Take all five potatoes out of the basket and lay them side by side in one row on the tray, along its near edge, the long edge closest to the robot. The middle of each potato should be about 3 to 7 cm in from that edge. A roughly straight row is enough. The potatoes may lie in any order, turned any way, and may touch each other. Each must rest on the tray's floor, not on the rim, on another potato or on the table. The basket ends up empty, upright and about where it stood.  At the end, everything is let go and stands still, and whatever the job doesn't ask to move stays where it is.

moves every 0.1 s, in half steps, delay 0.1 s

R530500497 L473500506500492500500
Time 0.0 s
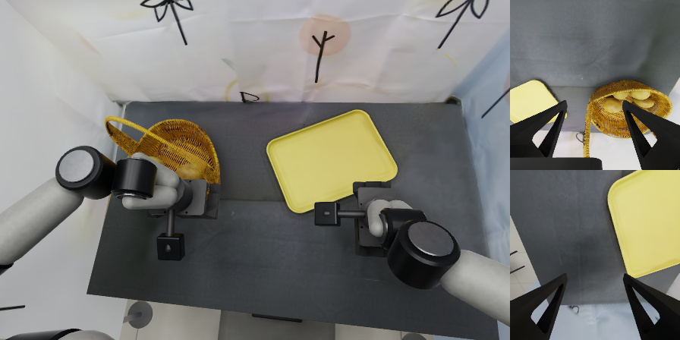C571 R540657271500600505507495600089e593571210 L454650278503600497400503504089e387585225

R561500492 L453498514503486500500
R570500492 L453498514503486500500
R567500495 L449500512501482499500
R563502491e494460464 L439500516503474497500
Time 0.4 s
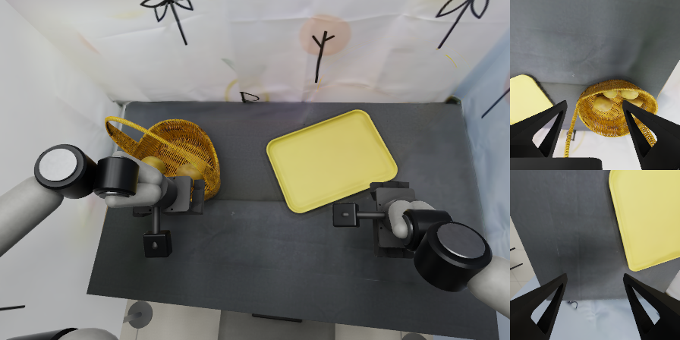C571 R549656270500600505505495600089e594566204 L446649279503600498400503497089e386576222

R565502491e493460466 L431498520504474502500
R575494495 L433498519504474502500
R573488502 L436498519504470499500
R564496495 L443500515504476502500
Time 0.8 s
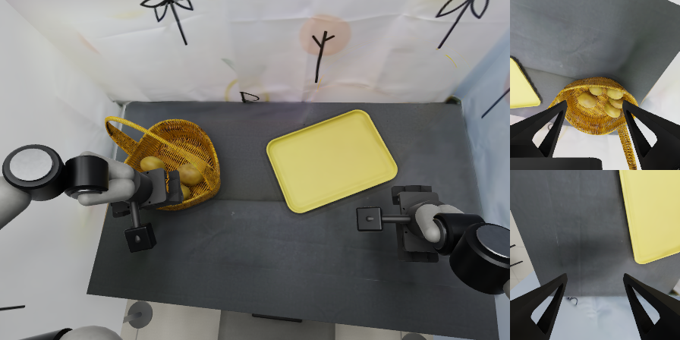C571 R560657268499600504505496600089e593561198 L434650282504600500402504478089e387563219

R568496494 L446498518506476500500
R568498494 L446496521506472497500
R567498495 L448498518504476499500e503486486
R565500491 L457502530506478497500e497508494
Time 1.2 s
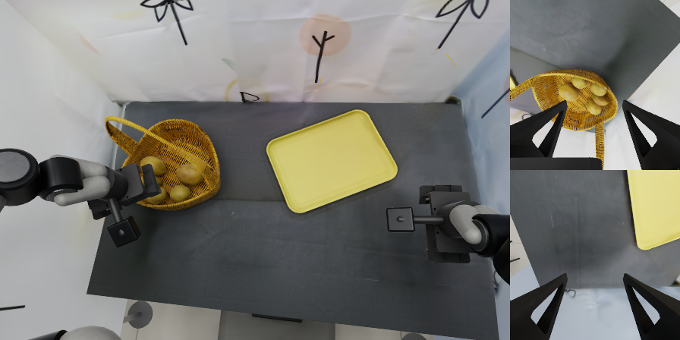C571 R573657268500600505505495600089e593557193 L421650284503600501408503461089e389557217

R565502488 L462508544507474496500
R565500491 L466506543506476497500
R565498491 L490520545504478496500
R555500492 L507528554504478496500
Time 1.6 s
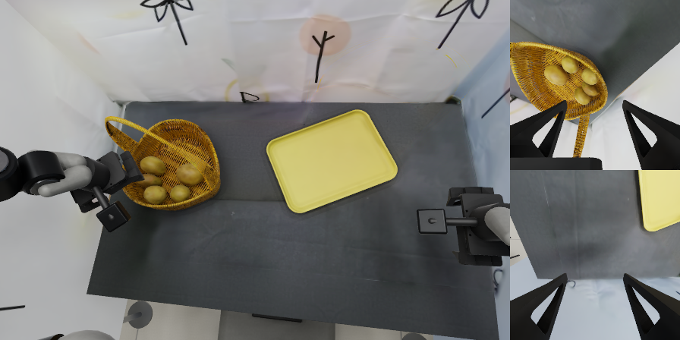C571 R585657267500600505505495600089e592556190 L413651292503600506416506447089e388559217

R558500492 L512532551503478497500
R540500493 L512520533500486497500
R528500495 L515514527502492496500
R527500494 L515514527503492497500
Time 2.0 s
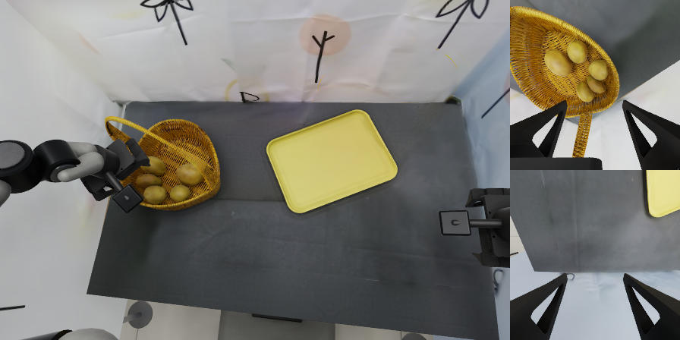C571 R593657266500600504505496600089e592555189 L414656300504600507423507437089e386569220

R533500494 L516514526503492500500
R528500495 L516512520501494499500
R521498496 L509508519501494499500
R519498496 L505506517
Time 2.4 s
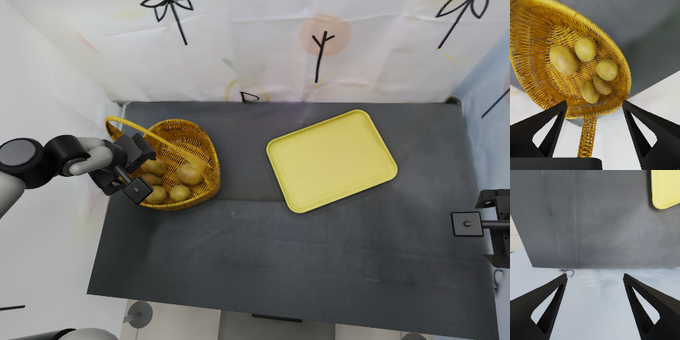C571 R598657265500600504505496600089e592555189 L416659303505600508426509433089e386575222

R514498498 L505506514503496500500
R514500498 L507504513
R513500496 L507504513
R514500498 L508504514503498500500
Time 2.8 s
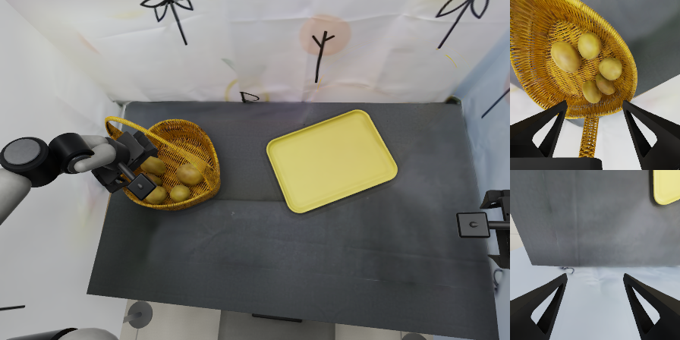C571 R600657265500600504505496600089e592555189 L417660305505600508428509432089e386578222

R513498499 L504504513501496501500
R508498500 L504502507
R504498499 L503498506
L500496506
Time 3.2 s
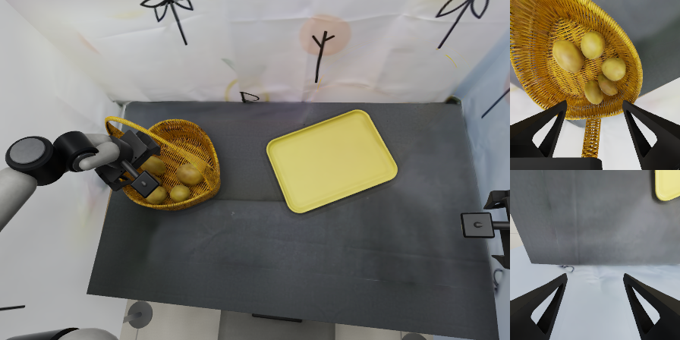C571 R602657265500600504505496600089e592555189 L417661306505600508429509430089e386580223

L501496504
L501498504
L501498504
L503498503
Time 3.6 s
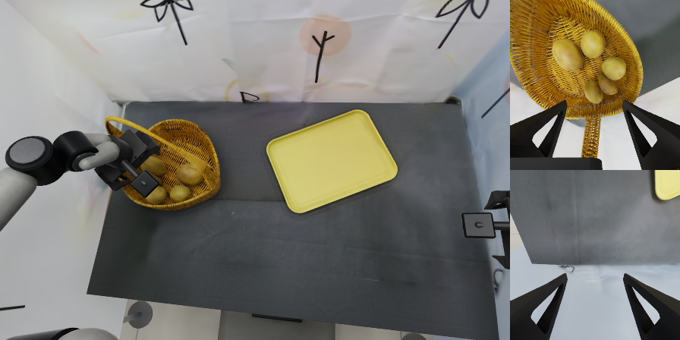C571 R602657265500600504506496600089e592555189 L417661307504600509429509430089e386580223

hold
hold
L505502487497514497469
L509506472494528497469
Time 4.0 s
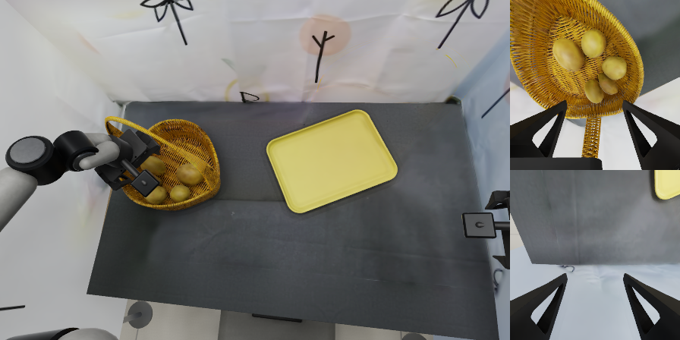C571 R602657265500600504506496600089e592555189 L417661306504600508428509431083e386581223

L512506469496536496481
L512508472495536494500
L513508479496534490500
L518510481496534490500
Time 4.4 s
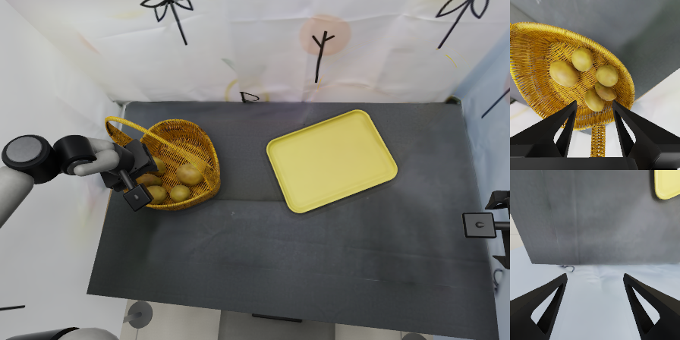C571 R602657265500600504507496600089e592555189 L419662301507600503414508450057e386582223

L520510481496534490500
L523510484498534489500
L523510489498534489500
L527510491498534489500
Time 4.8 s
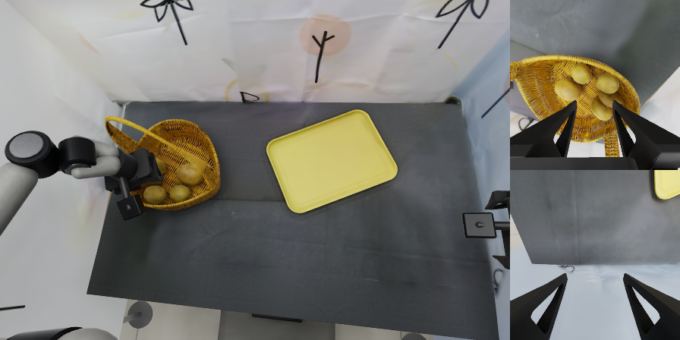C571 R602657265500600504507496600089e592555189 L422664297513599497405512472057e387588225

L530512494498534489500
L528506498500532489500
L518504499502522493500
L517504501500516494500
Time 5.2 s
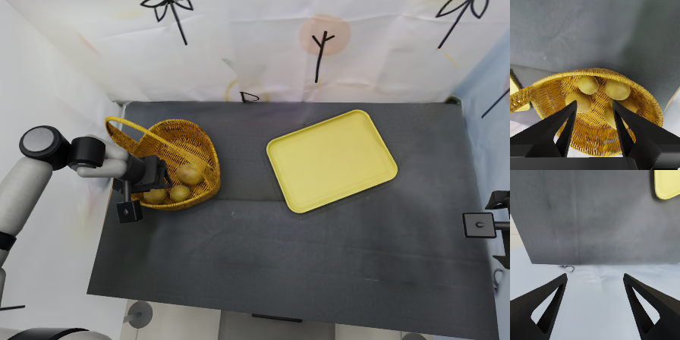C571 R602657265500600504507496600089e592555189 L427667295519598492402518493057e390596229

L514502503500512494500
L514502503500510494500
L514504500499512496500
L513504499499510496500
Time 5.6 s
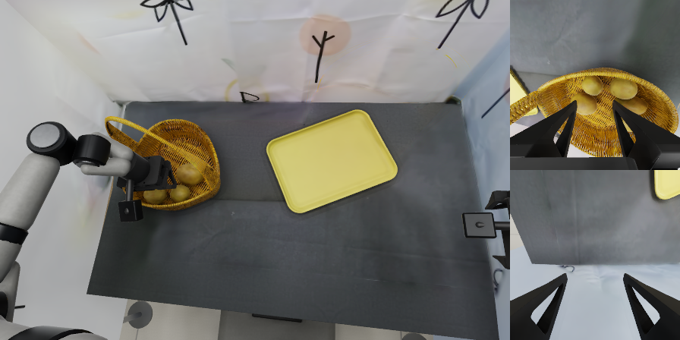C571 R602657265500600504507496600089e592555189 L429667295521597491402521501057e392599231

L514504500499510496500
L511506498499510496500
L507504499499506499500e504492507
L503500497e500488503
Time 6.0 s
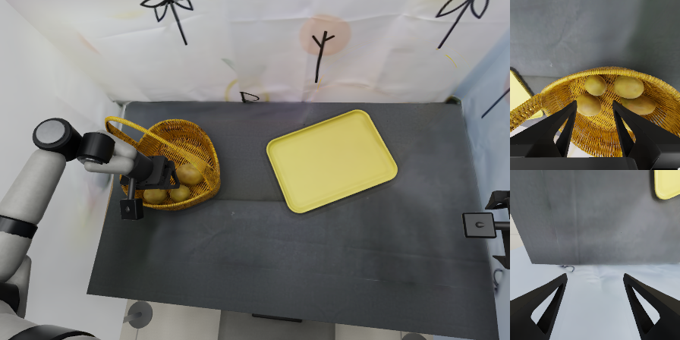C571 R602657265500600504507496600089e592555189 L431668296521597490403522507057e394601233

L504494499
L500494500
hold
hold
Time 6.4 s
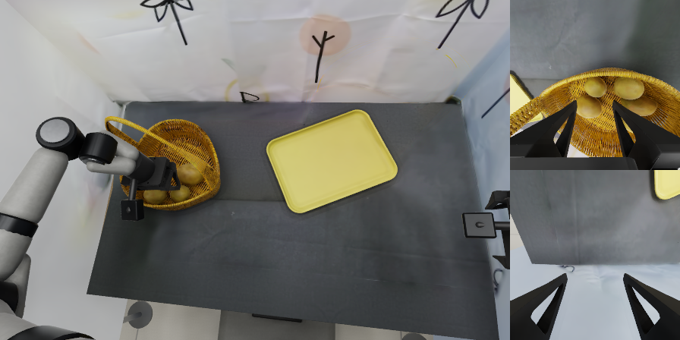C571 R602657265500600504507496600089e592555189 L431669295521597489403522509057e394600234

hold
hold
hold
hold
hold
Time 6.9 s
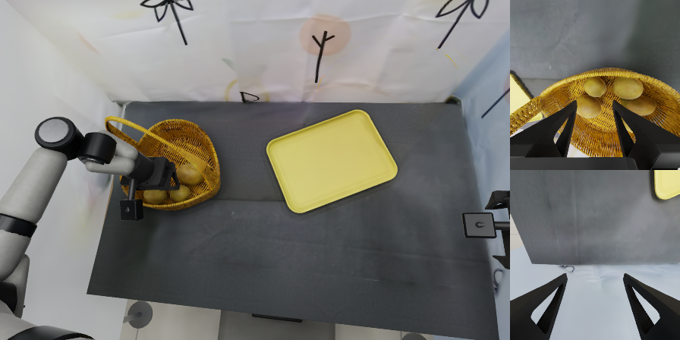C571 R602657265500600504507496600089e592555189 L431668295521597489403522508057e394600234

hold
L504508502494490503500
L508514503489482505500
L501512504493486507500
L497510506498494507500
L500516500498496504500
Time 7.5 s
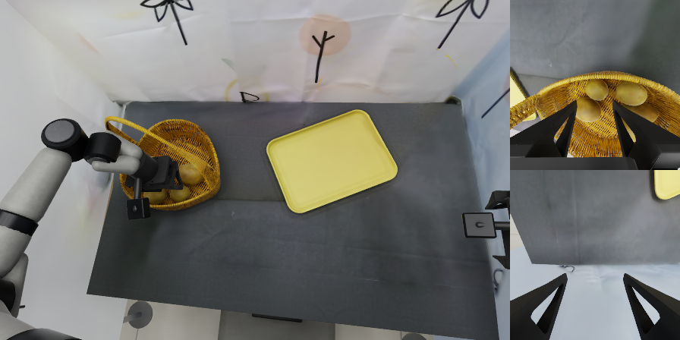C571 R602657265500600504507496600089e592555189 L432670295521597486402521499057e395598235

L501520499496494504500
L503524494496494504500
L502526493496494504500
L500526494496494504500
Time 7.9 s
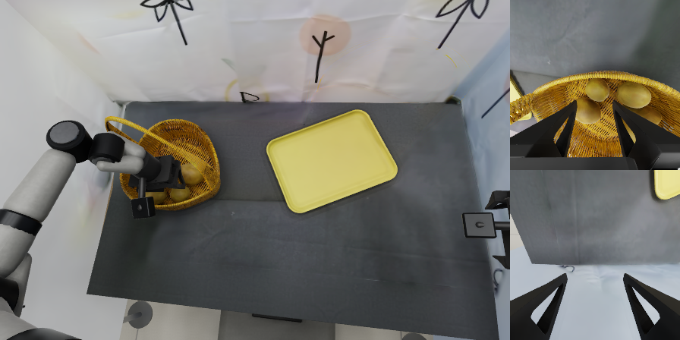C571 R602657265500600504507496600089e592555189 L433672296521597485402520494057e395598235

L502528493496494504500e505500506
L500526492496496504500e505498506
L502520496
L500516503
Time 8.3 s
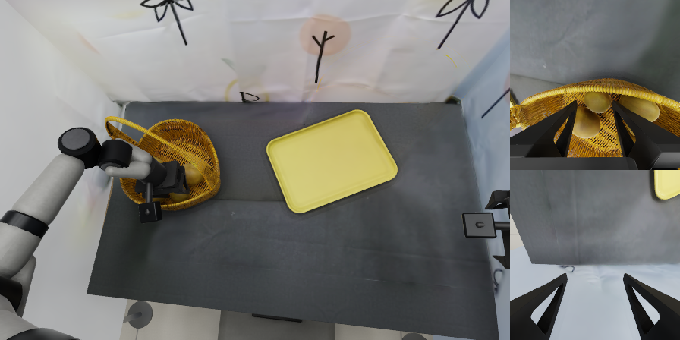C571 R602657265500600504507496600089e592555189 L434677293520596482402518491057e396599236

L504520502
L504522499
L504524496
L504520496
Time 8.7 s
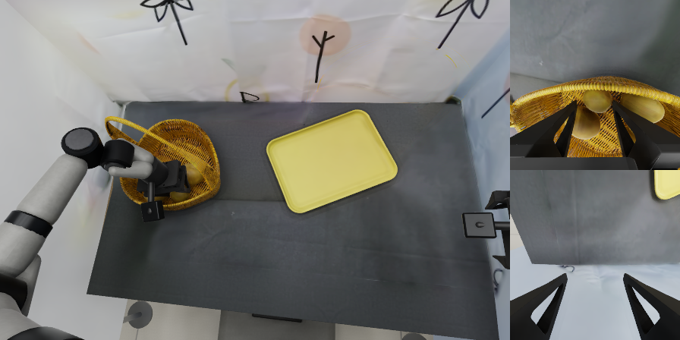C571 R602657265500600504507496600089e592555189 L434679294519597484402518491057e396601236

L503514500
L501514499
L501514499
L503514497
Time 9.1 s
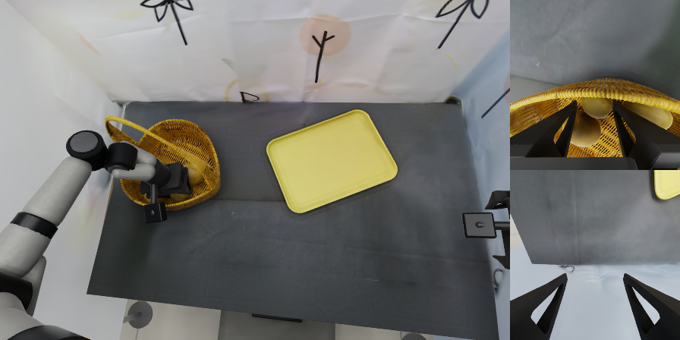C571 R602657265500600504507496600089e592555189 L434682294519597484402518491057e397603236

L504512499
L500508500500500500495
L500506500500500500495
L499504501500500500491
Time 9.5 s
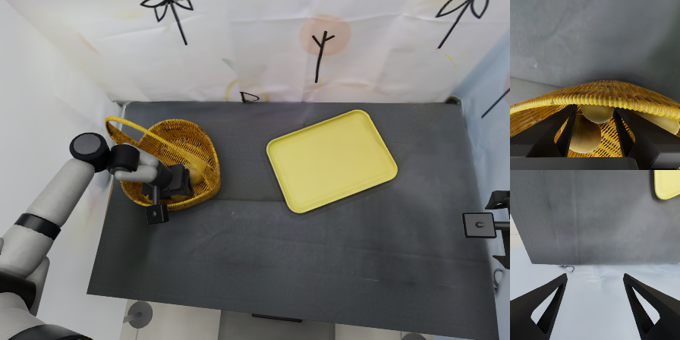C571 R602657265500600504507496600089e592555189 L435683294519597483402518491054e397604236

L500504500500500500491
L500504500500500500491
L500504500499500501491
L500504500499500501495
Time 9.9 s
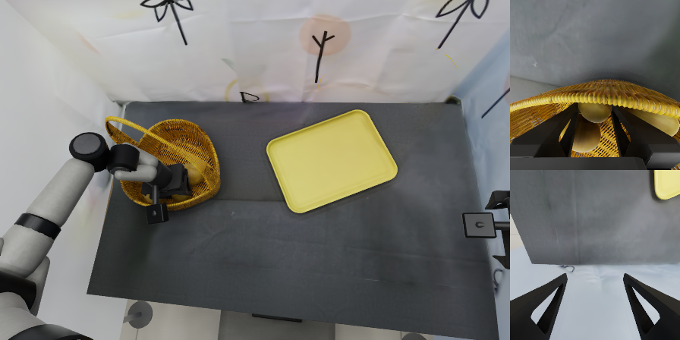C571 R602657265500600504507496600089e592555189 L435683294519597484402518491049e397604236

L500502500500500500495
L501502499500500500495
L500504497500500503506
L497504497
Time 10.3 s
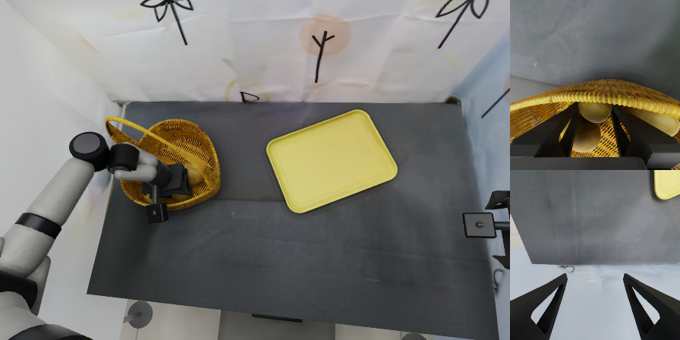C571 R602657265500600504507496600089e592555189 L435683294520597483402518491049e397604236

hold
hold
hold
L488472508
L478444518
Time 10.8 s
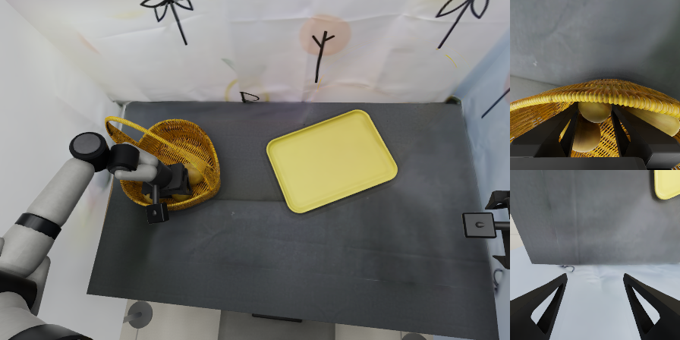C571 R602657265500600504507496600089e592555189 L435683294519597484402518490049e397603236

L467410509
L459382506
L455384479504494502500
L459402456503490503500
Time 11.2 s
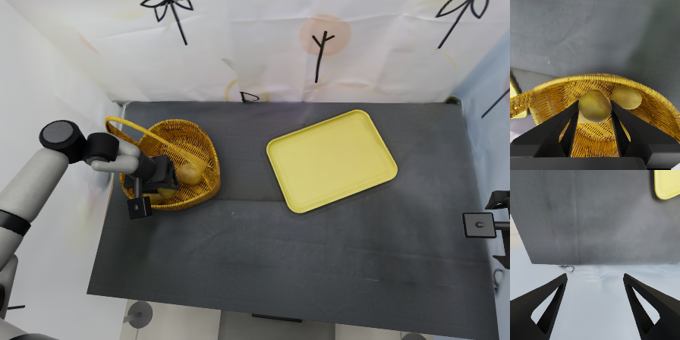C571 R602657265500600504507496600089e592555189 L430668294520597483402518489049e394591234

L493440449503488503500
L529474446501490501500
L556488445500492497500
L535492464500494497500
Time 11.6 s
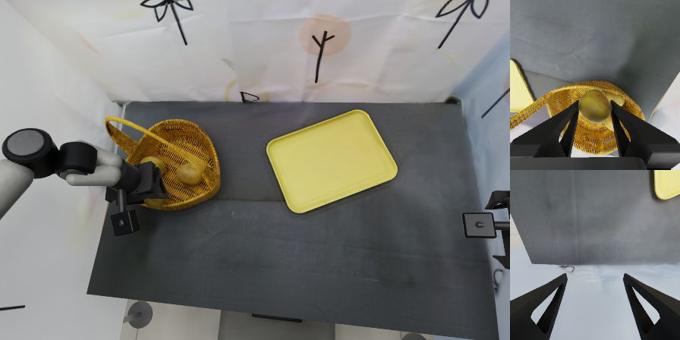C571 R602657265500600504507496600089e592555189 L431657284518597487403516483049e388576225

L538494476501492499500
L556498481501488499500
L577496469500490497500
L550494483501494499500
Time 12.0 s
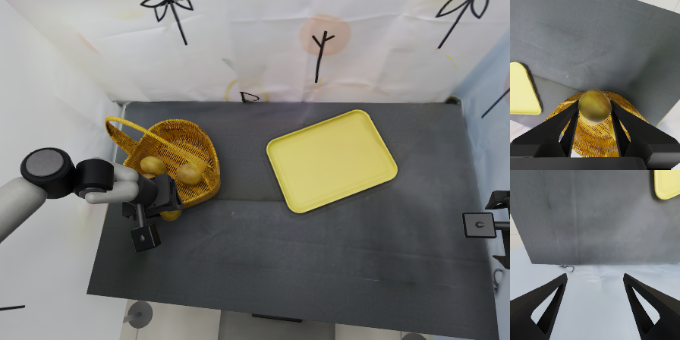C571 R602657265500600504507496600089e592555189 L441658278520597488405517475049e388572222

L545496496500494500500
L555500509501490501500
L581500504501490499500
L561496498
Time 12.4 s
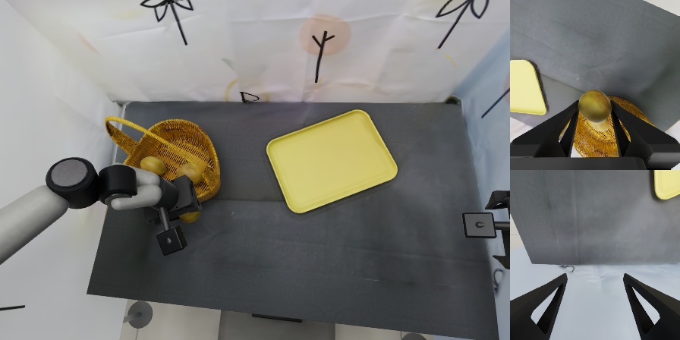C571 R602657265500600504507496600089e592555189 L451659278520597490407516468049e388574223

L552496509501494499500
L559500519500488500500
L580500521500488497500
L559496510
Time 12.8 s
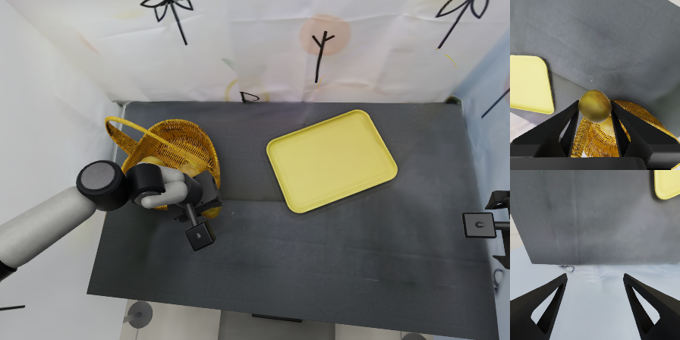C571 R602657265500600504507496600089e592555189 L462660281521597492409517461049e390581227

L555498512501496499500
L562502516500490500500
L579502520501488499500e533540541
L553500513501494499500e524518529
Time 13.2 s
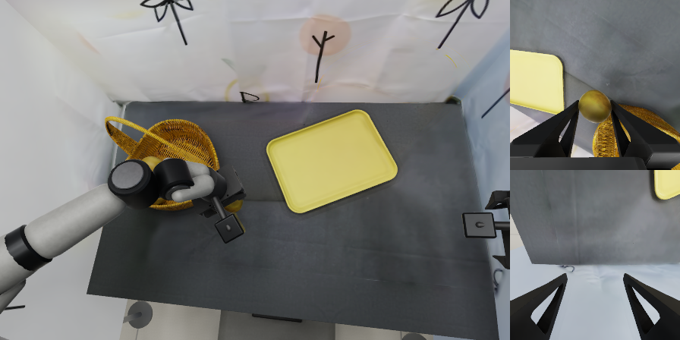C571 R602657265500600504507496600089e592555189 L475661284523597493413518455049e393589233

L549496520503494500500
L556496530503488500500
L576500525501488499500
L555500512500494497500
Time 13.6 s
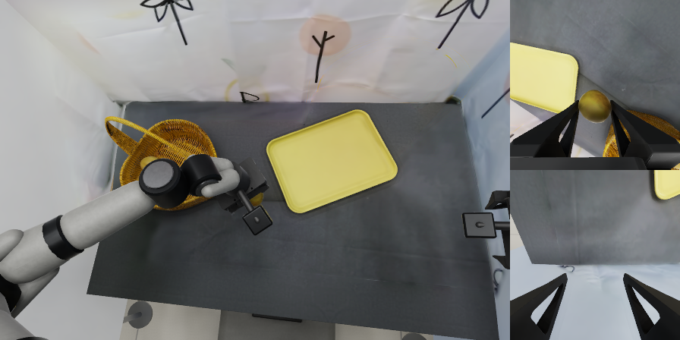C571 R602657265500600504507496600089e592555189 L486662287524597496416518448049e399596239

L552500517501492499500
L557504523501488501500
L574504521501488499500
L556496510
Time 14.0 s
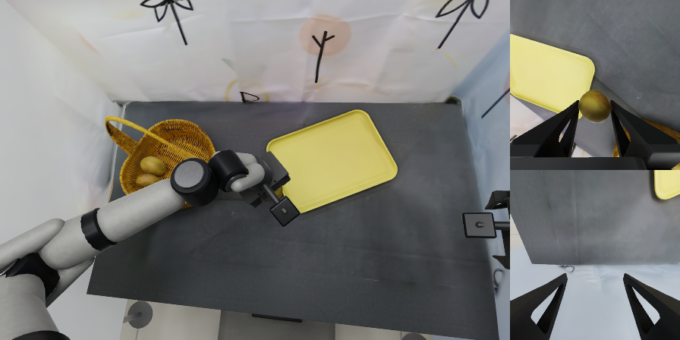C571 R602657265500600504507496600089e592555189 L497664291524597498421519442049e406603244

L552496517501494499500
L557502523500490500500
L574502524501488499500
L555496512501494499500
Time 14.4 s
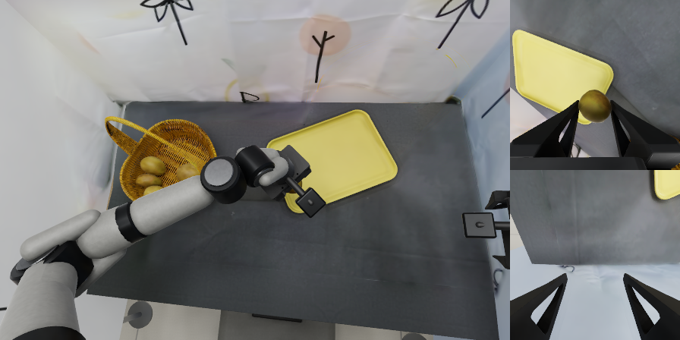C571 R602657265500600504507496600089e592555189 L508665295525597500426520436049e415609249

L555496515501494499500
L557500523500490500500
L574502524499488499500e571506529
L558494512e549496523
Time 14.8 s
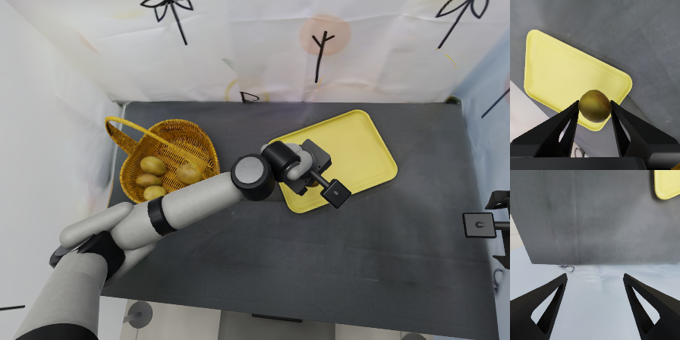C571 R602657265500600504507496600089e592555189 L519666298526597502431520430049e425613253

L555492517503494497500
L561496525504490496500
L578500525504490496500
L560496515503494497500
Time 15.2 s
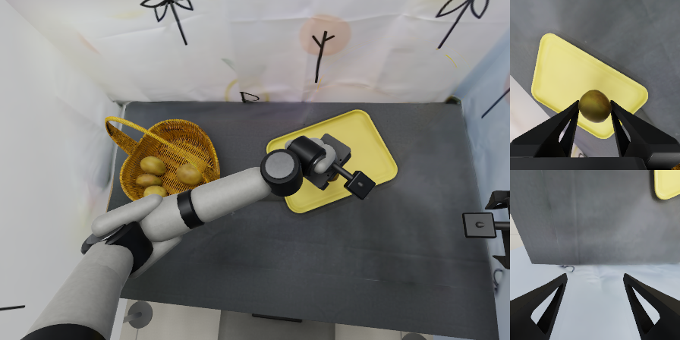C571 R602657265500600504507496600089e592555189 L529667302526597503436520426049e436613256

L559496516502494496500
L563500523503492497500
L577500527503490497500
L560490515503494494500
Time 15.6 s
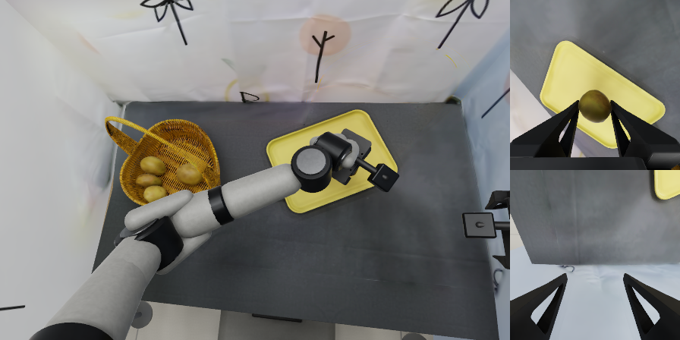C571 R602657265500600504507496600089e592555189 L541669305525597505440520422049e449614258

L560492518503494494500
L563500529503492497500
L577504527502490496500
L562490513503496494500
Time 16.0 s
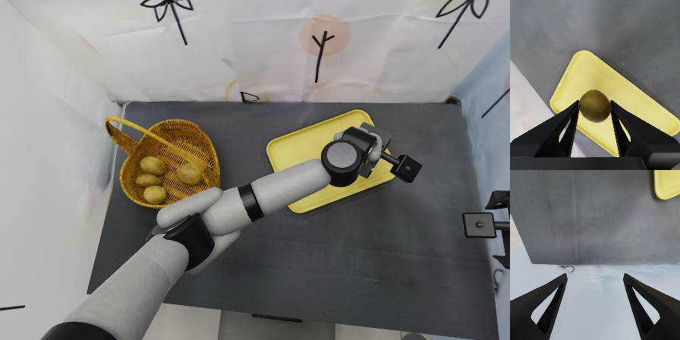C571 R602657265500600504507496600089e592555189 L551670310526596507445521419049e462613258

L551510510503496494500
L540534517502494496500
L535546511500494497500
L534528507500496497500
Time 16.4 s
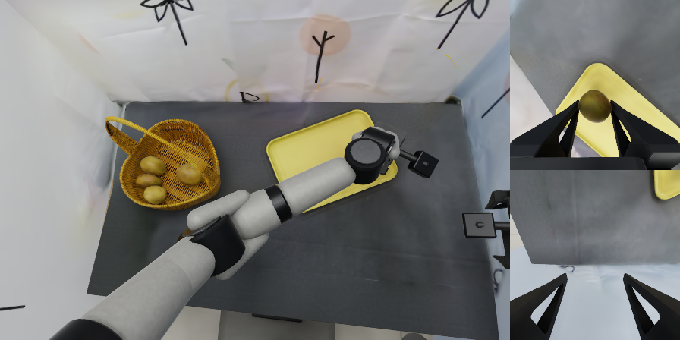C571 R602657265500600504507496600089e592555189 L560675312527596509450522416049e473612257

L528518504
L518514502
L507516504
L504516504
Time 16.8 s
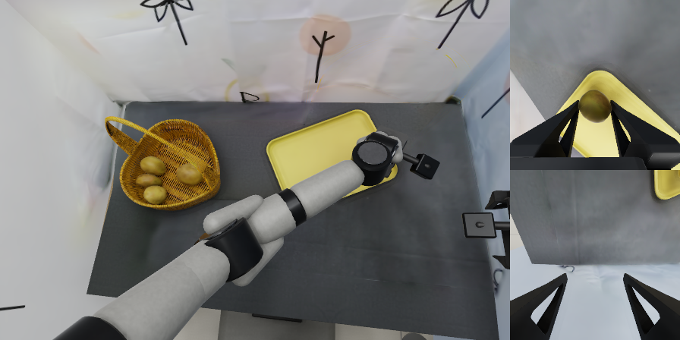C571 R602657265500600504507496600089e592555189 L563680313527596509451522416049e479611255

L504512504
L507504504
L507502504
L506504503
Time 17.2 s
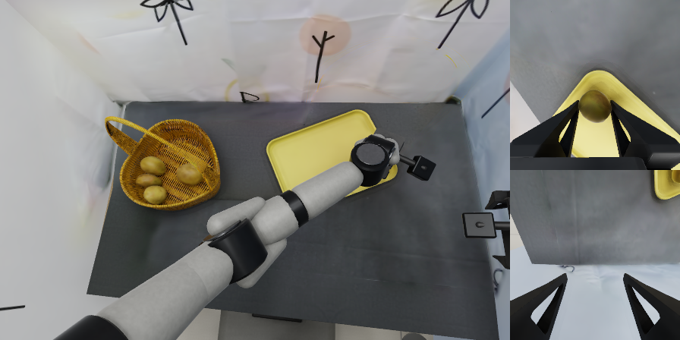C571 R602657265500600504507496600089e592555189 L563684313527596509451522416049e481611255

L504506504
L504506504
L503504503
hold
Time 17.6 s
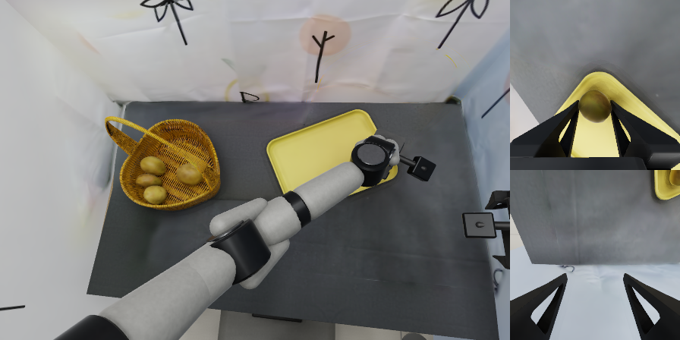C571 R602657265500600504507496600089e592555189 L564685313528596510451523416049e482611254

hold
hold
hold
hold
hold
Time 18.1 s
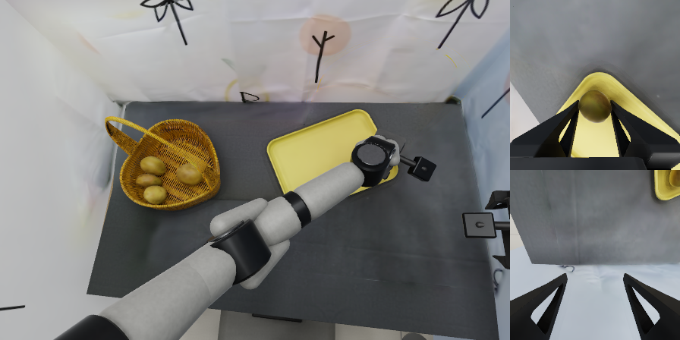C571 R602657265500600504507496600089e592555189 L564685313528595510451523416049e482611254

hold
L500500500500500500514
L500498500500500500514
L493472498500500500510
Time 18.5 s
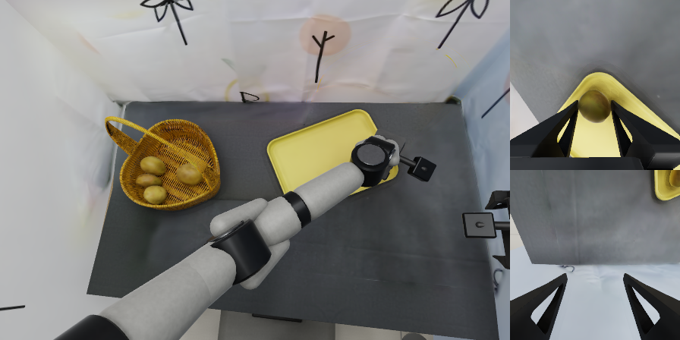C571 R602657265500600504507496600089e592555189 L564685313528595510451523416056e481611254

L486444497
L468422486499500501510
L454408489499498501510
L430418481497496500507
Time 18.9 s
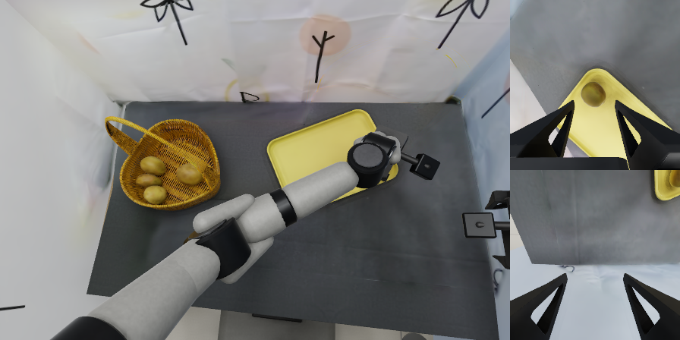C571 R602657265500600504507496600089e592555189 L561674311530595510452524416067e472613256

L410432474496494501500
L408458469496494504500
L416476472496494504500
L426482471496496501500
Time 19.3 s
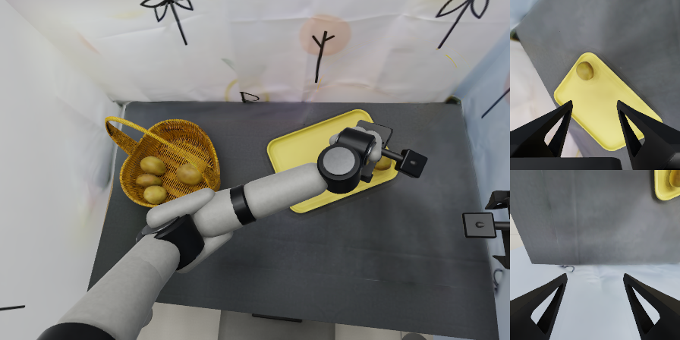C571 R602657265500600504507496600089e592555189 L547661307531595510456523413071e455614259

L454490480
L453498479496498501500
L443500468493498501500
L425500463493496501500
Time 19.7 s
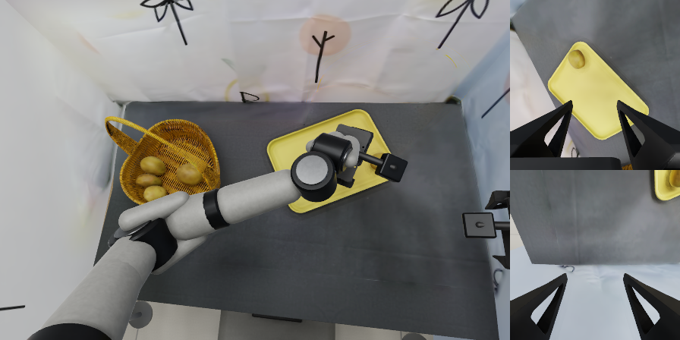C571 R602657265500600504507496600089e592555189 L537658304531594510458523412071e444614258

L448506477494496503500
L450508473494498503500
L443502466494498500500e442488485
L426502462494496500500e427486478
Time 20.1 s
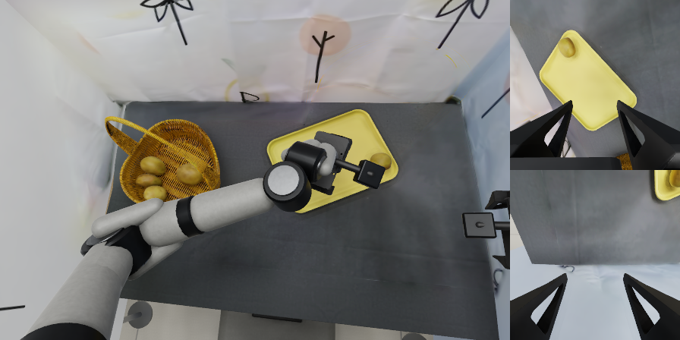C571 R602657265500600504507496600089e592555189 L526658299531595509460521411071e433614255

L450504481
L453500481497496500500
L446498474496496498500
L426500471496494498500
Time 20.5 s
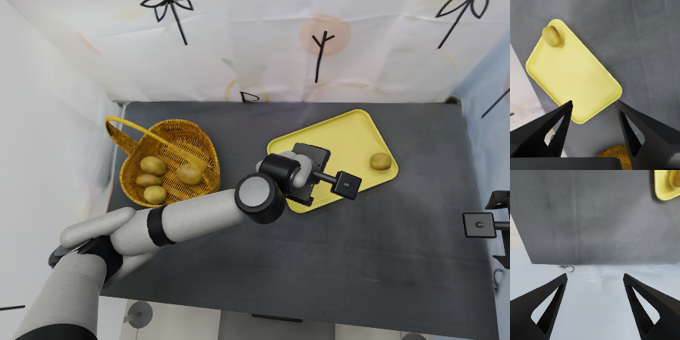C571 R602657265500600504507496600089e592555189 L515658294531595507461519410071e423612251

L451502483497494500500
L454502480496496498500
L446496474494496497500
L426498471496494498500
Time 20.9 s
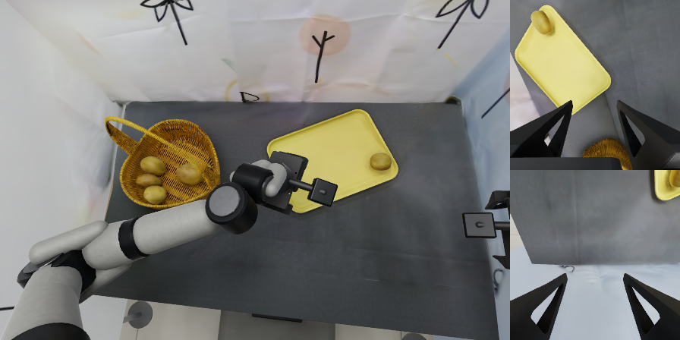C571 R602657265500600504507496600089e592555189 L505658290532595506465517408071e413611245

L453502479
L456502476497496500500e460466477
L447496473496496498500e452454469
L426498471496494501500
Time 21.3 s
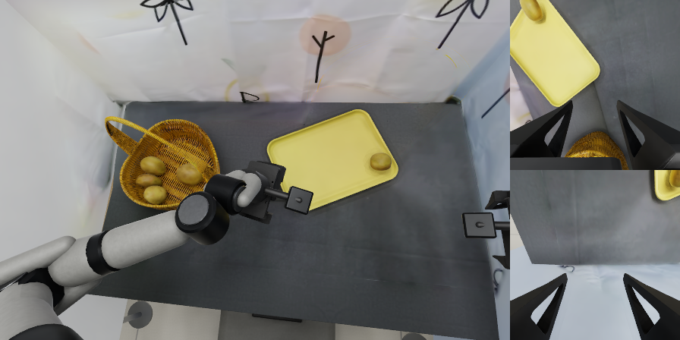C571 R602657265500600504507496600089e592555189 L494659285533594504469515406071e403607239

L452496487
L454504474494498500500
L447498470494498497500e461396473
L422498475497494500500
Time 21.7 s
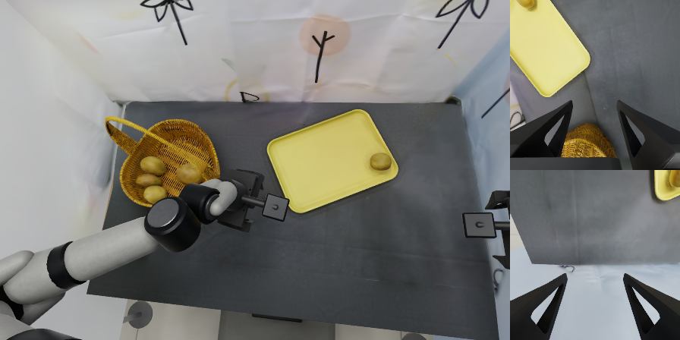C571 R602657265500600504507496600089e592555189 L484659280534594502472512405071e395598232

L449492493
L446494495500496503500
L445494485496496498500e488422467
L420498487496492501500e489408456
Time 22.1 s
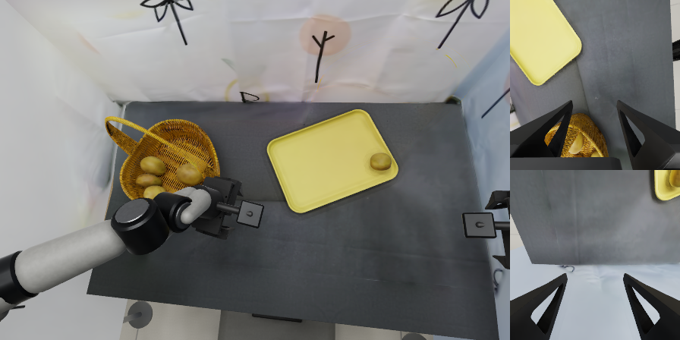C571 R602657265500600504507496600089e592555189 L473659277535594501474511404071e390582226

L445496500
L450494508
L445494508497498497500
L419500513496492501500
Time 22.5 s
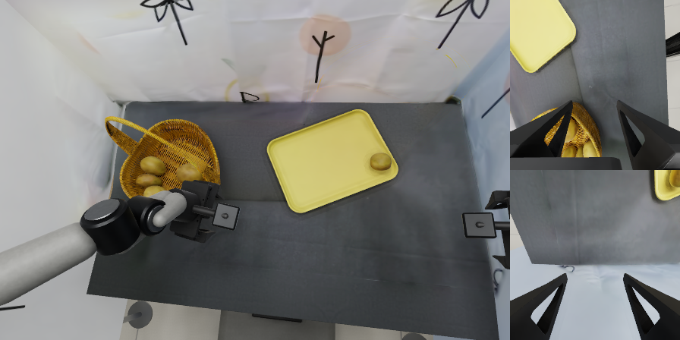C571 R602657265500600504507496600089e592555189 L462659276536593500476510403071e388571220

L443500512497492503500
L458496514
L452494525497498497500
L428498534496494501500
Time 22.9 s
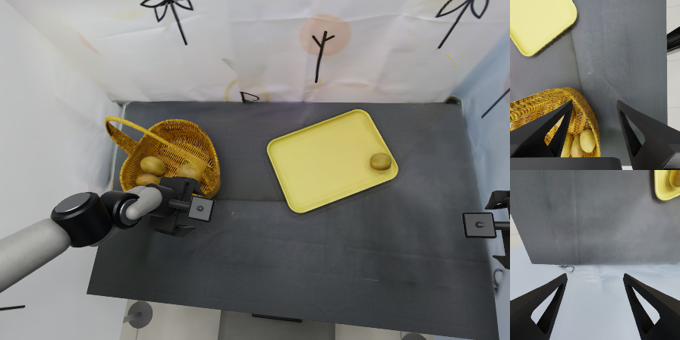C571 R602657265500600504507496600089e592555189 L451659280537593501480509402071e388565217

L451500515496496501500
L463498516496498498500
L455498525494498497500
L432498539496494501500
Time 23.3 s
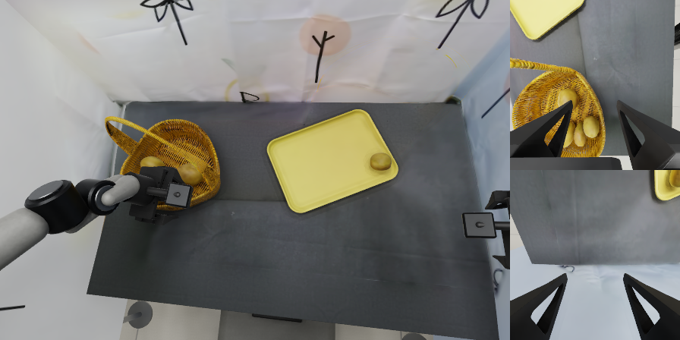C571 R602657265500600504507496600089e592555189 L440658286537593502483508402071e388564216

L464500517494498500500
L471500516493500498500
L461500526493498498500
L438502539494496500500
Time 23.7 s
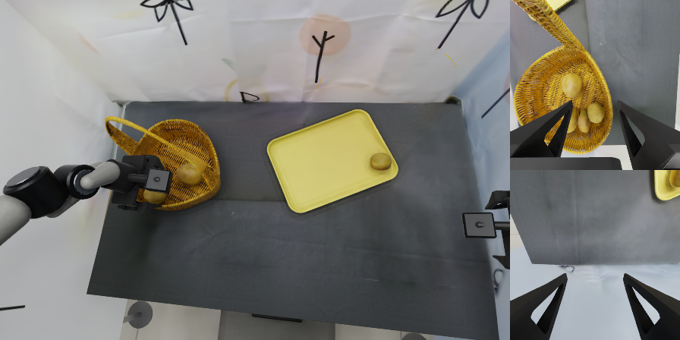C571 R602657265500600504507496600089e592555189 L431658292537593501486506401071e388565217

L465502519
L503518527494498497500e506526527
L524528540494500497500
L522530547494500497500
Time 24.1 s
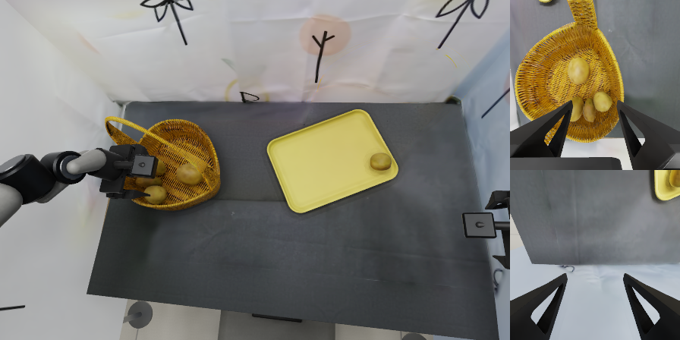C571 R602657265500600504507496600089e592555189 L424661298537593499489503401071e388569221

L533516541
L535520520497500500500
L534516510
L525514507497500500500
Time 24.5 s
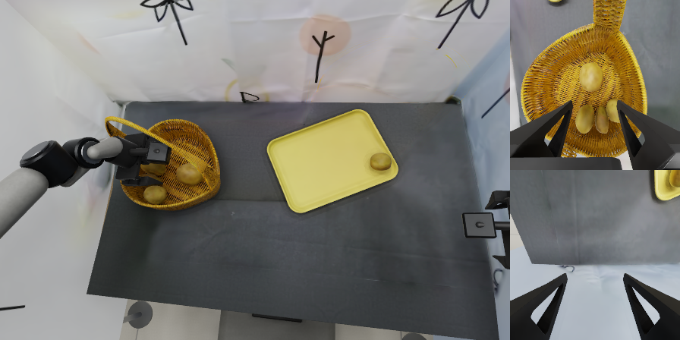C571 R602657265500600504507496600089e592555189 L429664306539592500490504401071e390577227

L518512505
L515510502
L514508503
L510508502496500501500
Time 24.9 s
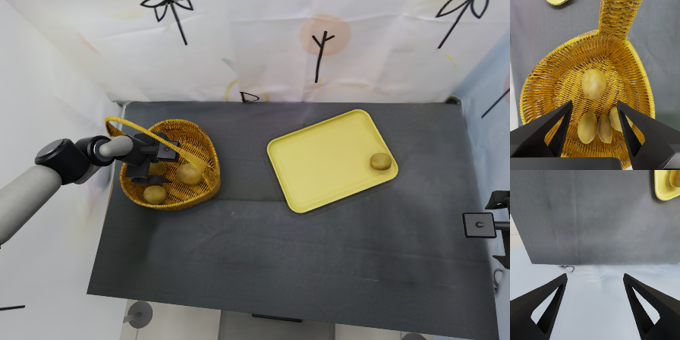C571 R602657265500600504507496600089e592555189 L433667307539592499490503401071e391580229

L510506502
L510504502
L510502502
L508504500
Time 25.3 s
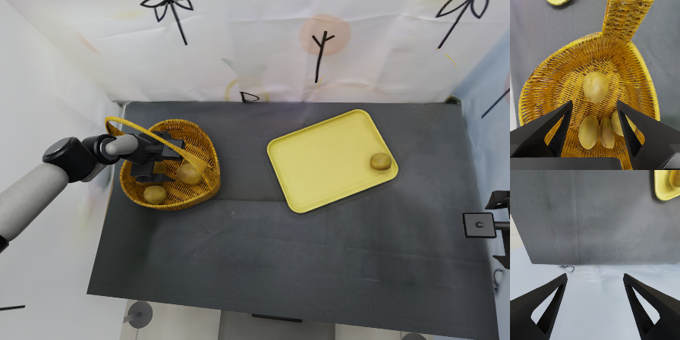C571 R602657265500600504507496600089e592555189 L434668308539592499491503400071e391581231

L504502499
hold
hold
hold
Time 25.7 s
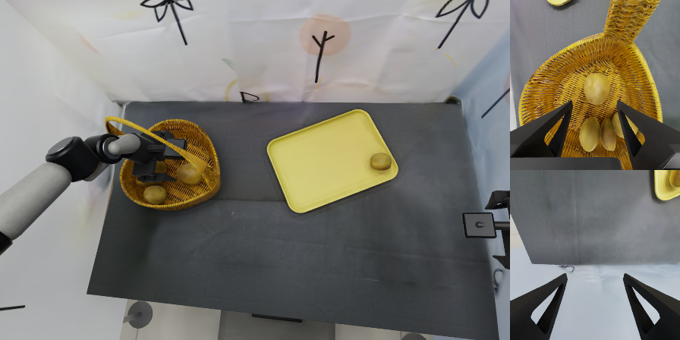C571 R602657265500600504507496600089e592555189 L435668309539592499491503400071e392582231

hold
hold
hold
hold
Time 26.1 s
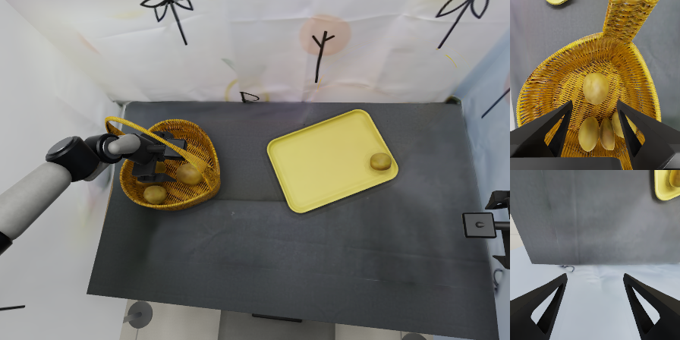C571 R602657265500600504507496600089e592555189 L435668308538592498491501400071e392582231

L509522497
L516540496
L519550494
L510534496
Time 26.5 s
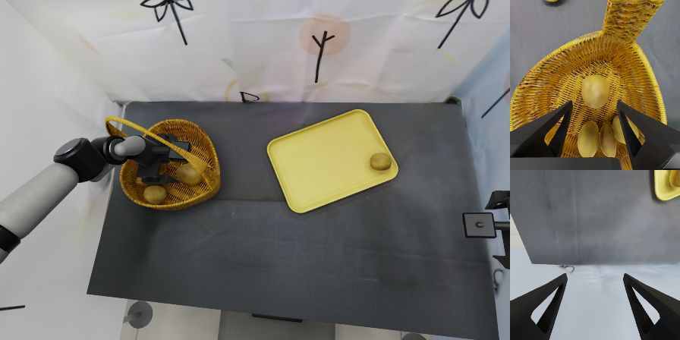C571 R602657265500600504507496600089e592555189 L437672308538592497490501401071e392584232

L509526497
L508526500
L510528499
L509524497
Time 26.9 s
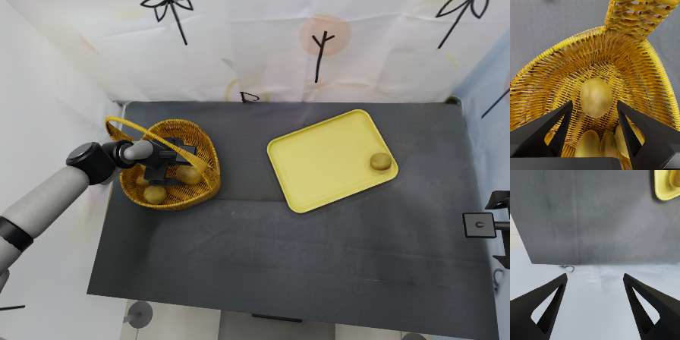C571 R602657265500600504507496600089e592555189 L438677308538592497490501401071e393588233

L506520497
L506516500
L504516499
L504516499
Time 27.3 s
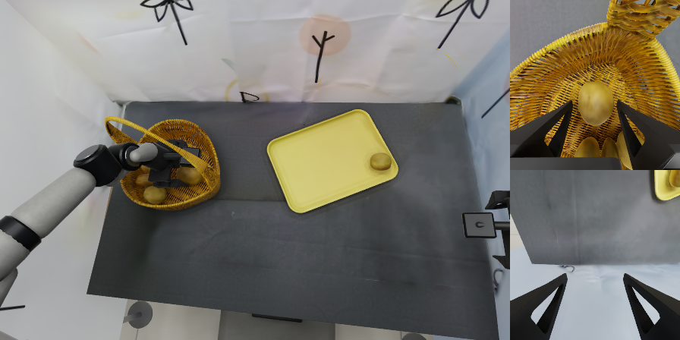C571 R602657265500600504507496600089e592555189 L440680308538592497490501401071e394590234

L504516499
L503516497
L501512499501498499495
L500508497501498499495
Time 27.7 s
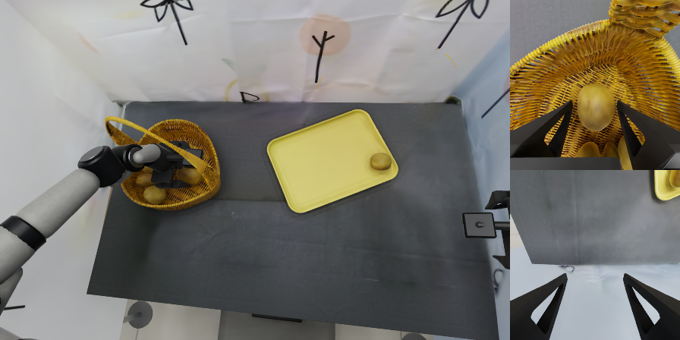C571 R602657265500600504507496600089e592555189 L440682308538592497490501401071e394591234

L500504500501498499491
L500502500500500500491
L501504499500500500491
L501502499501500499491
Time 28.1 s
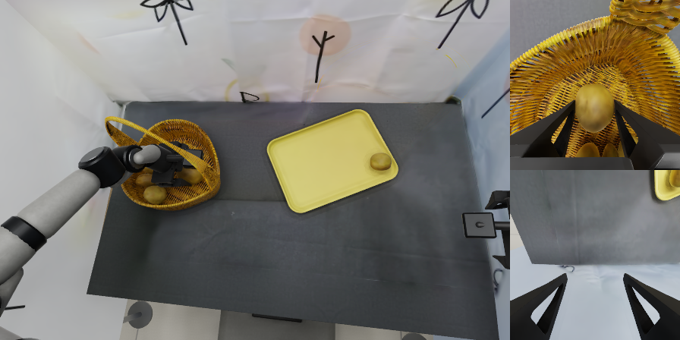C571 R602657265500600504507496600089e592555189 L440682308538592497490501400060e394591234

L501502499500500500495
L499504499501500501495
L500502500500500500495
L500502500500500500506
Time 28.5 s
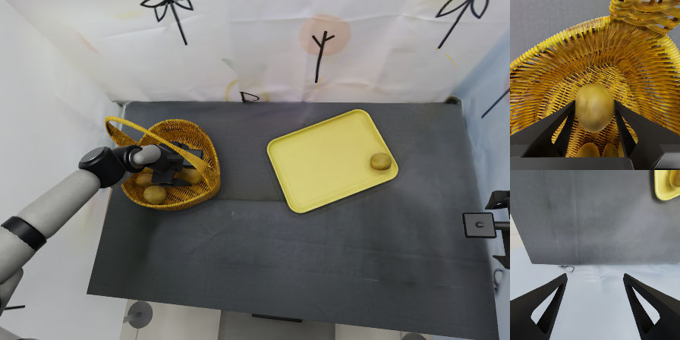C571 R602657265500600504507496600089e592555189 L440682308538592497490501400060e394591234

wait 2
L493472496
L486442491
L464416487
L448392502
L440410488
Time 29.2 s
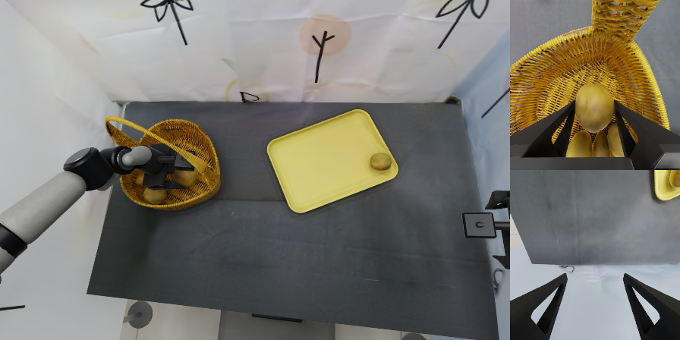C571 R602657265500600504507496600089e592555189 L436674304538592496491500400060e392584231

L446436468
L452456455
L485470446
L522474444
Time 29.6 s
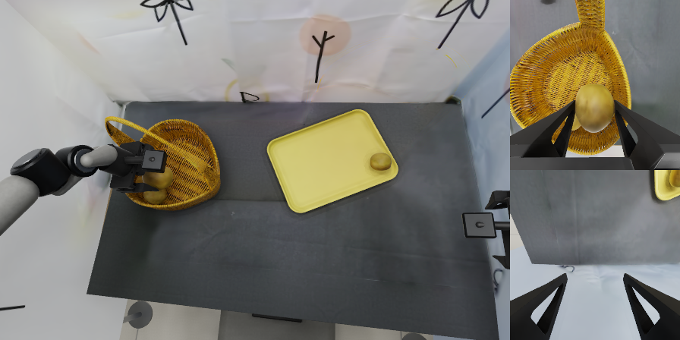C571 R602657265500600504507496600089e592555189 L426663298537593496491500400060e389572223

L548474449
L554482458
L552488465
L564490463
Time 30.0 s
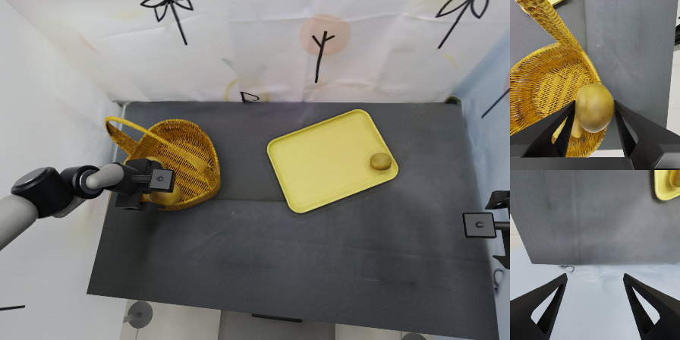C571 R602657265500600504507496600089e592555189 L434660288538593496491500400060e389565218

L543490479
L540492482
L549494476
L575490463501506499500
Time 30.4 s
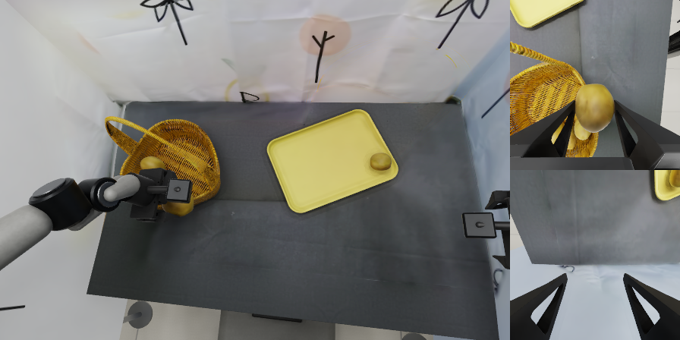C571 R602657265500600504507496600089e592555189 L443660282537593497492499400060e389565217

L550492478501506499500
L546492493503506500500
L558494492503506500500
L585492483503508497500
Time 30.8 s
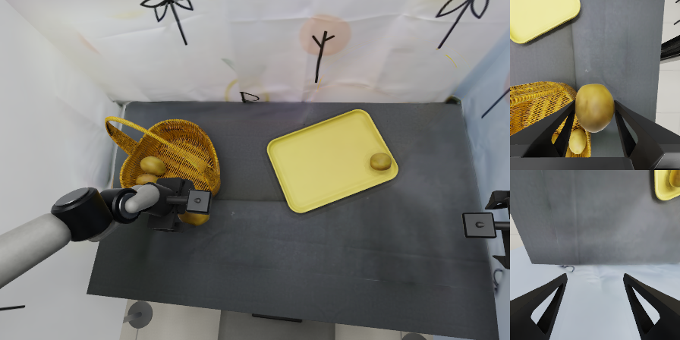C571 R602657265500600504507496600089e592555189 L452660277537593495490499401060e389566219

L561492487503508497500
L552494500503508500500
L561496509501508501500e521518543
L585494509501510499500e529526558
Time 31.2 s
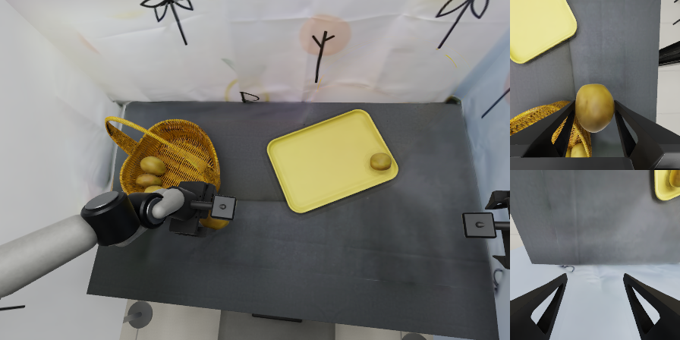C571 R602657265500600504507496600089e592555189 L464661275537593494486499401060e390572224

L558488512504508499500
L553484527506506497500
L557494529503506500500
L578494531501510499500
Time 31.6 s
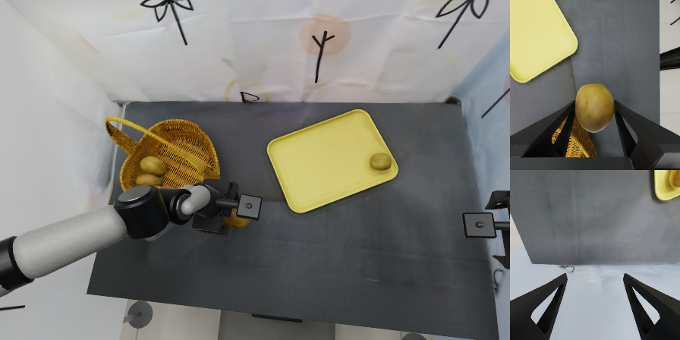C571 R602657265500600504507496600089e592555189 L476661277537593493482500402060e394576232

L556490513499510499500e530514541
L550492519500510500500e533510538
L556494527501510501500
L578494525499512499500
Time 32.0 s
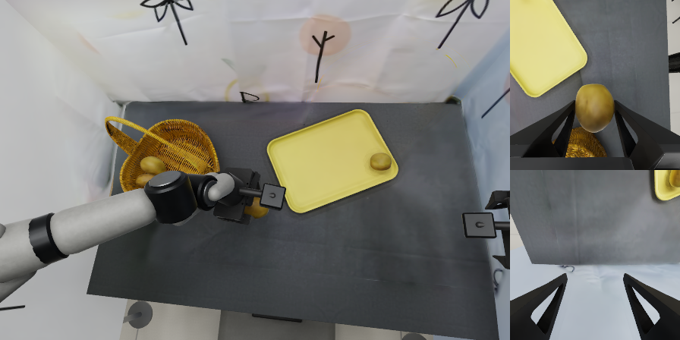C571 R602657265500600504507496600089e592555189 L486662282536593491477500403060e401581241

L553490516500508497500
L550490522501508499500
L554496526501508501500
L577492529501512499500
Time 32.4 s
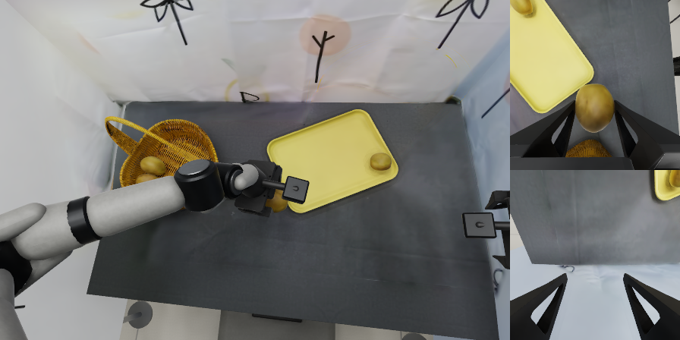C571 R602657265500600504507496600089e592555189 L497663286536593489472499404060e408586248

L555486517501510499500
L553488519501508499500
L557492526500508500500
L575492531499512499500
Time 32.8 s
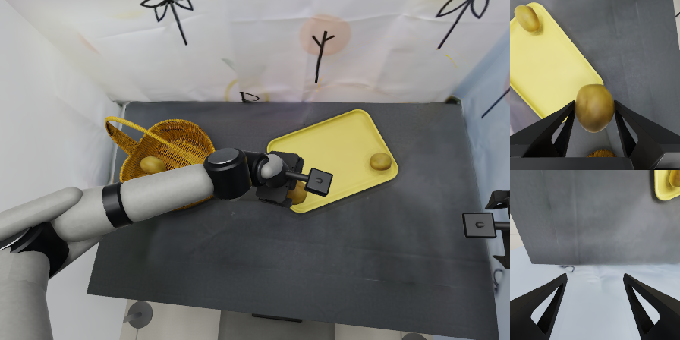C571 R602657265500600504507496600089e592555189 L508663290535593488467500406060e417590254

L555488517500510497500
L553488519501508499500
L560492523500508500500
L578490528500512497500
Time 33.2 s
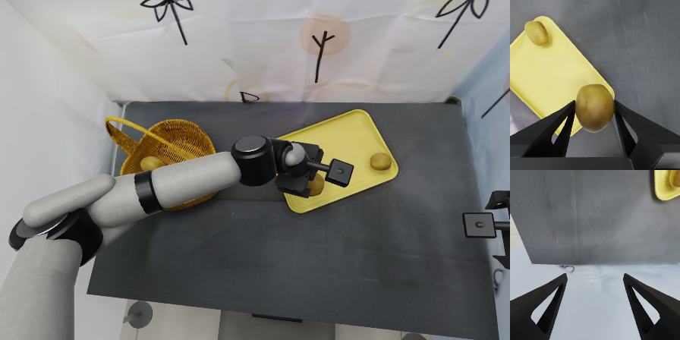C571 R602657265500600504507496600089e592555189 L518664295534593486463499407060e427593259

L556484513500510497500
L552486514500508497500
L559492522500508500500
L577490529499510499500
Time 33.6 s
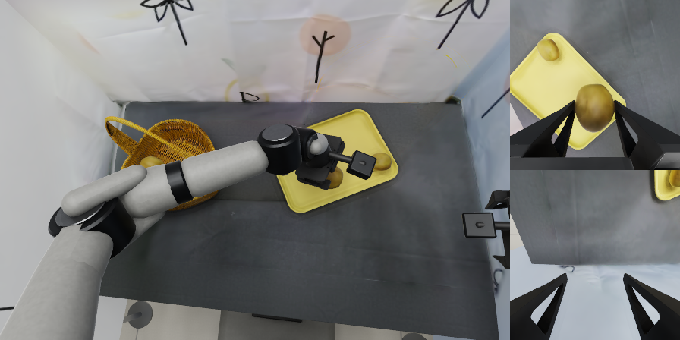C571 R602657265500600504507496600089e592555189 L528664299534593484458500409060e437595262

L558486509497510497500
L555496512500508497500
L556514519499508499500
L569518524499508499500
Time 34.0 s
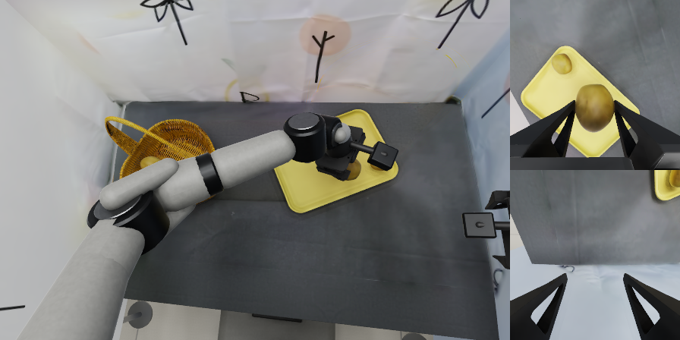C571 R602657265500600504507496600089e592555189 L539665305533593484454501411060e450596264

L562532508497510497500
L544544500497508497500
L527546499496506498500
L521536502
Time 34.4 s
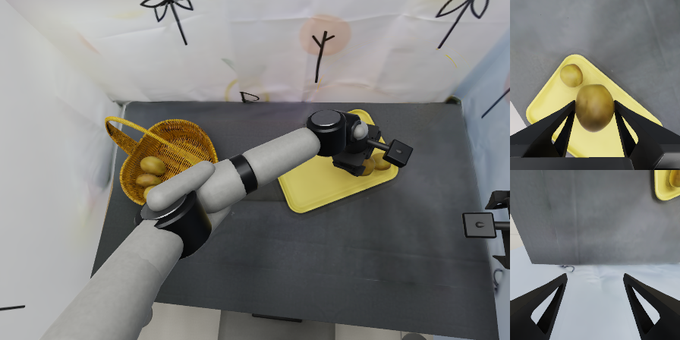C571 R602657265500600504507496600089e592555189 L548673308533593482450501414060e463599263

L516514499e519514494
L514508495
L510510496
L507514496
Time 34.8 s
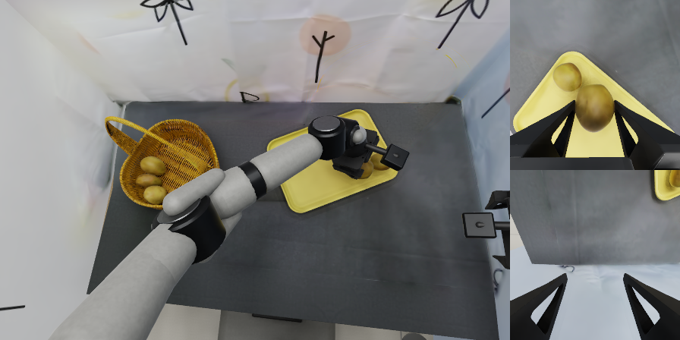C571 R602657265500600504507496600089e592555189 L549679308533593481449500414060e467602262

L504512502
L504510499
L506504500
L507502502
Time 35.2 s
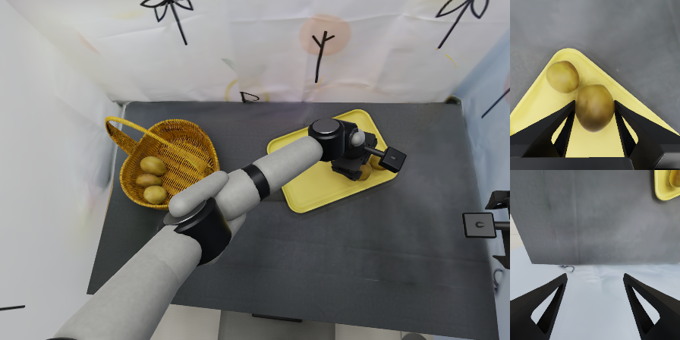C571 R602657265500600504507496600089e592555189 L549682307532593480449499414060e469603261

L507502504
L507504502
L507502502
L506500500
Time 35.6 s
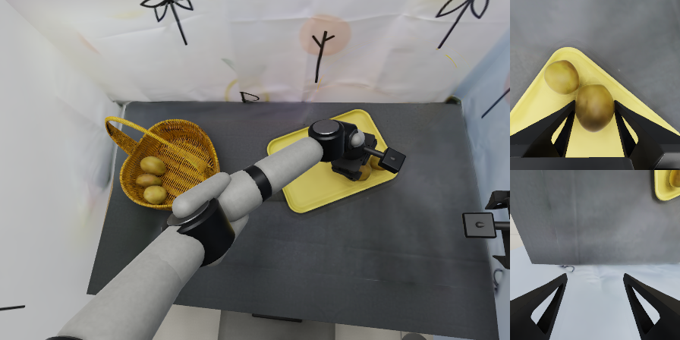C571 R602657265500600504507496600089e592555189 L549683308532593480449499414060e470603261

hold
hold
hold
L500500500500500500514
L500500500500500500514
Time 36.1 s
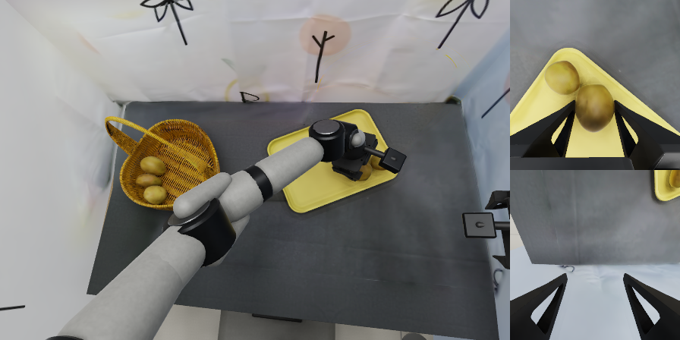C571 R602657265500600504507496600089e592555189 L550684308532593480449500414062e470603261

L491474505500500500510
L481446512
L460420513503506503495
L443408512505512509495
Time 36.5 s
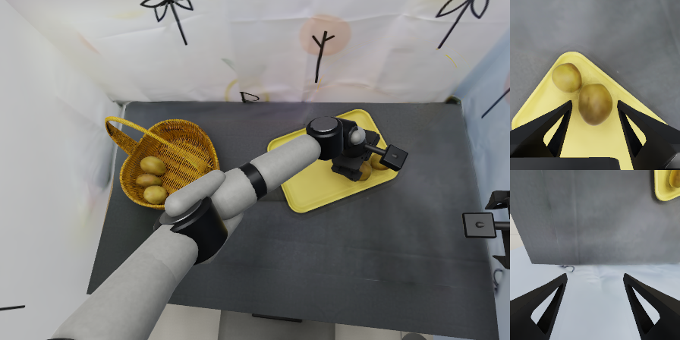C571 R602657265500600504507496600089e592555189 L549678308534592481448501414072e465602262

L419416496508516512500
L404428483508518512500
L402456477507516510500
L406476484505514511500
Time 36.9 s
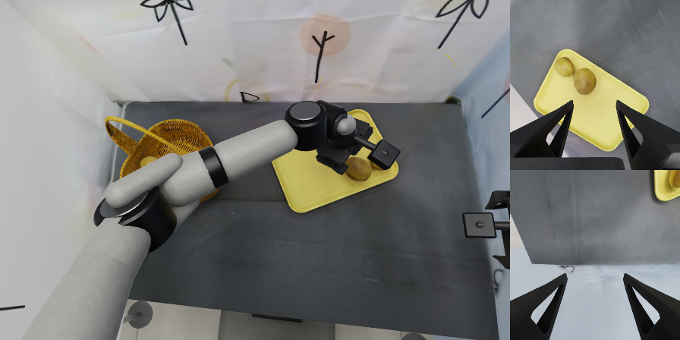C571 R602657265500600504507496600089e592555189 L536661306528594483438504422068e449593264

L413484480504514510500
L447488484501510507500e455488493
L448492486504510507500e458490490
L438496478504514507500
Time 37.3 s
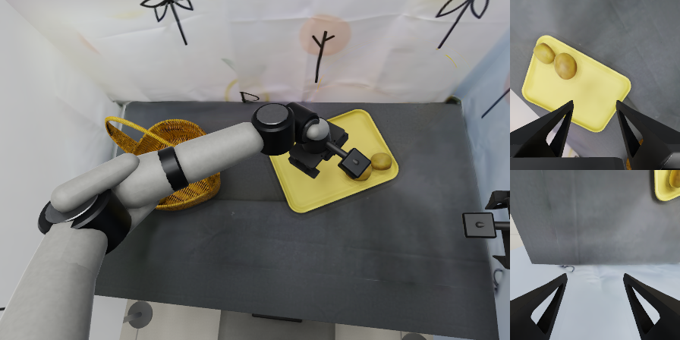C571 R602657265500600504507496600089e592555189 L523659303523596484432504426068e436588263

L420498473504518510500
L440504488503510509500
L445496488504510507500
L438496478505516509500
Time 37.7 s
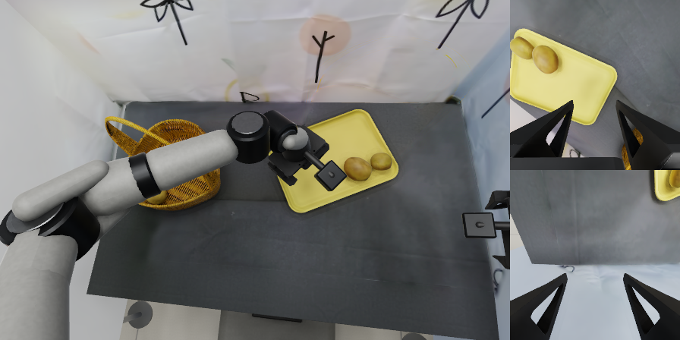C571 R602657265500600504507496600089e592555189 L512659299518597485426503433068e427585260

L422496475505520511500
L441498490503510509500
L445496488504512507500
L438496478504518510500
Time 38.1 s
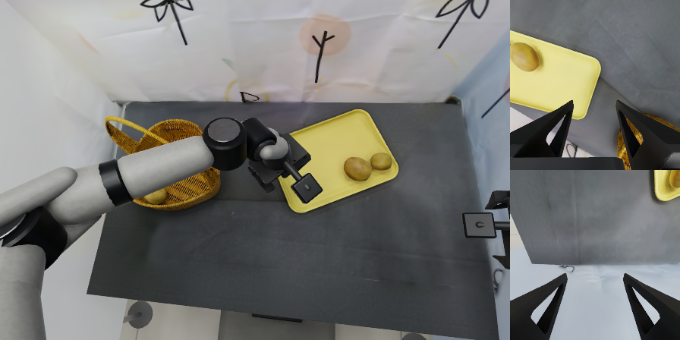C571 R602657265500600504507496600089e592555189 L501659296512598486420502441068e420581256

L423498473504520510500
L444498490504510507500
L445496488503510509500
L438496481503516509500
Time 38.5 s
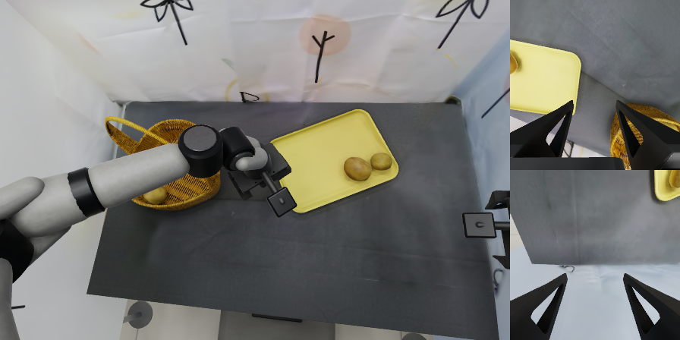C571 R602657265500600504507496600089e592555189 L489659292506599487414499450068e413577252

L423496476504520510500e459478465
L442498488503510509500e471490475
L447498484503512509500
L438498478501518510500
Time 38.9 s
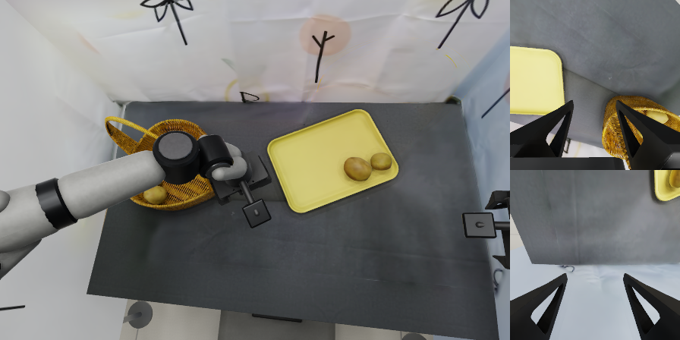C571 R602657265500600504507496600089e592555189 L479658289501599490409497459068e408573246

L422498475502520511500
L445498485503510509500
L450494487501510507500
L443494482501516507500
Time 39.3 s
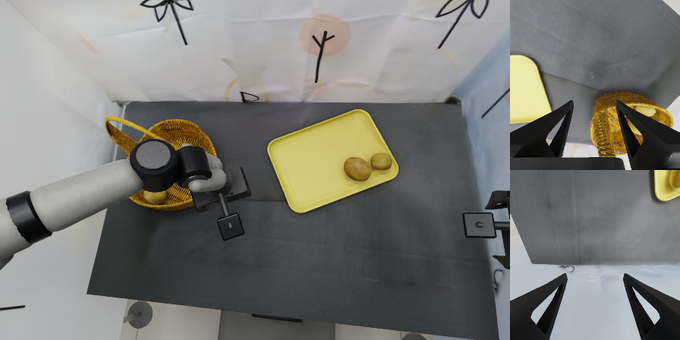C571 R602657265500600504507496600089e592555189 L467659284495599490405492469068e403570241

L423498476501518510500
L447496487503510509500
L452494493501510507500
L441494492501516507500
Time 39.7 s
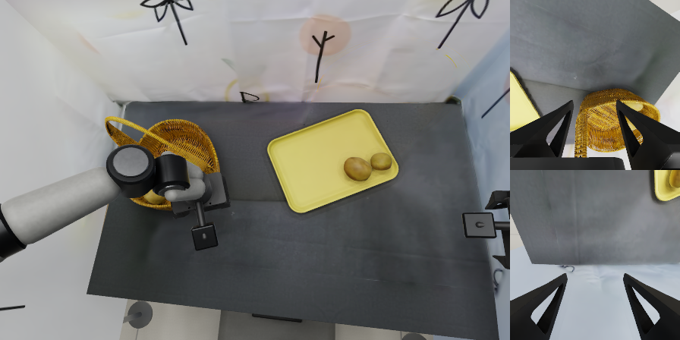C571 R602657265500600504507496600089e592555189 L456659281489599491403487479068e400566236

L421496492501516510500
L445498494501508507500
L447498505501508507500
L436498513501514507500
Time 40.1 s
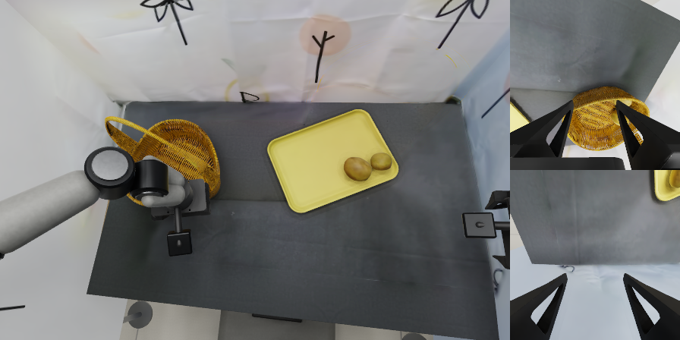C571 R602657265500600504507496600089e592555189 L445659279484598492402483489068e398564232

L419496521500514508500
L447494517503506506500e490504490
L458498528503506506500e494512503
L452508531498512507500
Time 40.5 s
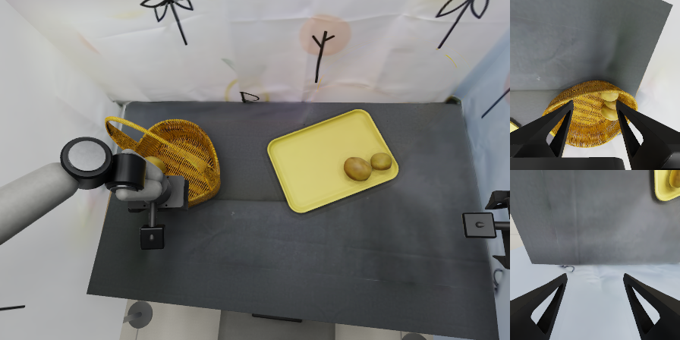C571 R602657265500600504507496600089e592555189 L434658283480598495402479496068e397563230

L439512538497512508500
L462504530498508504500
L484514524500506503500
L491524522500506503500
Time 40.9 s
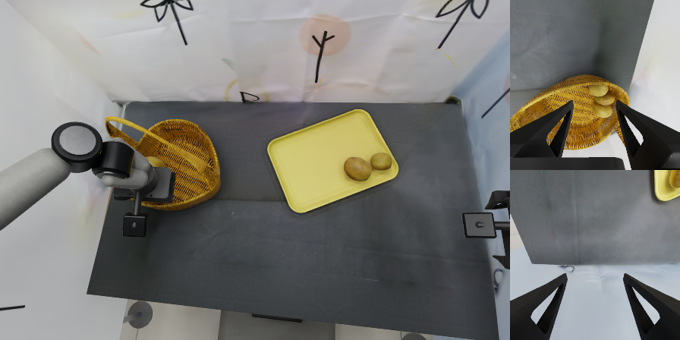C571 R602657265500600504507496600089e592555189 L424659289475597496403475503068e397566233

L491526522500506503500
L491518520
L495512515501504501500
L494510514
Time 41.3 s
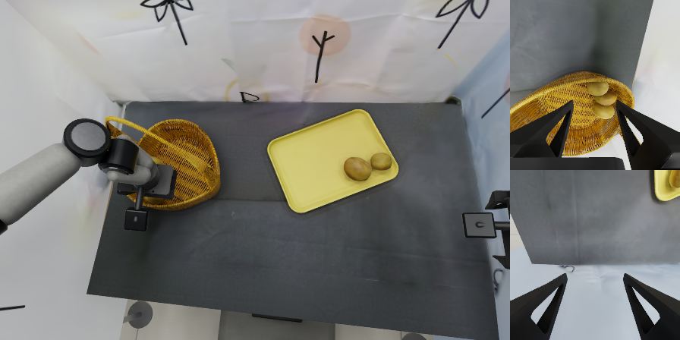C571 R602657265500600504507496600089e592555189 L423664292473596496404474507068e398570236

L497508511
L497506511499502501500
L495506510
L497506511
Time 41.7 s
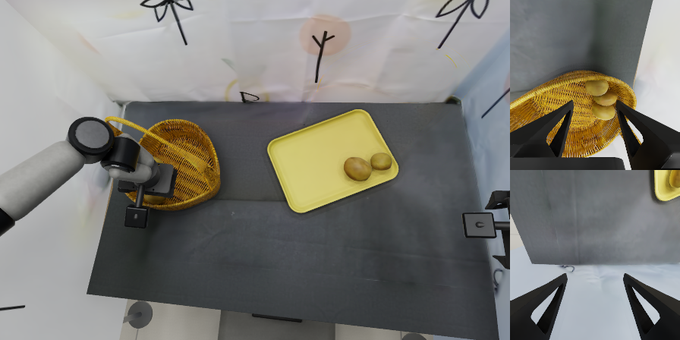C571 R602657265500600504507496600089e592555189 L422666294473596496404473508068e399572238

L495504510
L497504508501502501500
L498500507
hold
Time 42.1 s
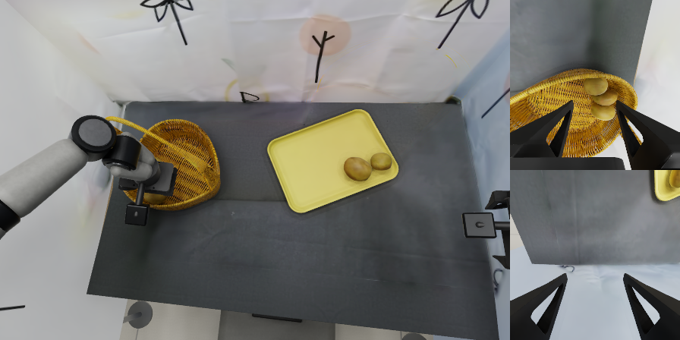C571 R602657265500600504507496600089e592555189 L421667295472596496404472509068e399573239

L500498503
L500498503
L500496503
L500496503
L500498503
hold
L493522498
L487542495
L486552488
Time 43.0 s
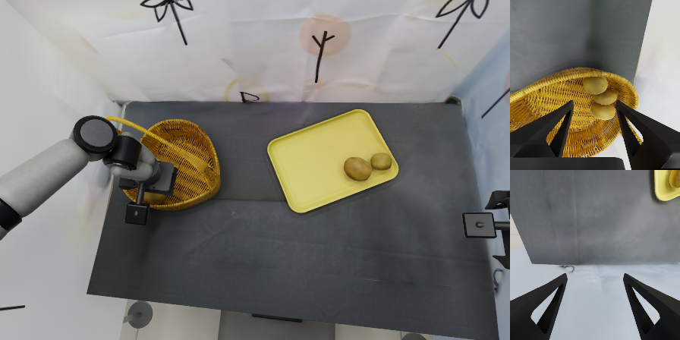C571 R602657265500600504507496600089e592555189 L420669296472596497405472510068e399574239

L492536488
L494526497
L493524501
L494522503
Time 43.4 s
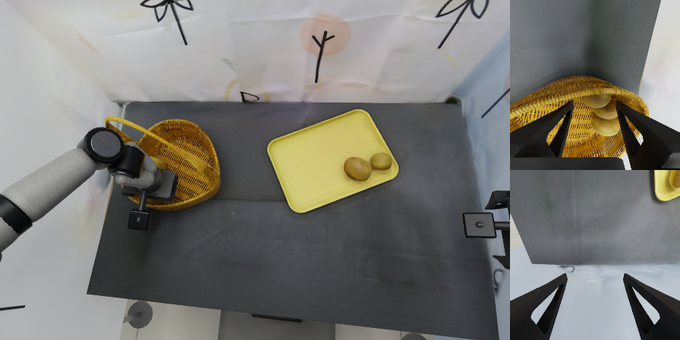C571 R602657265500600504507496600089e592555189 L418676294472596496405472510068e399578239

L496522496
L496518498
L496514501
L496514501
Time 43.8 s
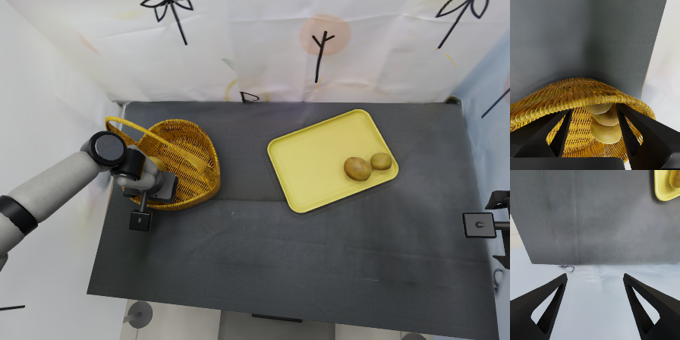C571 R602657265500600504507496600089e592555189 L417679294472596496405472510068e399580240

L499512501
L497512500
L497512500
L497510500500498500495
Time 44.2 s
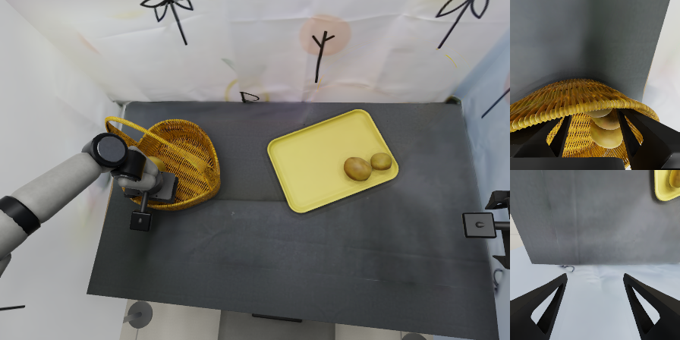C571 R602657265500600504507496600089e592555189 L417681294472596496405472510068e399581240

L499506499500498500495
L499504499500498500491
L500502500500500500491
L500502500500500500491
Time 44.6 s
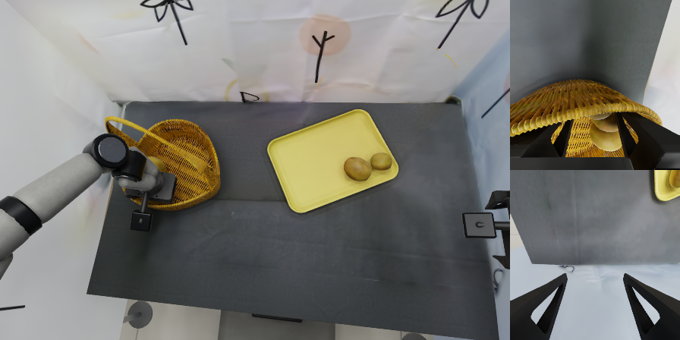C571 R602657265500600504507496600089e592555189 L417682294472596496405472510058e399581240

L500502500500500500491
L501502499500500500491
L501502499500500500495
L501502499500500500495
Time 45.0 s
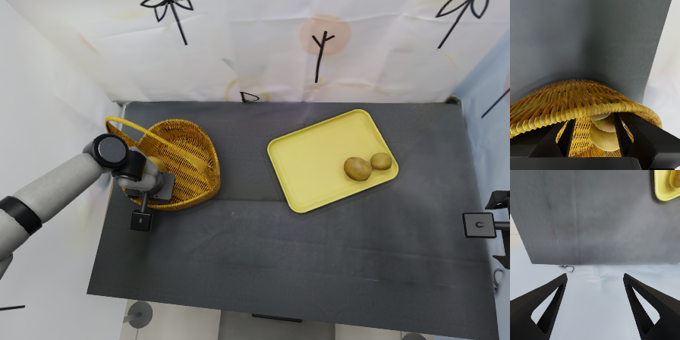C571 R602657265500600504507496600089e592555189 L417682294471596496405472510054e399581240

L500502500500500500495
L500502500500500500506
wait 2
L514472503
L527442508
L508406506
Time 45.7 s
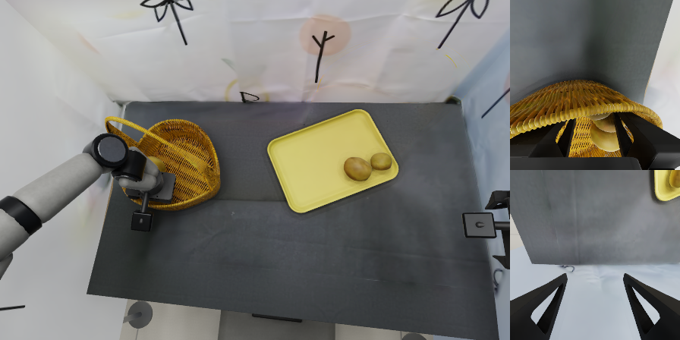C571 R602657265500600504507496600089e592555189 L418681293472596495404473509054e399580239

L481382506
L493386484
L530404464
L562444453501500501500
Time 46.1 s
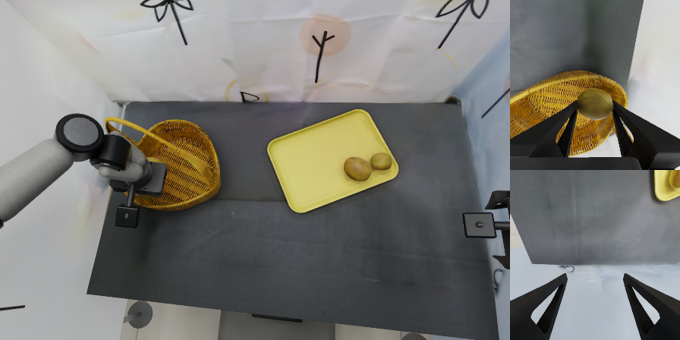C571 R602657265500600504507496600089e592555189 L421661292473596496404473509054e398569236

L557472458503494500500
L545488455501492501500
L528490468500494503500
L539490480501490501500
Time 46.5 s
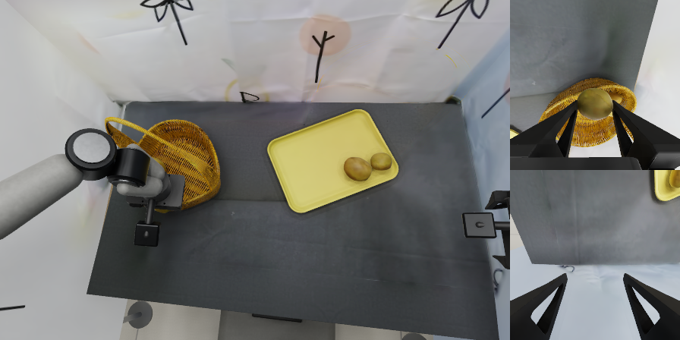C571 R602657265500600504507496600089e592555189 L434657283474597495403475506054e398564232

L550494483504482502500
L567498473503482497500e498510504
L549496479501490499500e498510504
L545498496500486500500
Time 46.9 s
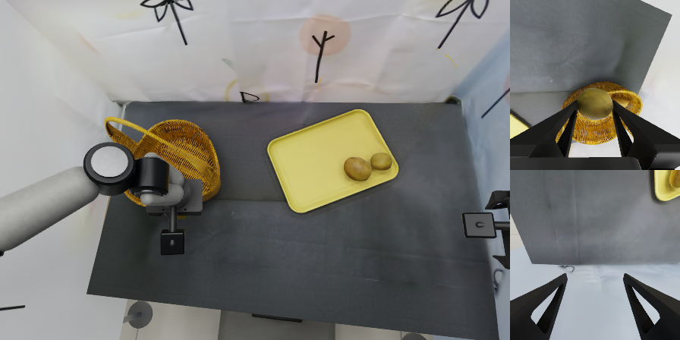C571 R602657265500600504507496600089e592555189 L444656280476597495403476495054e398564233

L554504502500478500500
L575506501500478497500
L548502499500488500500
L547502503500486500500
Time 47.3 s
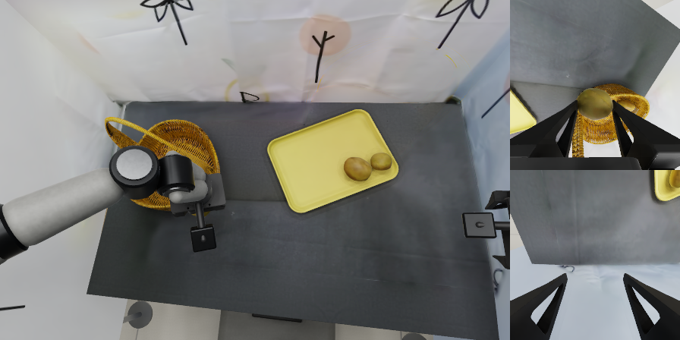C571 R602657265500600504507496600089e592555189 L455657281479598493405478480054e400568237

L556504510501478499500
L567506514500476497500
L569504515499476499500
L566504521499474499500e542514542
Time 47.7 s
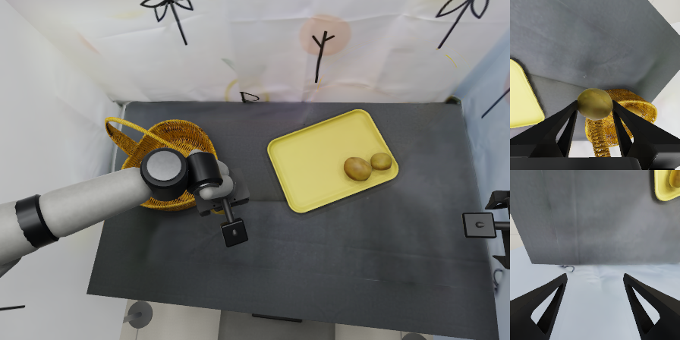C571 R602657265500600504507496600089e592555189 L467659283482598491408480465054e405572243

L562504516499478499500e543508537
L562504516499476499500
L570500522502472496500
L564500519500476497500
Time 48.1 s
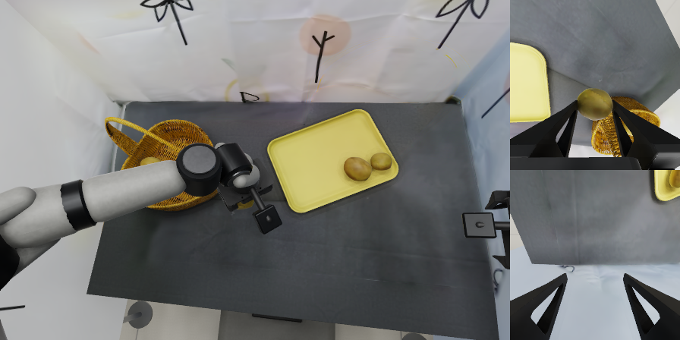C571 R602657265500600504507496600089e592555189 L479661287485598487417481448054e413576251

L565504514499478499500
L566508515496474498500e557514532
L563504515496476498500e556508530
L565502516499478499500
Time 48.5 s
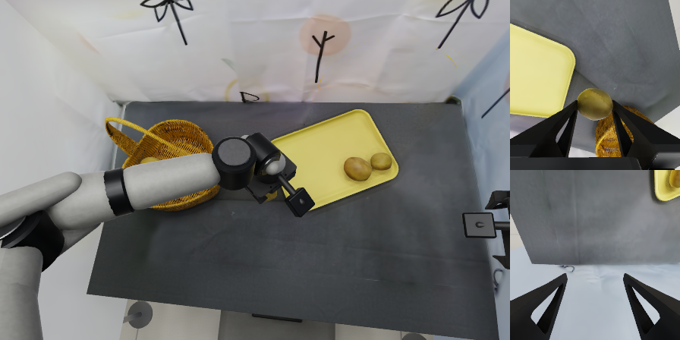C571 R602657265500600504507496600089e592555189 L492663290490598484428481433054e422581257

L573500519500476497500
L569502518497476497500
L570504517497476497500
L570508514496476498500e572510518
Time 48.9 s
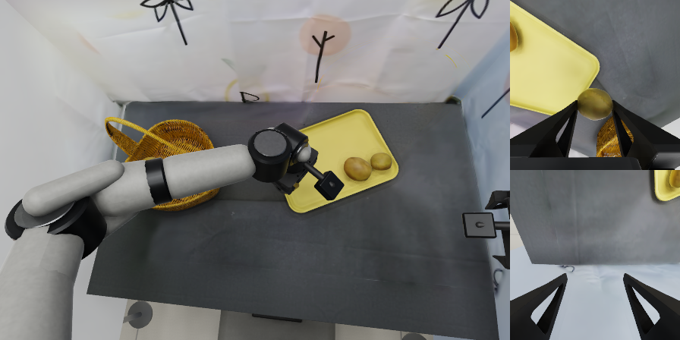C571 R602657265500600504507496600089e592555189 L505663295494598483441483421054e434584262

L577504515496476498500e580506515
L579504520497478500500
L579504520499478499500
L581502517497478497500
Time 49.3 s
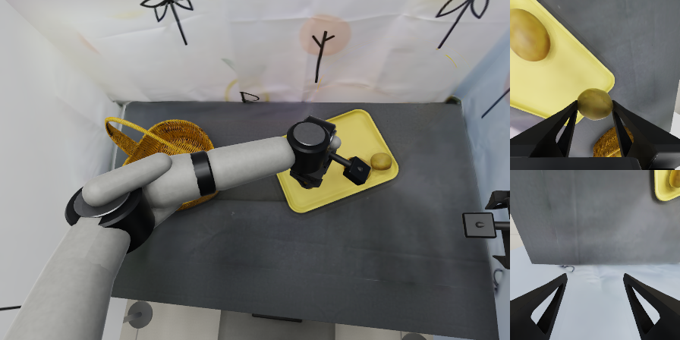C571 R602657265500600504507496600089e592555189 L518666299497598480456481412054e448588264

L554504505496488498500
L544524506496488498500
L538540511497486500500
L534548507496484501500e561516489
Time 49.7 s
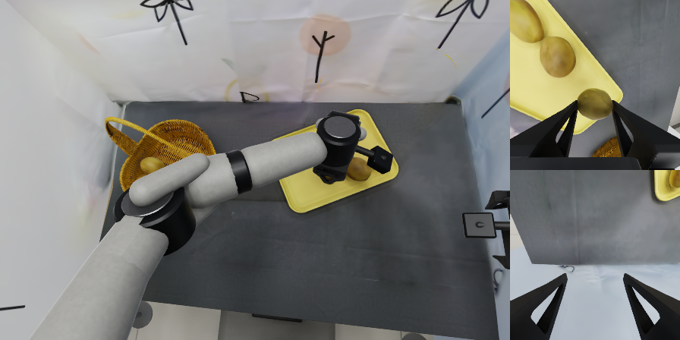C571 R602657265500600504507496600089e592555189 L529669302500598478466479408054e460591264

L537534501496490498500e553508489
L524524499
L514520500
L504522502
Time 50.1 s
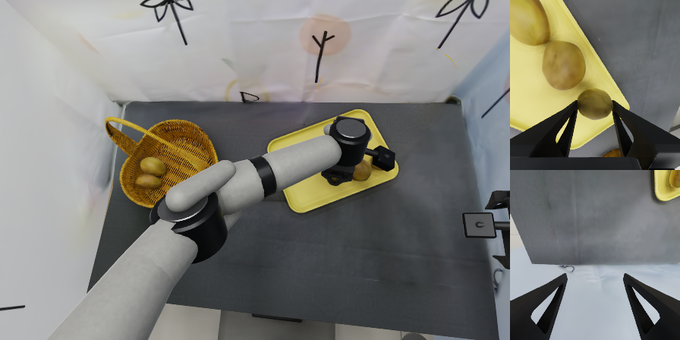C571 R602657265500600504507496600089e592555189 L533677302501597476473477406054e469594262

L500520503
L503514503
L504508502
L503506503
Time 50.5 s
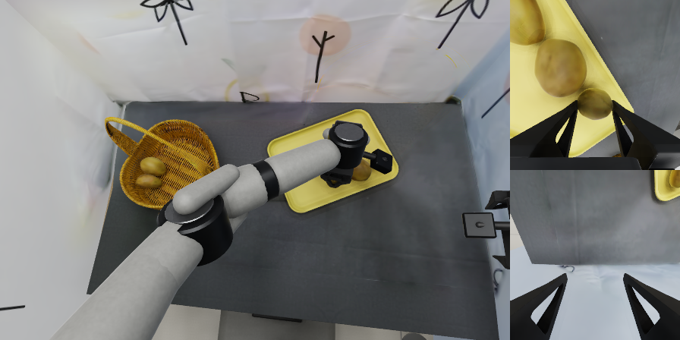C571 R602657265500600504507496600089e592555189 L533681302501597476473477406054e471596262

L501506504
L501508504
L503508503
L503504503
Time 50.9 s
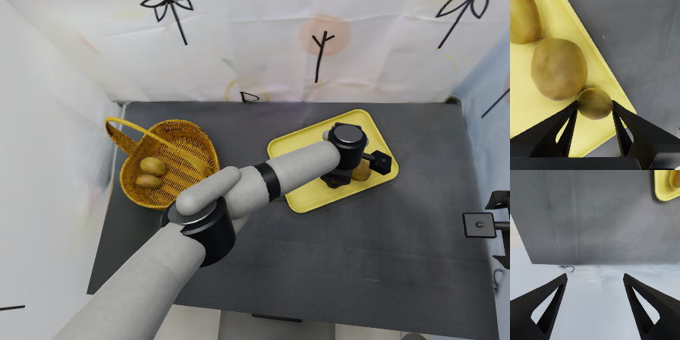C571 R602657265500600504507496600089e592555189 L533683302501597476473477406054e472597261

hold
hold
hold
hold
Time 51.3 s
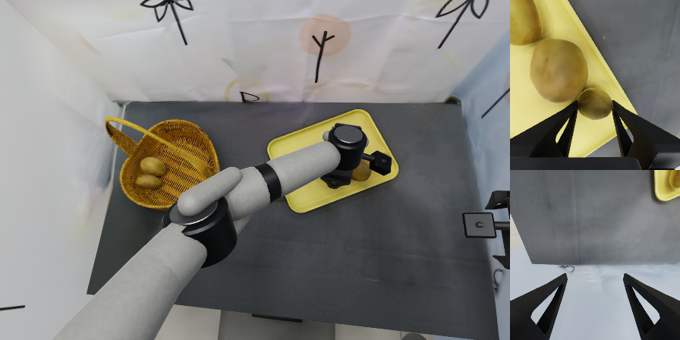C571 R602657265500600504507496600089e592555189 L533683302501597476473477406054e472598261

hold
hold
L500502500500500500514
L499506499500500500514
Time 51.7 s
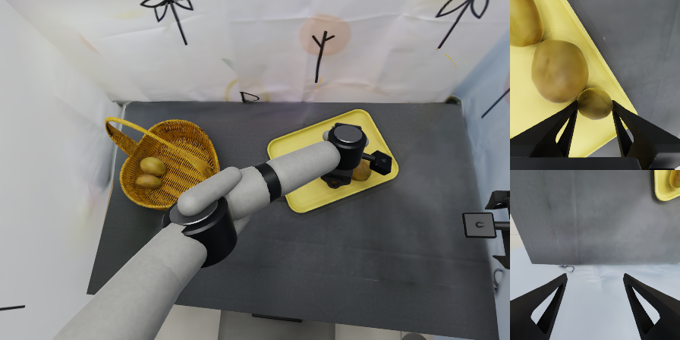C571 R602657265500600504507496600089e592555189 L534683303502597476473477406055e472597261

L500474506500500500510
L500442511
L484408512501508501506
L467394506503516500506
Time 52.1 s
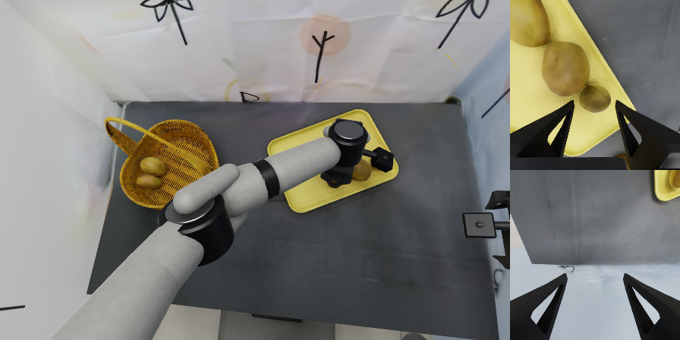C571 R602657265500600504507496600089e592555189 L534677304502597477471478407067e469595262

L428412490506522503500
L398434475506524503500
L392464472504522504500
L403484481503518503500
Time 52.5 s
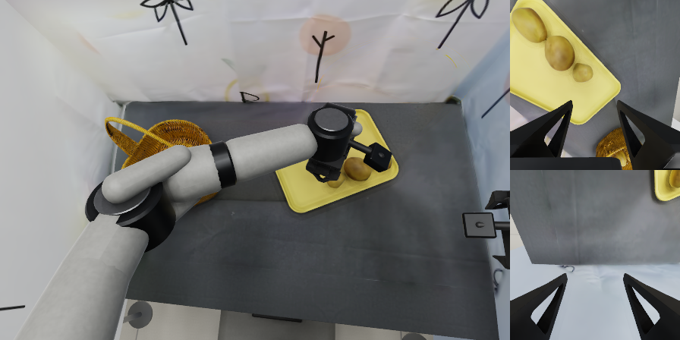C571 R602657265500600504507496600089e592555189 L523659302500598482456484412071e452584265

L414494479503518503500e424460486
L446496480501514501500e454468489
L445494485503514503500
L440496480504520502500
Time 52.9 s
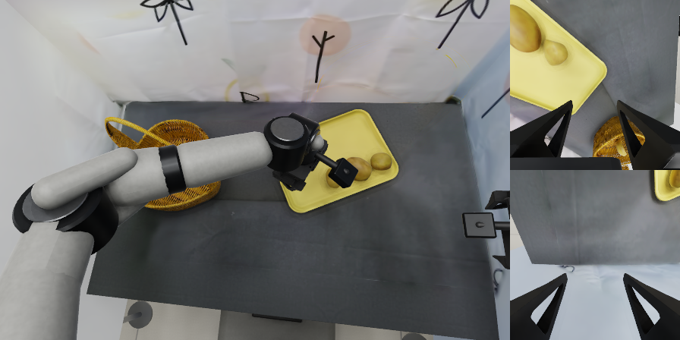C571 R602657265500600504507496600089e592555189 L508659297497598483447484417071e437578262

L423500473504522502500
L438504484501512501500
L441500487503514503500
L437498479504522502500
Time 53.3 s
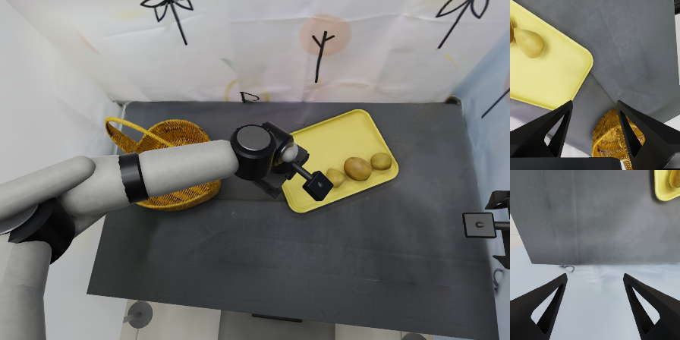C571 R602657265500600504507496600089e592555189 L497659294495599485437485424071e427574258

L426500471503524503500
L440500485503512503500
L444498484503514503500
L440498477504522502500
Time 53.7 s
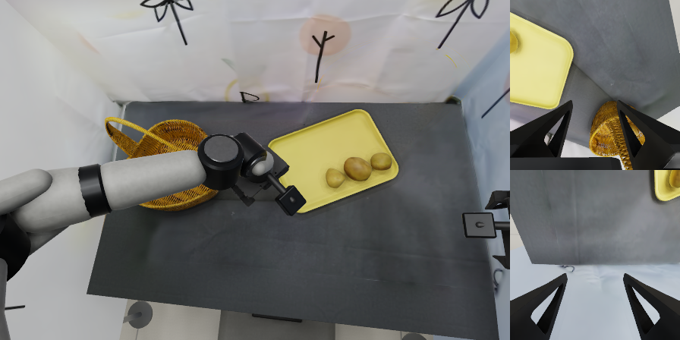C571 R602657265500600504507496600089e592555189 L486659290492599488427486433071e419569253

L423502471504526504500
L441500484503514503500
L447498484503514503500
L440498477503522503500
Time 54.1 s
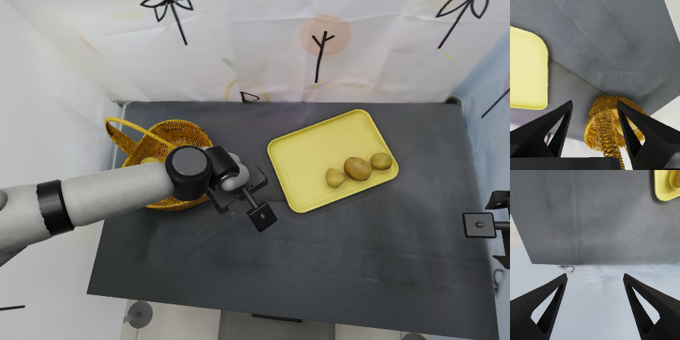C571 R602657265500600504507496600089e592555189 L474659286490599492419487443071e412564246

L425500469501526504500e456482450
L444500481501514504500e467492465
L448500483500514503500
L441500478500520503500
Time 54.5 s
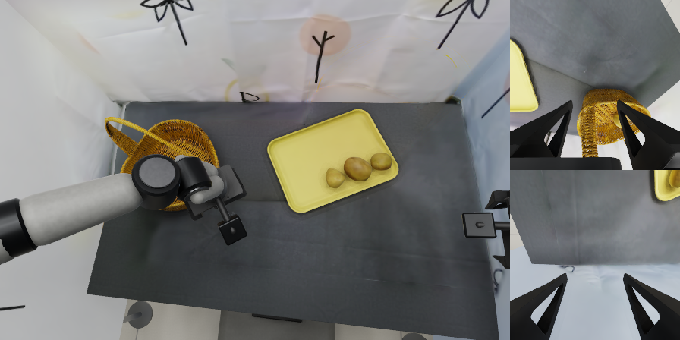C571 R602657265500600504507496600089e592555189 L463658283487599497411486456071e405561239

L423500476501522504500
L443502482501514504500
L449496493501514501500
L442498497501520501500
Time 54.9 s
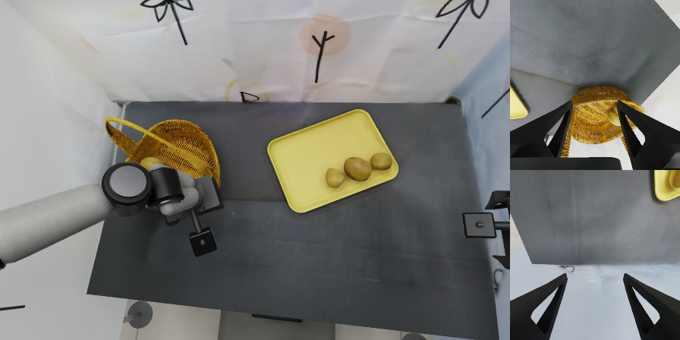C571 R602657265500600504507496600089e592555189 L451658280485599499407485468071e401558232

L419500499501520504500
L438502501501512504500
L447500511501512504500
L444500522500518506500
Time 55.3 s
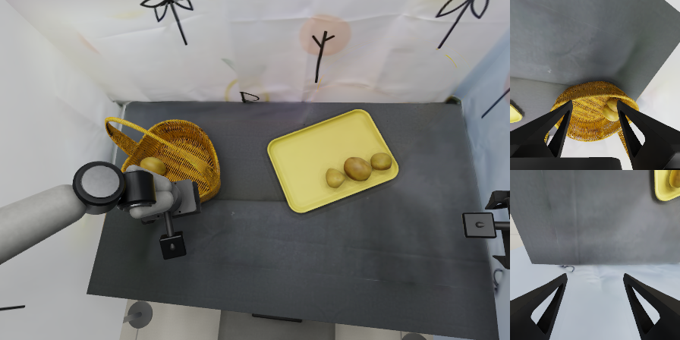C571 R602657265500600504507496600089e592555189 L440658280483599502403484480071e399556227

L428500534501518507500
L454498527503512503500
L462506527500512503500
L456514535500516503500
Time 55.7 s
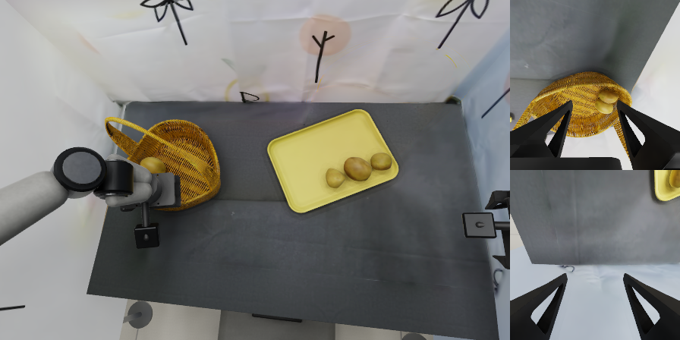C571 R602657265500600504507496600089e592555189 L429658286480598506402481491071e399556227

L446516548501514504500e496526523
L465514527497510503500e495524515
L478524518497508503500
L480530516497508503500
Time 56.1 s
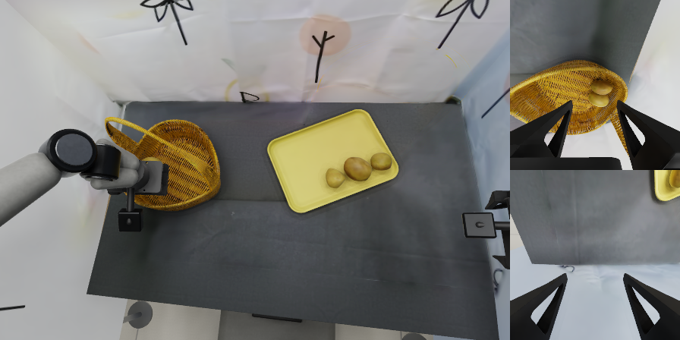C571 R602657265500600504507496600089e592555189 L420659295479597509402479500071e399560231

L487528518499508501500
L491518520
L494514514500504500500
L493514510
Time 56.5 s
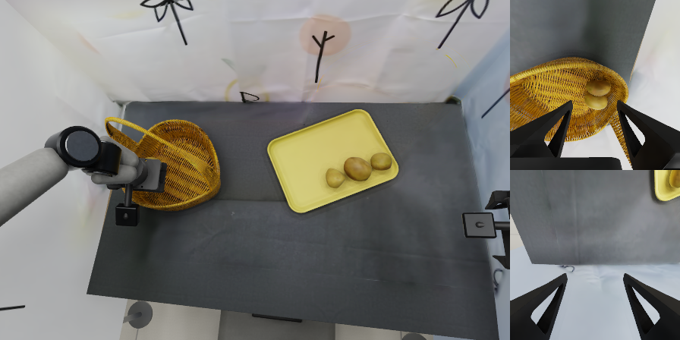C571 R602657265500600504507496600089e592555189 L417664298478597509403477504071e400563234

L494512508499504501500
L496510507
L498508504
L498506504500502500500
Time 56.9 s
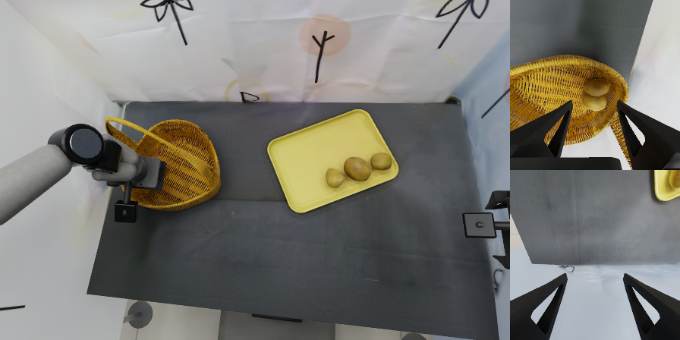C571 R602657265500600504507496600089e592555189 L416666300477597509403476506071e400565236

L497506506
L497508506500502500500
L498506504
hold
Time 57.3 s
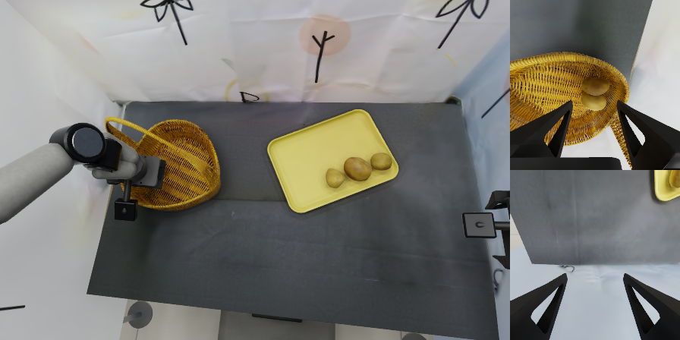C571 R602657265500600504507496600089e592555189 L415667301477597510403476507071e401566237

hold
hold
L499508499
L497516500
L496522501
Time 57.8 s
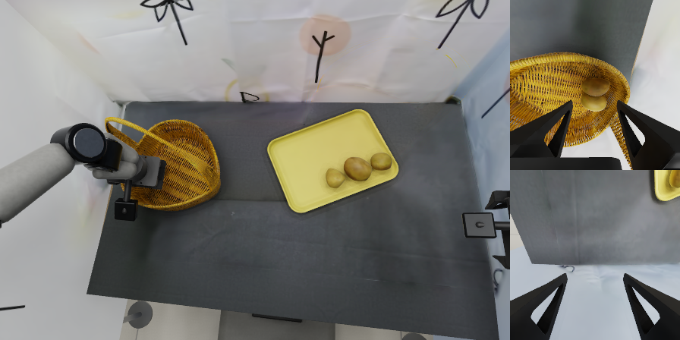C571 R602657265500600504507496600089e592555189 L415668301477597510403476507071e401566237

L497522503
L497520506
L497520506
L496520504
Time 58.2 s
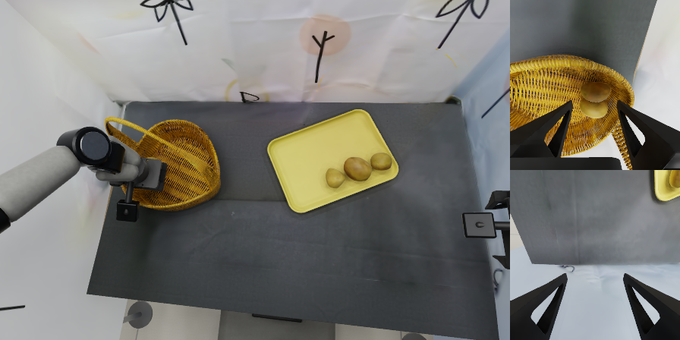C571 R602657265500600504507496600089e592555189 L414672301477597509403476508071e401569238

L497518503
L497518503
L498520504
L497522506
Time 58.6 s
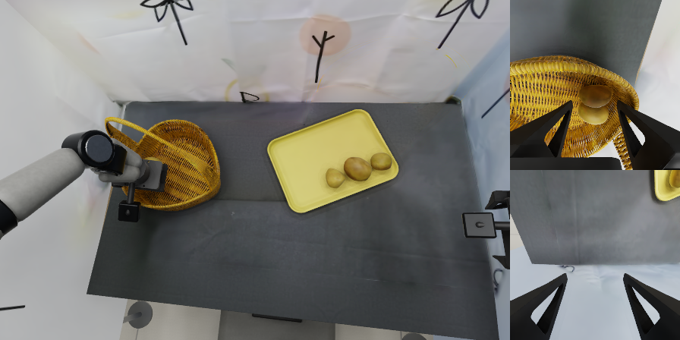C571 R602657265500600504507496600089e592555189 L413675302477597509403476508071e401571239

L497520503
L501516504
L506514503
L506512503
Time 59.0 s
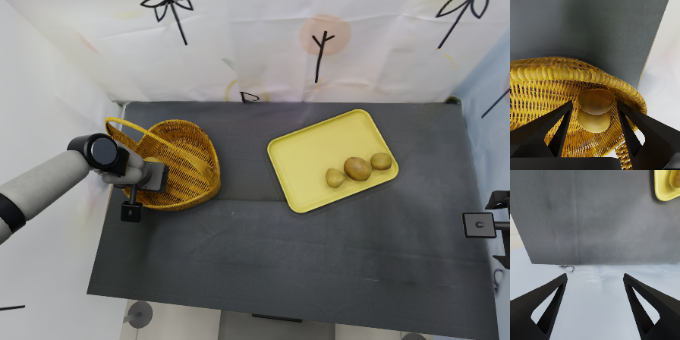C571 R602657265500600504507496600089e592555189 L412679302477597509403476508071e402573240

L504510502
L503508503
L503508503
L503510503
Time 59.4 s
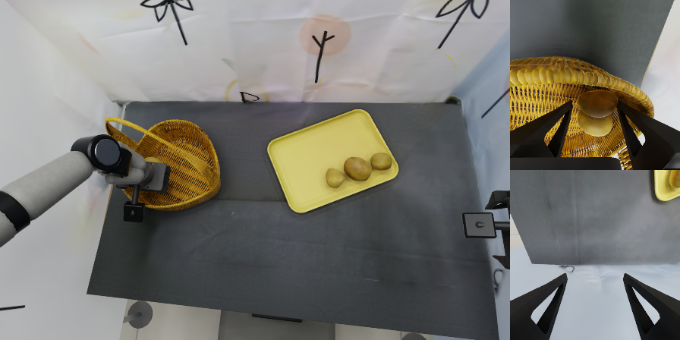C571 R602657265500600504507496600089e592555189 L413680302477597509403476507071e402574241

L503512500
L504508499499500499495
L507506499499500499495
L507504499500500497491
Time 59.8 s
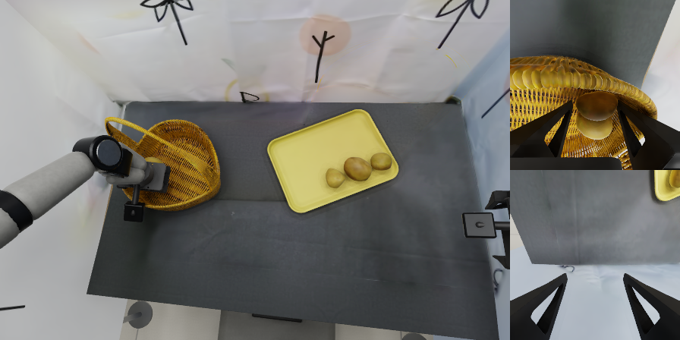C571 R602657265500600504507496600089e592555189 L412681303476597509403476507069e402575241

L506502500500500497491
L504502499499500499491
L504502499500500500491
L503502500500500500495
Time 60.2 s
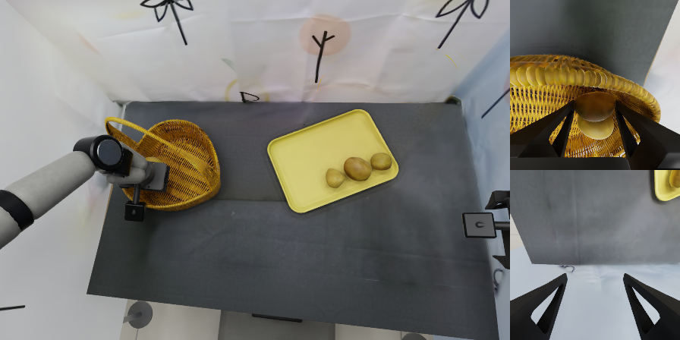C571 R602657265500600504507496600089e592555189 L413681303477597509403476507063e403575242

L501502499500502500495
L500502497500500500495
L501502499500500500506
hold
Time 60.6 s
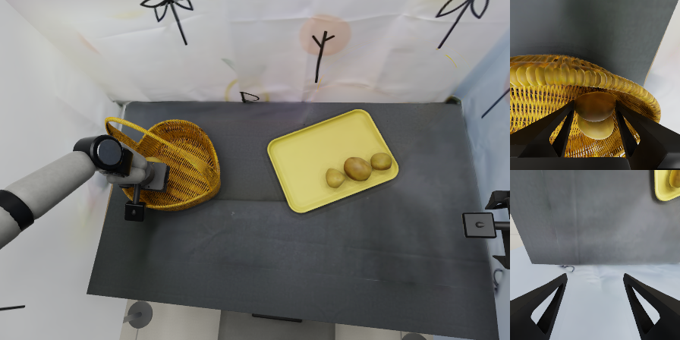C571 R602657265500600504507496600089e592555189 L413681303477597509403476507063e402575241

hold
L502472485
L504442472
L515412461
L518386472506500503500
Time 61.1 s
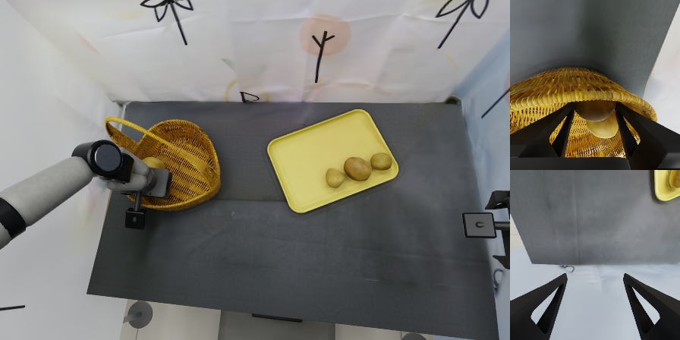C571 R602657265500600504507496600089e592555189 L416677297479597507403478509063e401571238

L548392469504508502500
L564408463501512501500
L566440468500512503500
L566464477501514501500
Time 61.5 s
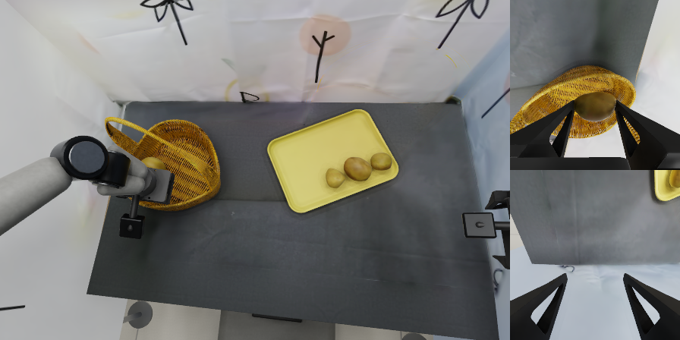C571 R602657265500600504507496600089e592555189 L427659291480597510403479513063e399560231

L561480481501512501500
L544486486501508501500e500502503
L548490490501508501500e501508510
L556492489501510501500
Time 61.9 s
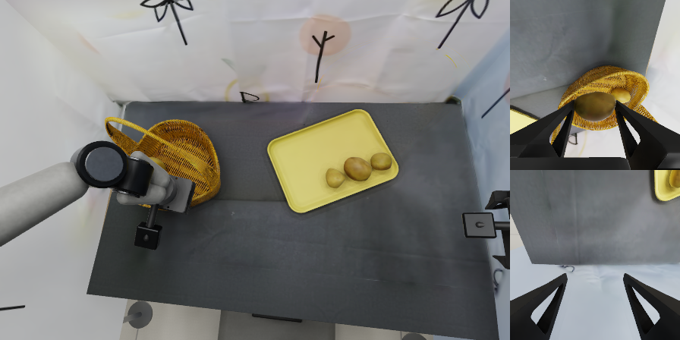C571 R602657265500600504507496600089e592555189 L438655287480597511405478521063e400558231

L569498480500514500500
L554498485500510500500
L550498492501510501500
L557500493501512501500
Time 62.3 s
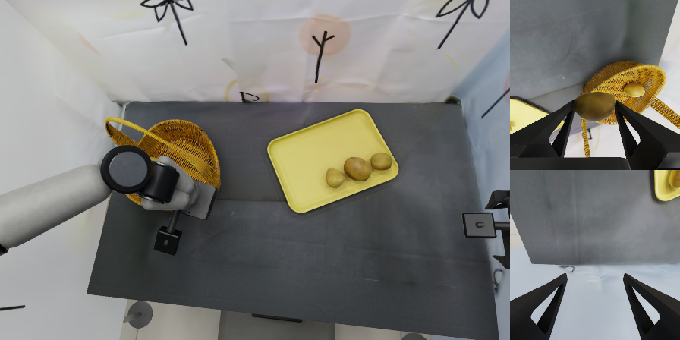C571 R602657265500600504507496600089e592555189 L450655284482597513406479527063e402560235

L575500490500514500500
L555498492501510501500
L551502502501510501500
L559504505501514501500
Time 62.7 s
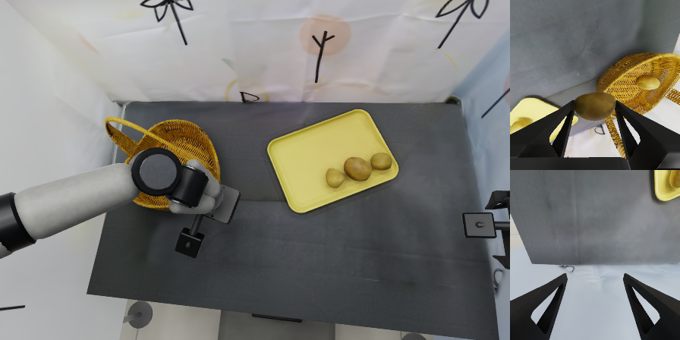C571 R602657265500600504507496600089e592555189 L462655283483597515409479535063e406562241

L575506507501516501500
L552500509501510501500e524526532
L550502516501508501500e527530532
L554510520501512501500
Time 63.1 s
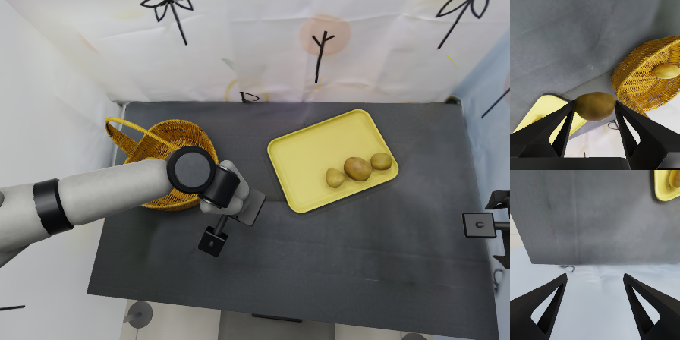C571 R602657265500600504507496600089e592555189 L474657284484597516412479542063e412566248

L573512519500516500500
L552504514501512501500
L547504519503510503500
L554506523503512503500
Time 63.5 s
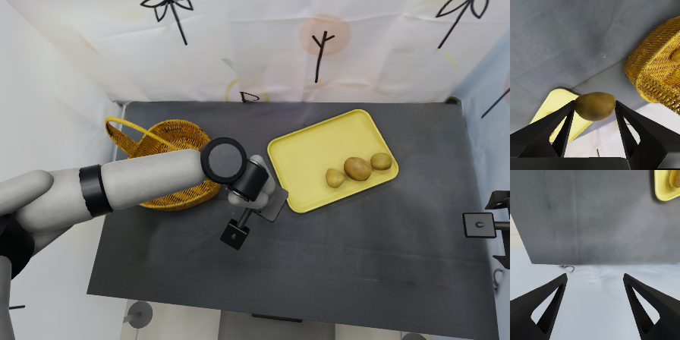C571 R602657265500600504507496600089e592555189 L485659286485598516415479549063e420572255

L570508531503514500500
L553502519503512500500
L549506520501510501500
L556508525503512503500
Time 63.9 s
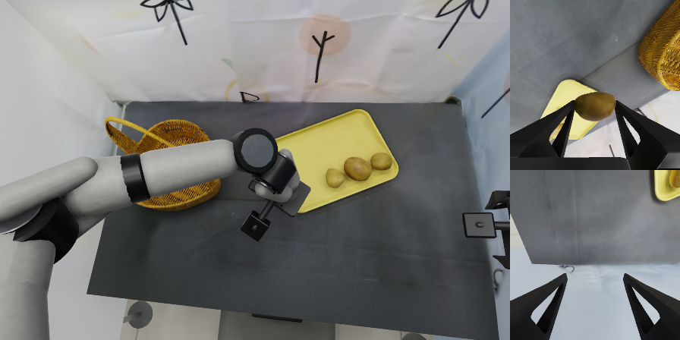C571 R602657265500600504507496600089e592555189 L497661290487598517419480555063e429577260

L571508532504512502500
L553504516501510501500e546528514
L550506519501510501500e546530511
L551512526503510503500
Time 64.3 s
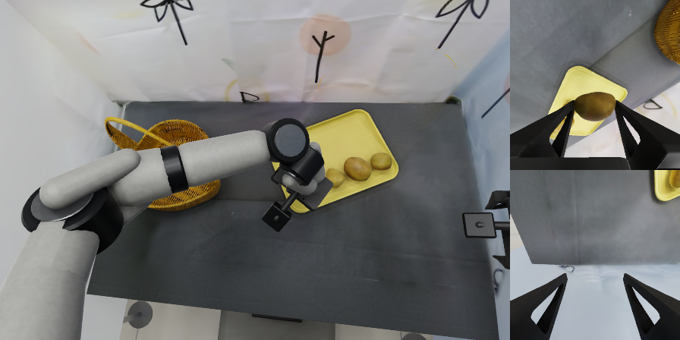C571 R602657265500600504507496600089e592555189 L508663294488598518423479561063e440582263

L567514528504510502500
L555504515501510499500
L543522511500508500500
L534542512500508500500
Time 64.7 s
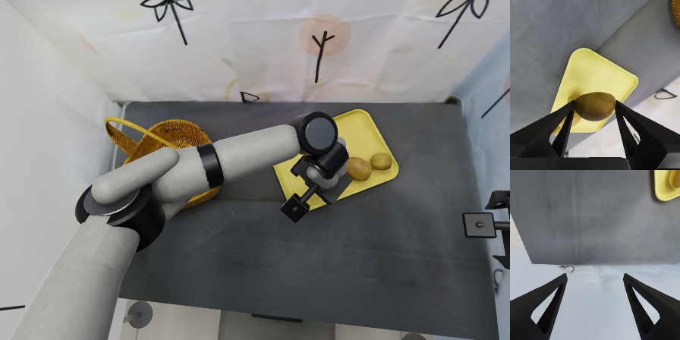C571 R602657265500600504507496600089e592555189 L518666298488597521428477565063e451587265

L532550511500506500500
L534536501499508499500
L523526504
L507524502
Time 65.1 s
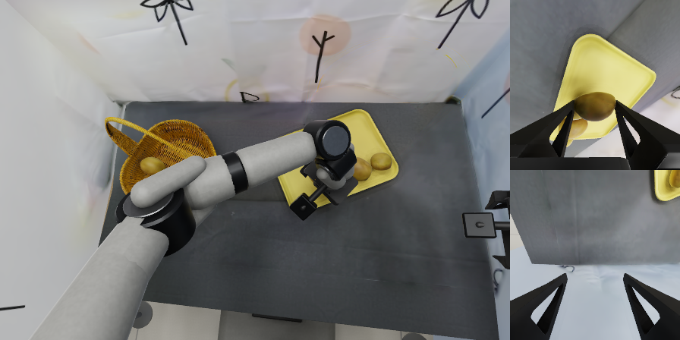C571 R602657265500600504507496600089e592555189 L524676299488597521430477568063e458594264

L500522503
L499518501
L500514503
L501508504
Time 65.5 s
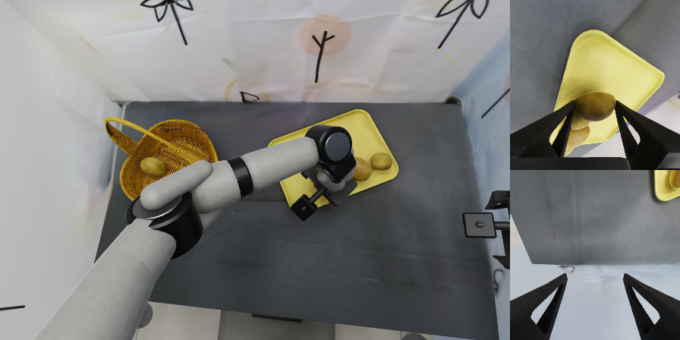C571 R602657265500600504507496600089e592555189 L524680300488597522431476568063e460596264

L501508504
L501506504
L500506503
L500506503
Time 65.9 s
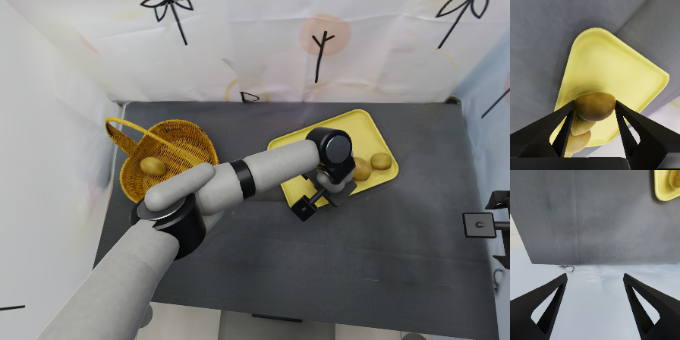C571 R602657265500600504507496600089e592555189 L524682300489597522431476569064e461598263

L498504504
L498502504
L498498504
L498498504
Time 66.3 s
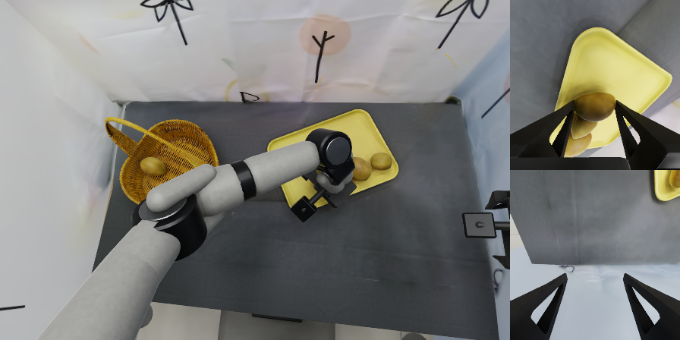C571 R602657265500600504507496600089e592555189 L524683300489597522431476569064e461598263

L498498504
L498498504
L500498503
hold
L499500501500500500514
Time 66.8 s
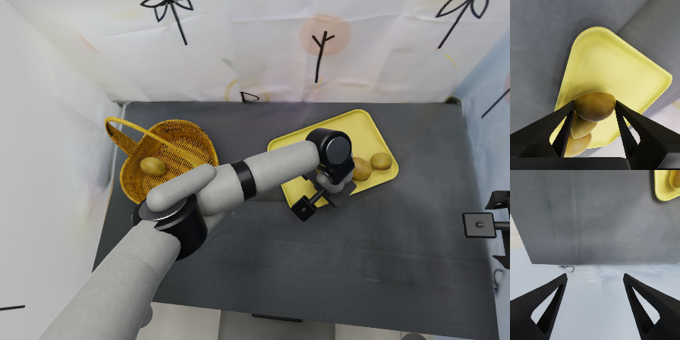C571 R602657265500600504507496600089e592555189 L524683300489597521431477569064e461598263

L501502499500500500514
L504472493500500500510
L506442486
L494412481503490500491
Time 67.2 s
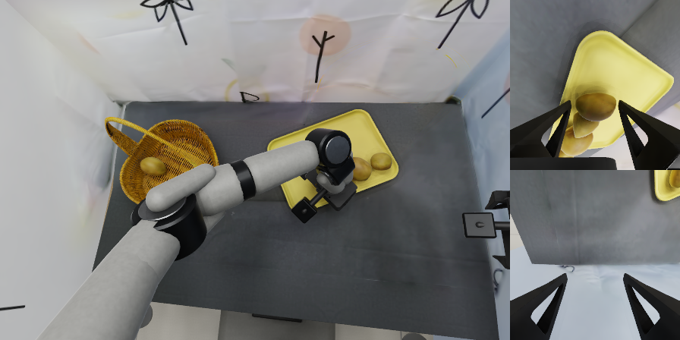C571 R602657265500600504507496600089e592555189 L525681298489598519431479569076e460597263

L475400482506478497495
L441430484506474500491
L421460489504474502491
L414476487503474503492
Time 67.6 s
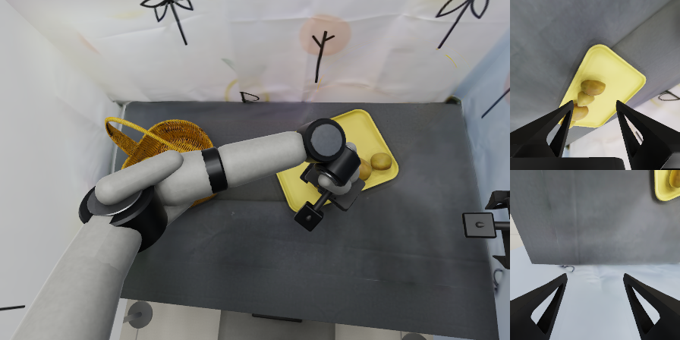C571 R602657265500600504507496600089e592555189 L522663294491598520421481558065e449587265

L440490488501484504500
L442496485501482501500
L436496481501476499500
L422502475501474501500
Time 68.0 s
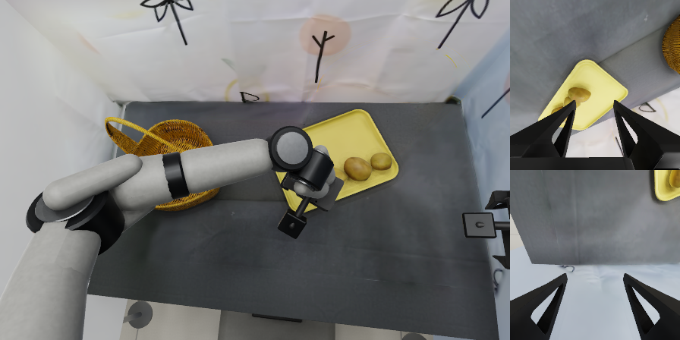C571 R602657265500600504507496600089e592555189 L511661291490598519413482546060e436583262

L419504480501472501500e433470472
L420500476503470500500e433468467
L433498481501474499500
L434500479500474497500
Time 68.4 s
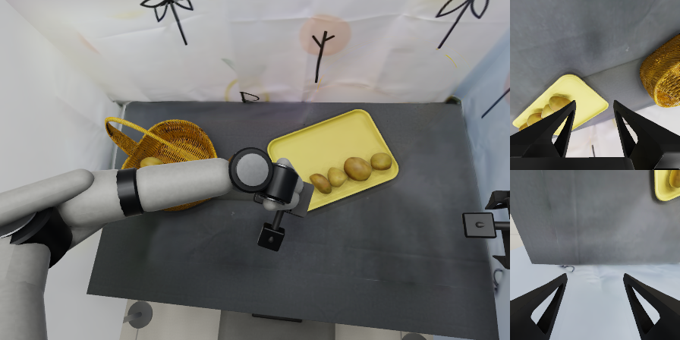C571 R602657265500600504507496600089e592555189 L496661287486597519406481528060e423579257

L429502474500470497500
L439502472500476497500
L437502479501474499500
L434500477503468497500
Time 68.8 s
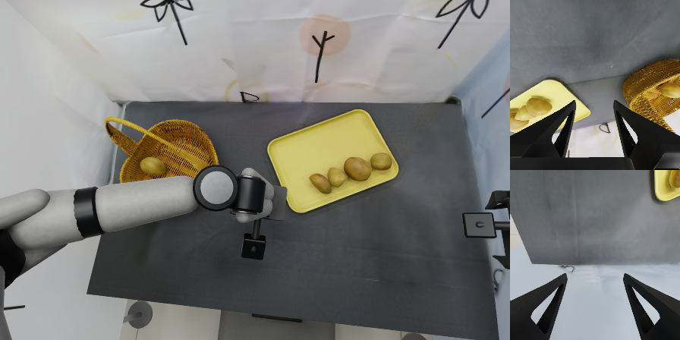C571 R602657265500600504507496600089e592555189 L484662283485597517402483510060e412575250

L444500475501476499500
L440500480501474499500
L436498478502470496500
L444500475500476497500
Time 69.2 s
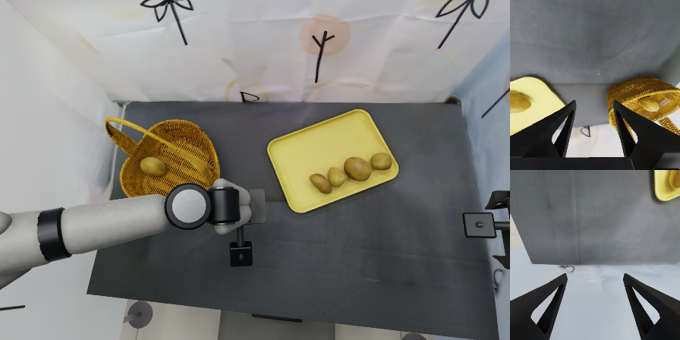C571 R602657265500600504507496600089e592555189 L473661279484597516402485491060e405572243

L441502484501474499500
L440498485503470497500
L442500485501474499500
L439500494501474499500
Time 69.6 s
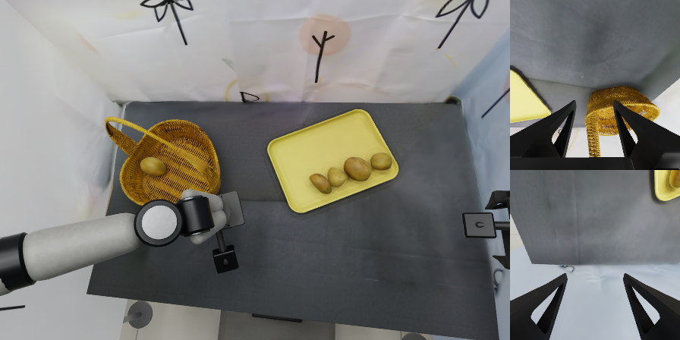C571 R602657265500600504507496600089e592555189 L461662277482597514405487472060e399568234

L438498498503470497500
L443500498501474499500
L445502505501474499500
L443502515502472496500
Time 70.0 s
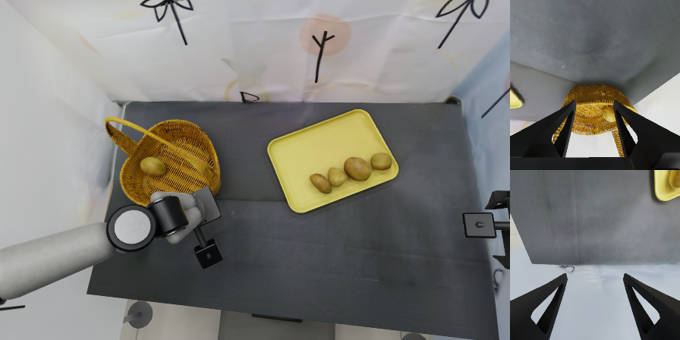C571 R602657265500600504507496600089e592555189 L450661278481597514411489455060e395564226

L444500517501474499500
L444500531503472500500
L448500535503470497500
L451500535503474497500
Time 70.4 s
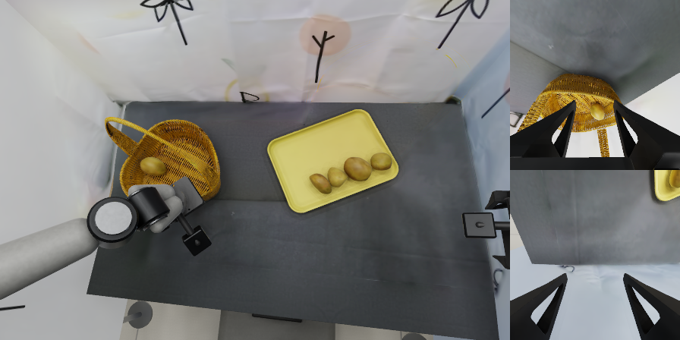C571 R602657265500600504507496600089e592555189 L440661283480597513420492440060e394562223

L451504532501474499500
L452504537500472497500
L449502542503472497500
L453506544503476497500
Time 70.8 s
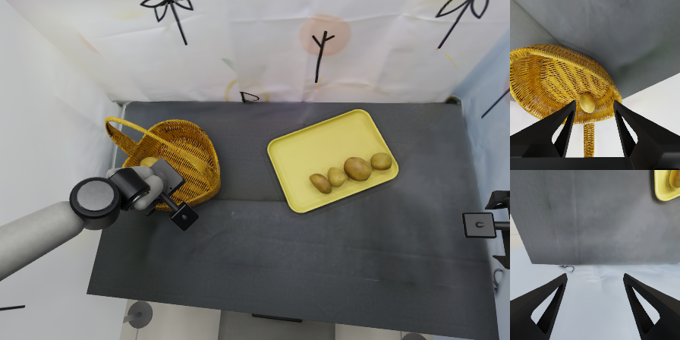C571 R602657265500600504507496600089e592555189 L429660292479597512433494426060e394563224

L456510544501476499500
L455510545501476499500
L474508527500484497500
L487516521500488497500
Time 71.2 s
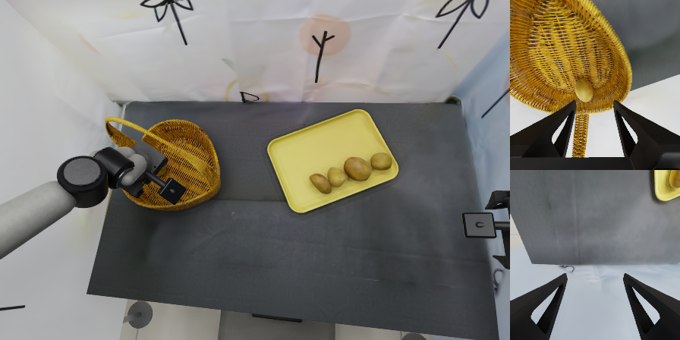C571 R602657265500600504507496600089e592555189 L419661301477597511446497416060e394565227

L496522523500490497500
L496524525501490499500
L498520518499492499500
L500516514499492499500
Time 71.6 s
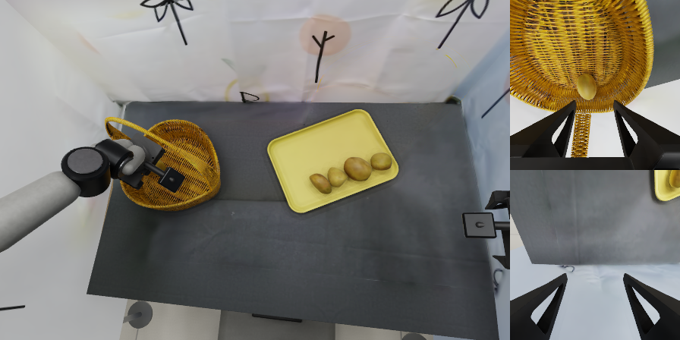C571 R602657265500600504507496600089e592555189 L417664306477597511452498413060e395568230

L500512511499494499500
L500512506
L500512503497496500500
L500510503
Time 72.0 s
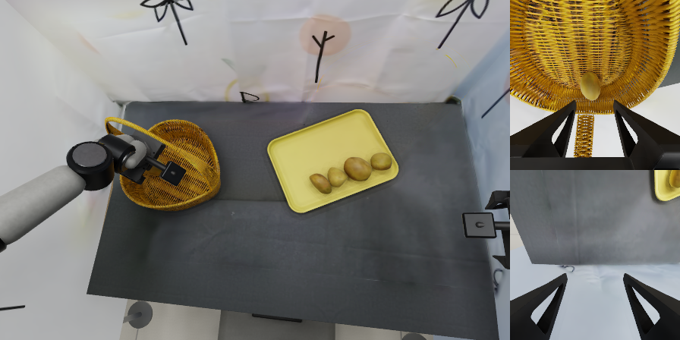C571 R602657265500600504507496600089e592555189 L416666310477597510455499411060e396570233

L503510503499496499500
L497508503
L497508500499496499500
L501506499
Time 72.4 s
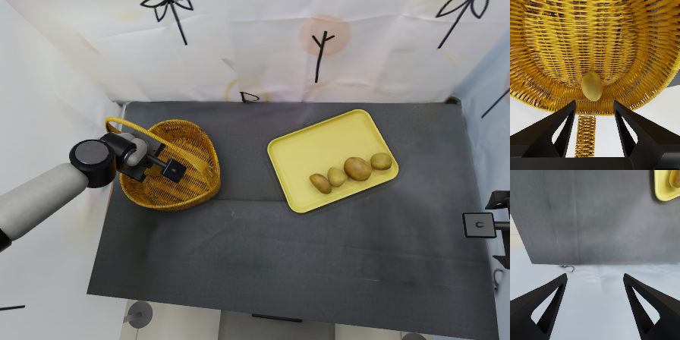C571 R602657265500600504507496600089e592555189 L416667311477597510456499410060e396571234

L506504497
L503504497
L503504497
L503502497
hold
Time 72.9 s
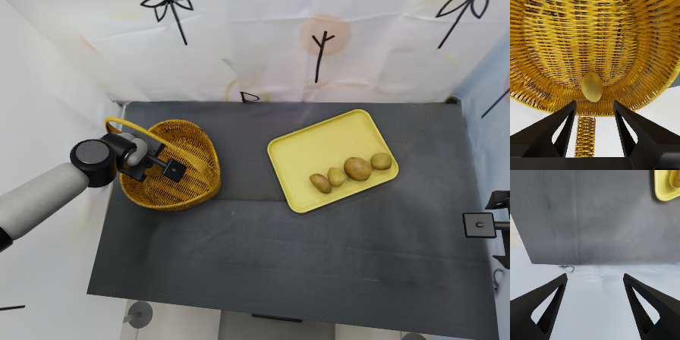C571 R602657265500600504507496600089e592555189 L416667311477597510457499410060e396572234

hold
hold
L497524506
L494544511
L494552508
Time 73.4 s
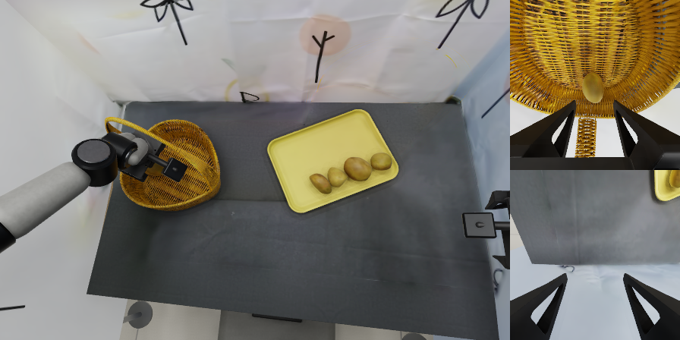C571 R602657265500600504507496600089e592555189 L416670312478597510458499409060e397573235

L500534503
L501524507
L496522507
L494522505
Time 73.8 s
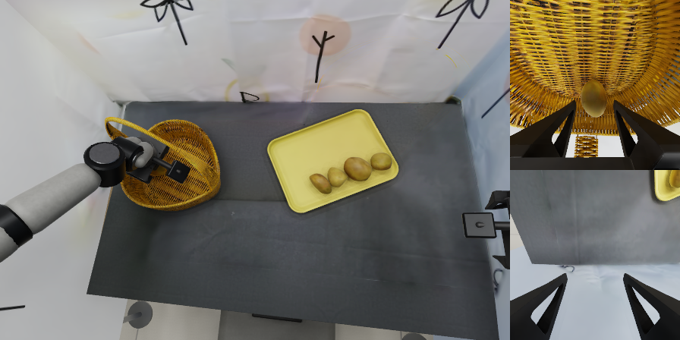C571 R602657265500600504507496600089e592555189 L415676313478597509458499409060e398578237

L496522498
L499516501
L497510503
L497510503
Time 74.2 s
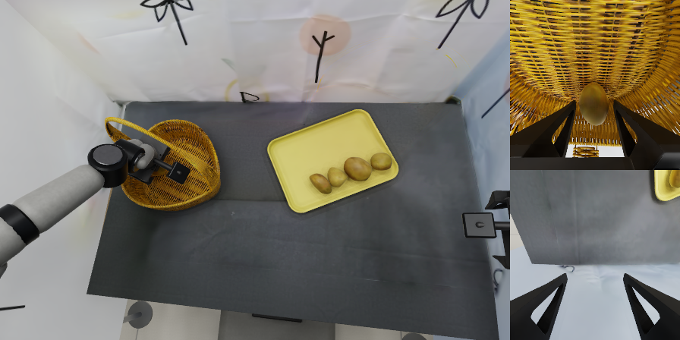C571 R602657265500600504507496600089e592555189 L414680313478597509458499409060e398580238

L499510501
L497510503
L499510501
L499506501501502501495
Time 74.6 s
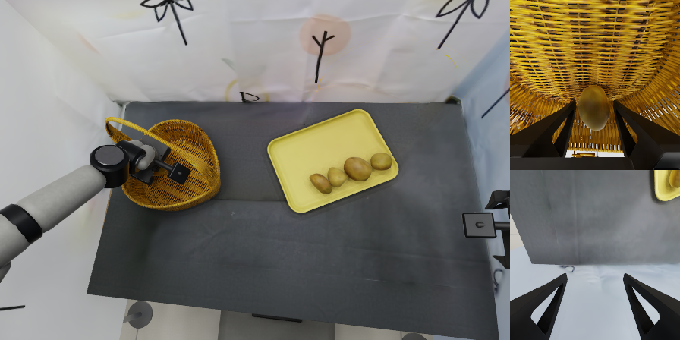C571 R602657265500600504507496600089e592555189 L414682313478597509458499409060e399581239

L499502501501502501495
L500502500500502500491
L500502500500502500491
L500502500500500500491
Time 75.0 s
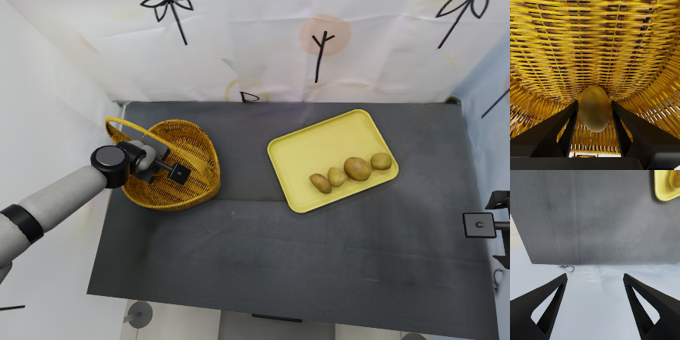C571 R602657265500600504507496600089e592555189 L414682313478597509458499409050e399581239

L500500500500500500491
L500500500500500500495
L500500500500500500495
L500500500500500500495
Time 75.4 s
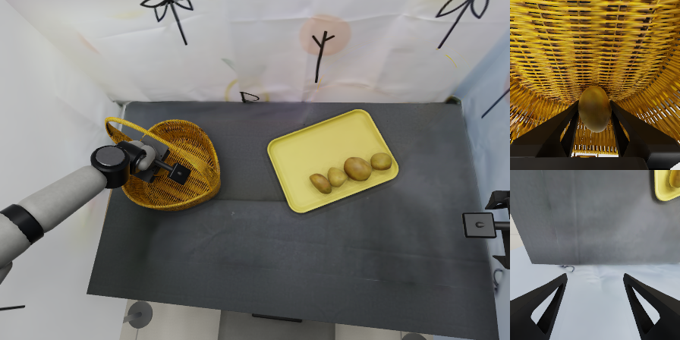C571 R602657265500600504507496600089e592555189 L414682313478597509458499409047e399581239

L500500500500500500506
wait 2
L503472497
L504442493
L515410478
L517392471
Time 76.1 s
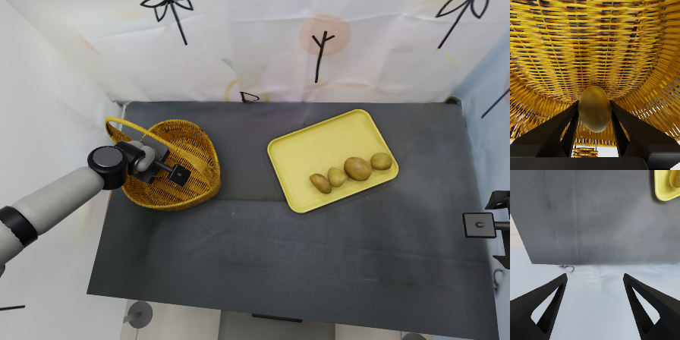C571 R602657265500600504507496600089e592555189 L415678312479597509457499410047e398578237

L537404455500510500500
L550428437497520500500
L556460431494524500500
L547478439496522501500
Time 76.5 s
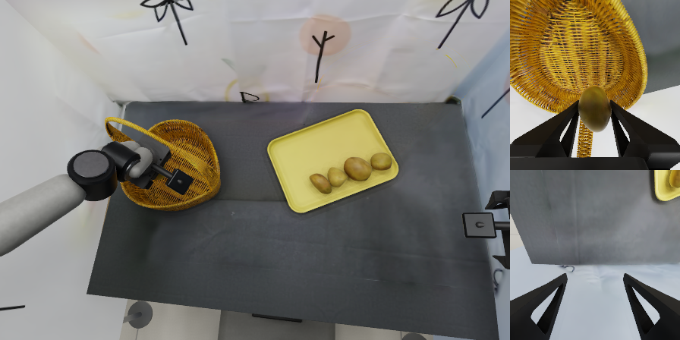C571 R602657265500600504507496600089e592555189 L425662303481598511449500414047e395567229

L544484445497522500500
L527488464497514500500
L527492467499514501500
L534494457499520501500
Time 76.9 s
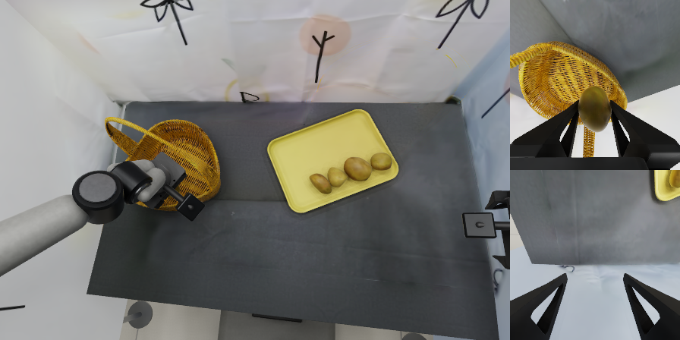C571 R602657265500600504507496600089e592555189 L433660293484598511438499422047e394563225

L552496441499526499500
L556496448499526499500
L554494458500526500500
L555494465499526499500
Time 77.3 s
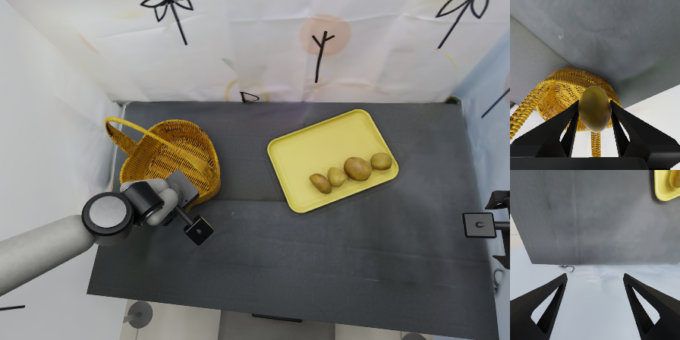C571 R602657265500600504507496600089e592555189 L442660284486598513426498432047e394562223

L562498470499526499500
L570500478501528499500
L567500481500526500500
L567504490499528501500
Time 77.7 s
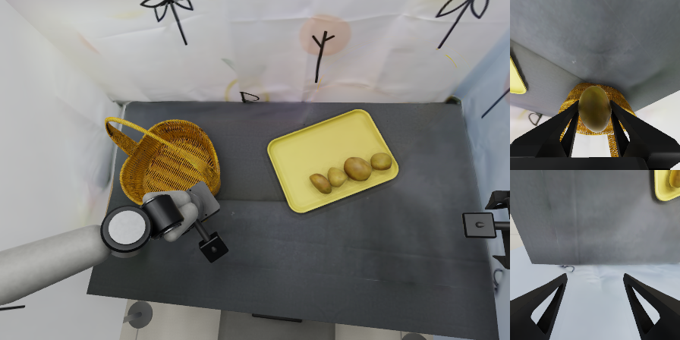C571 R602657265500600504507496600089e592555189 L454660279490598516415500447047e395564226

L568506499499528501500
L564506501500526500500
L558504515501524501500
L563506521501528501500
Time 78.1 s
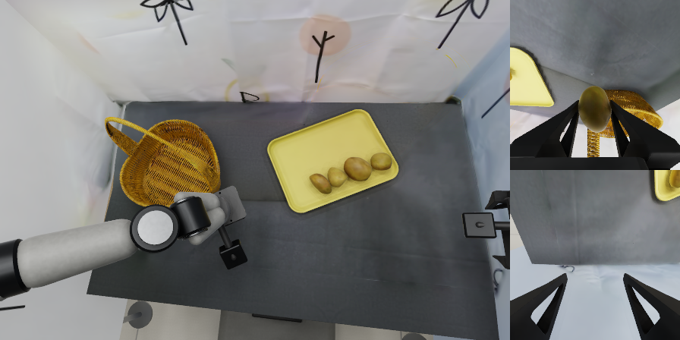C571 R602657265500600504507496600089e592555189 L468661279494598517407501463047e399568234

L559506522501526501500
L562508519501524501500
L564508522500526503500
L564506522501526501500
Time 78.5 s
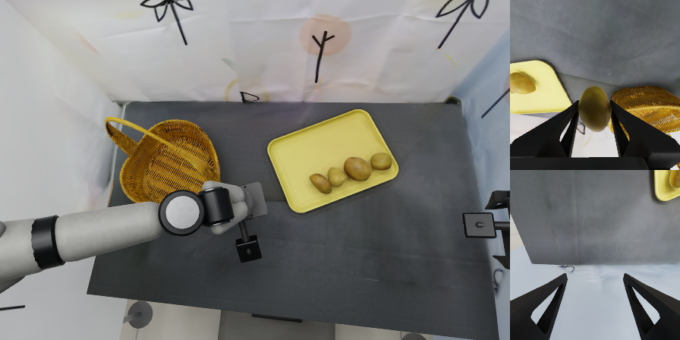C571 R602657265500600504507496600089e592555189 L479663283497598519402501480047e405573243

L566506521501524501500
L564508522503524503500
L570506525504526502500
L571508524504524502500
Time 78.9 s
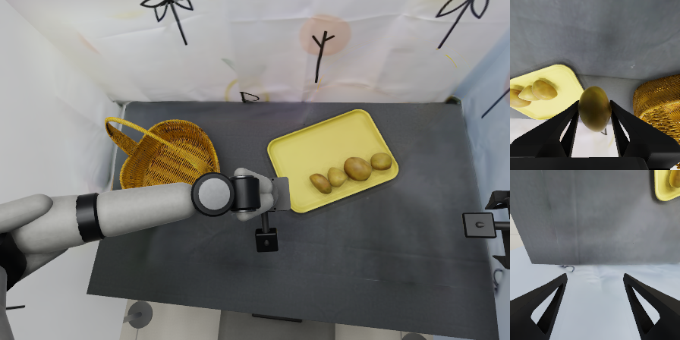C571 R602657265500600504507496600089e592555189 L493665288501598520400501498047e413579251

L573512525504522502500
L573512525503522503500
L560528518501522501500
L545540513503518500500
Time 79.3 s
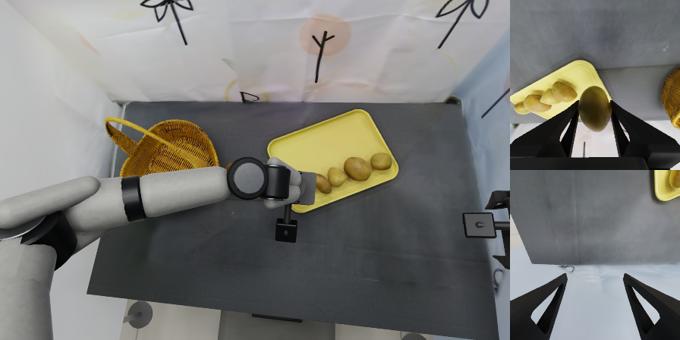C571 R602657265500600504507496600089e592555189 L506668293503597522401500514047e424584258

L532546505503514500500
L524538505501510501500
L516530499500506500500
L507526496
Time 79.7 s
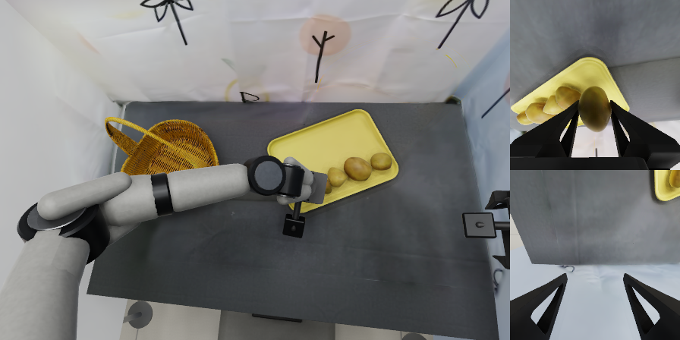C571 R602657265500600504507496600089e592555189 L512676296504597524402499521047e430590260

L500524497
L500520497
L501514499e500518497
L501512499e500516497
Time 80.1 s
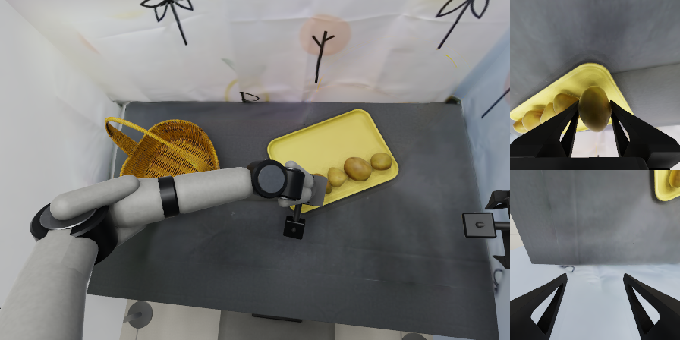C571 R602657265500600504507496600089e592555189 L512680295504597523402499522048e432593260

L500510500
L499508501
L500508503
L501508501
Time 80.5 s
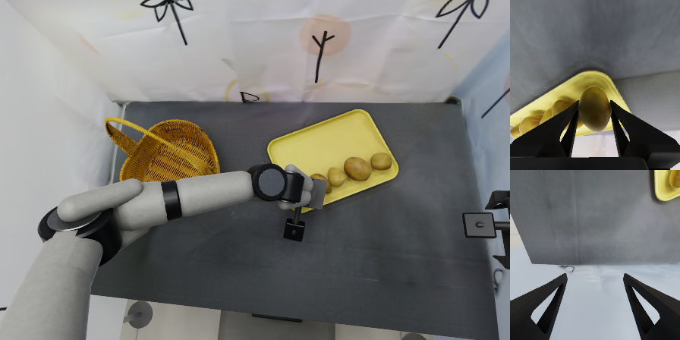C571 R602657265500600504507496600089e592555189 L512683295504597523402499522048e432596260

L501504501
hold
hold
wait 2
L500502500500500500514
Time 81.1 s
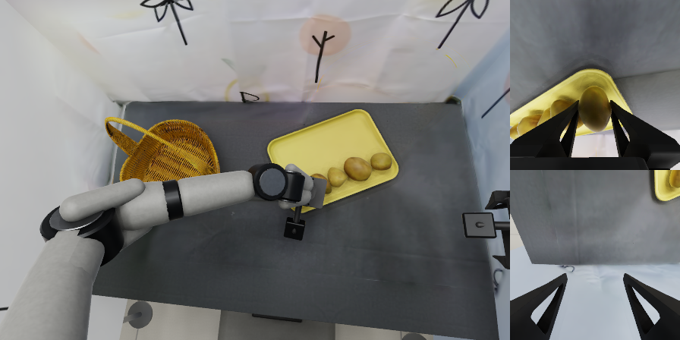C571 R602657265500600504507496600089e592555189 L512684295504597523402499522048e432596260

L500506500500500500514
L499480496500500500510
L496456490
L494422481
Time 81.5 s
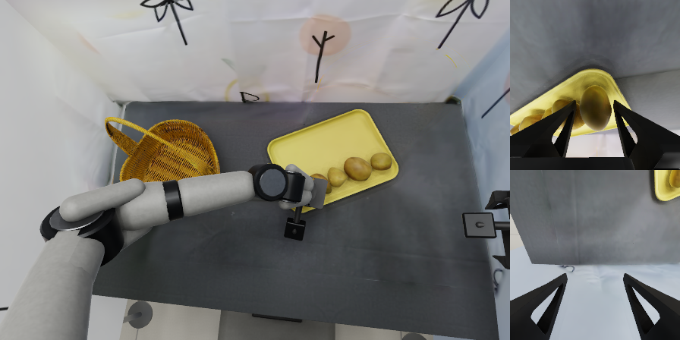C571 R602657265500600504507496600089e592555189 L513682294506597523403500523060e432595260

L488400487
L490394501503498503530
L491400511503498503530
L490422512503498503518e485468495
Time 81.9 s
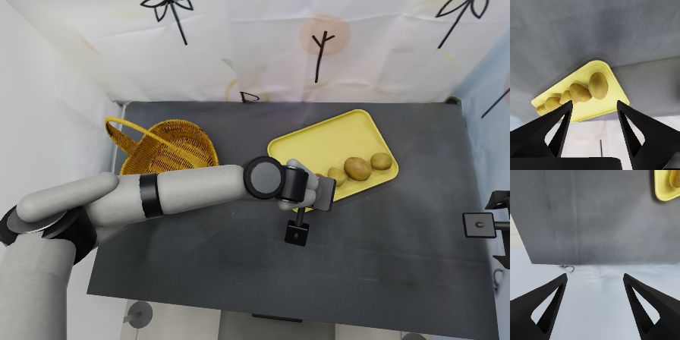C571 R602657265500600504507496600089e592555189 L513664291506597522403501523078e427586259

L491440508e487480495
L493470504
L490494498
L492500497
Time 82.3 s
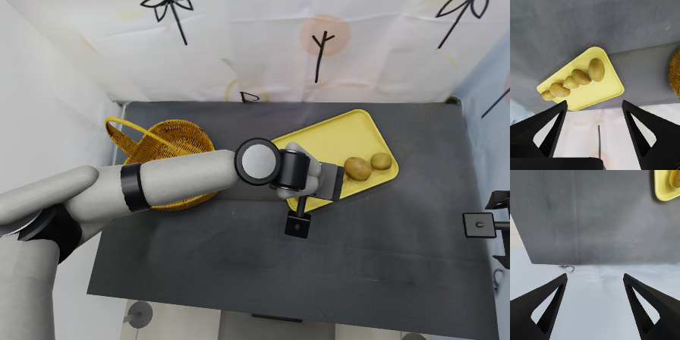C571 R602657265500600504507496600089e592555189 L513654294507597524403501523088e425581259

L493502496
L494502497
L494502497
L496500498
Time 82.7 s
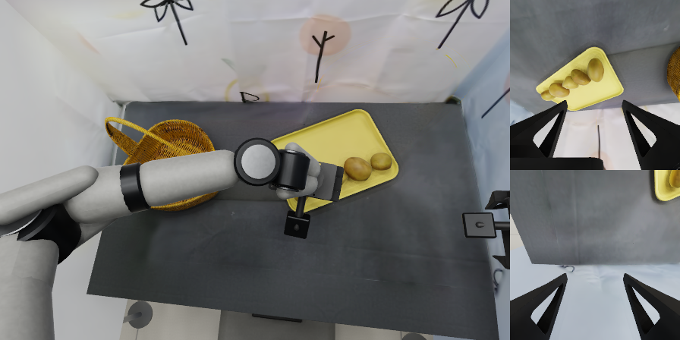C571 R602657265500600504507496600089e592555189 L512654294506597524403500522088e425581259

hold
hold
hold
hold
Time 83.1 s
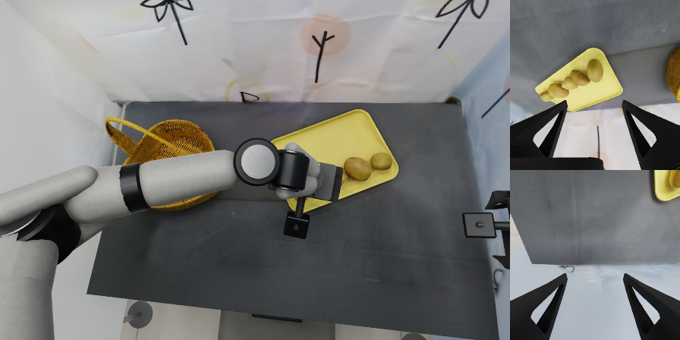C571 R602657265500600504507496600089e592555189 L512654294505597524402500522088e425581259

hold
hold
hold
hold
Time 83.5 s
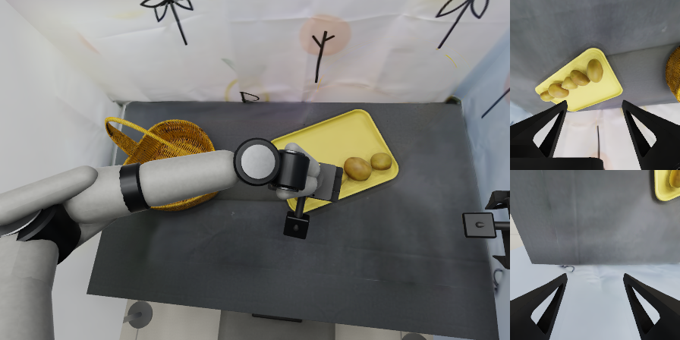C571 R602657265500600504507496600089e592555189 L512654293505597524403500522088e425581259

hold
hold
hold
hold
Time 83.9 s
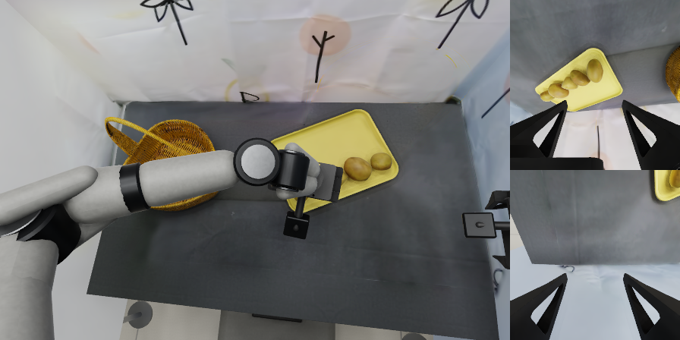C571 R602657265500600504507496600089e592555189 L512654293505597524403500522088e425581259

hold
hold
hold
hold
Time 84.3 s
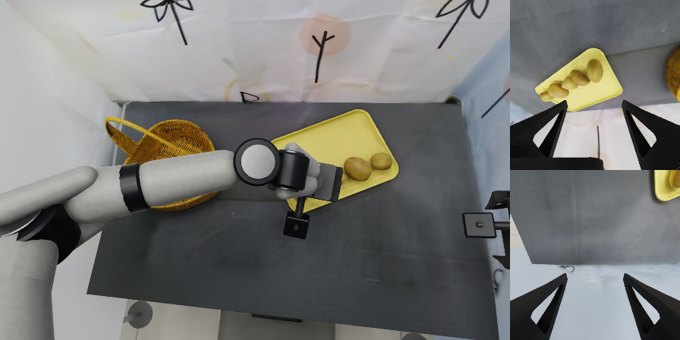C571 R602657265500600504507496600089e592555189 L512654293505597524403500522088e425581259

done
